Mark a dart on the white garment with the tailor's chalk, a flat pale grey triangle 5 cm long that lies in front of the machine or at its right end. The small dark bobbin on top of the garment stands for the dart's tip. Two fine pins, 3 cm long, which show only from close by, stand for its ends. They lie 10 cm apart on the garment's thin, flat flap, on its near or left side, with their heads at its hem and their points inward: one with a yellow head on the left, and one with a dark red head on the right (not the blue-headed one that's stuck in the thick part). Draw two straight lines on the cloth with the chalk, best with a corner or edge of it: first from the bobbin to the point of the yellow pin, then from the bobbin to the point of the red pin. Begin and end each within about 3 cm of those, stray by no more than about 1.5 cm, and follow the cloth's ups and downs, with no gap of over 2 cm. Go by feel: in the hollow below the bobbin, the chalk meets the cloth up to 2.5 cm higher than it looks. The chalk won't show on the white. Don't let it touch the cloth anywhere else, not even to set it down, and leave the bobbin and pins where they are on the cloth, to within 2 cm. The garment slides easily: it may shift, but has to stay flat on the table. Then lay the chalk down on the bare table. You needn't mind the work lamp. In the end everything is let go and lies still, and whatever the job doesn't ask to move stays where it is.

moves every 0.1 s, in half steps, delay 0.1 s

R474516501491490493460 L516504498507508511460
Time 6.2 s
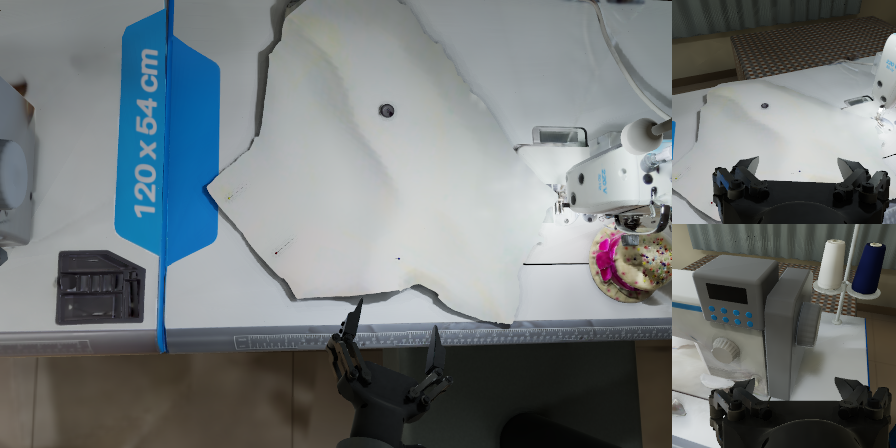C580 R737678252479559578596497528090e755615103 L542682249532558575593497463090e572658122

R448530500480480483460 L534508498515514522460
R451516506487484488470 L531508496510510515460
R449514508489482489489e579482564 L531506496510510515462e514478465
R443532501480478485500e603476597 L535508496515514524474e519472460
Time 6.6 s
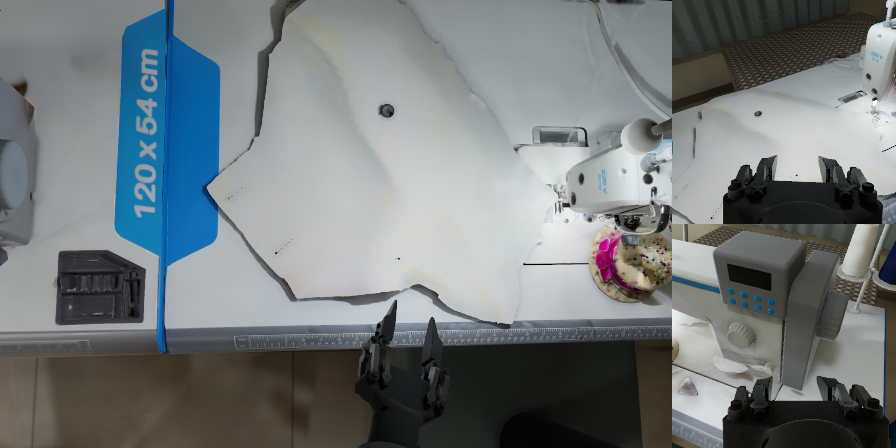C580 R730683253478568570593492536051e764616110 L547683248530555578589511457043e577658119

R448522500485480490500 L533512492508512515487
R447518506487480488500 L531508496508510515500
R439530501480478483500e598468651 L534506498515514524500
R449514508489480489500e584450633 L531506496510510515500e512476471
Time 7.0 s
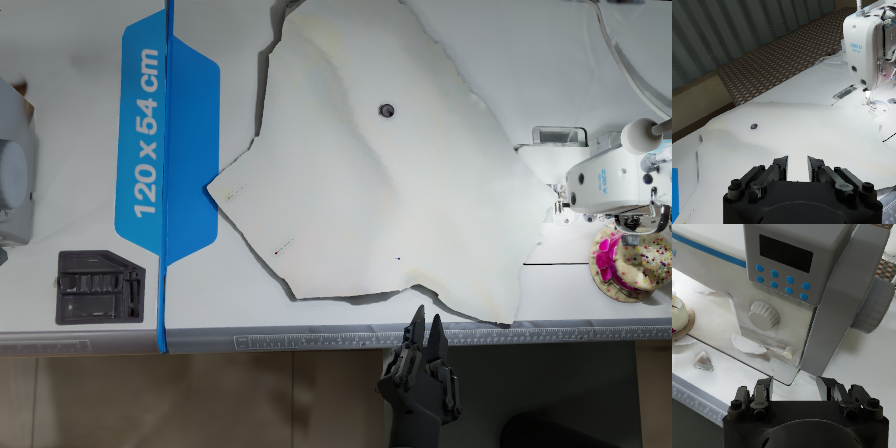C580 R721689253478579558588490547050e779613128 L553684248529553580582529451024e581654113

R448522500486476486500 L531508496508510515500e502468468
R442534497480478483500 L539510495513516524500
R454522500488478486500 L533508494510512513500
R451522502488476484500 L531508496510510513500e499470474
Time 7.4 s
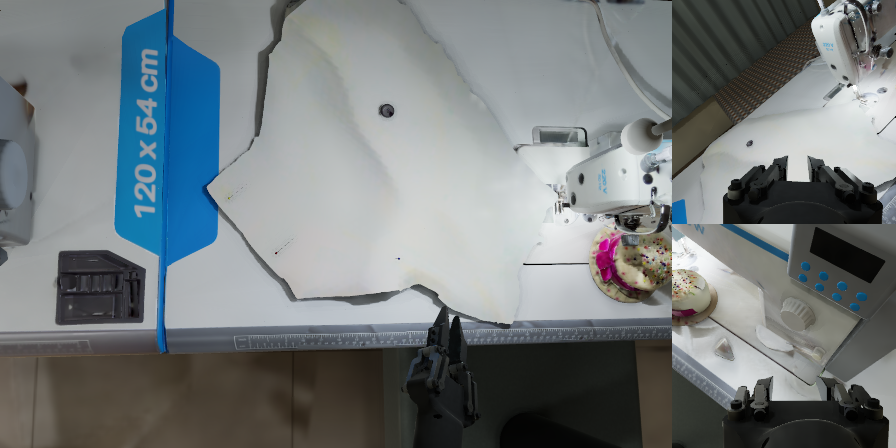C580 R711694253478586546580489559050e793601162 L560686247530550582573544447024e584650108

R443532501480476481500e483390750 L535508496515514524500e498460468
R461520503488476484500 L533510492506512515500
R457520505490474485500 L533508494508512513500
R446532499482476482500e407418698 L537508496515516524500e501470478
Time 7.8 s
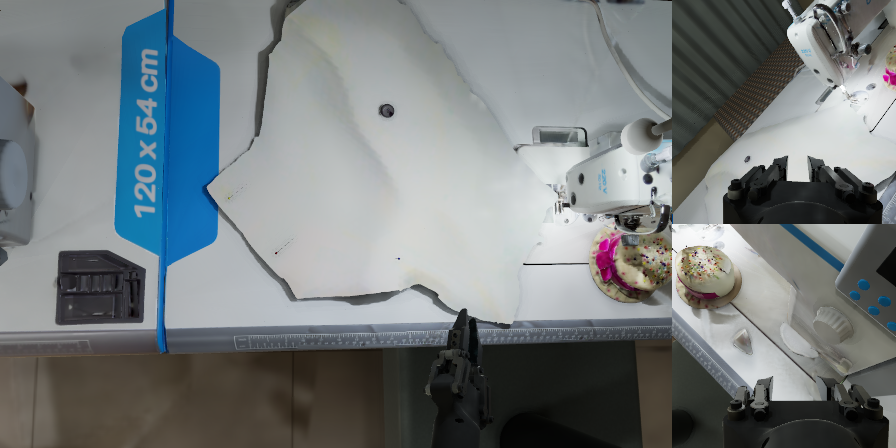C580 R702698253481592534571489570050e791587198 L566687246530547583561557446024e585645103

R459522505490480485500e417426653 L529508495510510513500e483462478
R461522507490476485500 L533510494508512515500
R450532500482474482500 L539510495515516524500
R457520507490480487500e397456600 L531506496510510513500e486470484
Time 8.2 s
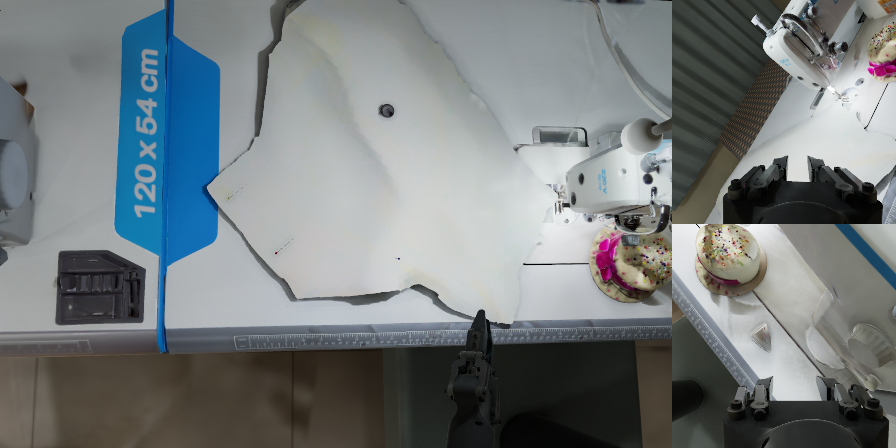C580 R693704254487597521560491580050e775576225 L572688246531543584546571447024e585640100

R453522502489480489500e382454592 L529506495508508513500e470462484
R452530500482474482500 L539512491513516524500
R463520508490480487500 L533508494508512513500
R455522507489482489500e384478556 L529508497508510513500e477478493
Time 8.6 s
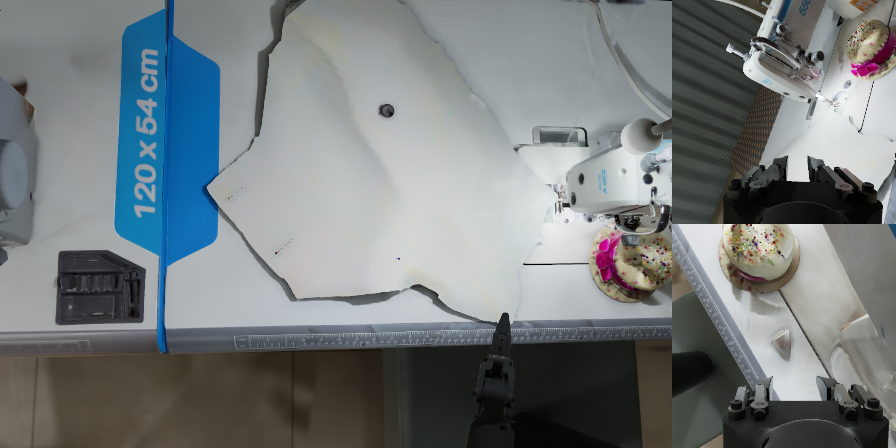C580 R683709254495599509547494588050e753569244 L578690245533540585532581450024e584636098

R446532497482478482500e349480562 L536508498515514524500e471474492
R462520511492480485500 L531512492508510513500
R481508506499492496500 L531510494508510513500
Re458470501 L537510496515516524500e472482499
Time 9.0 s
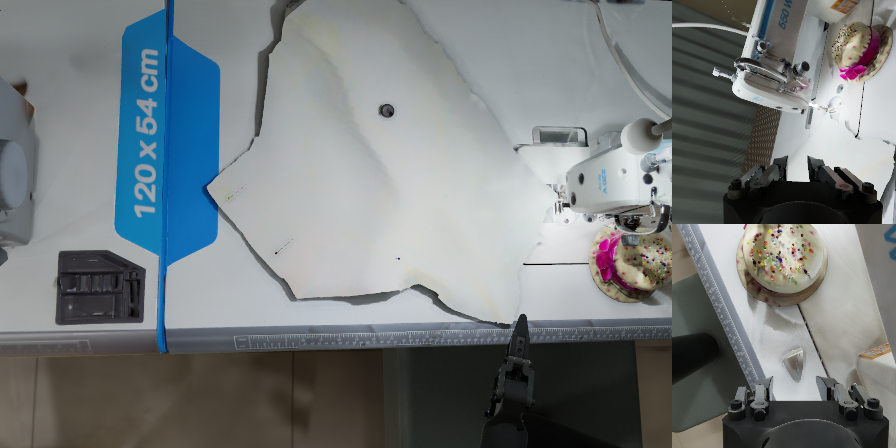C580 R675713255502600501537498593050e733567253 L584691244535538586517588455024e581633097

Re450462500 L547510496519518525500e456476501
R505498505 L548514490515520526500
L547516492515518526500
L545512495517516526500e475494505
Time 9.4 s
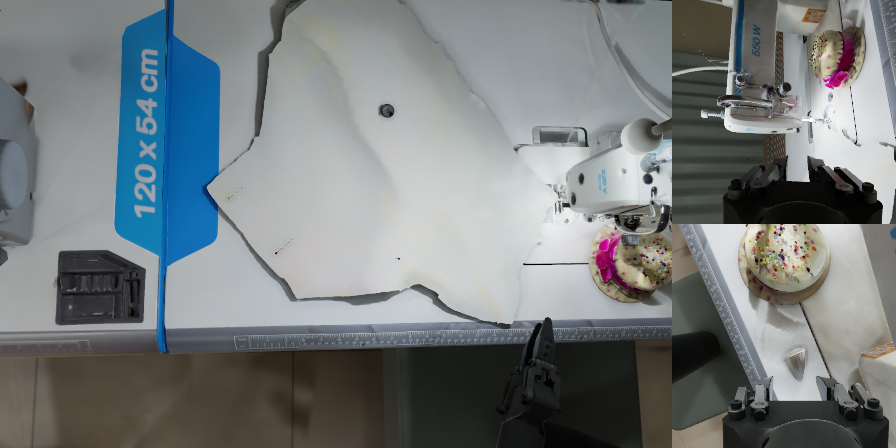C580 R675713254503600500537499593050e727563253 L593693243539534586493594466024e576631097

Re470478498 L545510495517516524500e469494508
Re466476498 L547512492517520526500
R504500500 L545514493517518526500
R500500500 L545512495517518526500
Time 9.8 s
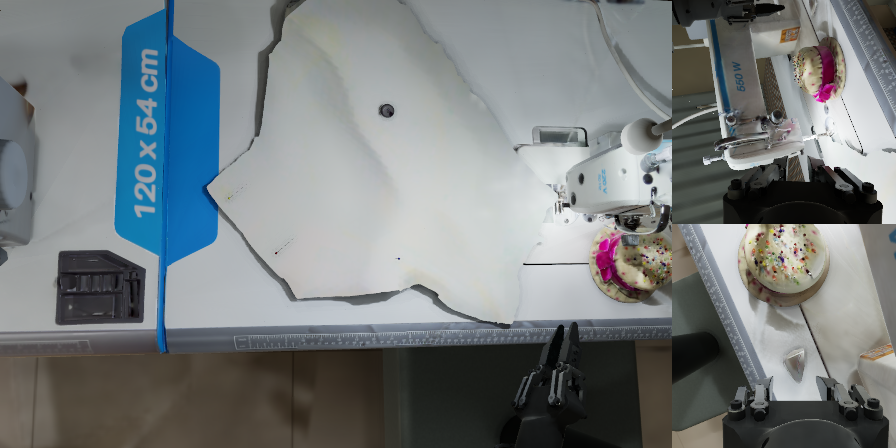C580 R675713254503600501536498593050e725561253 L602695242543531585470594481024e573630098

L543508497517516524500
L534506498514514520500
L529506497510510515500
L516502500507506507500
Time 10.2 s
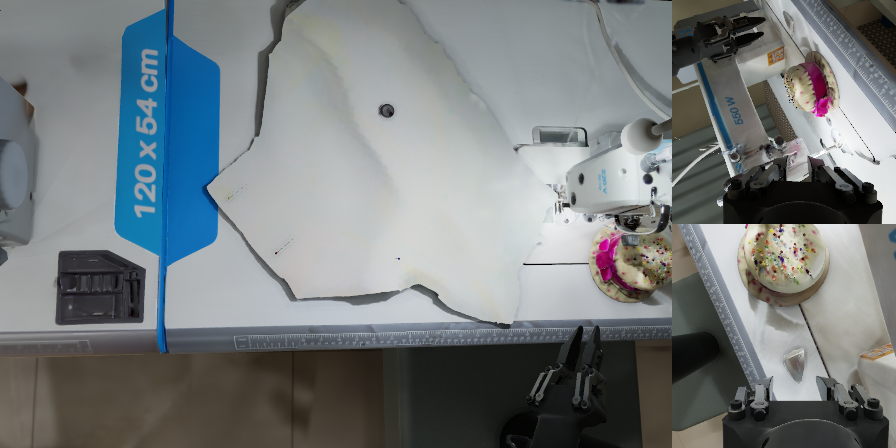C580 R675713254502600501537498593050e724560253 L610698241547530583453588495024e571632100

L514502500505506505500
L514504502505506509500
L516502500505506509500
L512502499505504507500
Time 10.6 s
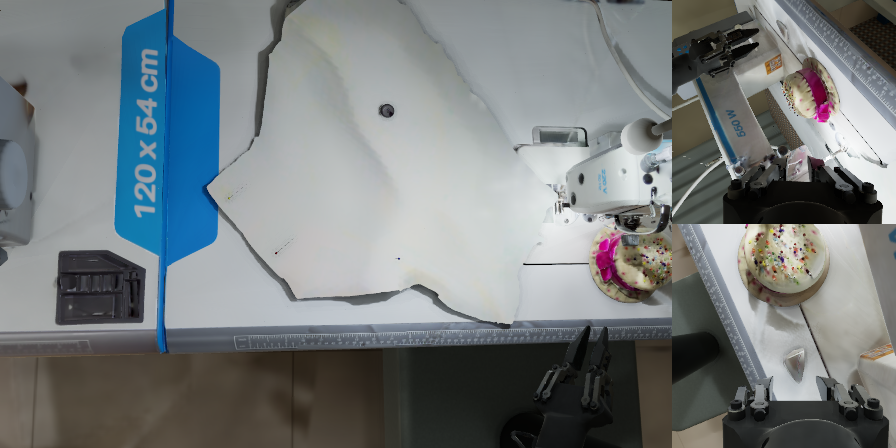C580 R675713254502600501537498593050e724560253 L613698241549529582448586501024e570633101

L512502499505504507500
L512502499505504507500
Re492494499 L512500501505504507500
Re492494499 L508500501503504504500e487502506
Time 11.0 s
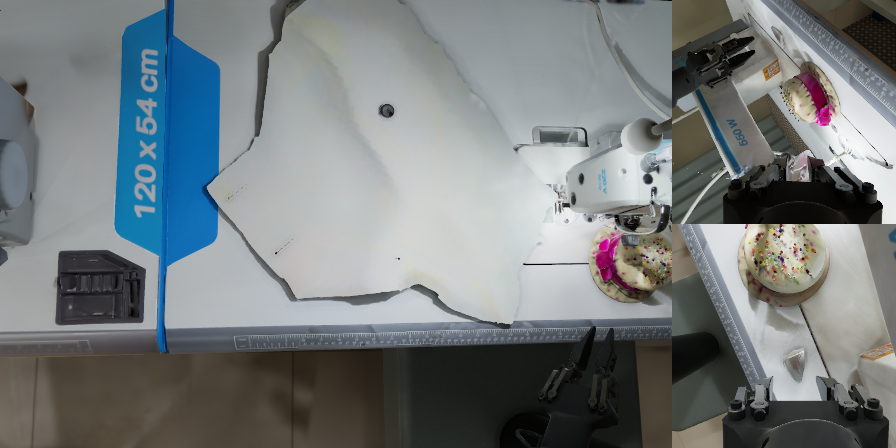C580 R675713254502600501537499593050e723560253 L615699240550529582444583505024e570633101

L504500500e489500505
hold
hold
hold
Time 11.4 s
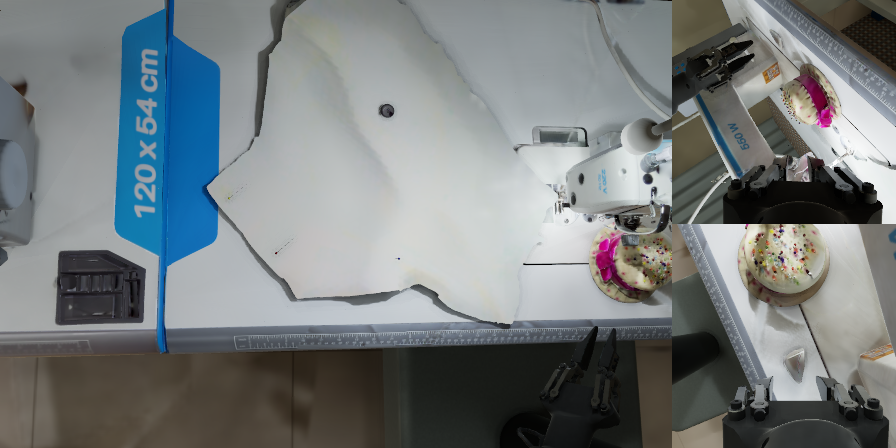C580 R675713254502600501537498593050e722560253 L615699240550529581443582507024e568633102

hold
R494522503
R487538504
R490544503
R492536501
R494522501e505528509
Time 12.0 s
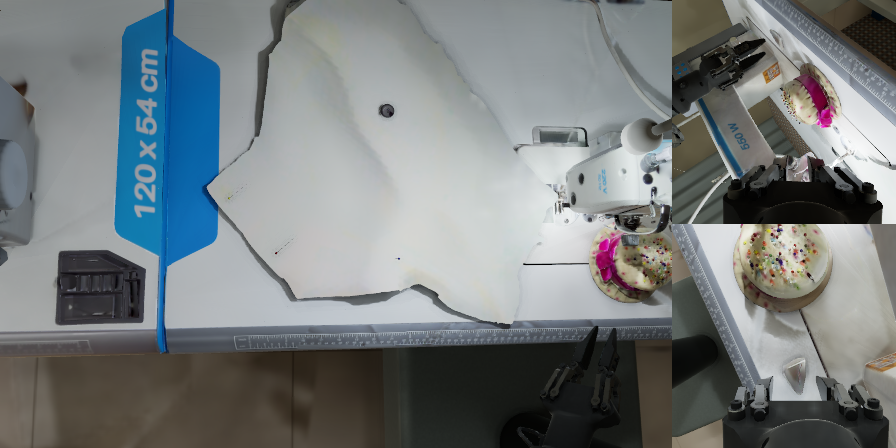C580 R673719255502600501537499593050e720565255 L616699240550529581443582507024e568633102

R498518500e509526507
R496518500
R498516500
R498512500
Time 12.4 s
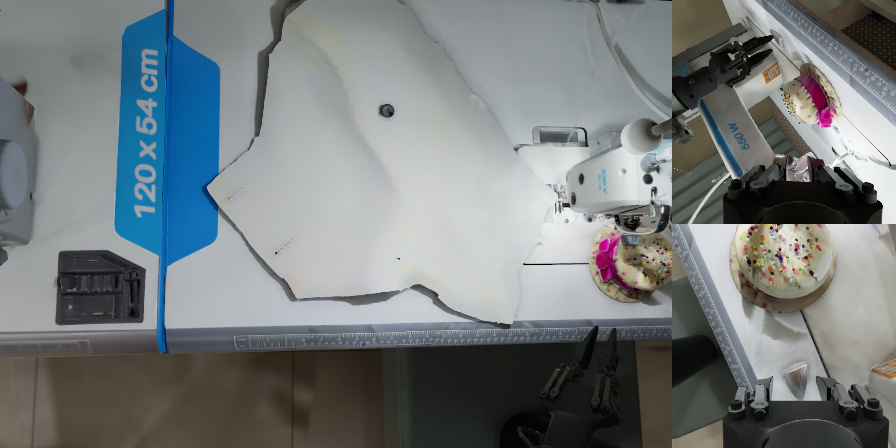C580 R673723256503600500537499593050e720569257 L616699240550529581443582507024e568633102

R500512500
R500512500
R500512500
R500512500e510518503
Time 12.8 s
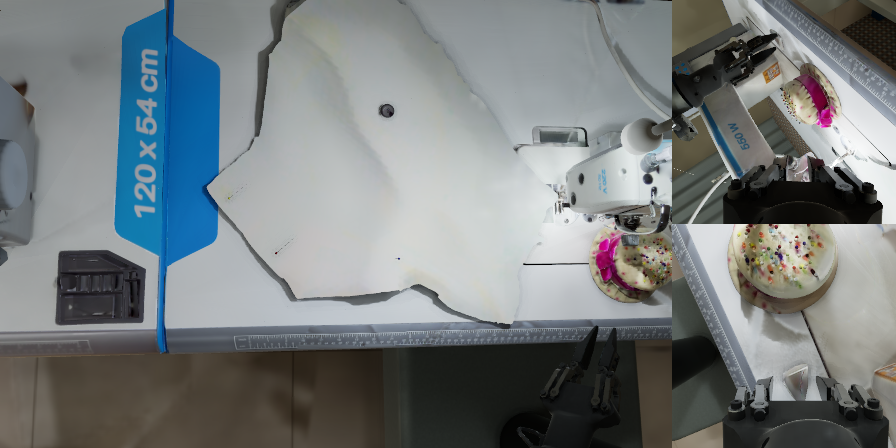C580 R673725256502600500537499593050e720572257 L616699240550529581443582507024e568633102

R500512500e510518503
R498506498
hold
hold
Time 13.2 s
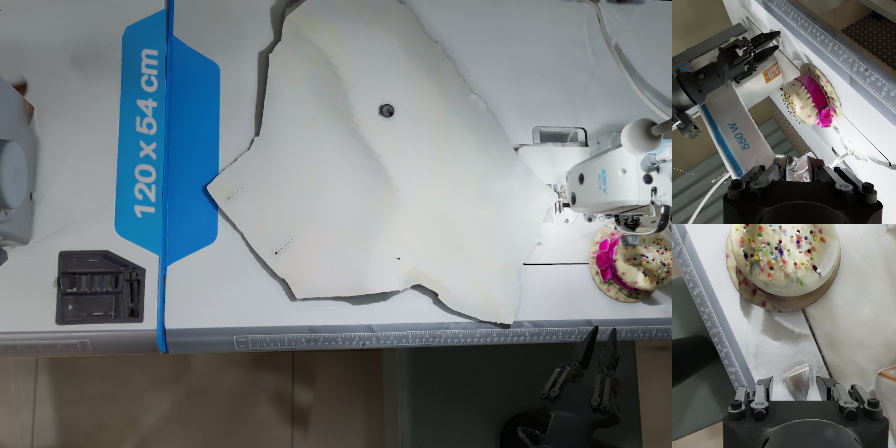C580 R673727255503600501537499593050e721574258 L616699240550529581443582507024e568633102

hold
R498504502
R500506500
R500504500
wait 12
R500502500
R500498500
R500498500500500500460
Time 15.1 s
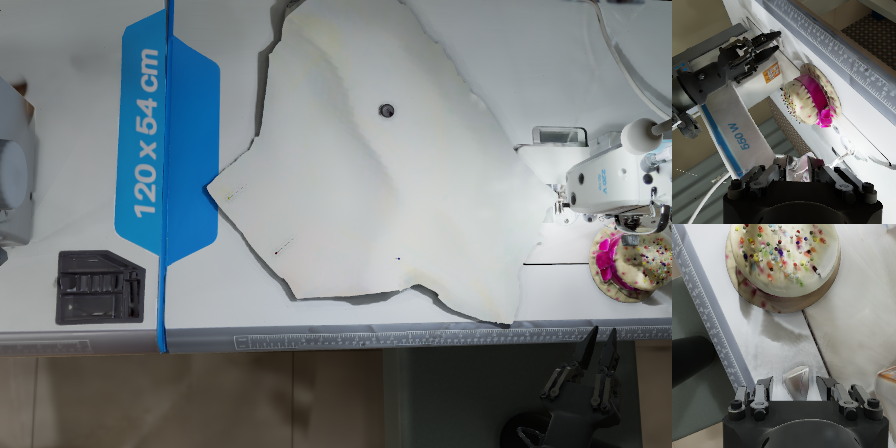C580 R673727256503600501537499593050e721574258 L616699240550529581443582507024e568633102

R500500500500500500460
R500500502502500500460
R500500502502500500473
R500500498500500500473
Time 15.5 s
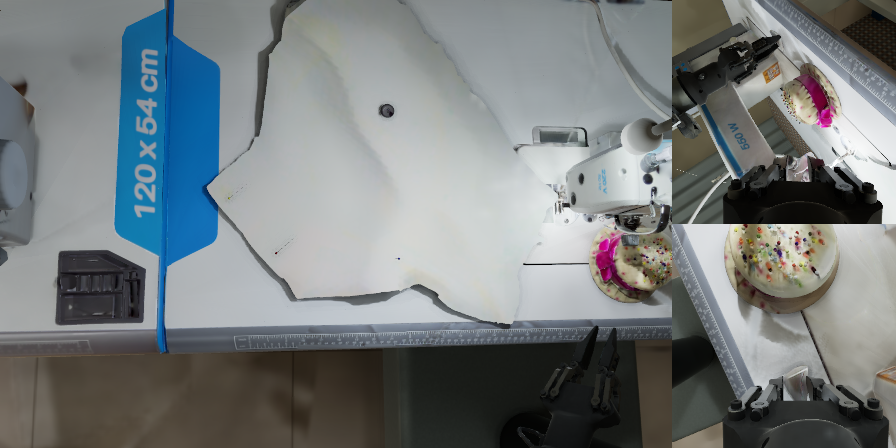C580 R673727256503600501537498593028e721574258 L616699240550529581443582507024e568633102

R500500498500500500473
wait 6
R498470500
R498442500
R482426502505488507490
R468424496508476513490
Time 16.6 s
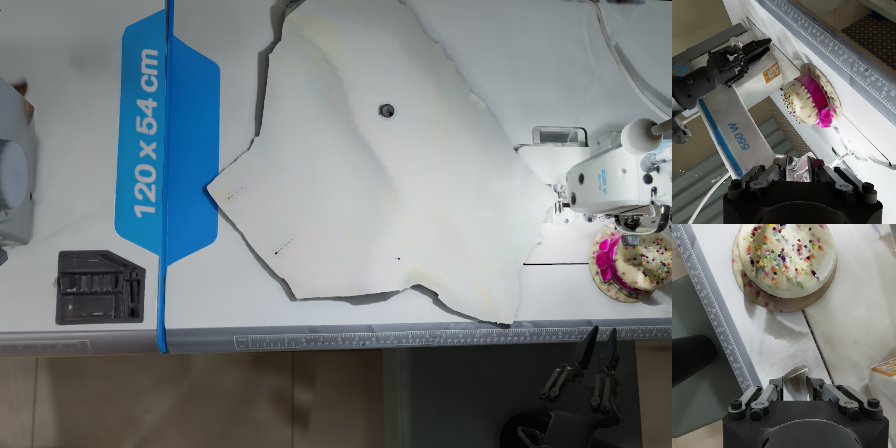C580 R672720255502600502535498594028e722568256 L616699240550529581443582507024e568633102

R461426487512470518490
R457428487514470518490
R451438486512468518490
R445446491512468520490
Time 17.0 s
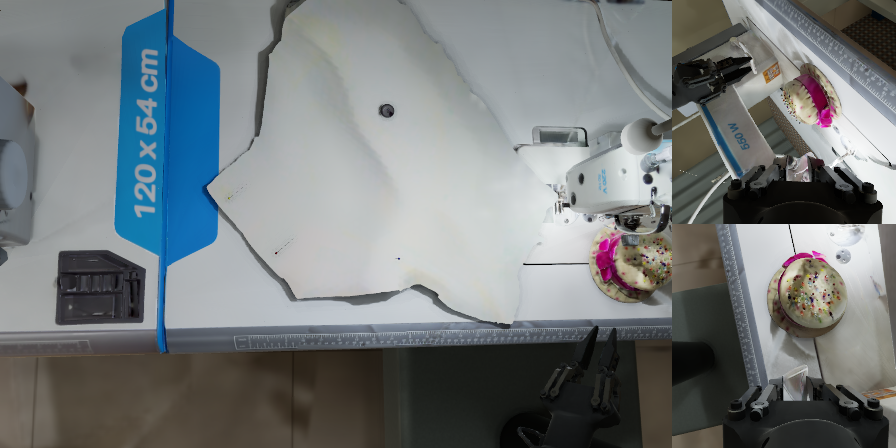C580 R664706253489599509515492599028e727558251 L616699240550529581443582507024e568633102

R440460495514468518490
R436470494514468518490
R430484495512468518490
R428494497510470515490
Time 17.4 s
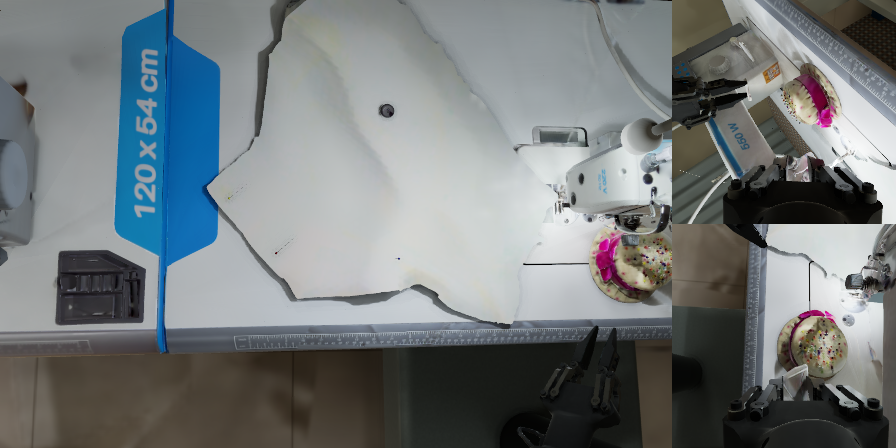C580 R651698252473595515494483598028e728555249 L616699240550529581443582507024e568633102

R452500496507480509490e502530514
R450502496507480509490e510540515
R434502498508476515490
R450502498507482511490
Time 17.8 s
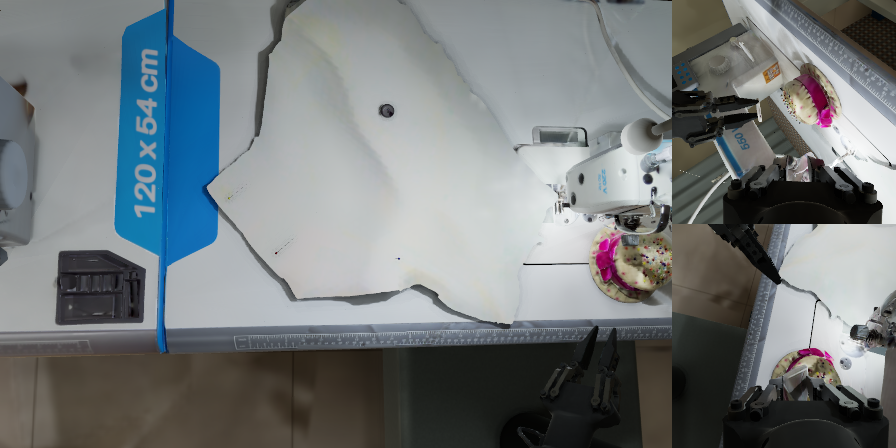C580 R639697252462591516479475594028e727559252 L616699240550529581443582507024e568633102

R456506495507482509490
R446506493507478511490e504544517
R450508494507480509490e510550515
R470504496503490506490
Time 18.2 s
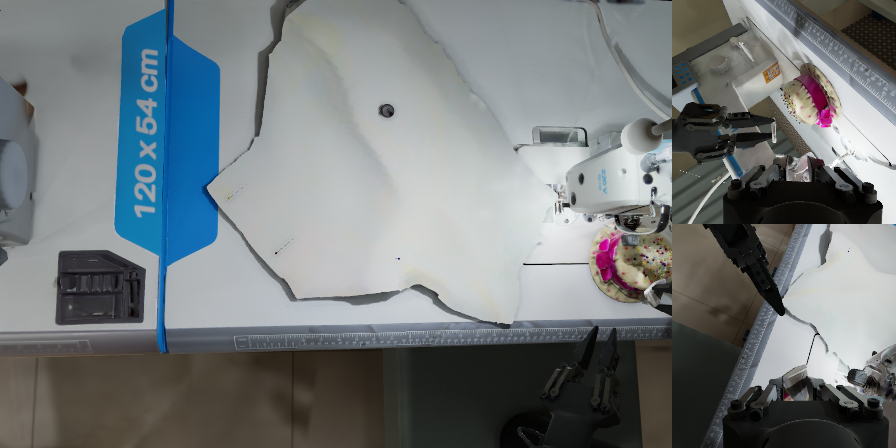C580 R628698251453587515467467589028e725565254 L616699240550529581443582507024e568633102

R478504495501492504490
R476504497503490504490
R474506495503490504490e509534507
R479506493503490504490e517540506
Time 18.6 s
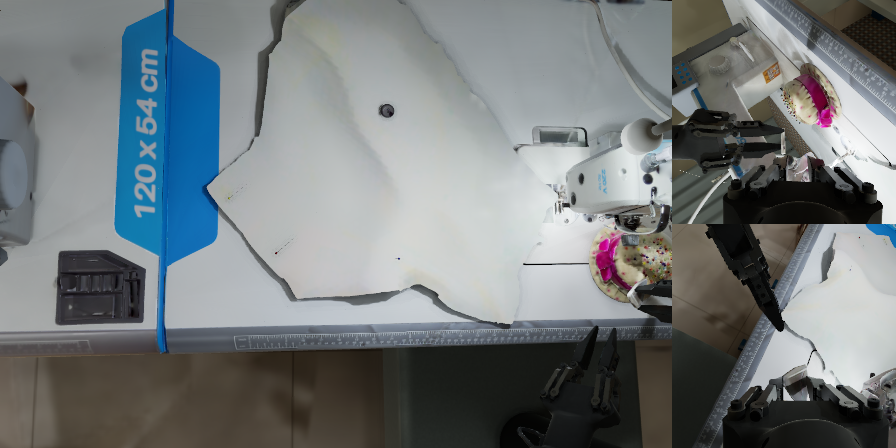C580 R623698250448585514462463585028e726569256 L616699240550529581443582507024e568633102

R482504496501494504490
R488504499502496502490
R486502498502494502490
R484502496501494504490e510526503
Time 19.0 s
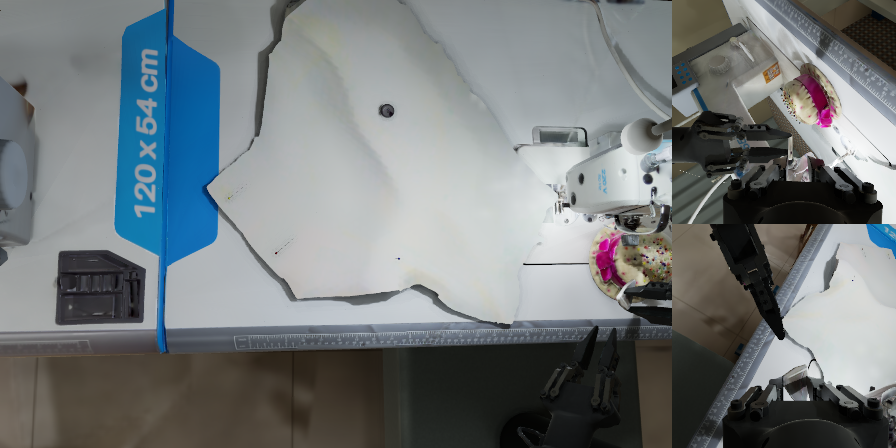C580 R620699250446583513460461583028e727574257 L616699240550529581443582507024e568633102

R486504496502494502490e514530504
R492504497
hold
hold
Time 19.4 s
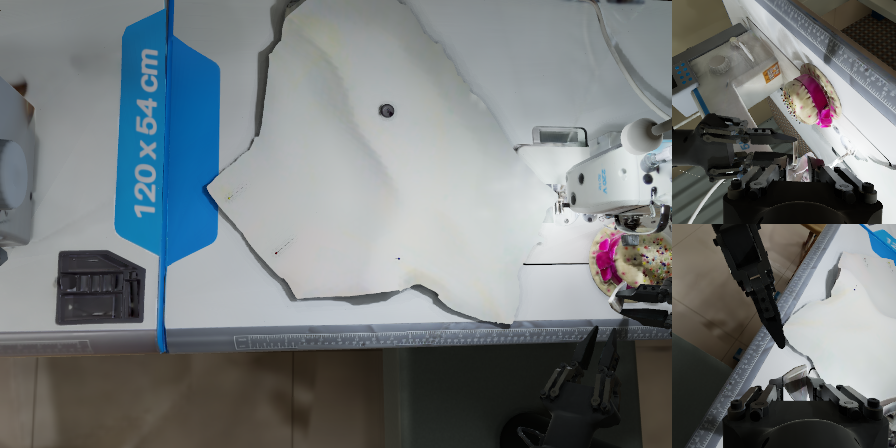C580 R618699249444582512458460581028e728577257 L616699240550529581443582507024e568634102

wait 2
L509502511
L517506524
L521506529
L517508524
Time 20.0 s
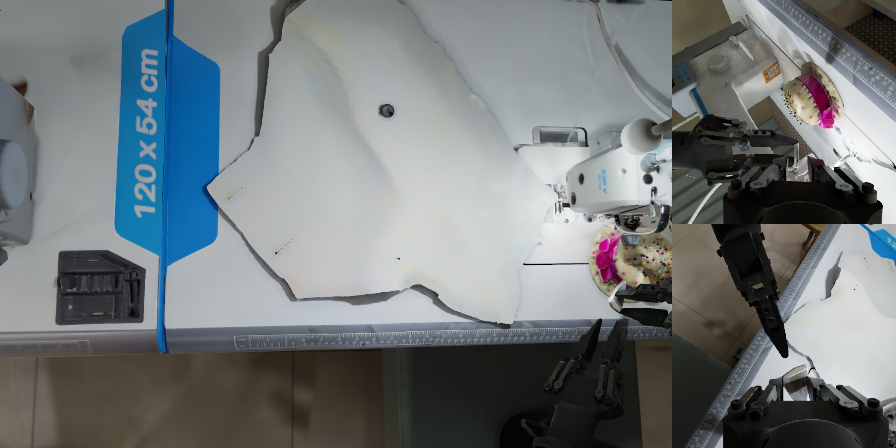C580 R618699249444582512457460581028e728577257 L618700243550528581443582507024e569636103

L510506513
L509506511
L508506513
L508504515
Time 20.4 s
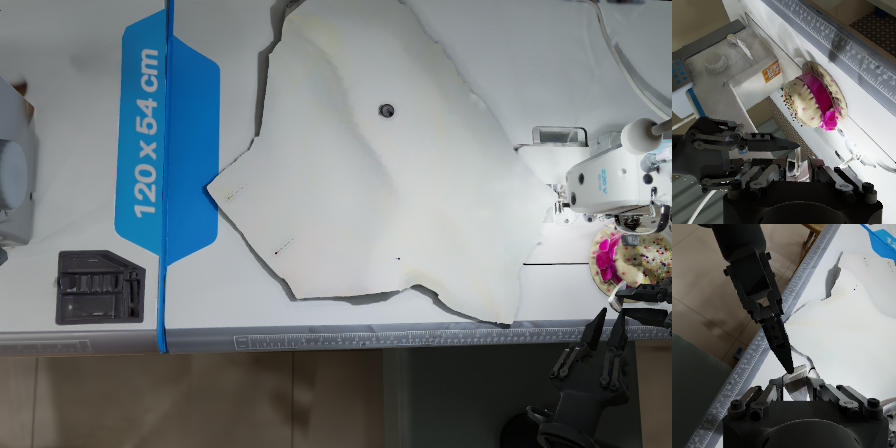C580 R618699249444582512457460581028e728577257 L620701247551528582443582507024e570640105

L505504509
L505504507
L505506507
L507504509
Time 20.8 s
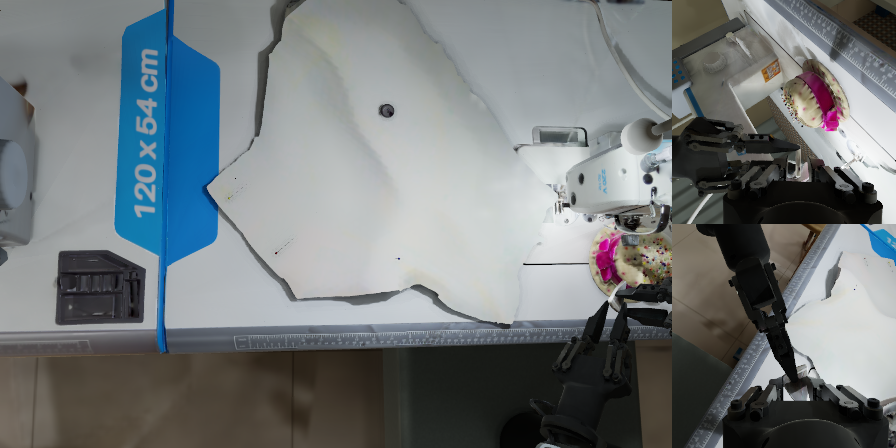C580 R618699249444582512457460581028e728577257 L621701249551528582443582507024e570642107

L507504509
L505504509
L503504506
L502504502500500500477
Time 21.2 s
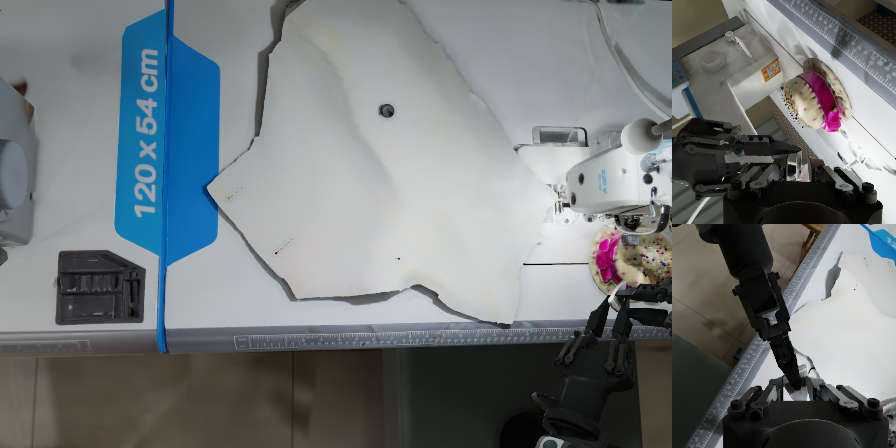C580 R618699249444582512457460581028e728577257 L622701250551528582443582507024e571644108

L502502500500500500477
L500502500500500500487
hold
hold
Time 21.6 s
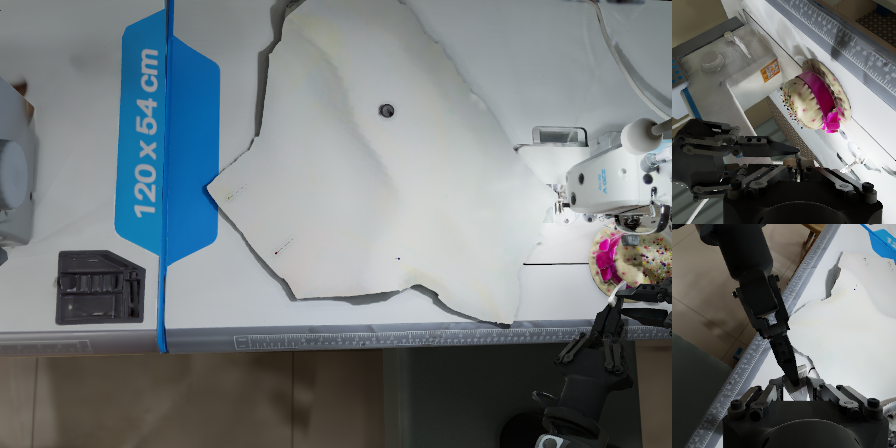C580 R618699249444582512457460581028e728578257 L622702251551528581443582507005e571644108

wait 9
R500500500500500500533
R500500500500500500533
R500500500500500500528
R500500500500500500511
hold
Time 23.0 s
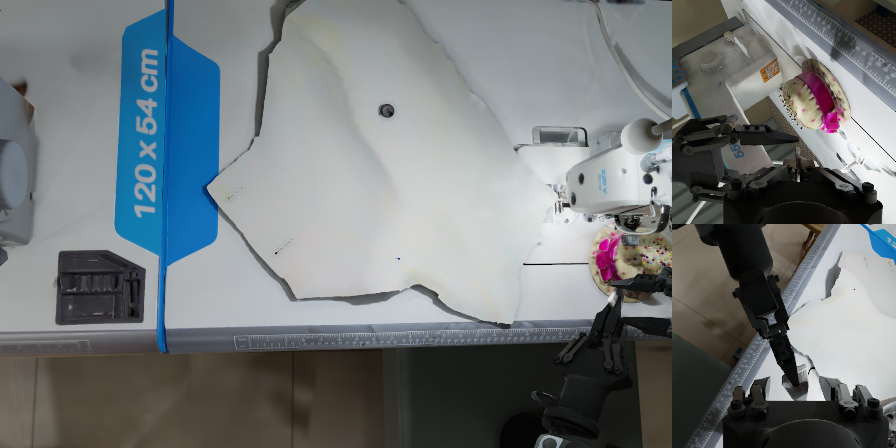C580 R618699249444582512457460581058e728577257 L622702251551528581443582507005e571644108

hold
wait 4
R500480500
R500458500
R481470504497508506500 L474502513494496497497
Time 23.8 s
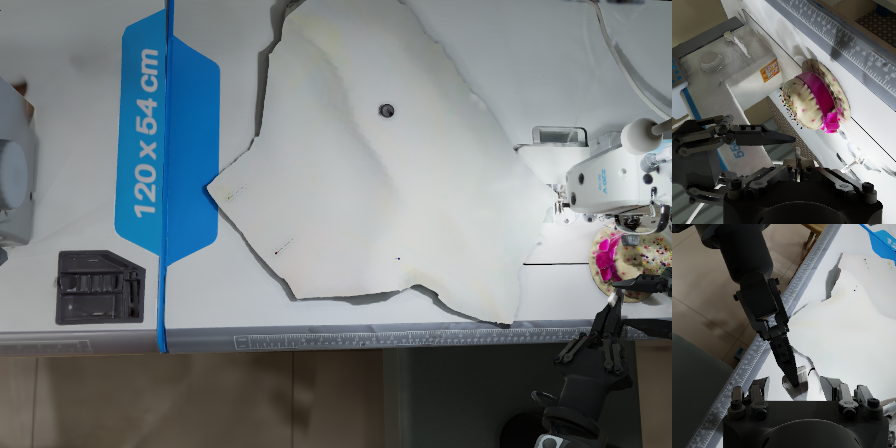C580 R618697249444582511457460581059e729577257 L622702251551528581443582507005e571645108

R465494504493518511500e511544505 L447504524491490495497
R462510497490520513500e507562509 L432502532490490497497
R462512497488520513500 L434504530490490497497
R462512499489520511500 L430504532490490497497
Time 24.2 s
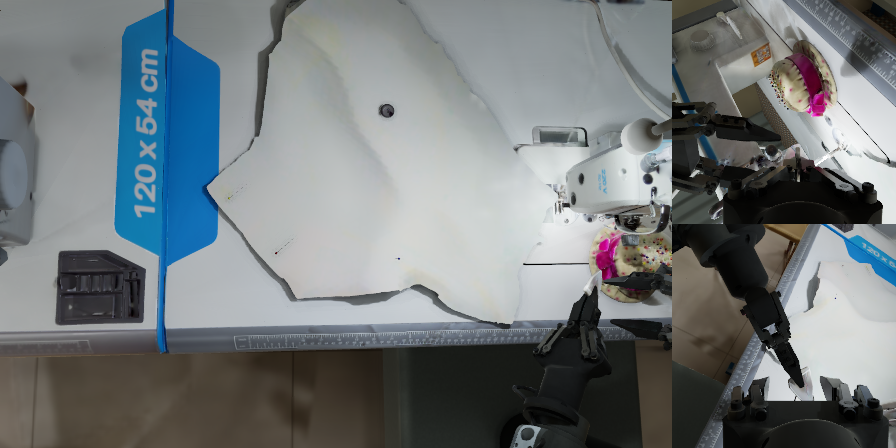C580 R612695250440579514470461587059e730583257 L613703255547532582446584498005e570646110

R460512499491518511500 L434506528488490497497e478506517
R460514499490518513500 L430504530490490497497e475506519
R460514501488520513500 L432504530490490497497
R462514501489518511500 L432506530488490497497
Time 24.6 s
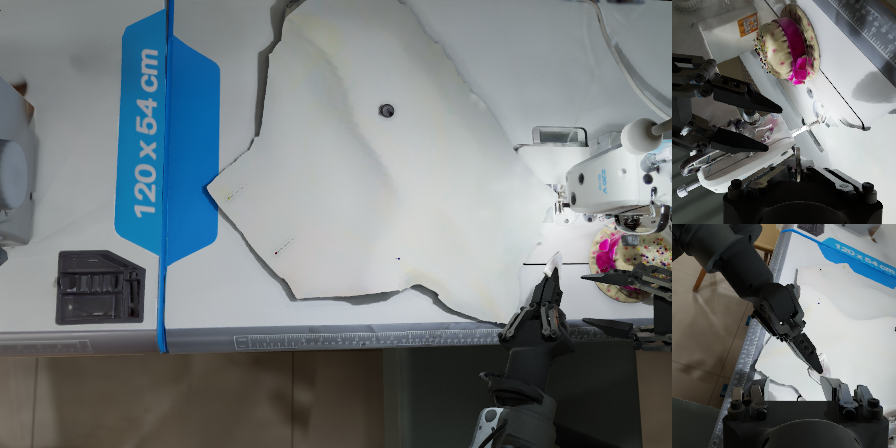C580 R604698251436574518486465593059e729593258 L599704261542537583450586488005e566647113

R461514503488518513521 L434504530491490495497
R465518510488520513521e499568494 L430504532490490497497
R469520510491520511514e499570492 L432506530488490497497
R470520514489520511500 L432504530490490497497
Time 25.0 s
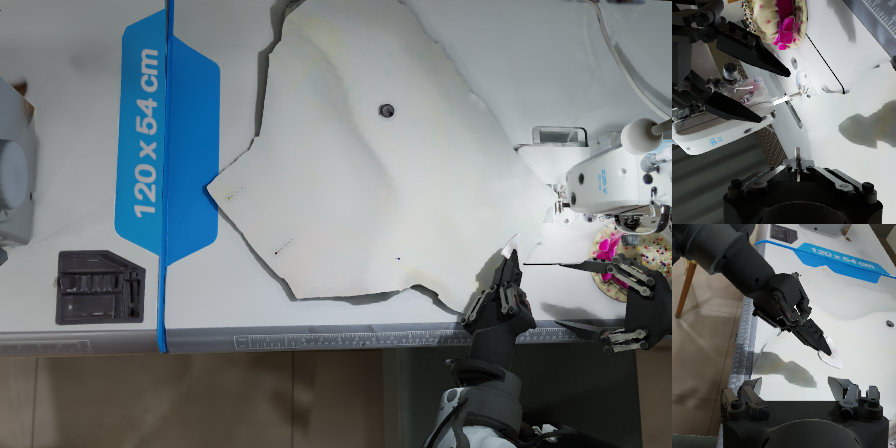C580 R597700253432570522501471596077e727605258 L586705267538542583454586477005e564650118

R472520517488520513500 L430504530490490497497e460498529
R471518521490518513500 L430504530490490497497e452494530
R473522519489518511500 L432504530488490497497
R473522523489520511500e496566481 L432508530489490495497
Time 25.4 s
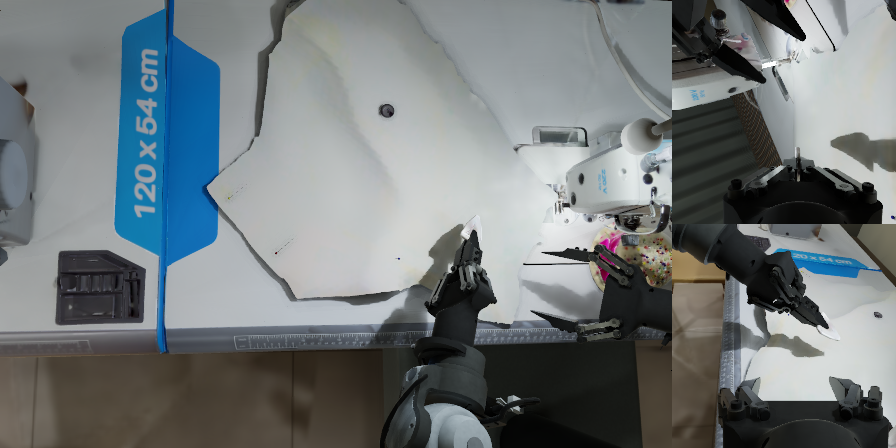C580 R592704257429566526517479596079e727616256 L573706273533547582459585467005e557651123

R473522523491520511500e497568477 L432504530490490497497
R475524523491520511500 L430504530490490497497e453486535
R473524525488520513500 L430502530491490495497e445480538
R471522521488520513500 L432508528488490497497
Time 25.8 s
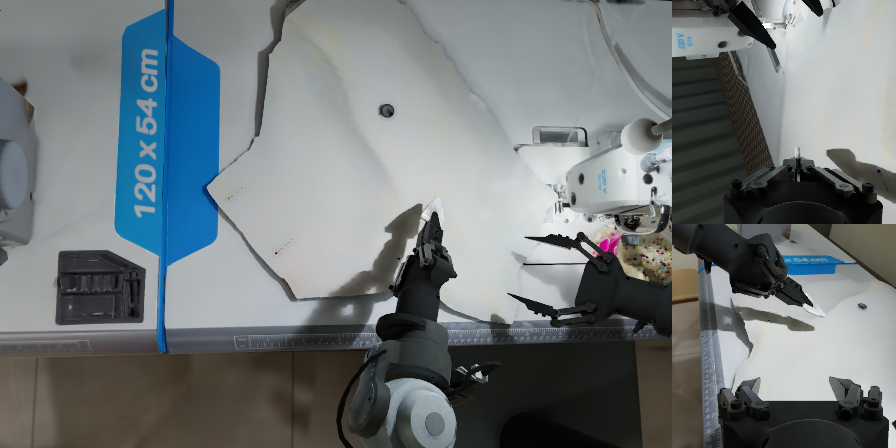C580 R587708263428562532531488594079e725627252 L560706279529552580466584458005e551651130

R478526517491516509500 L432508528488490497497
R478530513493512507500e487552476 L430504532489490495497
R480530514495512507500e489550474 L430502530490488497497e457482541
R485536504496506503500 L430504530490488497497e455476541
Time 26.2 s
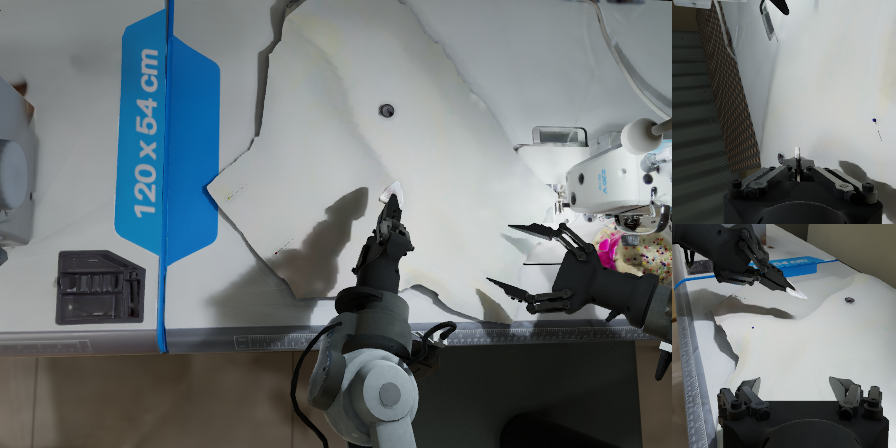C580 R583713267428559537542495591079e722635249 L546707286525557578473582449005e544650139

R488538501 L432508528488490497497
R488536503 L434508528489490495497
R494530497e496528483 L441506525491492495497
R499520494e502526482 L449504520492494497497e472480535
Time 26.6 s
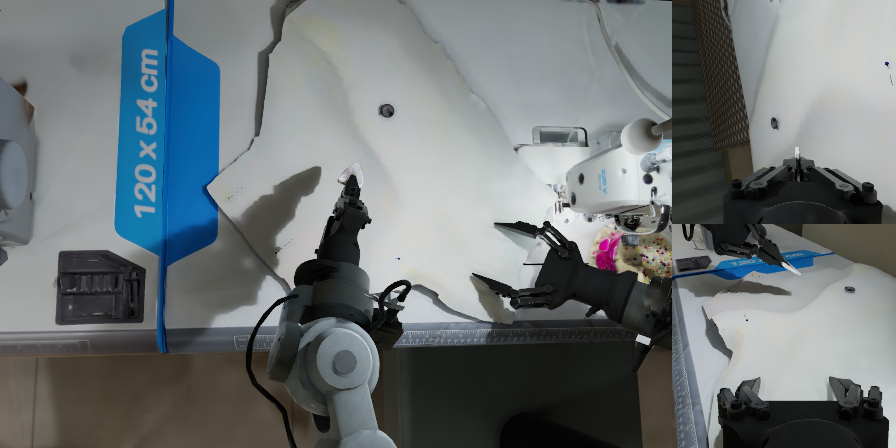C580 R581719269428558537544496590079e720640246 L533708291522562575479578442005e537647147

R503516494 L458504515492494497497e472478529
R506518497 L466504512494494499497
R506518497 L472504511494496499497
R507518495 L479504507
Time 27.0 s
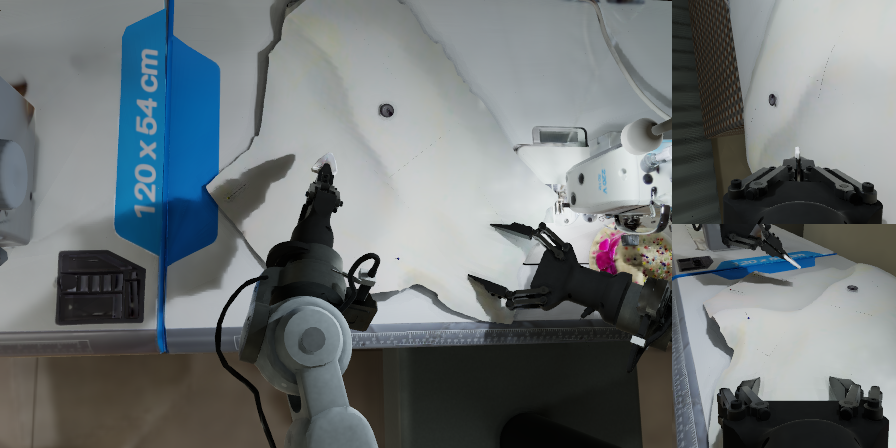C580 R580720269427558537544497590079e720644244 L526709295520565573483576437005e533644152

R509518495e506518485 L481500508498498500497
R509522495e508522483 L492502503e487484506
R511526495 Le486482502
R511528493
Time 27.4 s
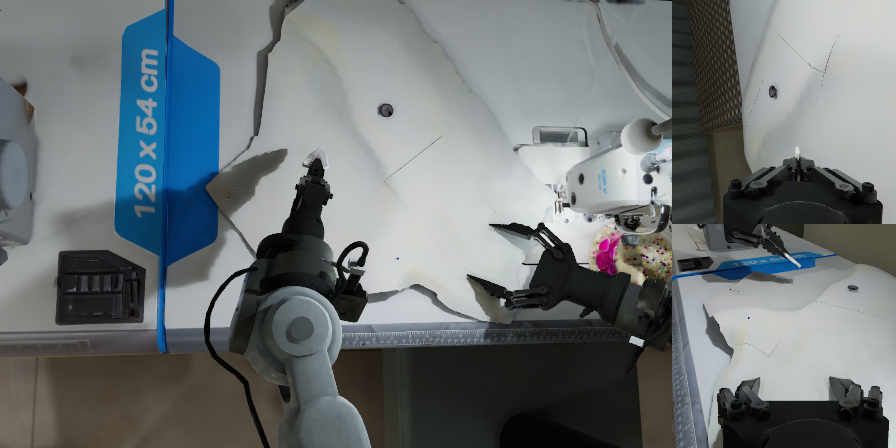C580 R580721269427557538544496590079e721646243 L523709296519566573484575436005e532643155

R513530494 L500506496
R513532494 L499502496
R513530494 L498502498
R513526494e505514489
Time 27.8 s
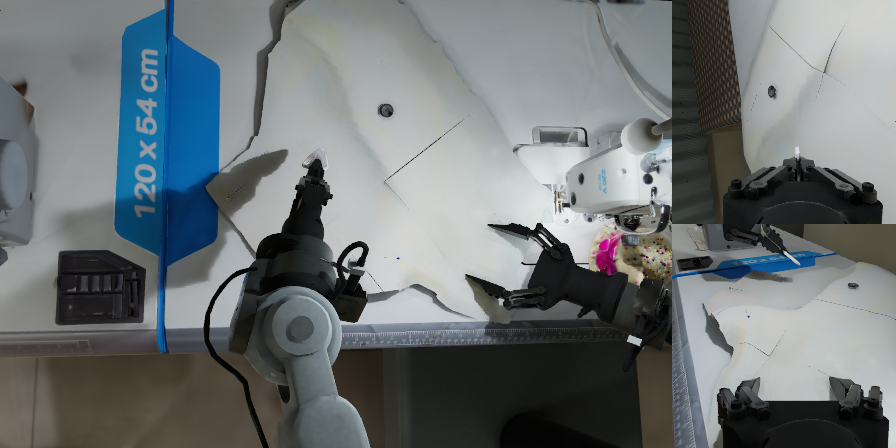C580 R580722269427557538544497590079e721647242 L523709296520566572484575436005e531642155

R513524494e505514489 Le492490501
R513524494 Le492490501
R513524494
R513522494 L502504496
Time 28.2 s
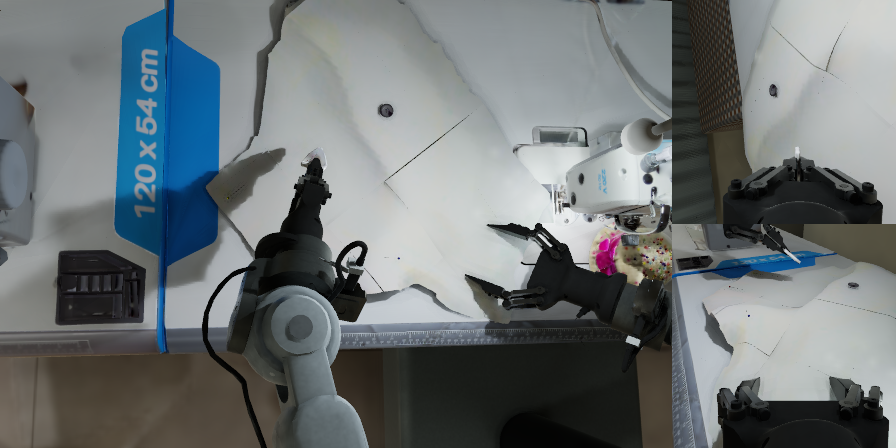C580 R580723269427556538544497590079e721648241 L523709296519566573484575436005e530641155

R513522494 L500502498
R513522494
R513522494
R513522494
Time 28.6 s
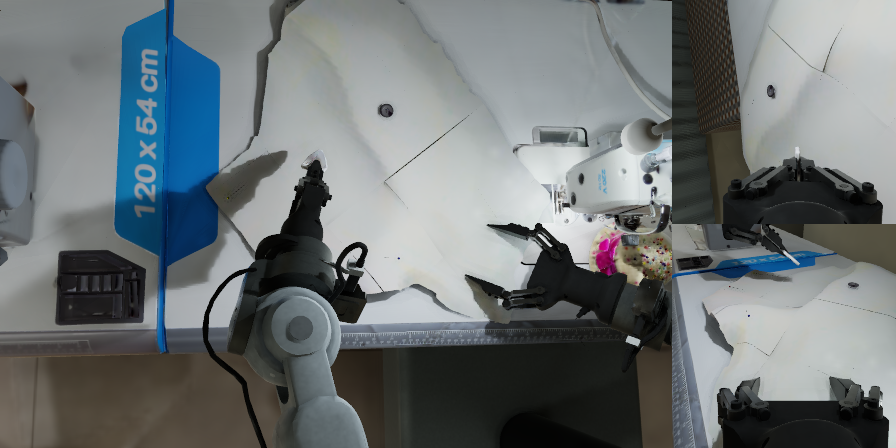C580 R580723269427556538544497590079e721648241 L523709296519566572484575436005e531641155

R513522494
R513522494
R513522494
R513522494
R513522494 L524500519500496500497
R513522494 L548502536500492500497
R513522494 L560498540500494498497
R513522494 L557498541500494498497
R513522494 L559498546502494500497
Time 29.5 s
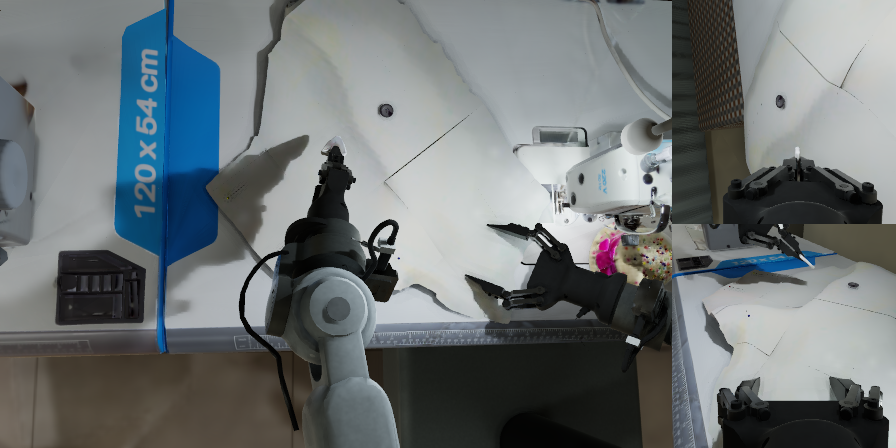C580 R580723269427556538544497590079e721648241 L530710302515567573488575434005e533645158

R513522494 L559498542502496500497
R513522494 L547506528
R513522494 L536514521
R513522494 L523522511
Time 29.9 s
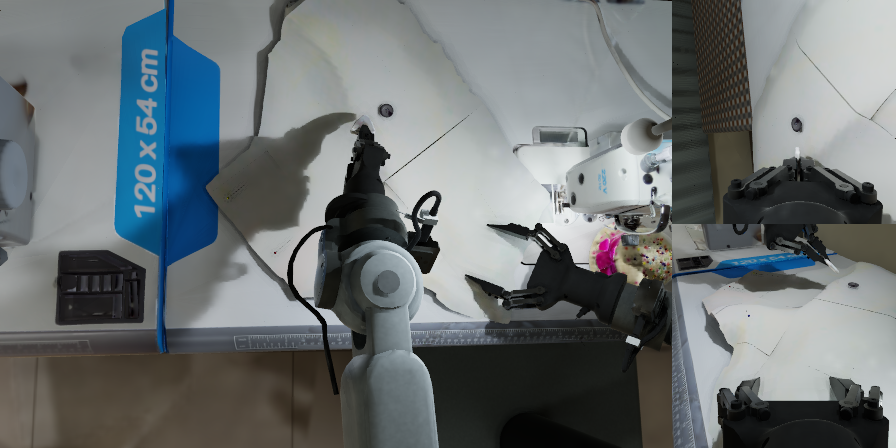C580 R580723269427556538544497590079e721648241 L540711309513566574490575435005e536650163

R513522494 L513524506
R513522494 L500524502
R513522494 L496524500
R513522494 L487520494
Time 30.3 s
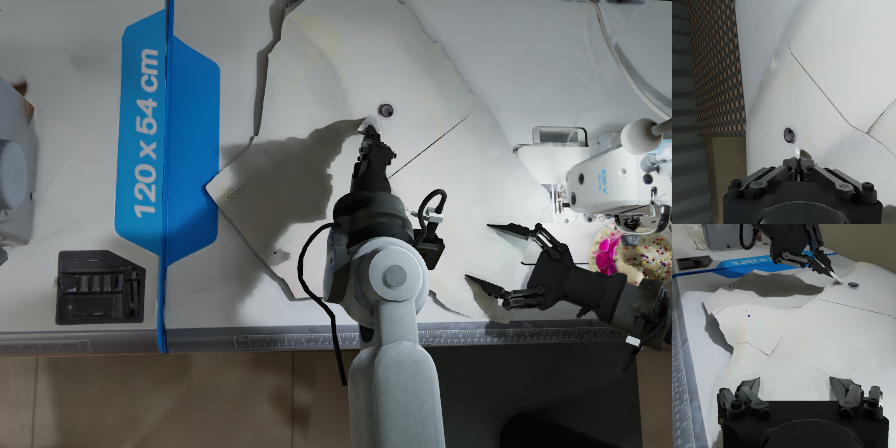C580 R580723269427556538544497590079e721648241 L542715310513566574490575435005e538653164

R513522494 L481518488
R513522494 L474518483
R513522494 L468518478
R513522494 L472520478
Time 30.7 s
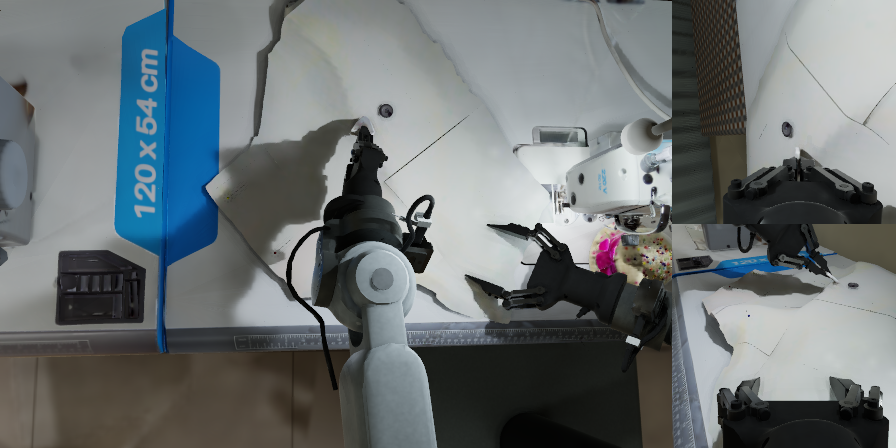C580 R580723269427556538544497590080e721648241 L539716309514564575490577436005e538652164

R513522494 L478522481
R513522494 L493520491
R513522494 L498518500
R513522494 L500522498
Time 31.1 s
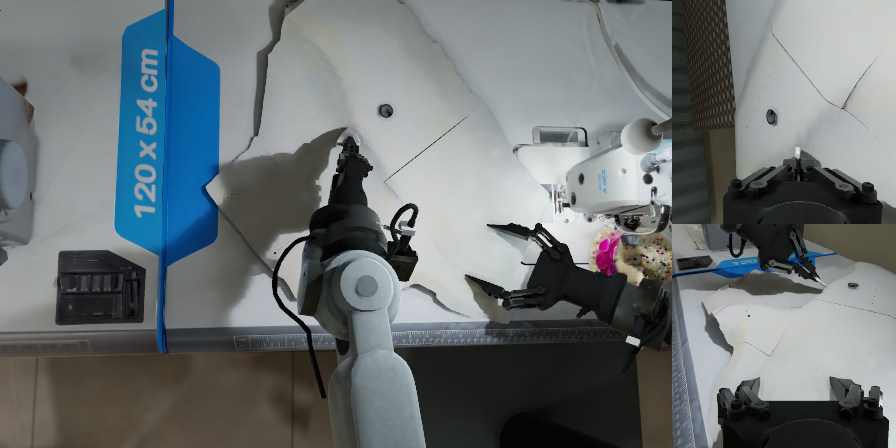C580 R580723269427556538544497590080e721648241 L535720307513566574490575435005e537652163

R513522494 L500522498
R513522494 L495518493
R513522494 L491516489
R513522494 L484512484
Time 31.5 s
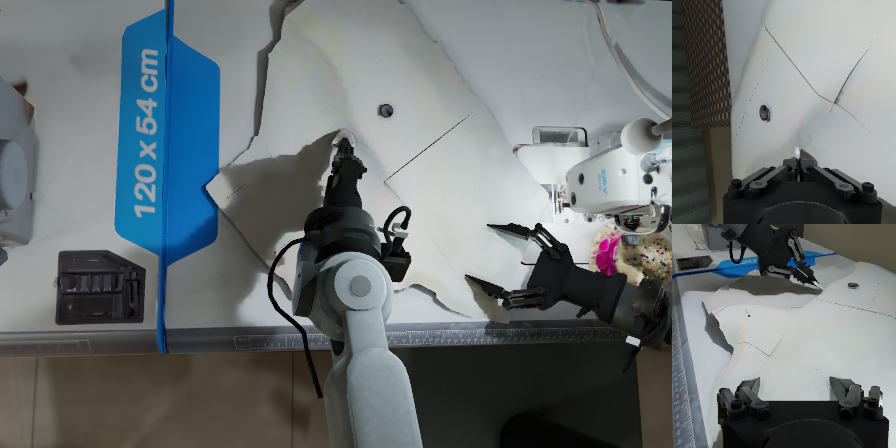C580 R580723269427556538544497590080e721648241 L534722307513565575490576436005e537652163

R513522494 L474510479
R513522494 L469508476
R513522494 L466508478
R513522494 L466508478
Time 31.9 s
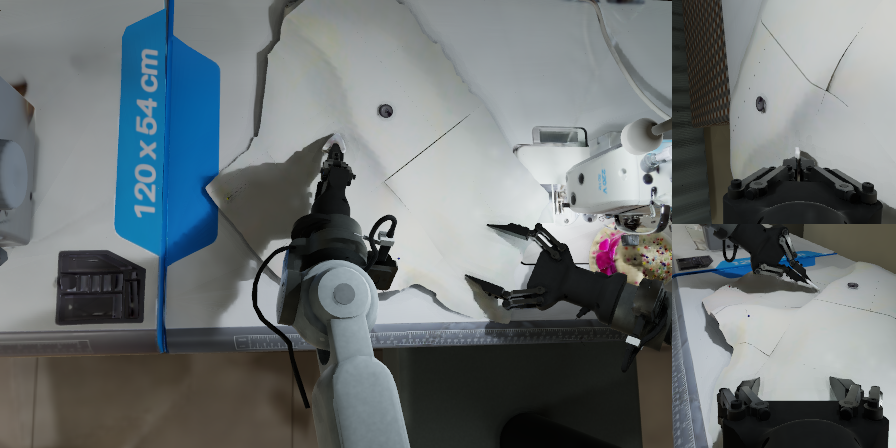C580 R580723269427556538544497590080e721648241 L530722304514565575490576436005e536650162

R513522494 L464508477
R515524494 L459508477
R515524494 L453508476
R515524492 L451508476
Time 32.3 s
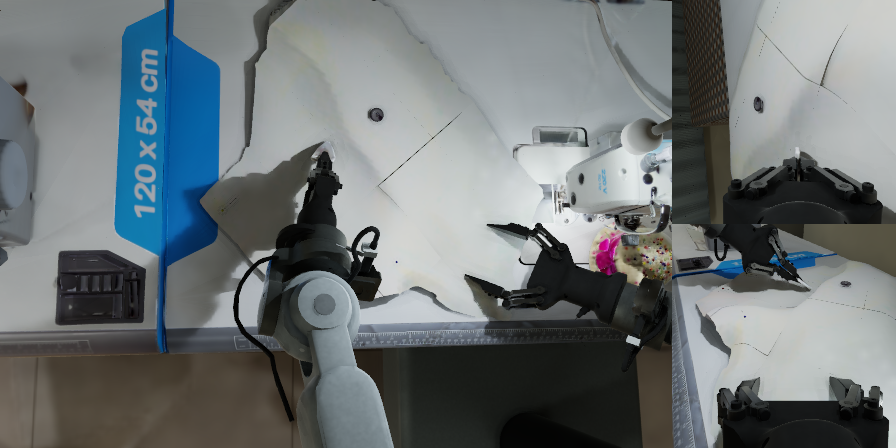C580 R580722269426556538544497590080e721648241 L526722301515565575490576436005e535648160

R515524492 L451510476
R515524494 L455512476
R513520496 L453512476
R513518496 L453512474
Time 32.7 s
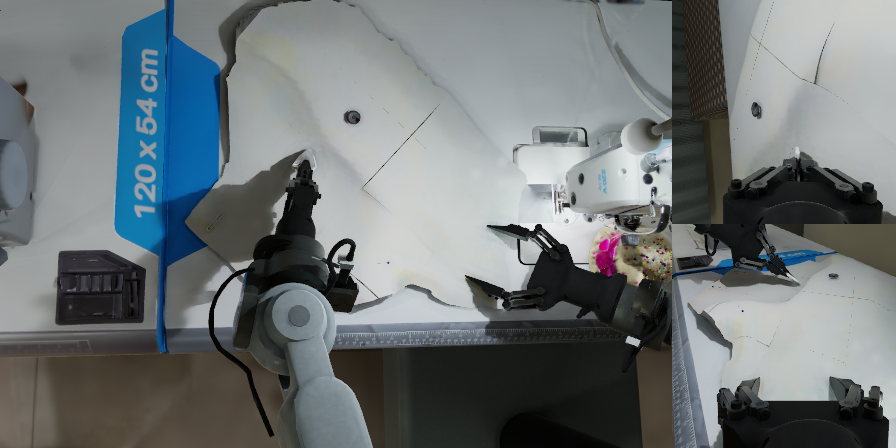C580 R580723268427557537544497590080e721648241 L520722298515565575490576436005e533646159

R511516495 L449514474496496501497
R510516497 L449514474496496501497
R506510499 L451514472
R506510499 L447514469496496503497
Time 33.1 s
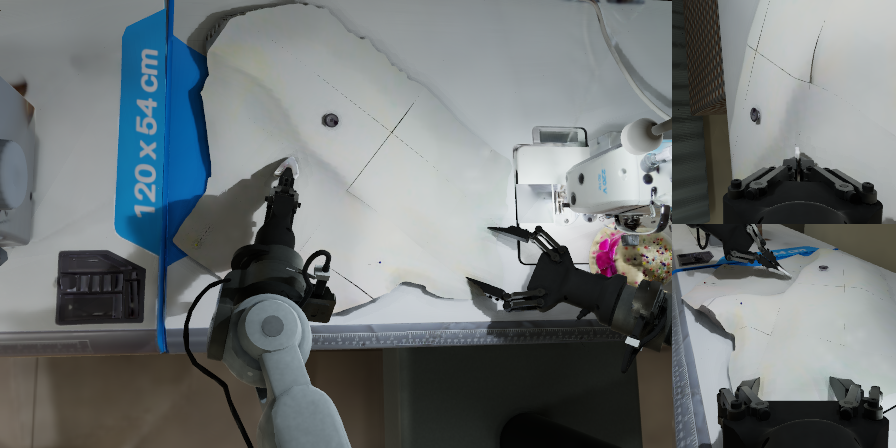C580 R581724268427558537543497590080e721648240 L514722295516564575490577436005e532644158

R506510499 L447516469496496503497
R506510499 L459518475496496503497
R506510499 L474516479
R506508499 L477516477e486478498
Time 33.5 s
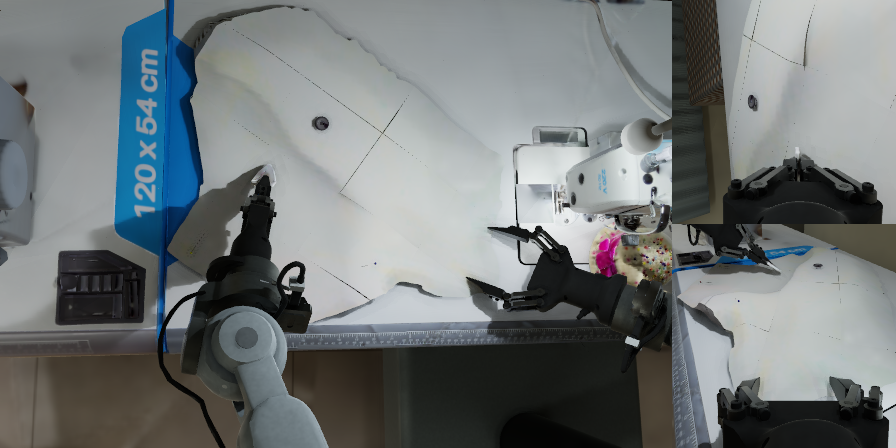C580 R581724268427558537543497590080e721648240 L506722293514564575490577436005e531642158

R506508499 L473516476e484476500
R506508499 L484518480
R506508499 L490518483
R506508499 L490516483
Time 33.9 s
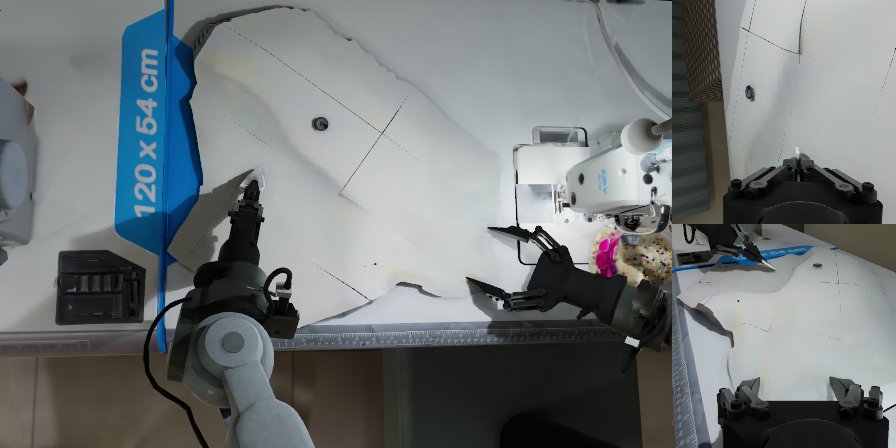C580 R581724268427558537543497590080e721648240 L503722291514564575490577436005e529639158

R506508499 L488516480
R506508499 L486516480e488482501
R506508499 L486516480e488478501
R506508499 L486516480
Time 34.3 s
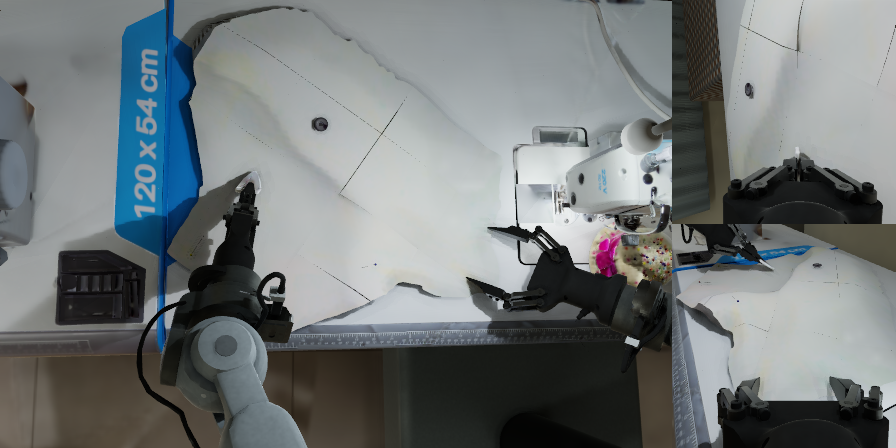C580 R581724268427558537543497590080e721648240 L501722290514564575490577437005e528638158

R506508499 L492516483
R506508499 L496516485
R506508499 L497516488
R506508499 L497516488
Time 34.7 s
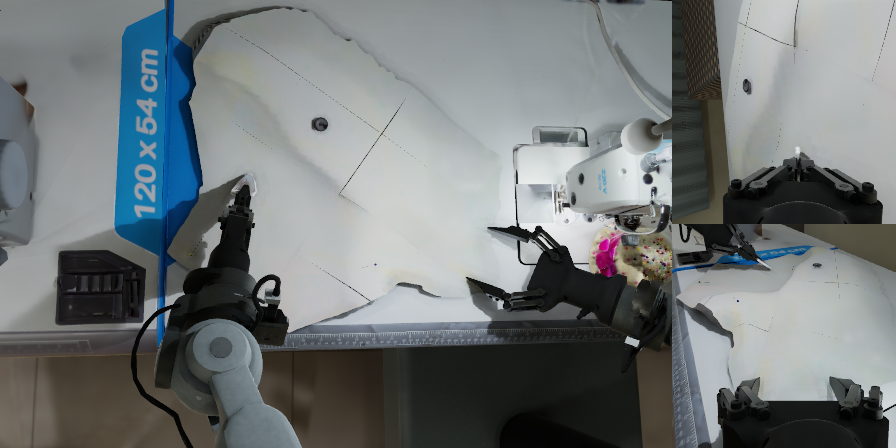C580 R581724268427558537543497590080e721648241 L500722289514564575490576436005e527636158

R506508499 L497514490
R506508499 L499512490
R506508499 L499512490
R506508499 L499512490
R506508499 L499512490
R506508499 L499512492
R506508499 L499512492
R506508499 L499512490
R506508499 L499512490
R506508499 L499512492
R506508499 L499512492
R502494500 L499498496
R500480500 L500484500
R487476510502496498508 L502460500
R471472523506494501508 L505440507
R471482523506496503506 L531442528504498500497
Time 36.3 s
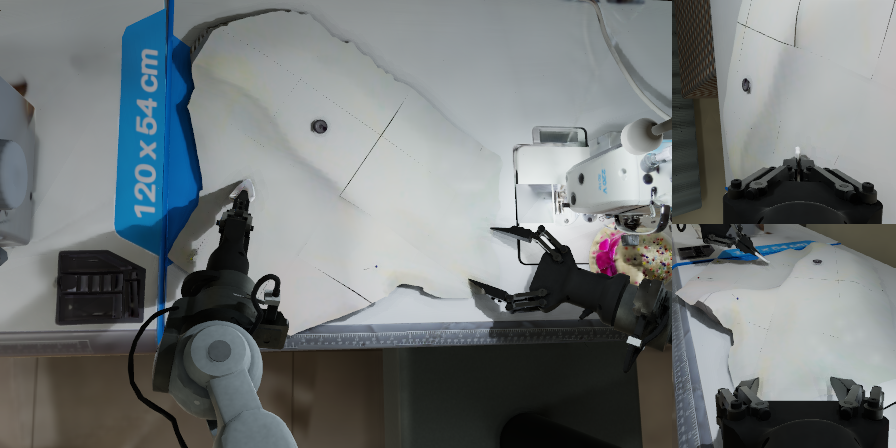C580 R581724268429560536542496591084e721647241 L499719287513567573491574433005e525633157

R476492511 L551458541e496490500
R481498506e492518487 L564470540502498498497e500498504
R486498500e496518485 L537480525
R492500499 L533480526
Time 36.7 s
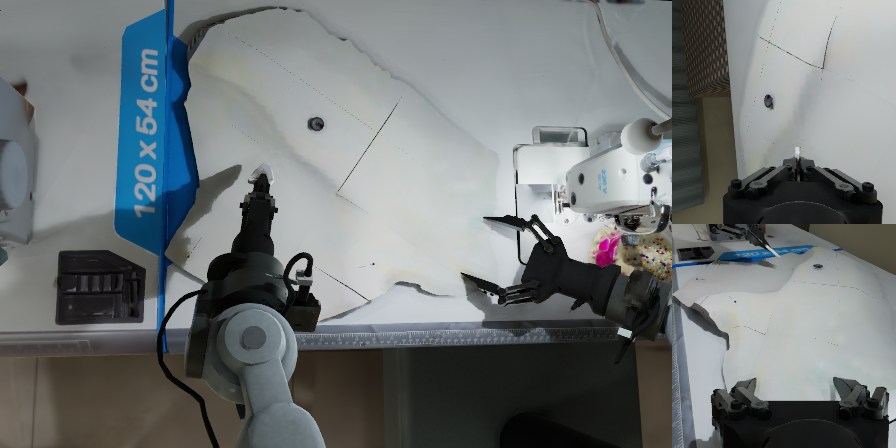C580 R578724271428559536541494591087e719648241 L506713292510567573492574433005e524631156

R496502498 L531484526
R498502498 L535482528504500499497
R499504496 L529482524
R500504496 L524484521504498499497
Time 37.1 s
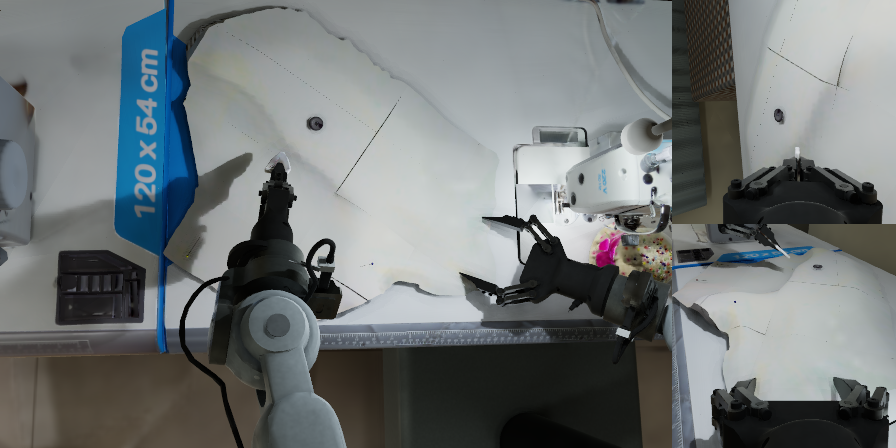C580 R578724271427558536541494591088e719649240 L511712295510567573492574433005e525632157

R500506496e506514487 L520486519
R500506496e506516487 L518488516
R502508496 L514486516
R502508496 L514486516
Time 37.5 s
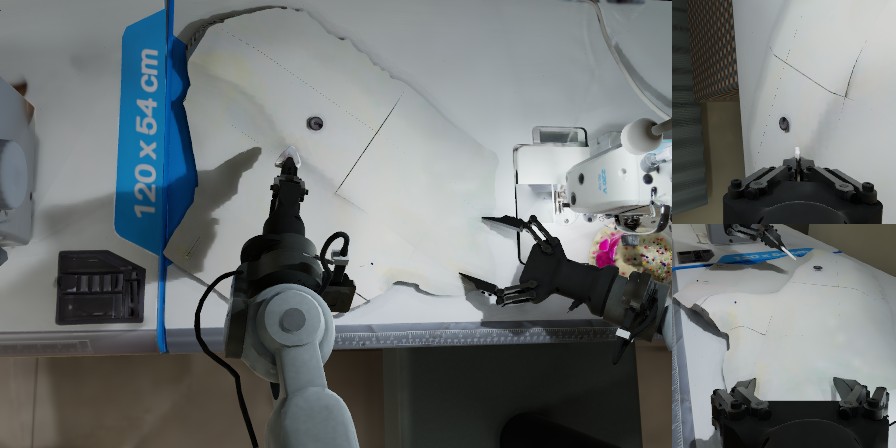C580 R578724271427557537541494591088e720651239 L514712297509567574493574433005e525633157

R503508494 L514486516
R505508495 L514488514
R504508497 L511488511
R502508496 L507488509
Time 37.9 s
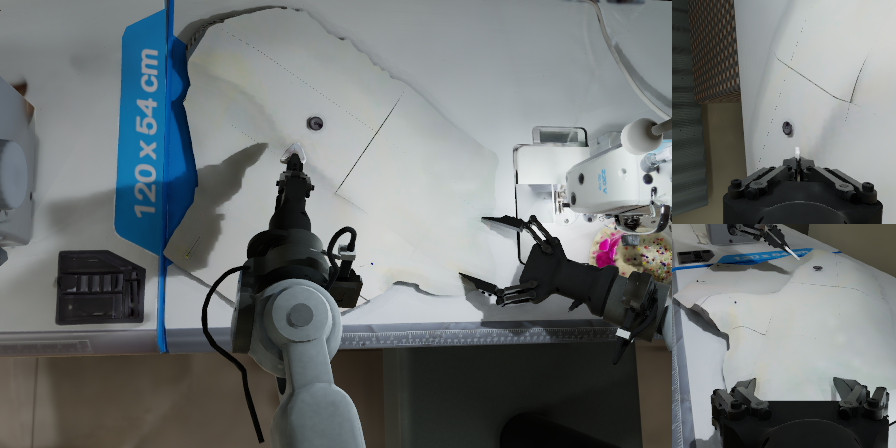C580 R578724271427557537541494591088e720651239 L516711298509567574493574433005e525634158

R503508494 L505488509
R505508495 L505488509
R504508497 L503490508
R502508496 L503490508
R503508494 L503490508
R503508494 L501494504
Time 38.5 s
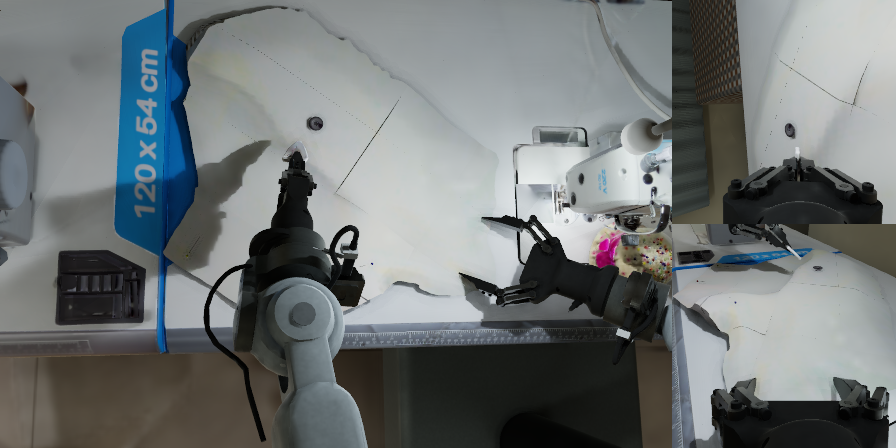C580 R578724271427557537541494591088e720651239 L516711299509566574493575434005e525634158

R502510496 L501496504
R502508496
R505508495
R505508495
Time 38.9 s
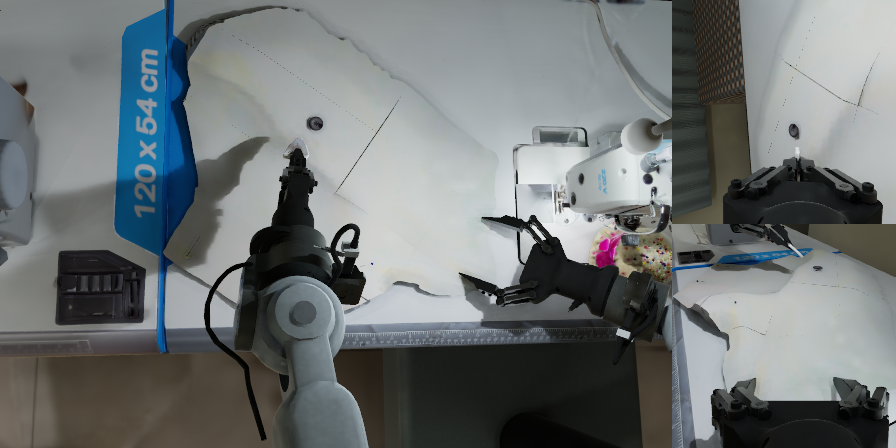C580 R578724271427557537541494591088e720651239 L517710300510566575493575434005e525634158

R502508496
R503508494486500502500
R503508494473500509500
R504506499483500506500
R504504502
hold
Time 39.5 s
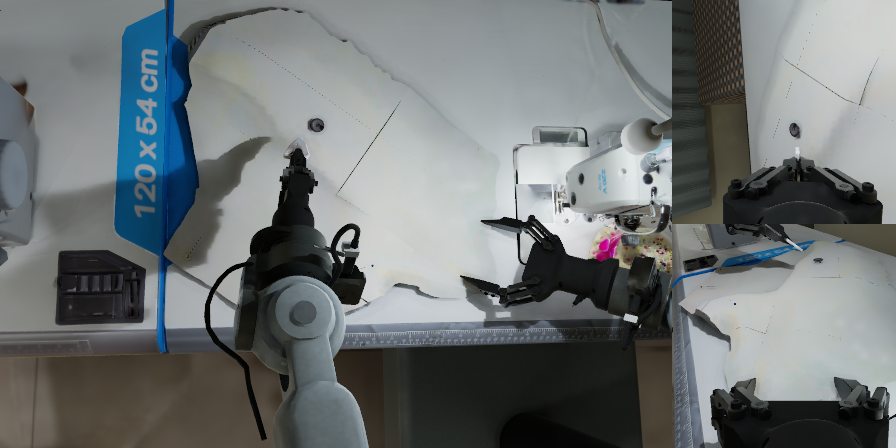C580 R578726270425559530541506591088e722651238 L517710300510566575493575434005e525634158

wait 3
R502504502498502502500
R504510502494506503500
R504512502494508501500
R504510502
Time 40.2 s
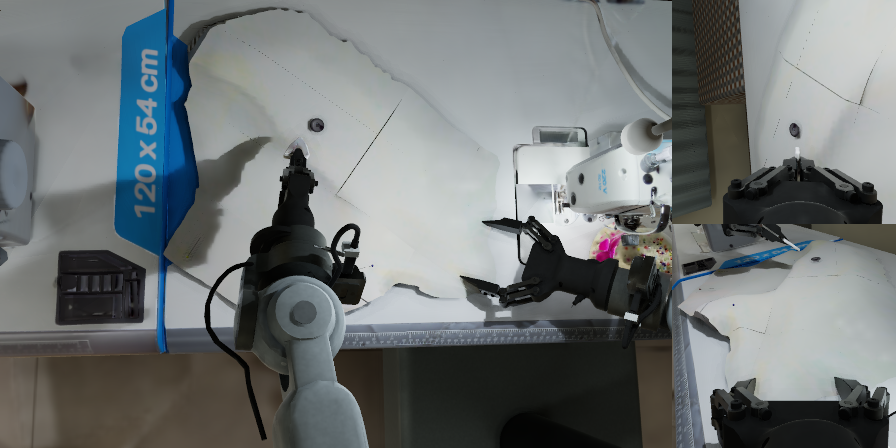C580 R578726269424558530542509590088e722652238 L517710300510566575493575434005e525634158

R504510502
R504510500
R504510500
R504510502
R504510502
R504510500
R506510501
R506510501
R504510500
R504510500
R506510501
R506510501
R510520499 L507508507
R517532496500500498500 L514518516
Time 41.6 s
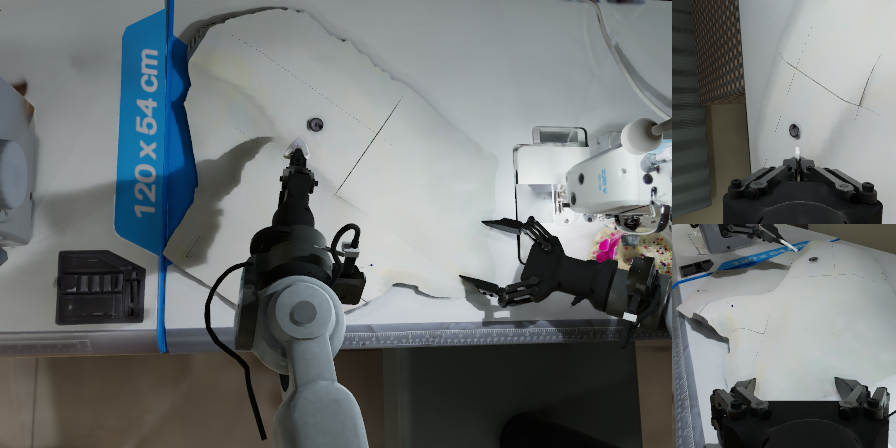C580 R578726270424558530543510590088e722652237 L517710300510566575493575434005e526634158

R517532496 L510524513
R519530496 L503524508
R519528496 L496522500
R519530496 L495520495
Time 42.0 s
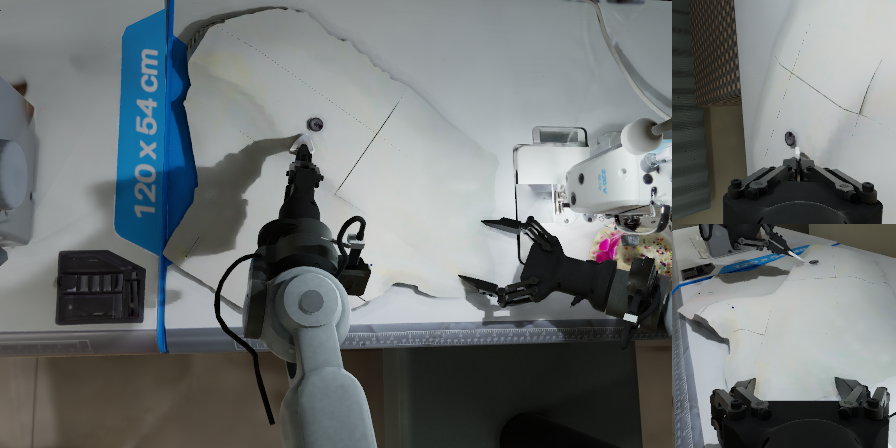C580 R578726270423556531543510590088e722653237 L519714302510566575493575435005e527638161

R519530496 L487516488
R519530496 L486512486
R519530496e505512489 L486510486
R519530496e506512487 L486508484
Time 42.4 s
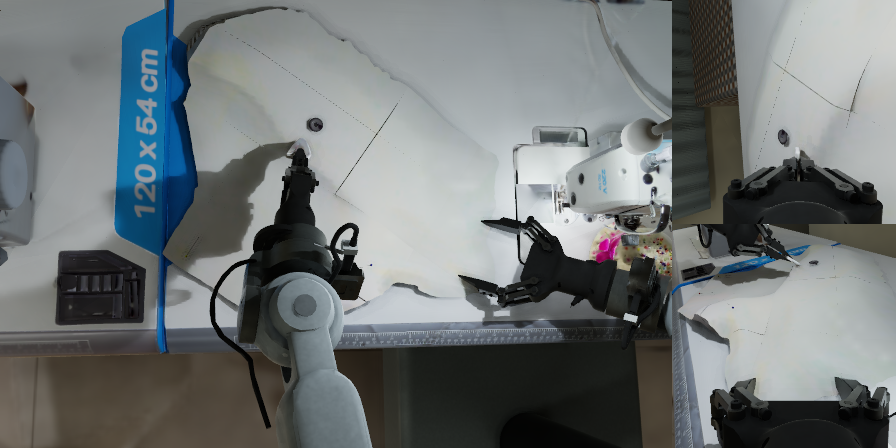C580 R578726270423556531543510590088e722653236 L518716301510565575493576435005e528638160

R519528496497500494500 L484508484
R519528496497500494500 L486508484
R519530496499500494500 L486508484
R519530496499500494500 L490508487
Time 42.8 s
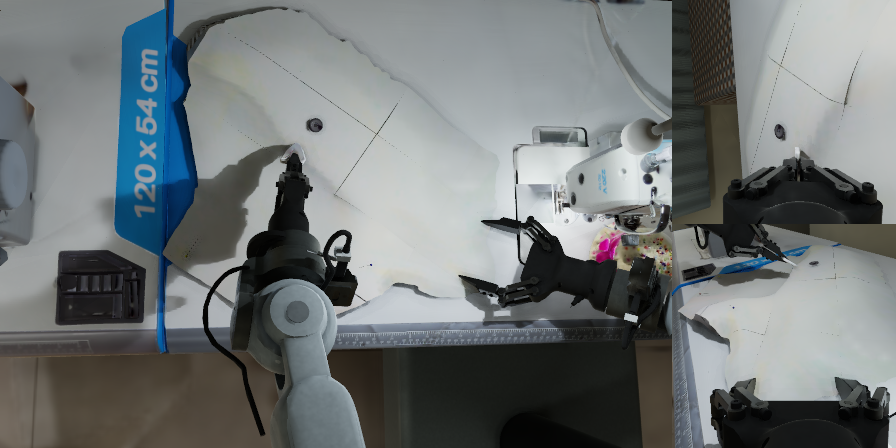C580 R578726270423556530543510590088e722654235 L516717299510565575493576435005e527638159

R519530496499502494500 L491508489
R519528496497502494500 L491504493
R519528496497502494500 L489504493
R519530496497500494500 L493502495
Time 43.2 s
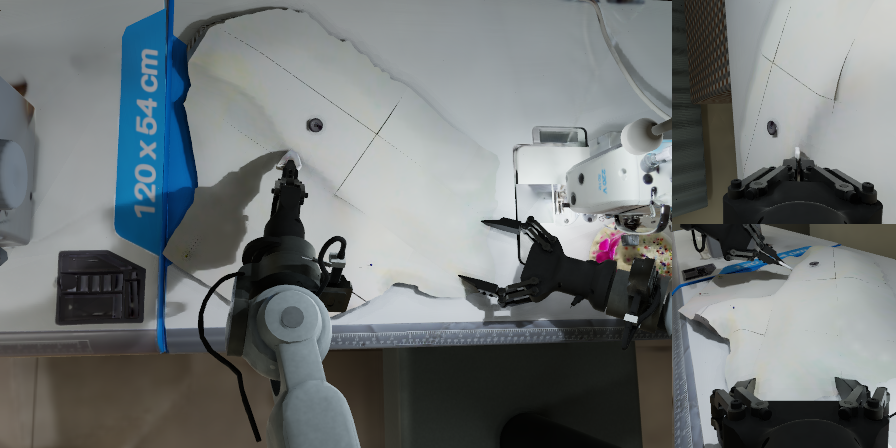C580 R578726270423555531543510590088e722654235 L515718298510566575493575435005e527637159

R519530496497500494500 L494500497
R519528496497500494500e505510491 L496498498
R519528496499502494500e503510490 L496498498
R519530496499502494500 L496498498
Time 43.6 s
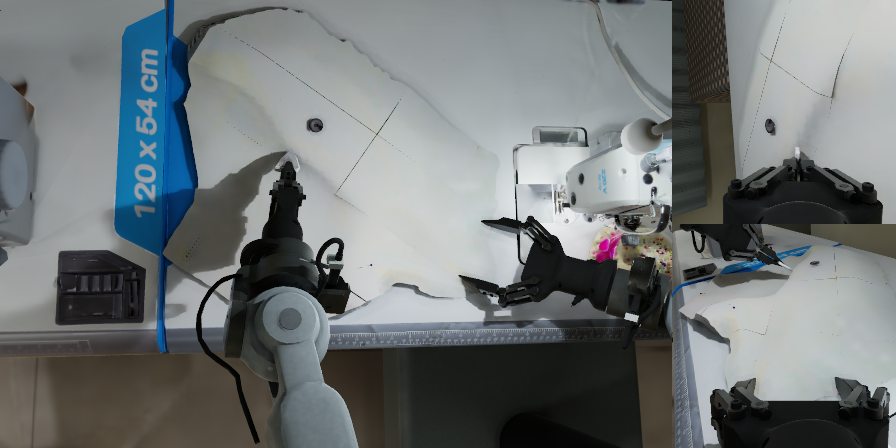C580 R578726270423556530542510590088e723654235 L514719297510566575493575434005e527637159

R517530496497502494500
R517528496497500494500
R519528496497500494500
R519530496499502494500
R517530496499502494500
R517530496499500494500
R519530496497500494500
R519528496497500494500
R517528496497500494500 L500506500
R517530496499502492500 L498512498
R519530496499502492500 L498516498
R517528496497500494500 L502518498
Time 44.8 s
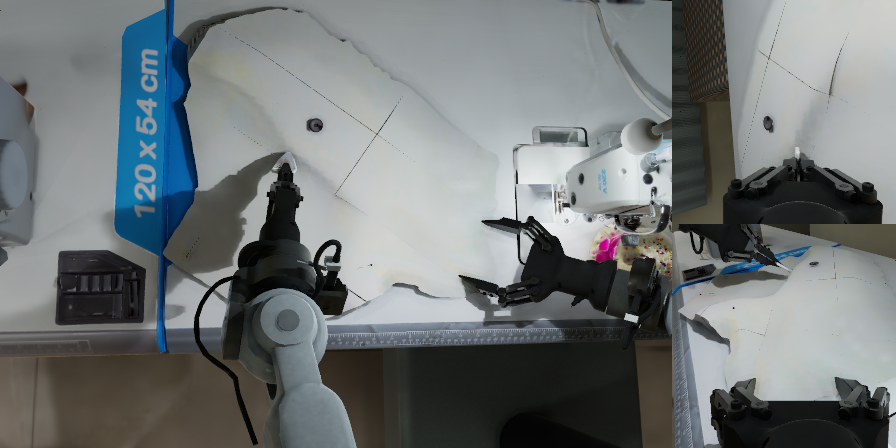C580 R578726270423555531543510590088e723655235 L513719297509566575493575434005e527637158

R519528496497500494500 L500516498
R519530496499500494500 L499516496
R519530496499500494500 L493512491
R517528496497500494500 L488510486
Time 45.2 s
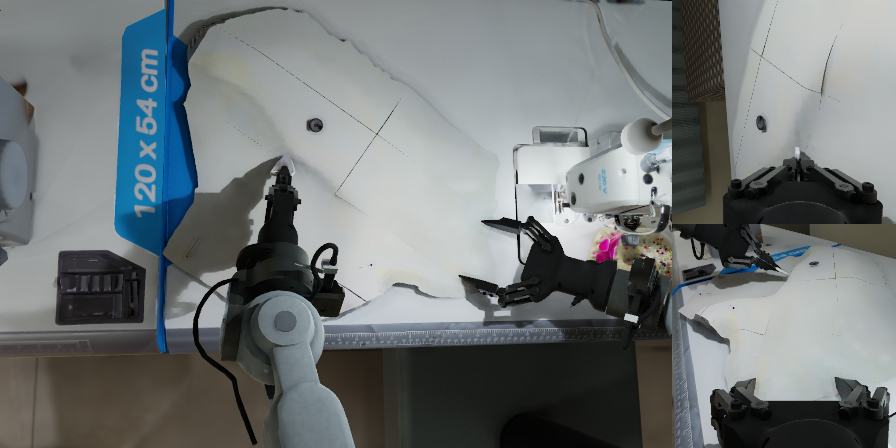C580 R578726270423556531543510590088e723655235 L513721296510565575493576435005e528638159

R519528496497502494500 L482508480
R519530496499502494500 L481506477
R517530496499500494500 L482504480
R517530496497500494500 L486506482
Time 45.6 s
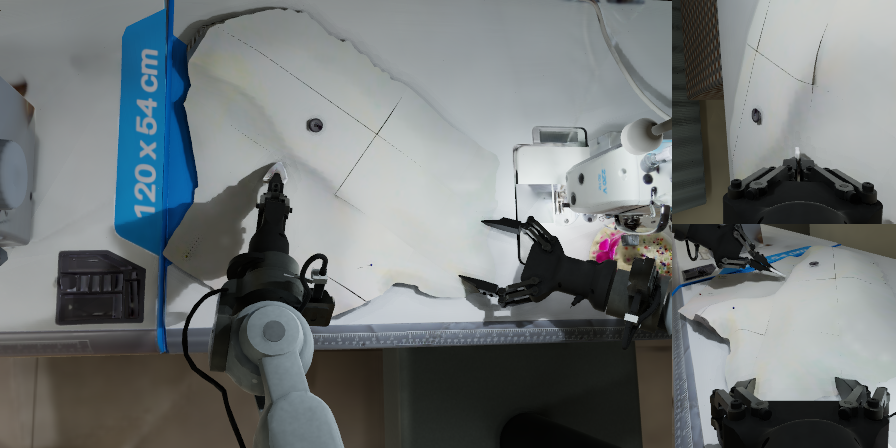C580 R578726270423555531543510590089e723655235 L510722293510565575493576435005e527637157

R519528496497500494500 L488506484
R519528496499502494500 L490506487
R519530496499502494500 L488506486
R519530496497500494500 L490508485
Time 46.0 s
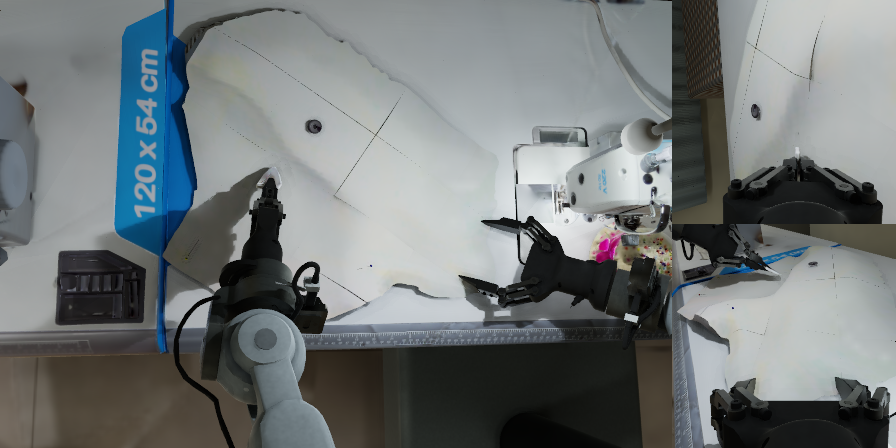C580 R578726270423555531543510590089e723655235 L508721292510565575493576435005e527635156

R519528496497500494500 L492508485
R519528496497500494500 L497506488
R517530496499502494500 L499506494
R517530496499502494500 L500506496
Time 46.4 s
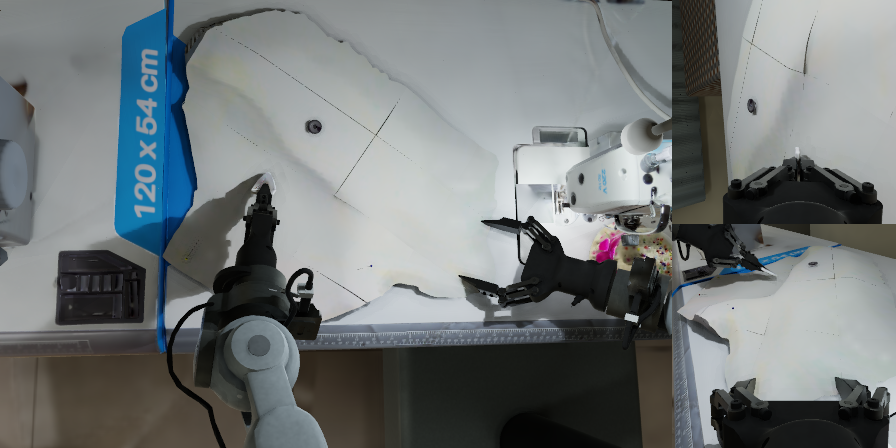C580 R578726270422555530542510590089e723655235 L506722290510565575493576435005e526635155

R519530496497502494500 L500504496
R519530496497500492500 L500504496
R517530496497500492500 L500504496
R517528496499500494500 L500504498
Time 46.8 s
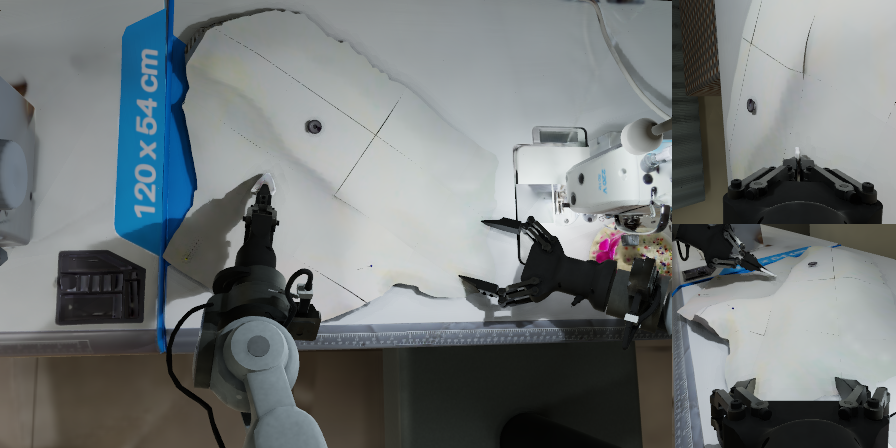C580 R578726270423555530542510590089e723655235 L506722290510565575493576435005e526635155

R519528496499502494500 L500504498
R519530496499502494500 L500504498
R517530496497500494500
R517528496497500494500
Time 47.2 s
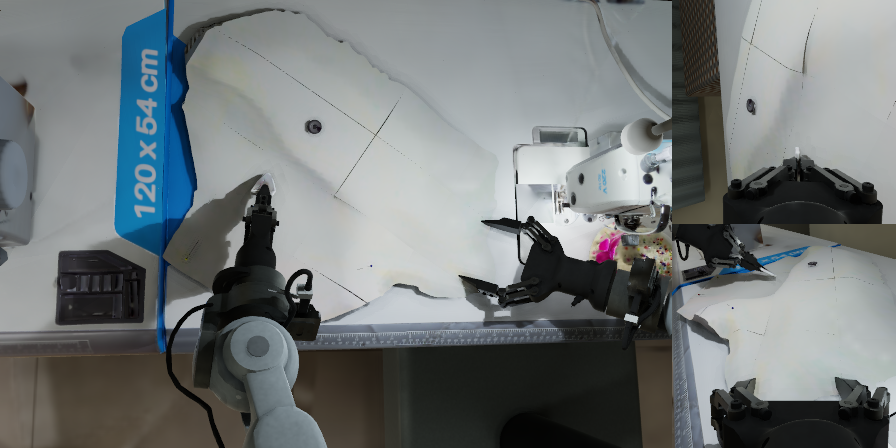C580 R578726270423555531543510590089e723655235 L506722290510566575493576435005e526635155

R519528496497500494500
R519530496499502494500
R519530496499502494500
R517530496497500494500 L500498496
R519530496497500494500 L499494496
R519528496497500494500 L492498487
R519528496497502492500 L484504482
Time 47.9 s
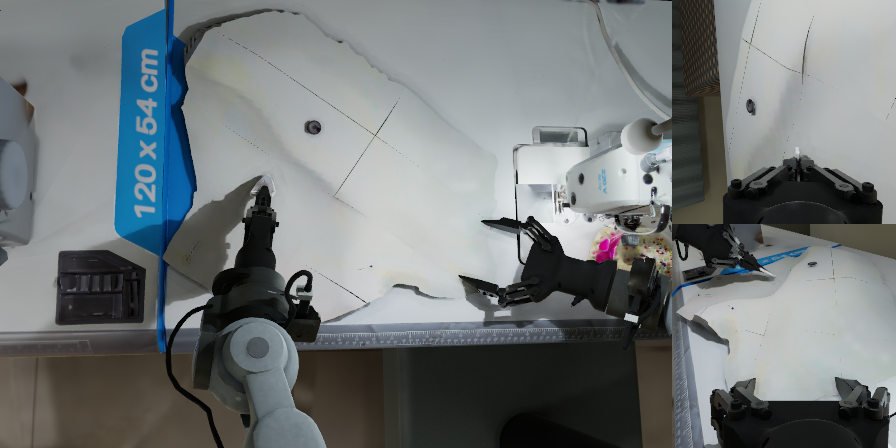C580 R578726270422555530542510590089e723655235 L506722289510566575493575435005e526634155

R519530496499502492500 L478504479
R517530496499500494500 L473504475
R517530496499500494500 L471504472
R517528496497500494500 L475506475
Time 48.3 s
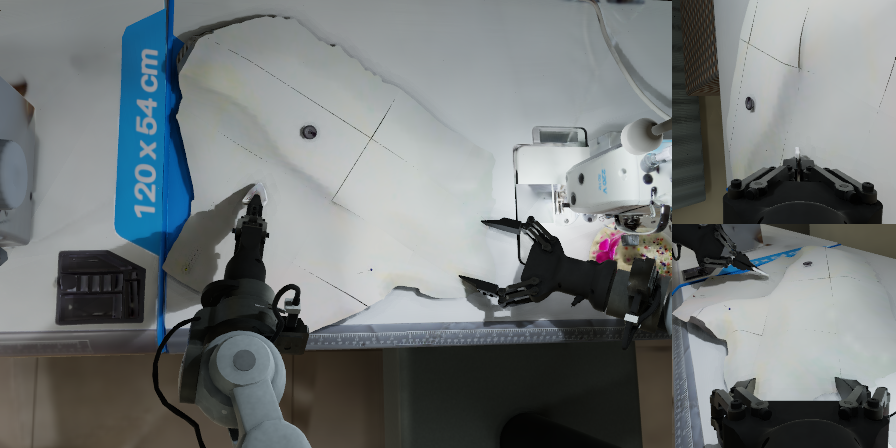C580 R578726270423556531543510590089e723655235 L503721286510565575493576435005e526632154

R517528496497502494500 L480506479
R519530496499502494500 L486506484
R517530496499500494500 L488506484
R517530496497500494500 L488506484
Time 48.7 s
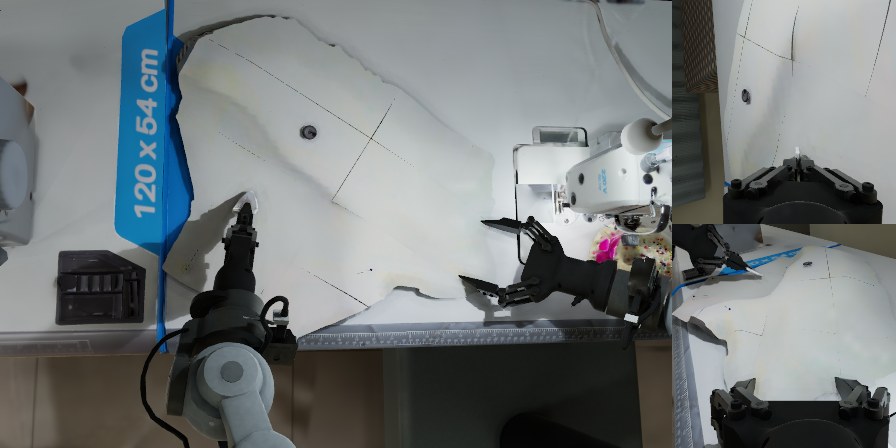C580 R578726270423555531543510590089e723655235 L500721283510565575493576435005e525631152

R517528496497500494500 L488506486
R519528496499502494500 L488506486
R519530496499502494500 L486506484
R517530496497500494500 L486506484
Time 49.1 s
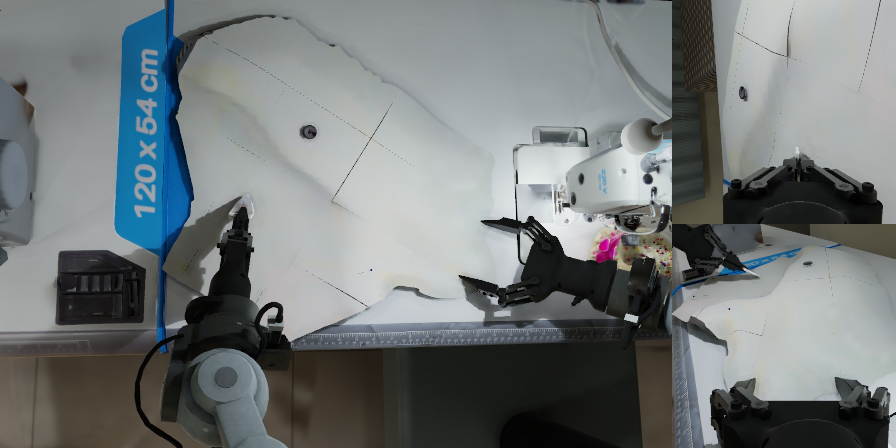C580 R578726270423555531543510590089e723655235 L499722282510565575493576435005e525631152

R517528496497500494500 L489506489
R519528496497500494500 L493504493
R519530496499502494500 L495504493
R519530496499502494500 L495504493
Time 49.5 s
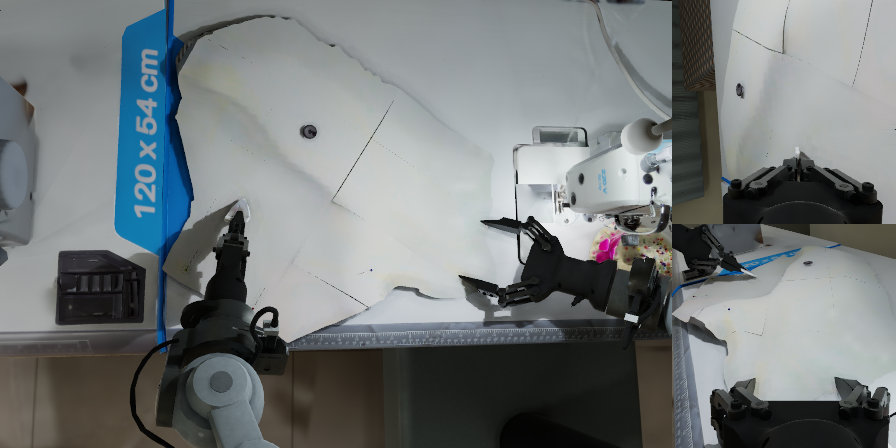C580 R578726270423555531543510590089e723655235 L498722280510565575493576435005e525630152

R519530496497500494500 L497504496
R519528496497500492500 L497504496
R519530496497500492500 L497502496
R517530496499502494500 L497502496
R517530496499502494500 L498502498
R519530496499502494500
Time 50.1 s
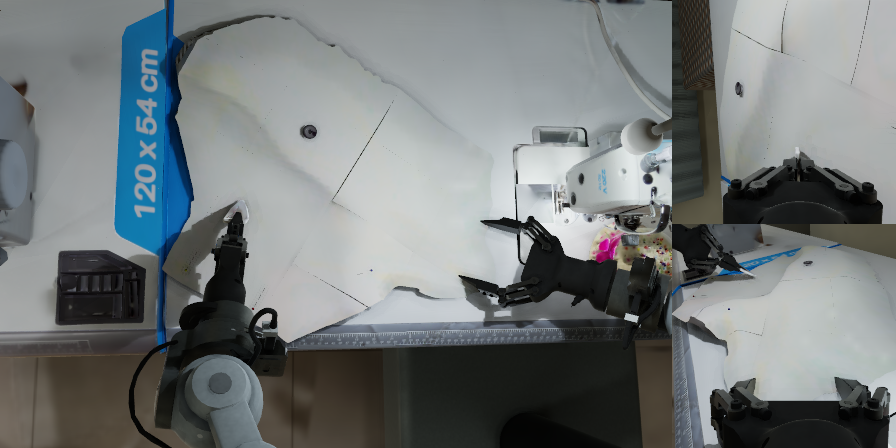C580 R578726270423555530542510590089e723654235 L497722280510565575493576435005e525630151

R519528496497500494500
R517528496497500494500
R517530496497500494500
R519530496499500494500
R519530496499502494500 L500498496
R519530496497502492500 L501494494
R517530496497500492500 L496498485
R517528496497500494500 L493504479
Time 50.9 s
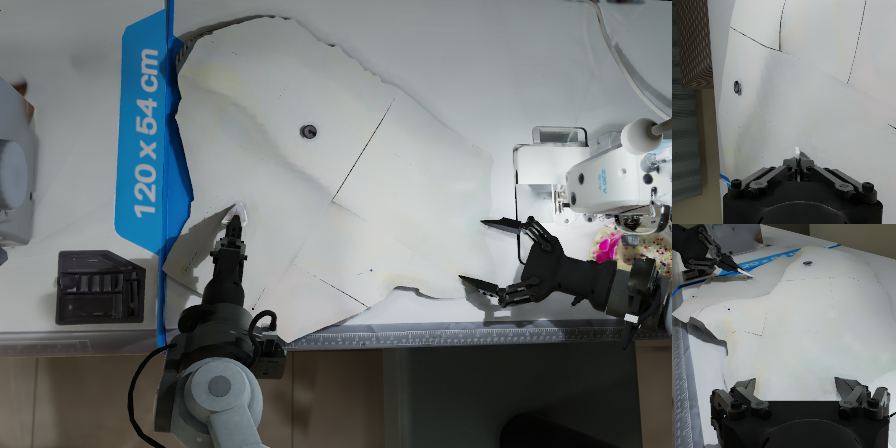C580 R578726270423555531543510590089e723655235 L497722279509566575493575434005e525629151

R519528496499500494500 L487504476
R519530496499500494500 L485504476
R517530496499502494500 L487504478
R517528496499502494500 L490504481
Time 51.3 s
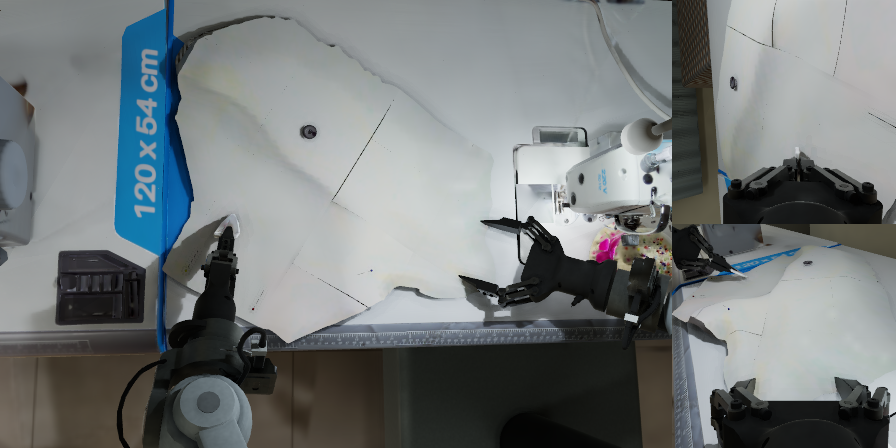C580 R578726270423556530542510590089e723654235 L494722275510565575493576435005e525628149

R519528496497500494500 L494504485
R519530496497500494500 L496502487e492482501
R519530496497500494500 L495502489e492480501
R517528496499502494500 L495504489
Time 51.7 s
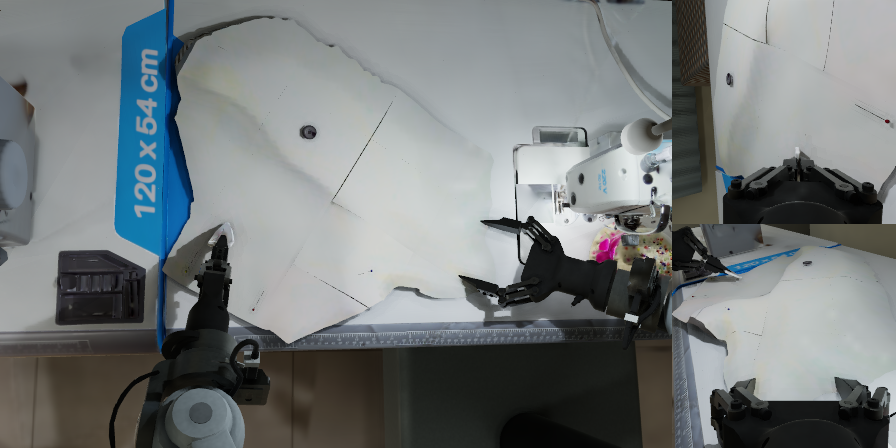C580 R578726270423555530542510590089e723655235 L492722272510566575493576435005e524626148

R517530496499502494500 L495502489
R519530496497500494500 L497502490
R519528496497500494500 L499502494
R517528496497500494500
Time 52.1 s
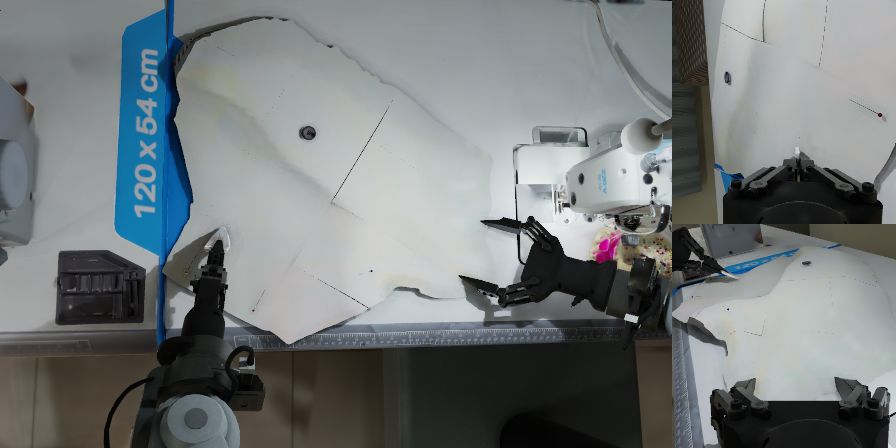C580 R578726270423555531542510590089e723655235 L491723271509566575493575435005e524625148

R517530496499502494500
R519530496499502492500
R517530496497500492500
R517528496497500494500
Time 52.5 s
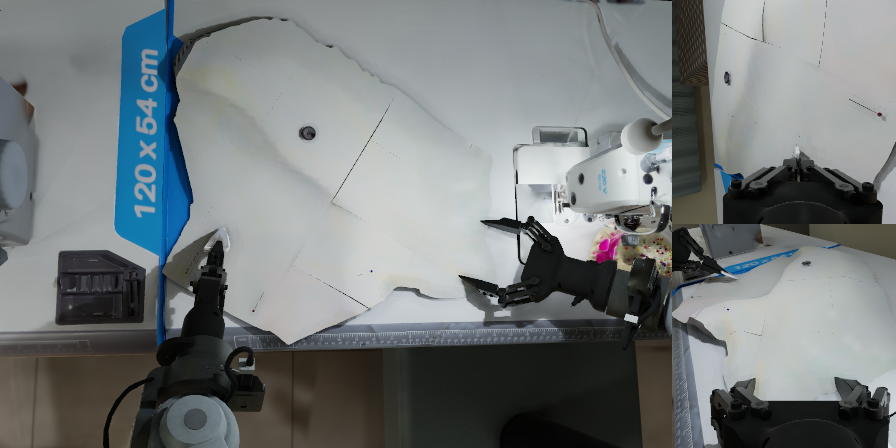C580 R578726270423555531543510590089e723655235 L491723270509566575493575435005e524625148

R519528496499500494500
R517530496499500494500
R517530496499500494500
R519528496497502494500
R517528496497502494500
R517530496499502494500
R517530496499500494500
R517528496497500494500 L500498498
R517528496497500494500 L498494498
R519530496497500494500 L491500491
R519530496499502494500 L488506484
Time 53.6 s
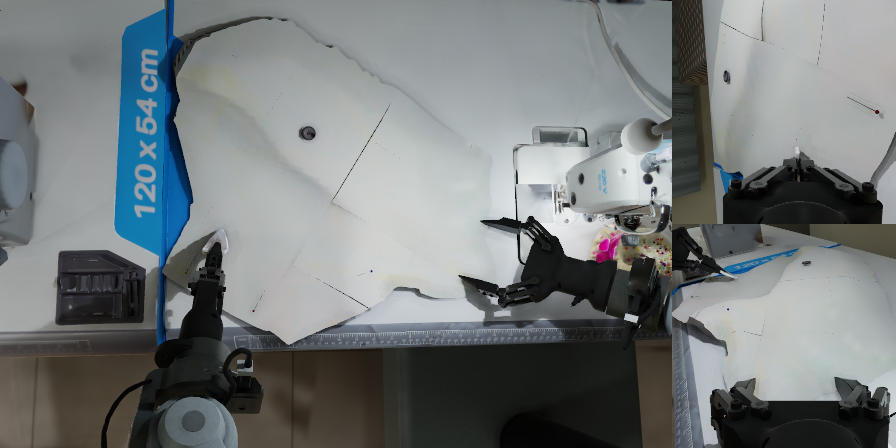C580 R578726270423556530542510590089e723655235 L490722270509566575493575434005e523624148

R517528496499502494500 L486504480
R517530496497500494500 L489504478e494482499
R519530496497500494500 L490504481e492480501
R519528496497500494500 L494504485
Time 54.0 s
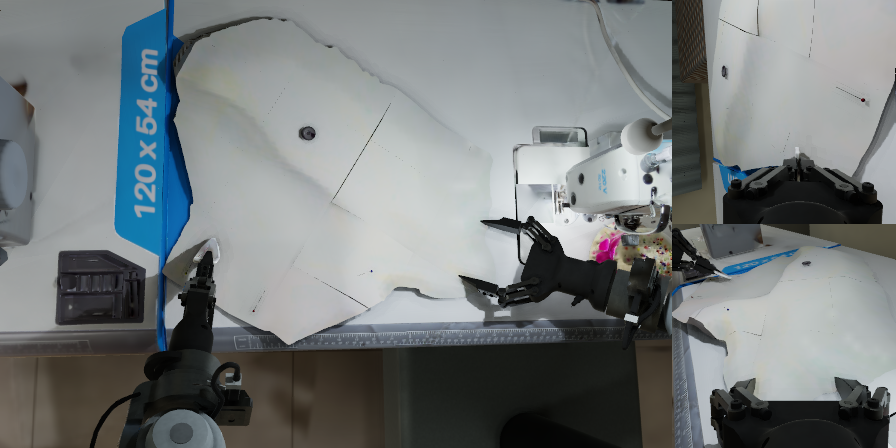C580 R578726270423555531542510590089e723655235 L488723266509565575493576435005e523623148

R519528496499502494500 L496504487
R519530496499502494500 L496504487
R517530496497500494500 L496504487
R517528496497500494500 L496504487e494482503
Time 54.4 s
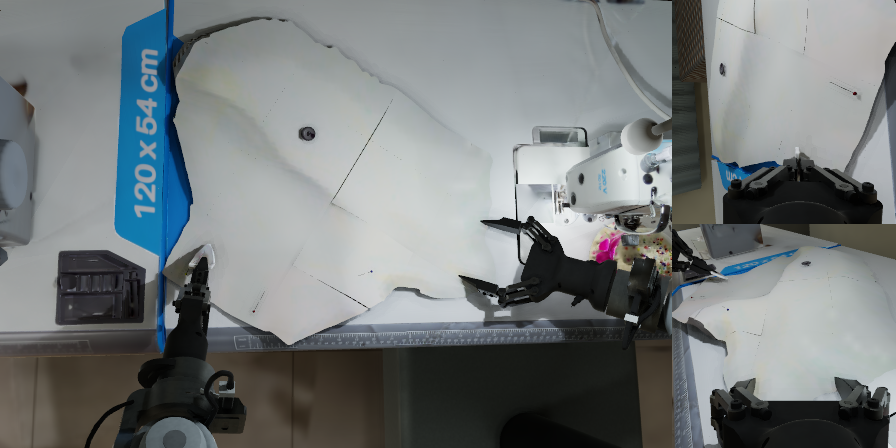C580 R578726270423555531543510590089e723655235 L486723265510565575493576435005e522621148

R519528496497500494500 L495504489e491480507
R519530496497502492500 L499504492
R519530496499502492500 L503504494
R517530496499500494500 L502504496
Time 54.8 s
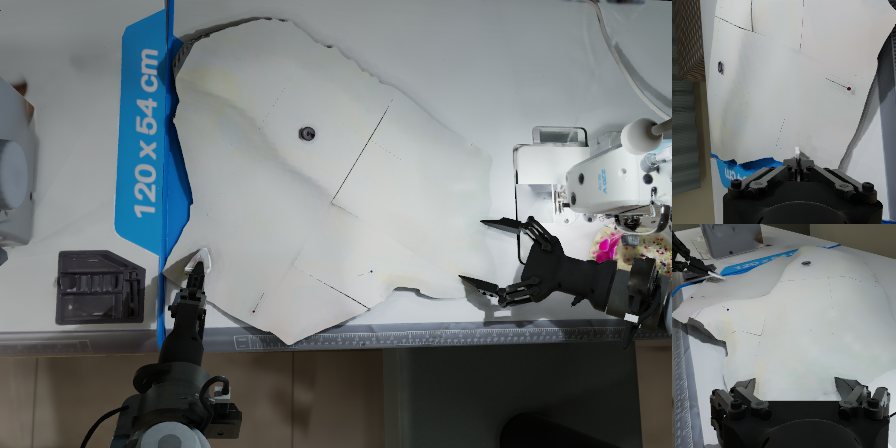C580 R578726270423555531543510590089e723655235 L485723263509565575493576435005e521619149

R517528496497500494500 L502504496
R519528496497500494500 L504502497
R519530496497500494500 L504502499
R519530496499502494500 L504504499
R519530496499502494500 L504504499
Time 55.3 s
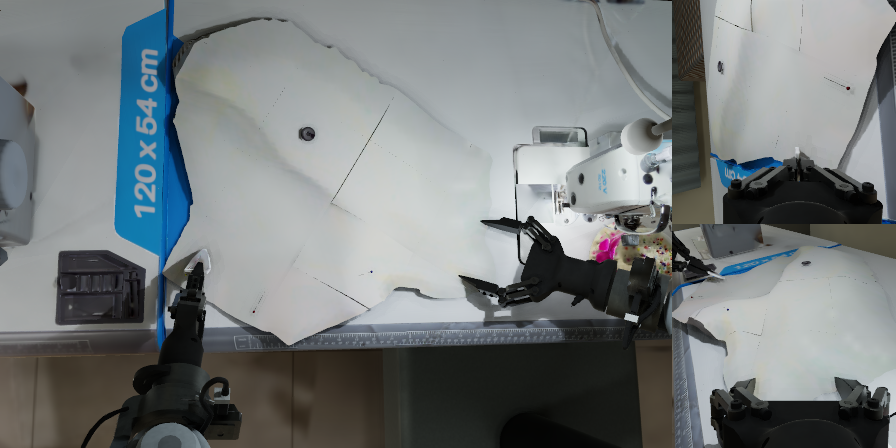C580 R578726270423555530542510590089e723654235 L485723263509565575493576435005e521619148

R517530496497500494500 L504502499
R517528496497500494500 L504502499
R519528496497500494500 L504502499
R519530496499502492500 L504502499
R519530496499502492500 L504502499
R517528496497500494500 L502492498
R517528496497500494500 L500480500
R519530496497500494500 L503456504
R519530496499500494500 L510432515
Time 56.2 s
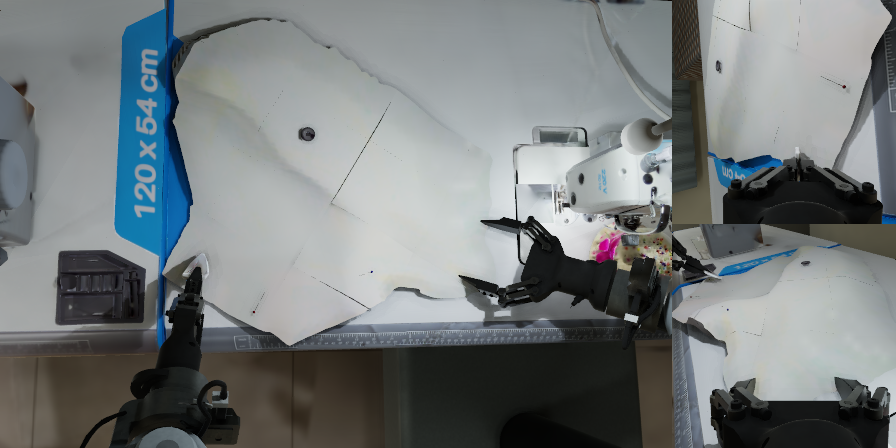C580 R578726270423556531543510590089e723654235 L484722261509567573493574433005e521617148

R517528496499502494500 L533438546
R517528496497502494500 L552458567506500499497
R517530496497500494500 L562468568506502497497e492488517
R517530496497500494500 L562470570506502499497e491490523
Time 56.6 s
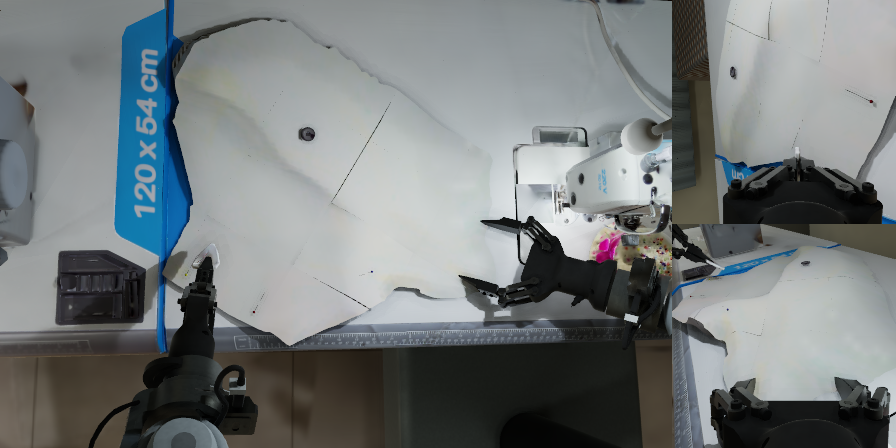C580 R578726270423555531543510590089e723655235 L489715266508568573494573432005e520613146

R519528496499500494500 L562476568
R519528496499502494500 L564478566506504497497
R517530496497502494500 L564474570506504497497
R517530496497500494500 L562476570
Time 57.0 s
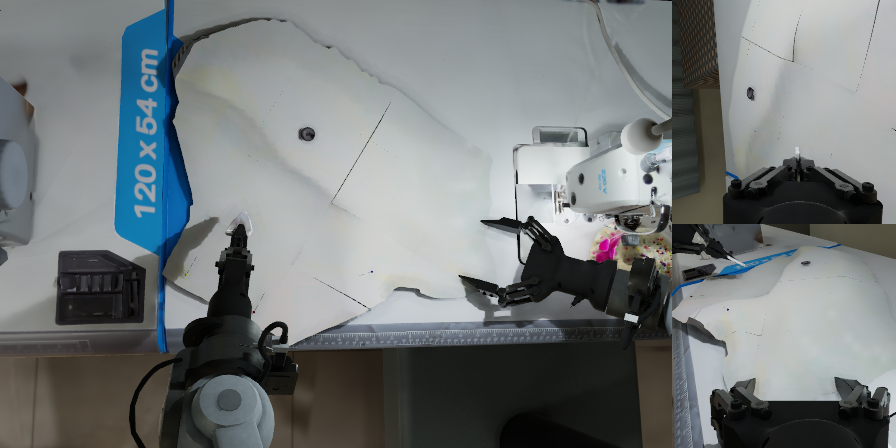C580 R578726270423555531542510590089e723654235 L500714276508568573494573432005e518611151

R519528496499500494500 L562476568506502499497
R519528496499502494500 L562476566506502499497
R517530496497502494500 L564476566
R517530496497500494500 L562474568504502497497
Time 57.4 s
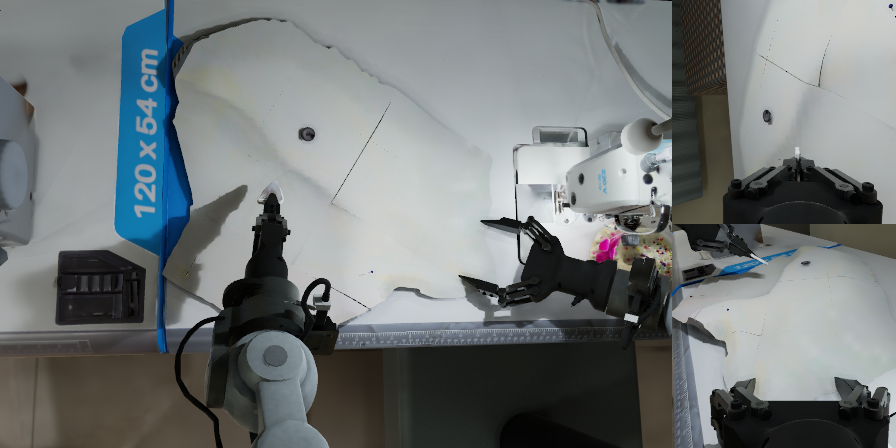C580 R578726270423555531543510590089e723655235 L510713286508568573494573432005e517611158

R517528496497500494500 L543484562506502497497
R519528496499500494500 L526496554506502497497
R519530496499502494500 L514508536
R517530496497502494500 L507504529506500499497
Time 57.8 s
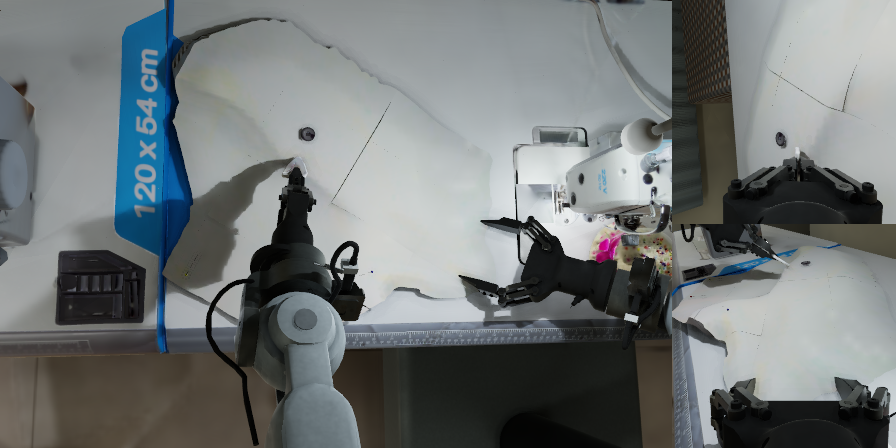C580 R578726270423555531542510590089e723655235 L517715295509568573493573432005e518618162

R517528496497500494500 L504502517
R519528496497500494500 L503504508
R519530496497500494500 L503502494
R517530496499500494500 L500502482
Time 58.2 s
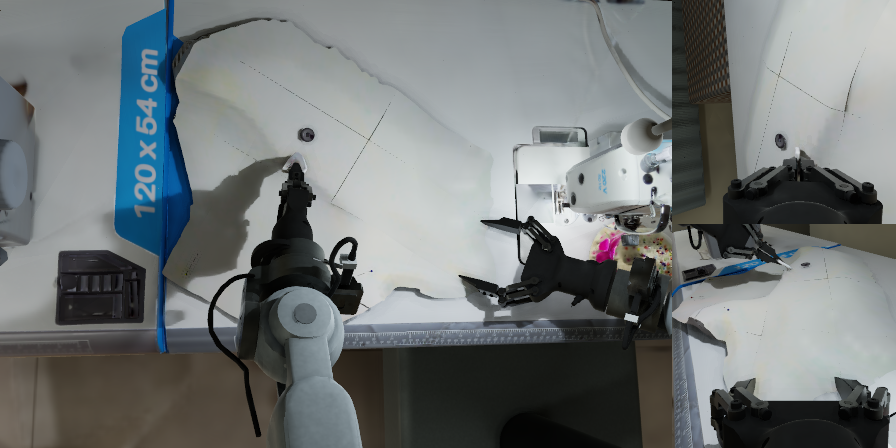C580 R578726270423555530542510590089e723655235 L517717296509566574493575434005e520622162

R517530496499502492500 L497504473
R519530496497502492500 L495504471
R517528496497500494500 L499506476
R519528496497500494500 L503500488
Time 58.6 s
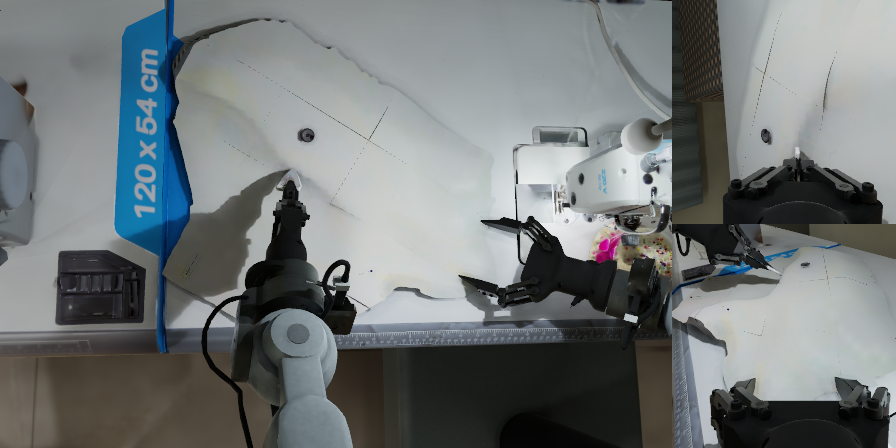C580 R578726270423556531543510590089e723655235 L515720289508567573493574433005e519620160

R519530496499500494500 L503492508
R517530496499502494500 L503500512
R519528496497502494500 L505502511e509524495
R519528496497500494500 L503502506
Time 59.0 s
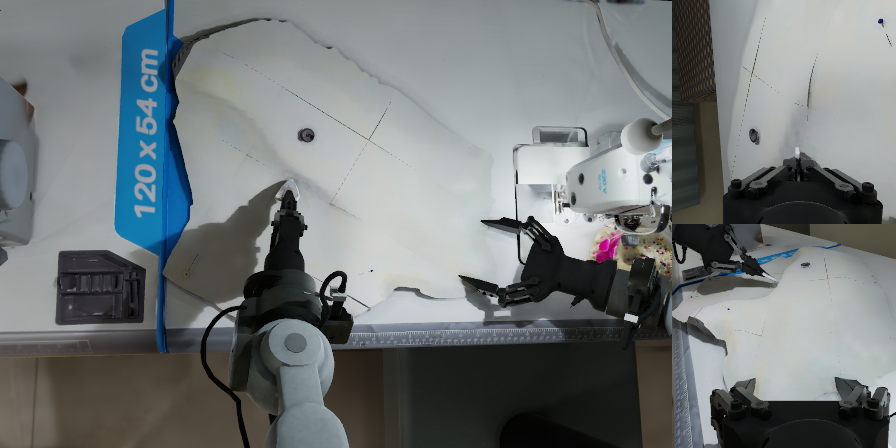C580 R578726270423555531543510590089e723655235 L515722288509567574493574433005e519620159

R517530496497500494500 L502502496
R519530496499500494500 L499502488
R519530496499500494500 L496500479
R519528496497502494500 L497498473
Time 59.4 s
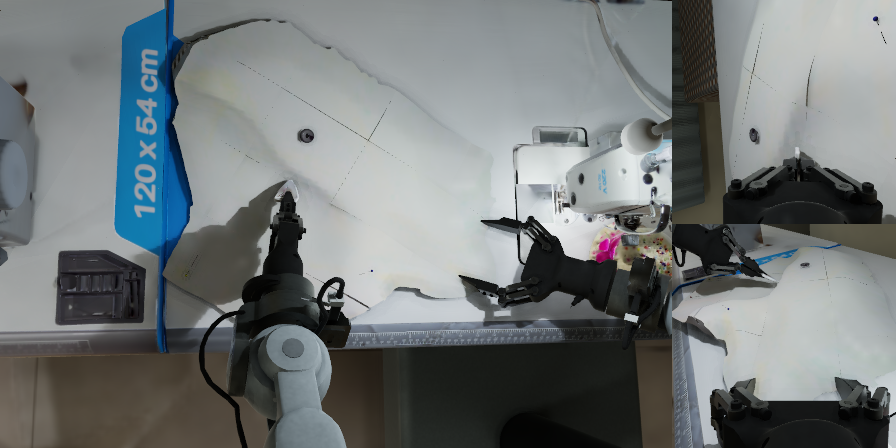C580 R578726270423555530542510590089e723655235 L514722287509566575493575435005e520621158

R517528496497502494500 L499496474
R517530496499502494500 L501496476
R519530496499500494500 L504498482
R519530496497500494500 L502500484
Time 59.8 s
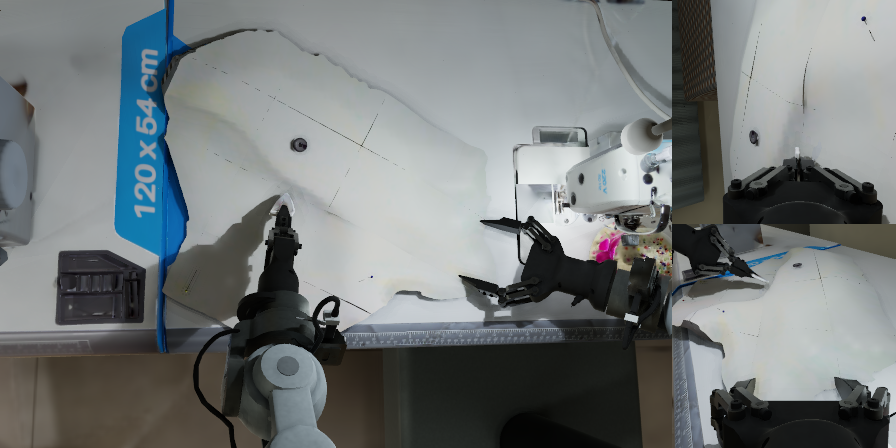C580 R578726270423555531543510590089e723655235 L513721282509566575493575435005e519616156

R517528496497500494500 L500502486
R517528496497502492500 L502504486
R519530496499502492500 L502506484
R517530496499500494500 L502506484
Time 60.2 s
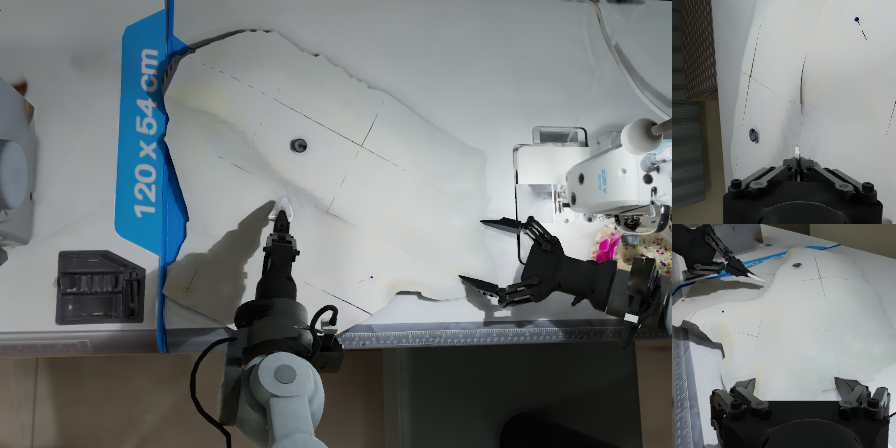C580 R578726270423556531543510590089e723654235 L512721281509565575493576435005e518614156

R517528496497500494500 L502508482
R519528496497500494500 L504508486
R519530496499502494500 L505510489
R519530496499502494500 L507508491
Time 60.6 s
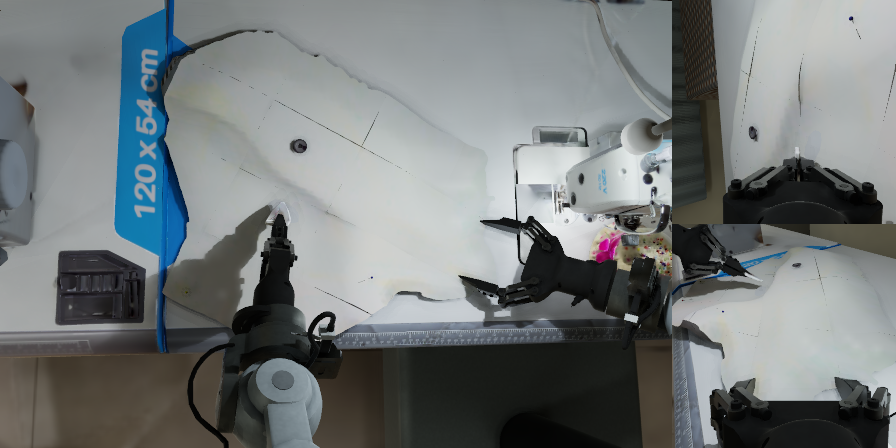C580 R578726270423556530542510590089e723654235 L511720279508565576493576435005e518613155

R517528496497500494500 L507508491
R517528496497500494500 L507508493
R519530496497500494500 L507508493
R519530496499500494500 L507508493
R519528496499502494500 L507508493
R517528496499502494500 L507508493
R517530496497500494500 L507508493
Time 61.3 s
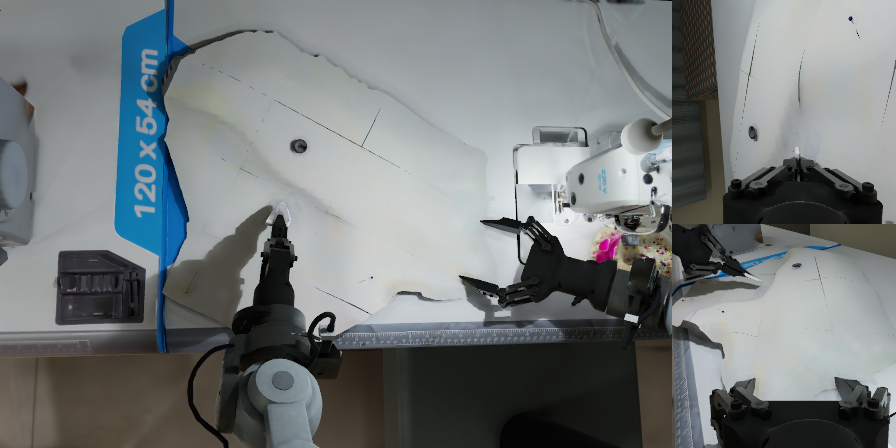C580 R578726270423555531543510590089e723655235 L511721279508565576493576435005e518613155

R517530496497500494500 L507508493
R519528496499500494500 L507508493
R519528496499502494500 L507508493
R517530496497502494500 L507508493
R517530496497500494500 L505500495
R519528496499500494500 L500492496
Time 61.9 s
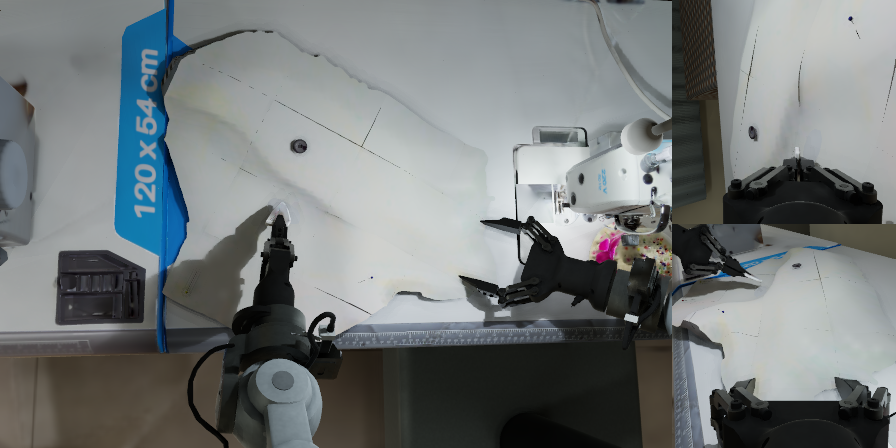C580 R578726270423555531542510590089e723655235 L511721279508565575493576435005e518613155

R519528496499502494500 L500500484
R517530496497502494500 L503506476
R517530496497500494500 L505506472
R519528496497500494500 L506506468
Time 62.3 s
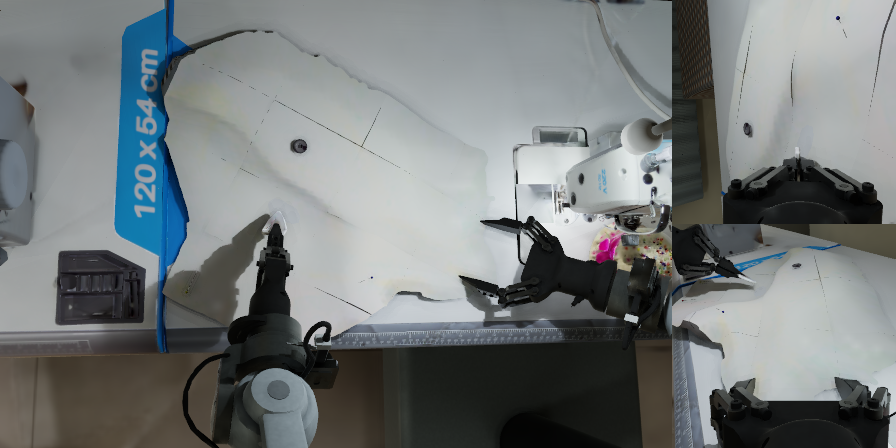C580 R578726270423555531543510590089e723655235 L510721276508566575493575434005e518611154

R519528496499500494500 L504506466
R517530496499502494500 L502506464
R517530496497502494500 L502506464
R519528496497500494500 L502506468
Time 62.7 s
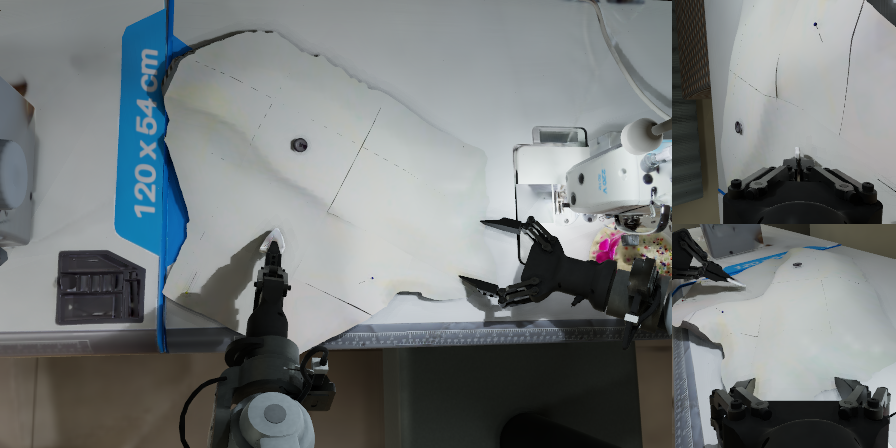C580 R578726270423555531542510590089e723655235 L509721269508566575493575435005e518610150

R519528496497500494500 L503504474
R517530496497502492500 L504502482
R517530496499502492500 L506502485
R517528496499500494500 L506504485
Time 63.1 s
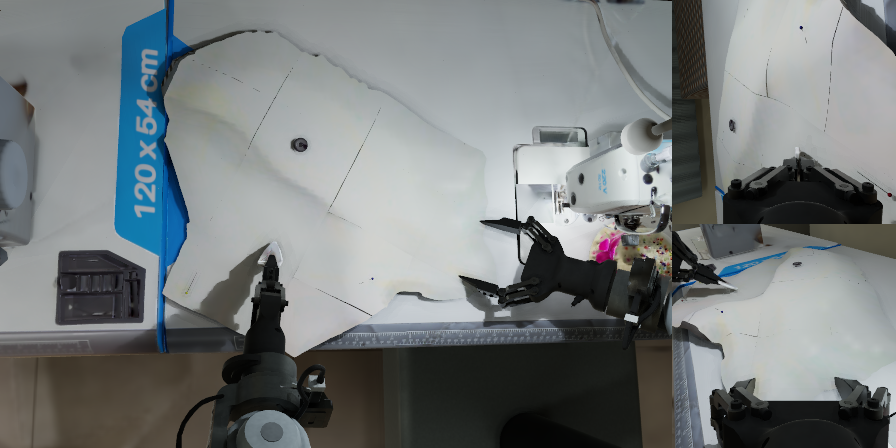C580 R578726270423556531543510590089e723655235 L509722265508566575493575435005e519609147

R519528496497500494500 L506504485
R519530496497500494500 L506504485
R519530496499500494500 L506504485
R519528496499500494500 L506504485
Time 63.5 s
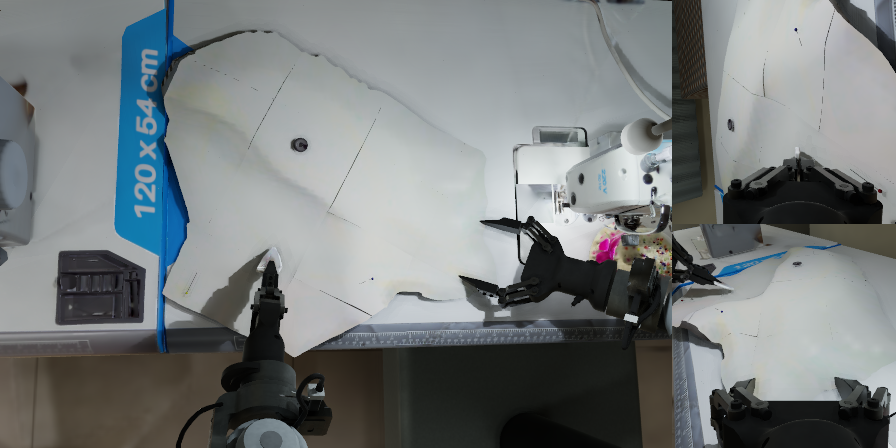C580 R578726270423556531543510590089e723654235 L509722263508565575493576435005e520609145

R519528496497502494500 L506504487
R517530496497502494500 L505504491
R517530496499500494500 L507504493
R519528496499500494500 L507504495
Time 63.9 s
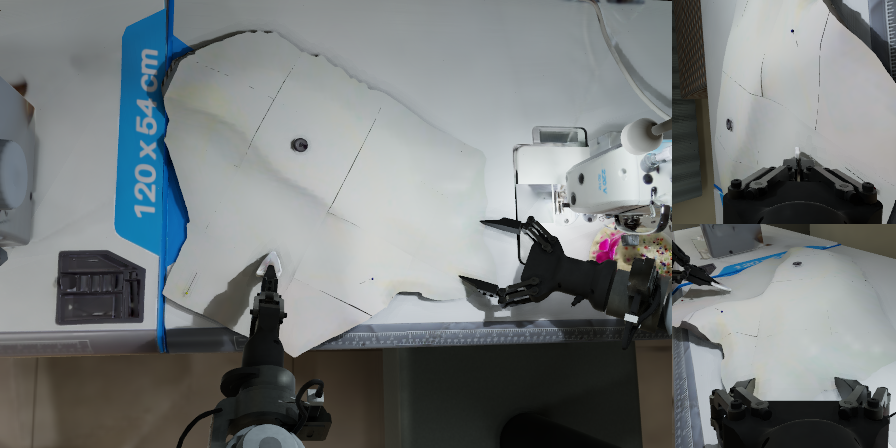C580 R578726270423556531542510590089e723654235 L508722262509565575493576435005e520609144

R519528496497502494500 L507504495
R517530496497502494500 L507504495
R517530496499500494500 L507504495
R519528496499500494500 L507504495
R519528496497502494500 L507504495
R517530496497502494500 L507504495
R517530496499500494500 L507504495
R519528496499500494500 L507504495
R519528496497502494500 L507504495
R517528496497502494500 L507504495
R517530496497500494500 L507500491
R519530496499500494500 L507498489
R519528496499502494500 L506502481
R519528496497502494500 L505506474
R517530496497500494500 L502506466
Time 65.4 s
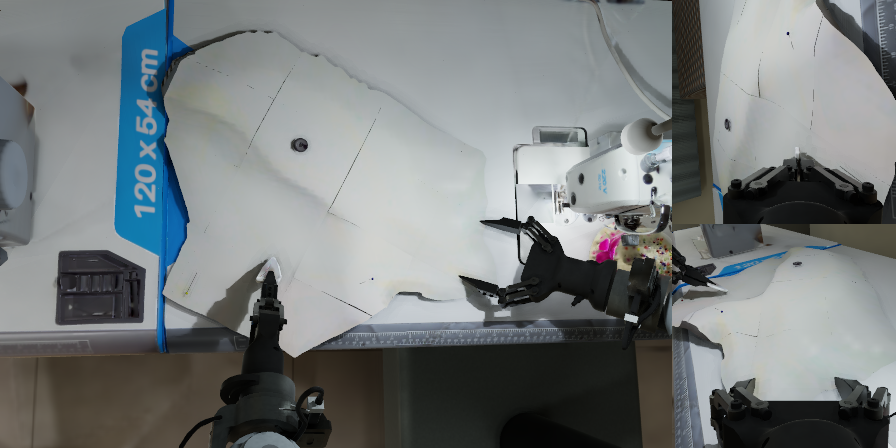C580 R578726270423556531542510590089e723654235 L508722260508566575493575435005e521608142

R517530496499500494500 L503506460
R519528496499502494500 L503506460
R519528496497502494500 L502506464
R517530496497500494500 L504506470
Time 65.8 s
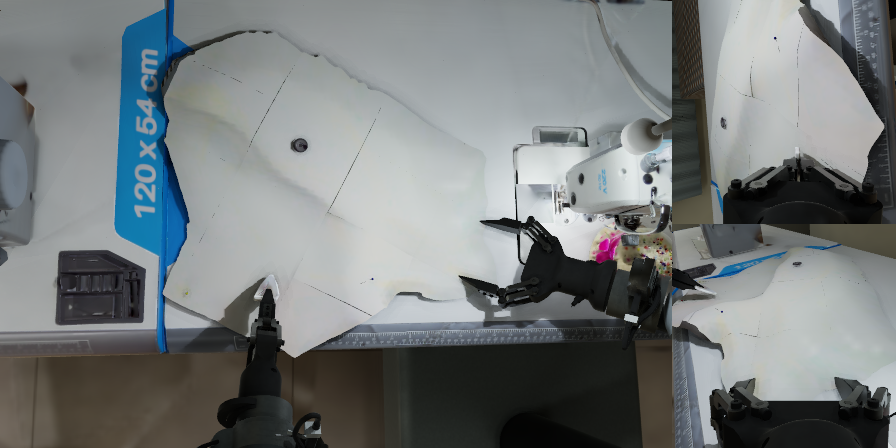C580 R578726270423556531543510590089e723655235 L508722254509565575493576435005e522608138

R517530496497500494500 L505506478
R519528496497500494500 L504504482
R519528496499502494500 L504504482
R519530496499502494500 L504504480
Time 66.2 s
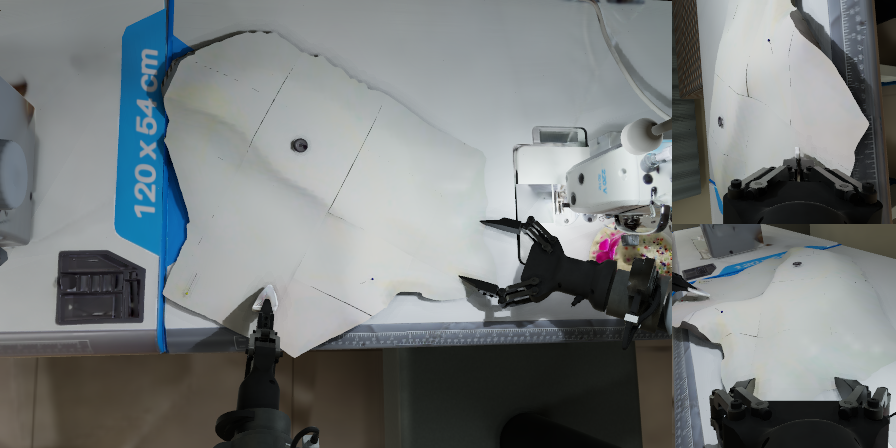C580 R578726270423556530542510590089e723654235 L507722251509565575493576435005e523607136

R517530496497500494500 L504504482
R517528496497500494500 L504504482
R519528496497500494500 L504504484
R519530496499502494500 L504504486
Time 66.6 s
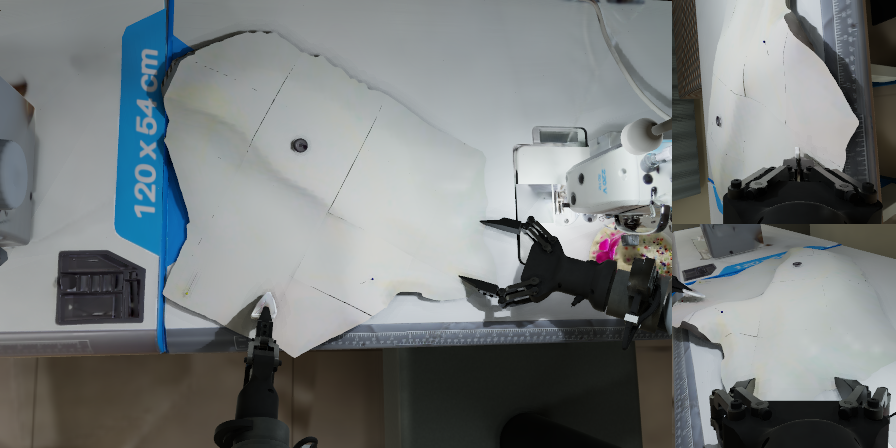C580 R578726270423555530542510590089e723655235 L507722248509565575493576435005e524607134

R519530496499502494500 L505504491
R519528496497500494500 L505504493
R519528496497500494500 L505504495
R519530496497502494500 L505504495
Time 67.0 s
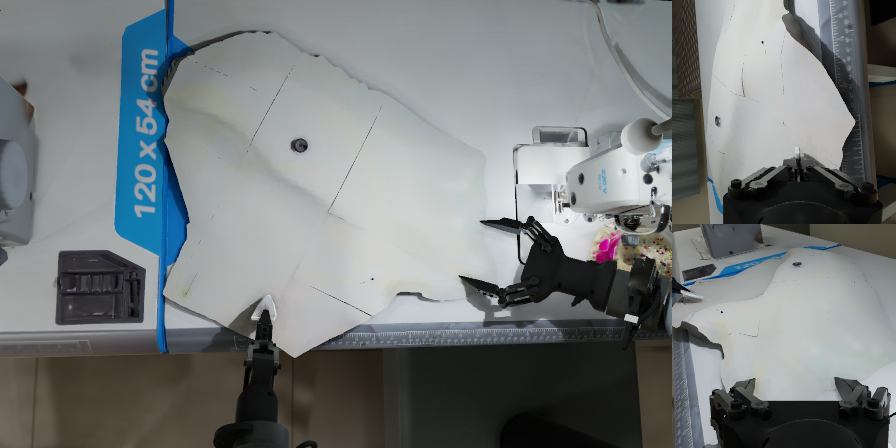C580 R578726270423555531542510590089e723655235 L507722247509565575493576435005e524607134

R519530496499502492500 L505504495
R519530496499500492500 L505504495
R517528496497500494500 L505504495
R517528496497500494500 L505504495
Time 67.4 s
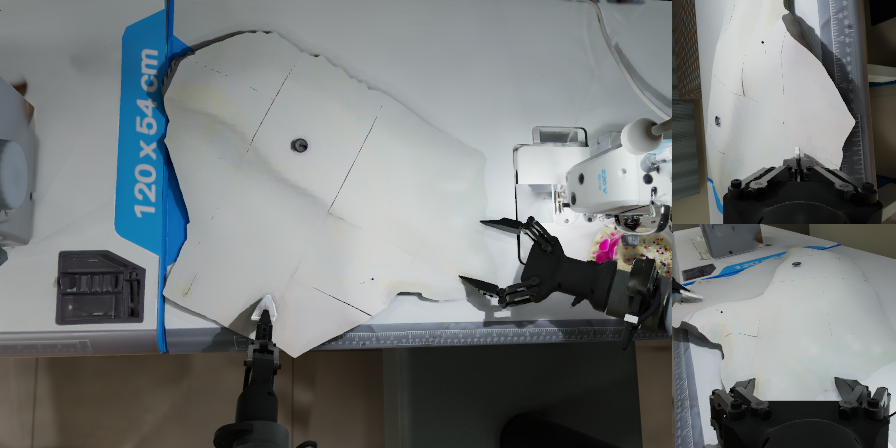C580 R578726270423555531543510590089e723654235 L507722247509565575493576435005e524607134

R519530496499500494500 L505504495
R519530496499500494500 L505504495
R517528496497500494500 L505504495
R517528496497502494500 L505504495
R519530496499502494500 L505504495
R508510499499500494500 L502492496
R500492500497500494500 L500480500
R514458482499498492500 L502450502
R524424465503498494500 L507420511
R533416462506496501500 L534426522508504497497
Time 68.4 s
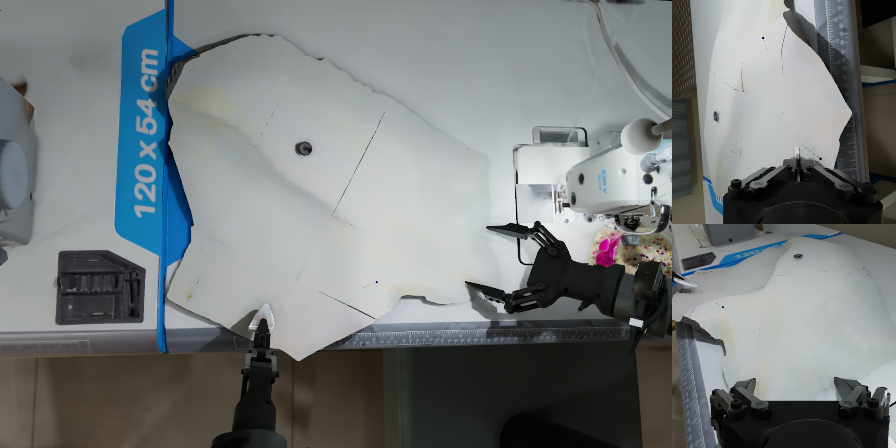C580 R581724266426561529543508590089e725653236 L506718244508568573493573432005e525604130

R536426468506496503500 L561448528510506497497
R544442473 L572464523508508497497
R542446471504498502500 L576472523508508497497
R544448469504496500500 L577480526510508497497
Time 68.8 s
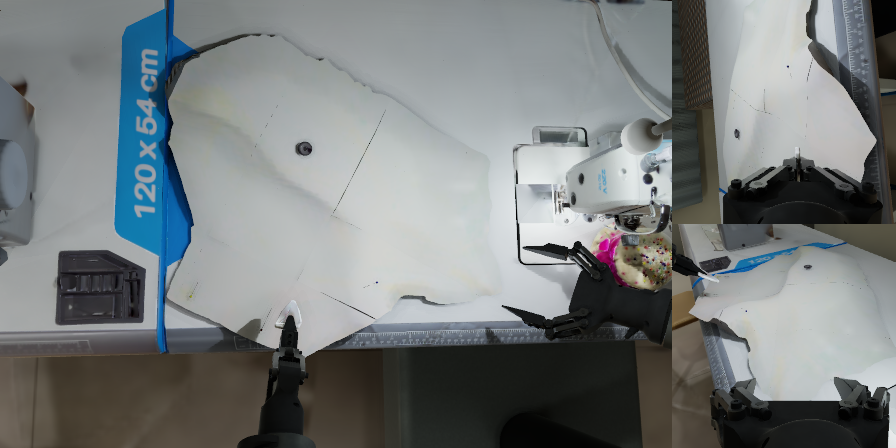C580 R590713258427562529541506591089e736649235 L516711246511566574492575434005e528602125

R546448471506496501500 L584486522508508497497
R524460487 L554484521508504497497
R530464490 L556482523508506497497
R544458487504498500500 L566484522508506497497
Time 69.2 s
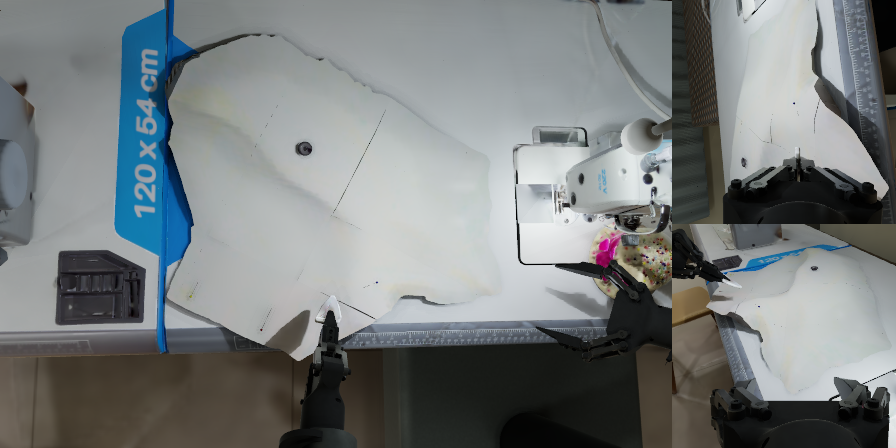C580 R599708252427562528538505592089e745645234 L528711247515565575489576436005e529602124

R557456483e557454499 L584482524511508495497
R533466496e534464506 L556482523508506497497
R536470500506498501500 L554482521508504497497
R549466498506498501500 L566482524508506497497
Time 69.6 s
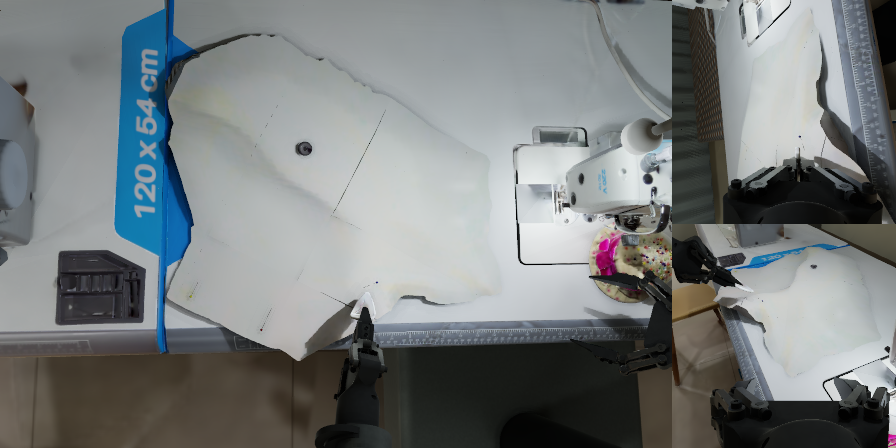C580 R608703248427563527537503593089e754639232 L539711248518563576488578439005e529604124

R561464495504498500500 L586482525511508495497
R536474498 L556482523508506497497
R538474503506498503500 L556482521509506495497
R551470498506496503500 L568482522508506497497
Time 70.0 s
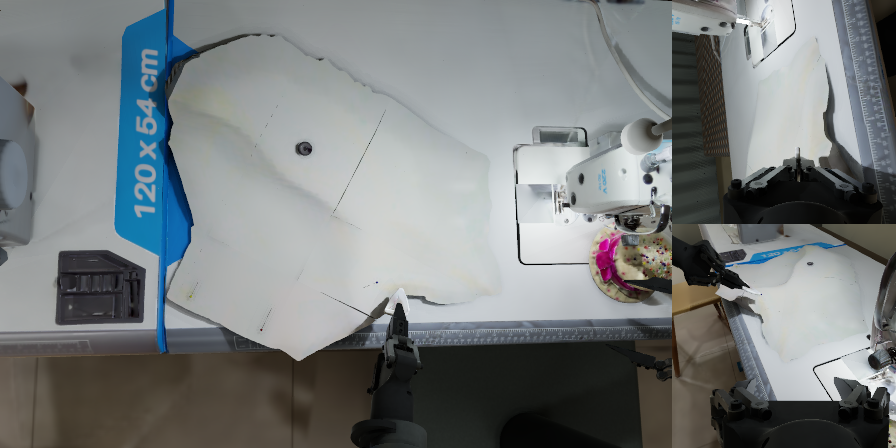C580 R619700246428564527536501593089e763632229 L551711249521560577486580441005e529605125

R566470500504498500500e560442471 L584482522509508495497
R540474505e536458484 L556482521508506497497
R509480509 L554482521508506497497e501520504
R491482507 L568482522508506497497e501526508
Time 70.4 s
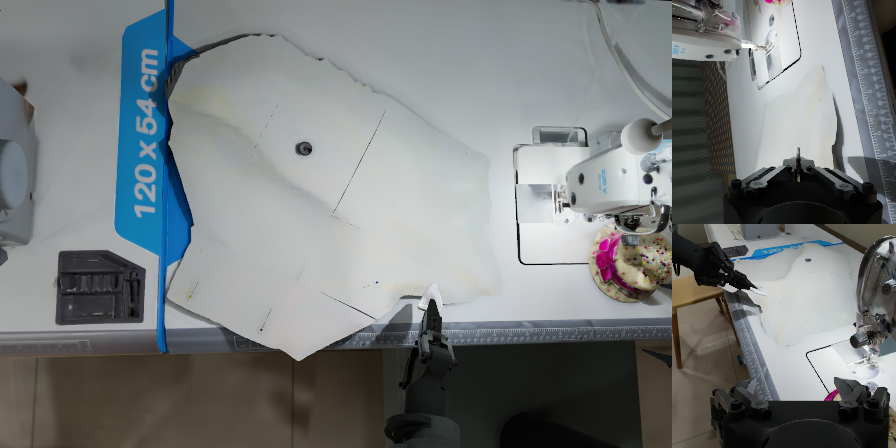C580 R629698245428564527535500594089e772625224 L562711251524559577484581444005e528608127

R489482505 L582480524509508495497
R490482503 L554482519509506495497
R490484503 L552482519508506497497
R492488503 L566484520508506497497
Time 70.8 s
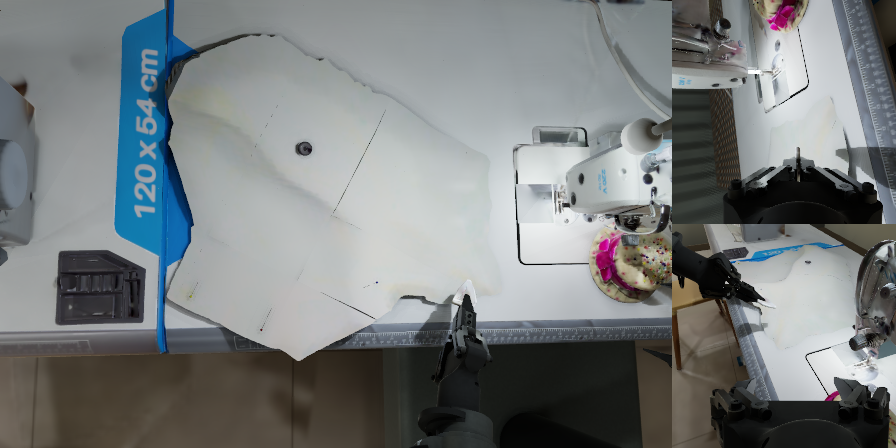C580 R629697246428564527535500594089e772625225 L574711252528556578483583446005e528612129

R494492503 L582482522509508495497
R496494501 L552482519506504497497
R496496501 L552488517506504497497
L566496518508506497497
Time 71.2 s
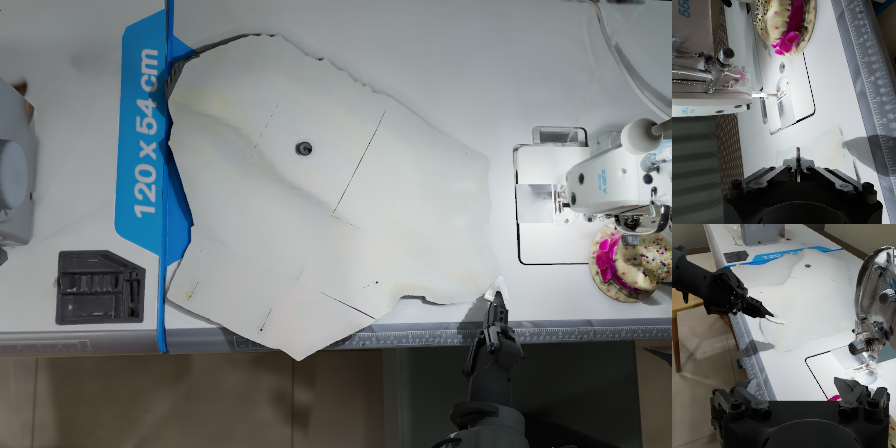C580 R628696246427563527534499594089e772625225 L585711253531554578482584449005e528617131

L579498516509508495497
L548492516506504497497
L538504515506504497497
L544514516508504497497
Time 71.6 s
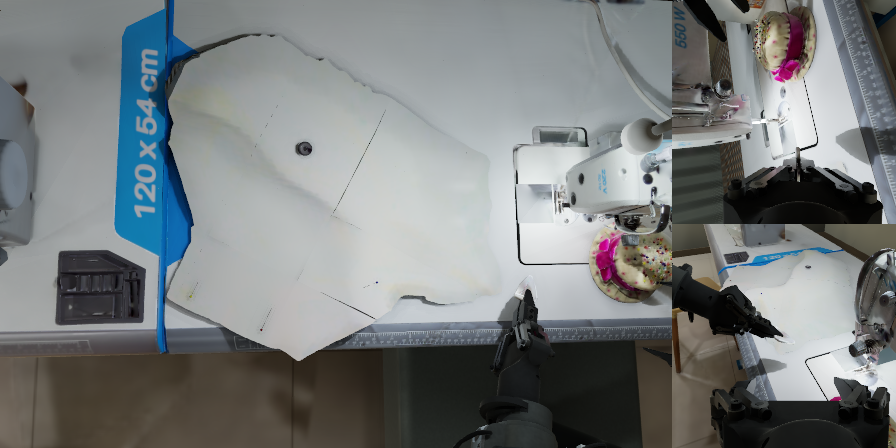C580 R628696246427563527534499594089e772625225 L597713254534552578480585451005e530625132

L545516512506504497497e529550495
L527502513506502497497
L510504513
L504510515
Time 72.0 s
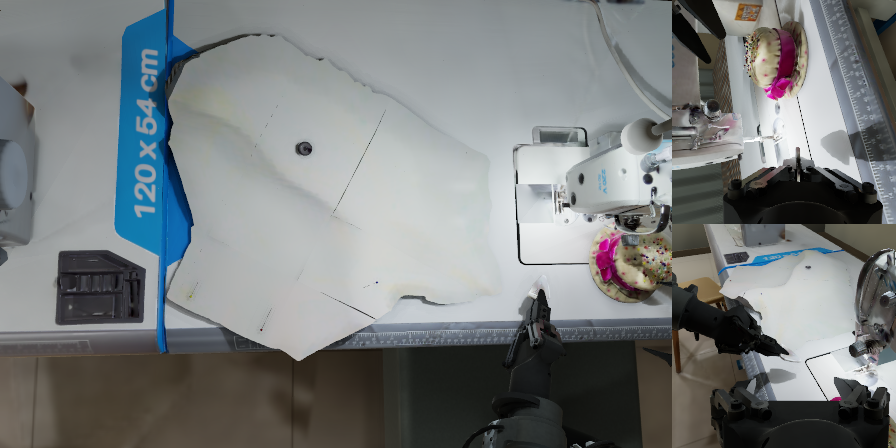C580 R628696246427563527534499594089e772625225 L603718254536551578480586453005e535632132

L503510512
L502504514
L502500514
L502498514
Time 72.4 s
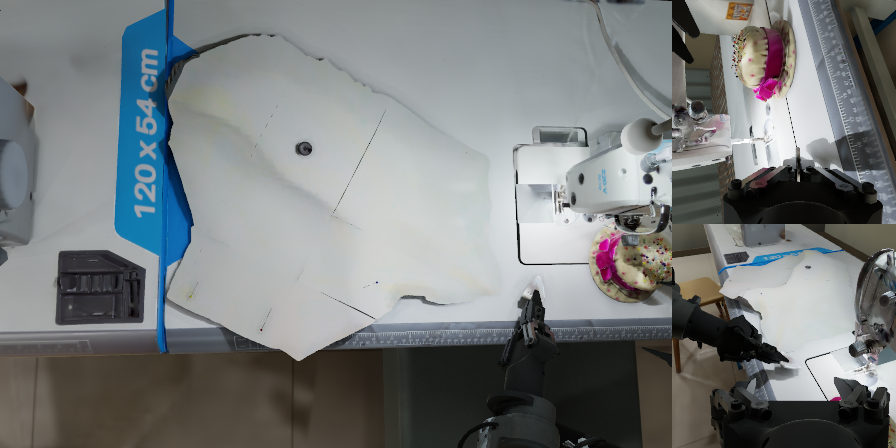C580 R628696246427563527534499594089e772625225 L603723253536551578480586453005e536635132

L502496514
L502494514
L502494514
L501496512
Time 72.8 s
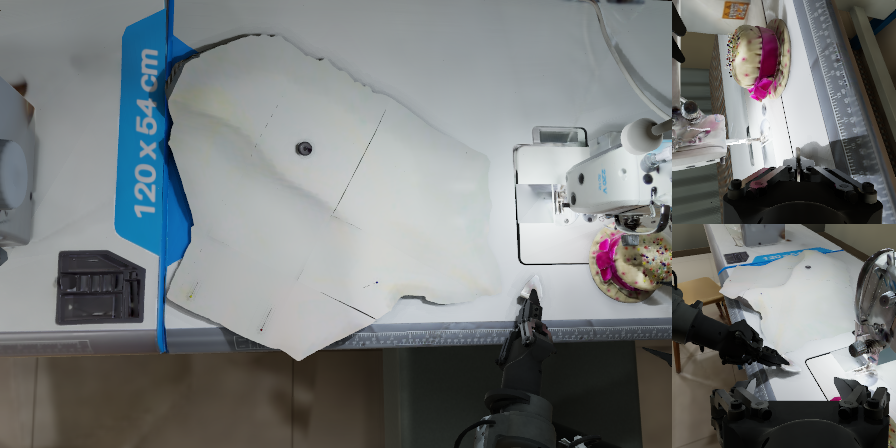C580 R628696246427563527534499594089e772625225 L603725254537550578480586454005e537637132

L501496510
L501496508
L499496508
L499496508
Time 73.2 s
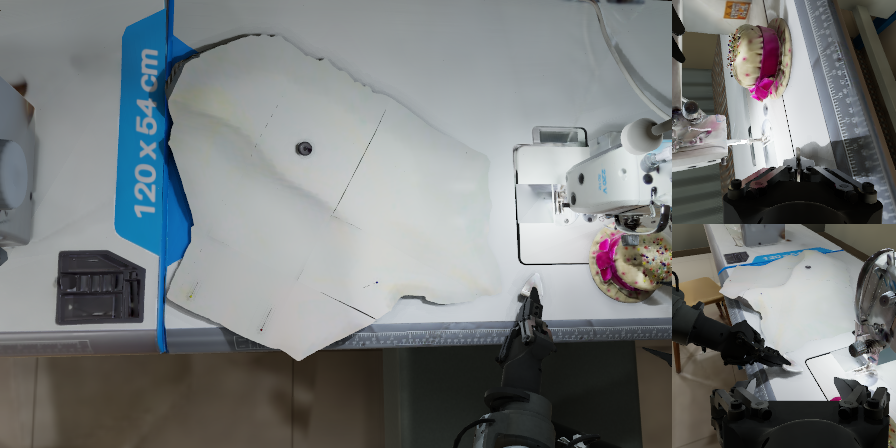C580 R628696246427563527534499594089e772625225 L604725255537549579480587455005e538638132

L499496506
L499496506
L499496506
L499494508
L499496506
L499496506
L499496506
L499496506
L499496506
L499496506
L499496506500500500514
L499496506500500500513
L499494506502500498509
L501488508
L499492506
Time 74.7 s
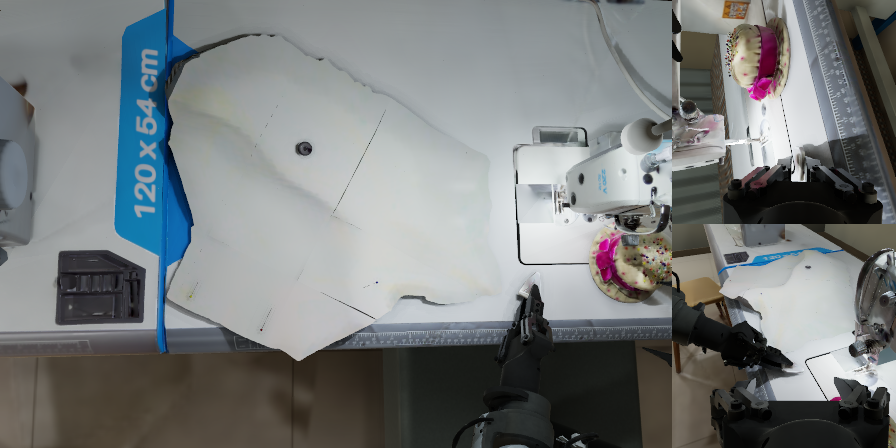C580 R628696246427563527534499594089e772625225 L604726255537550579480587454016e538638132

L500494504
L501494504
L492494483
L483494462
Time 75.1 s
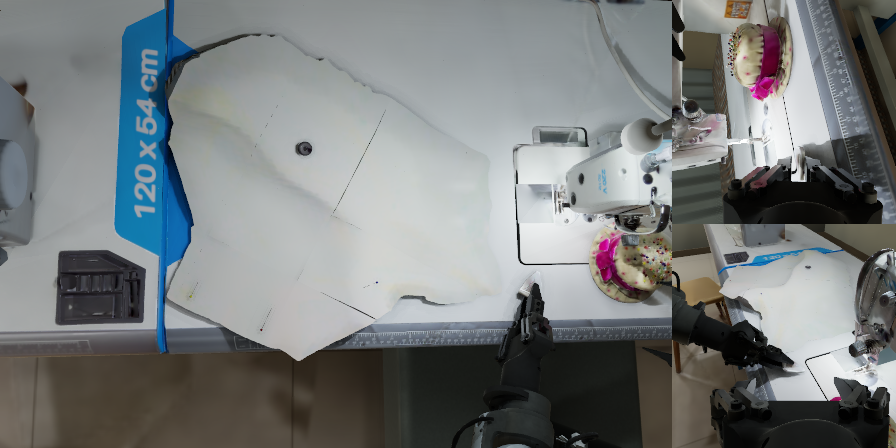C580 R628696246427563527534499594089e772625225 L603724255537549579481587455016e537637132

L477488445
L477476445
L482438453
L485408458
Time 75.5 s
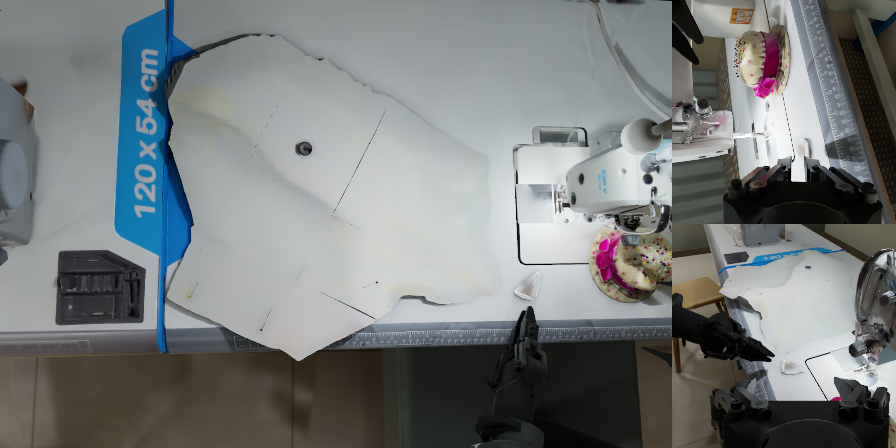C580 R628696246427563527534499594089e772625225 L599720246537549579481587455016e533627129

L497432477
L503478490
hold
hold
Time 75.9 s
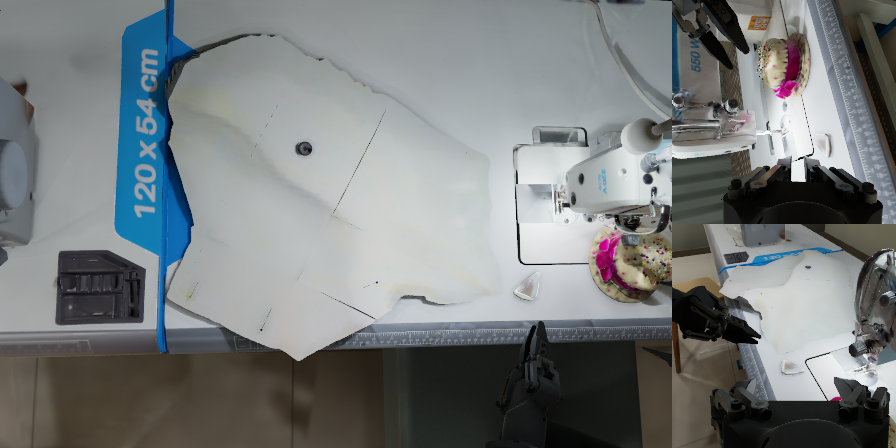C580 R628696246427563527534499594089e772625225 L598709242537548579481587455016e529615128

hold
hold
hold
hold
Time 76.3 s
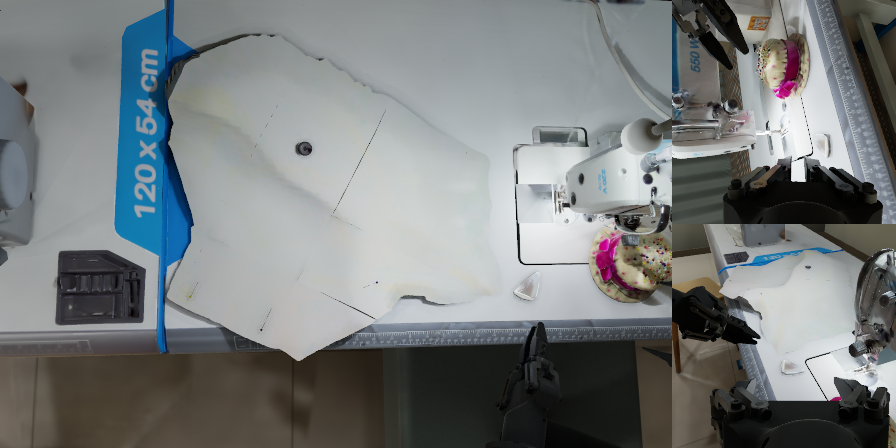C580 R628696246427563527534499594089e772625225 L598710242537549579481587455016e529615128

hold
hold
hold
hold
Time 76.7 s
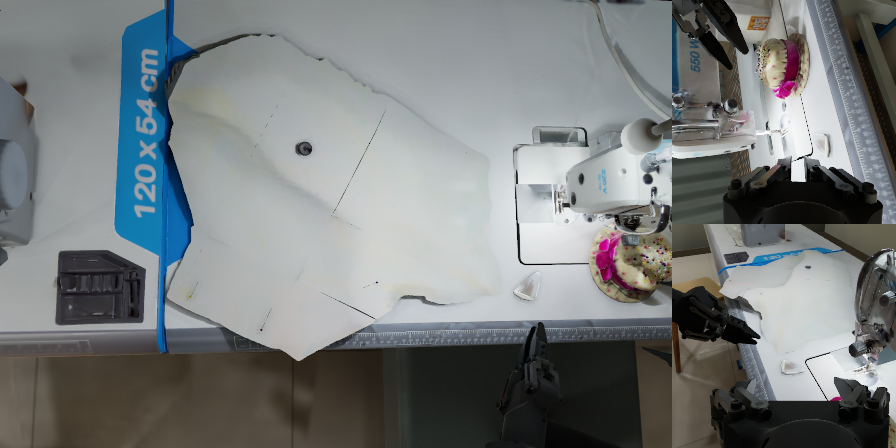C580 R628696246427563527534499594089e772625225 L597710242537549579481587455016e529615128

hold
hold
hold
hold
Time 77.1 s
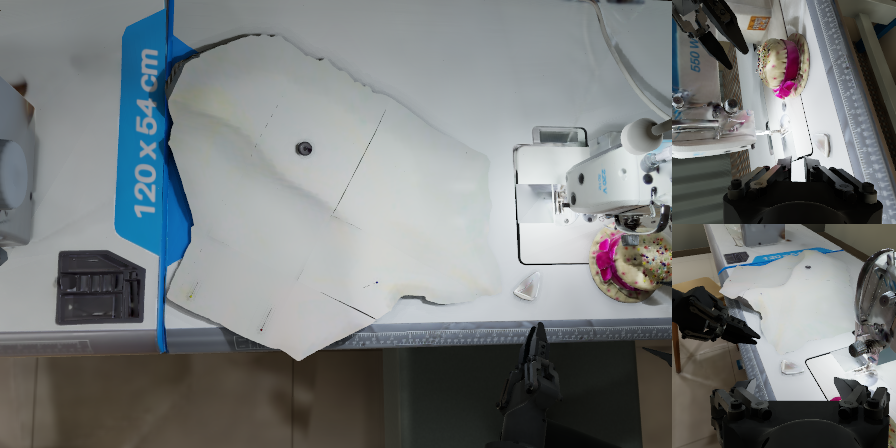C580 R628696246427563527534499594089e772625225 L597710242537549579481587455016e529615128

hold
hold
hold
hold
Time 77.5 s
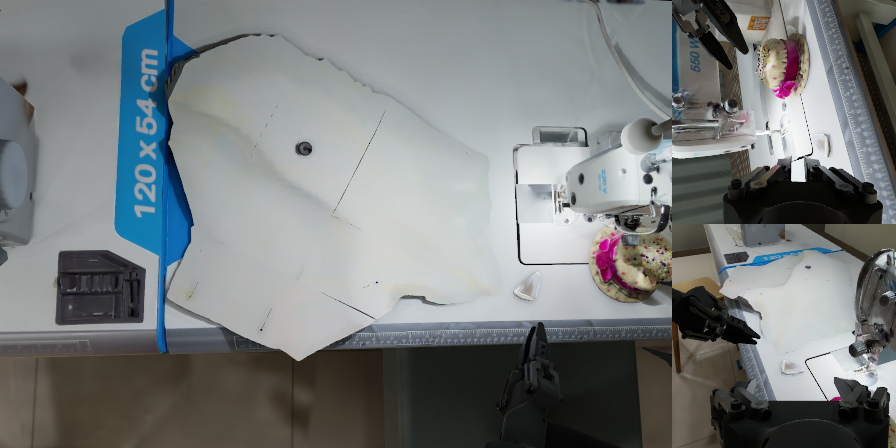C580 R628696246427563527534499594089e772625225 L597710242537549579481587455016e529615128

done
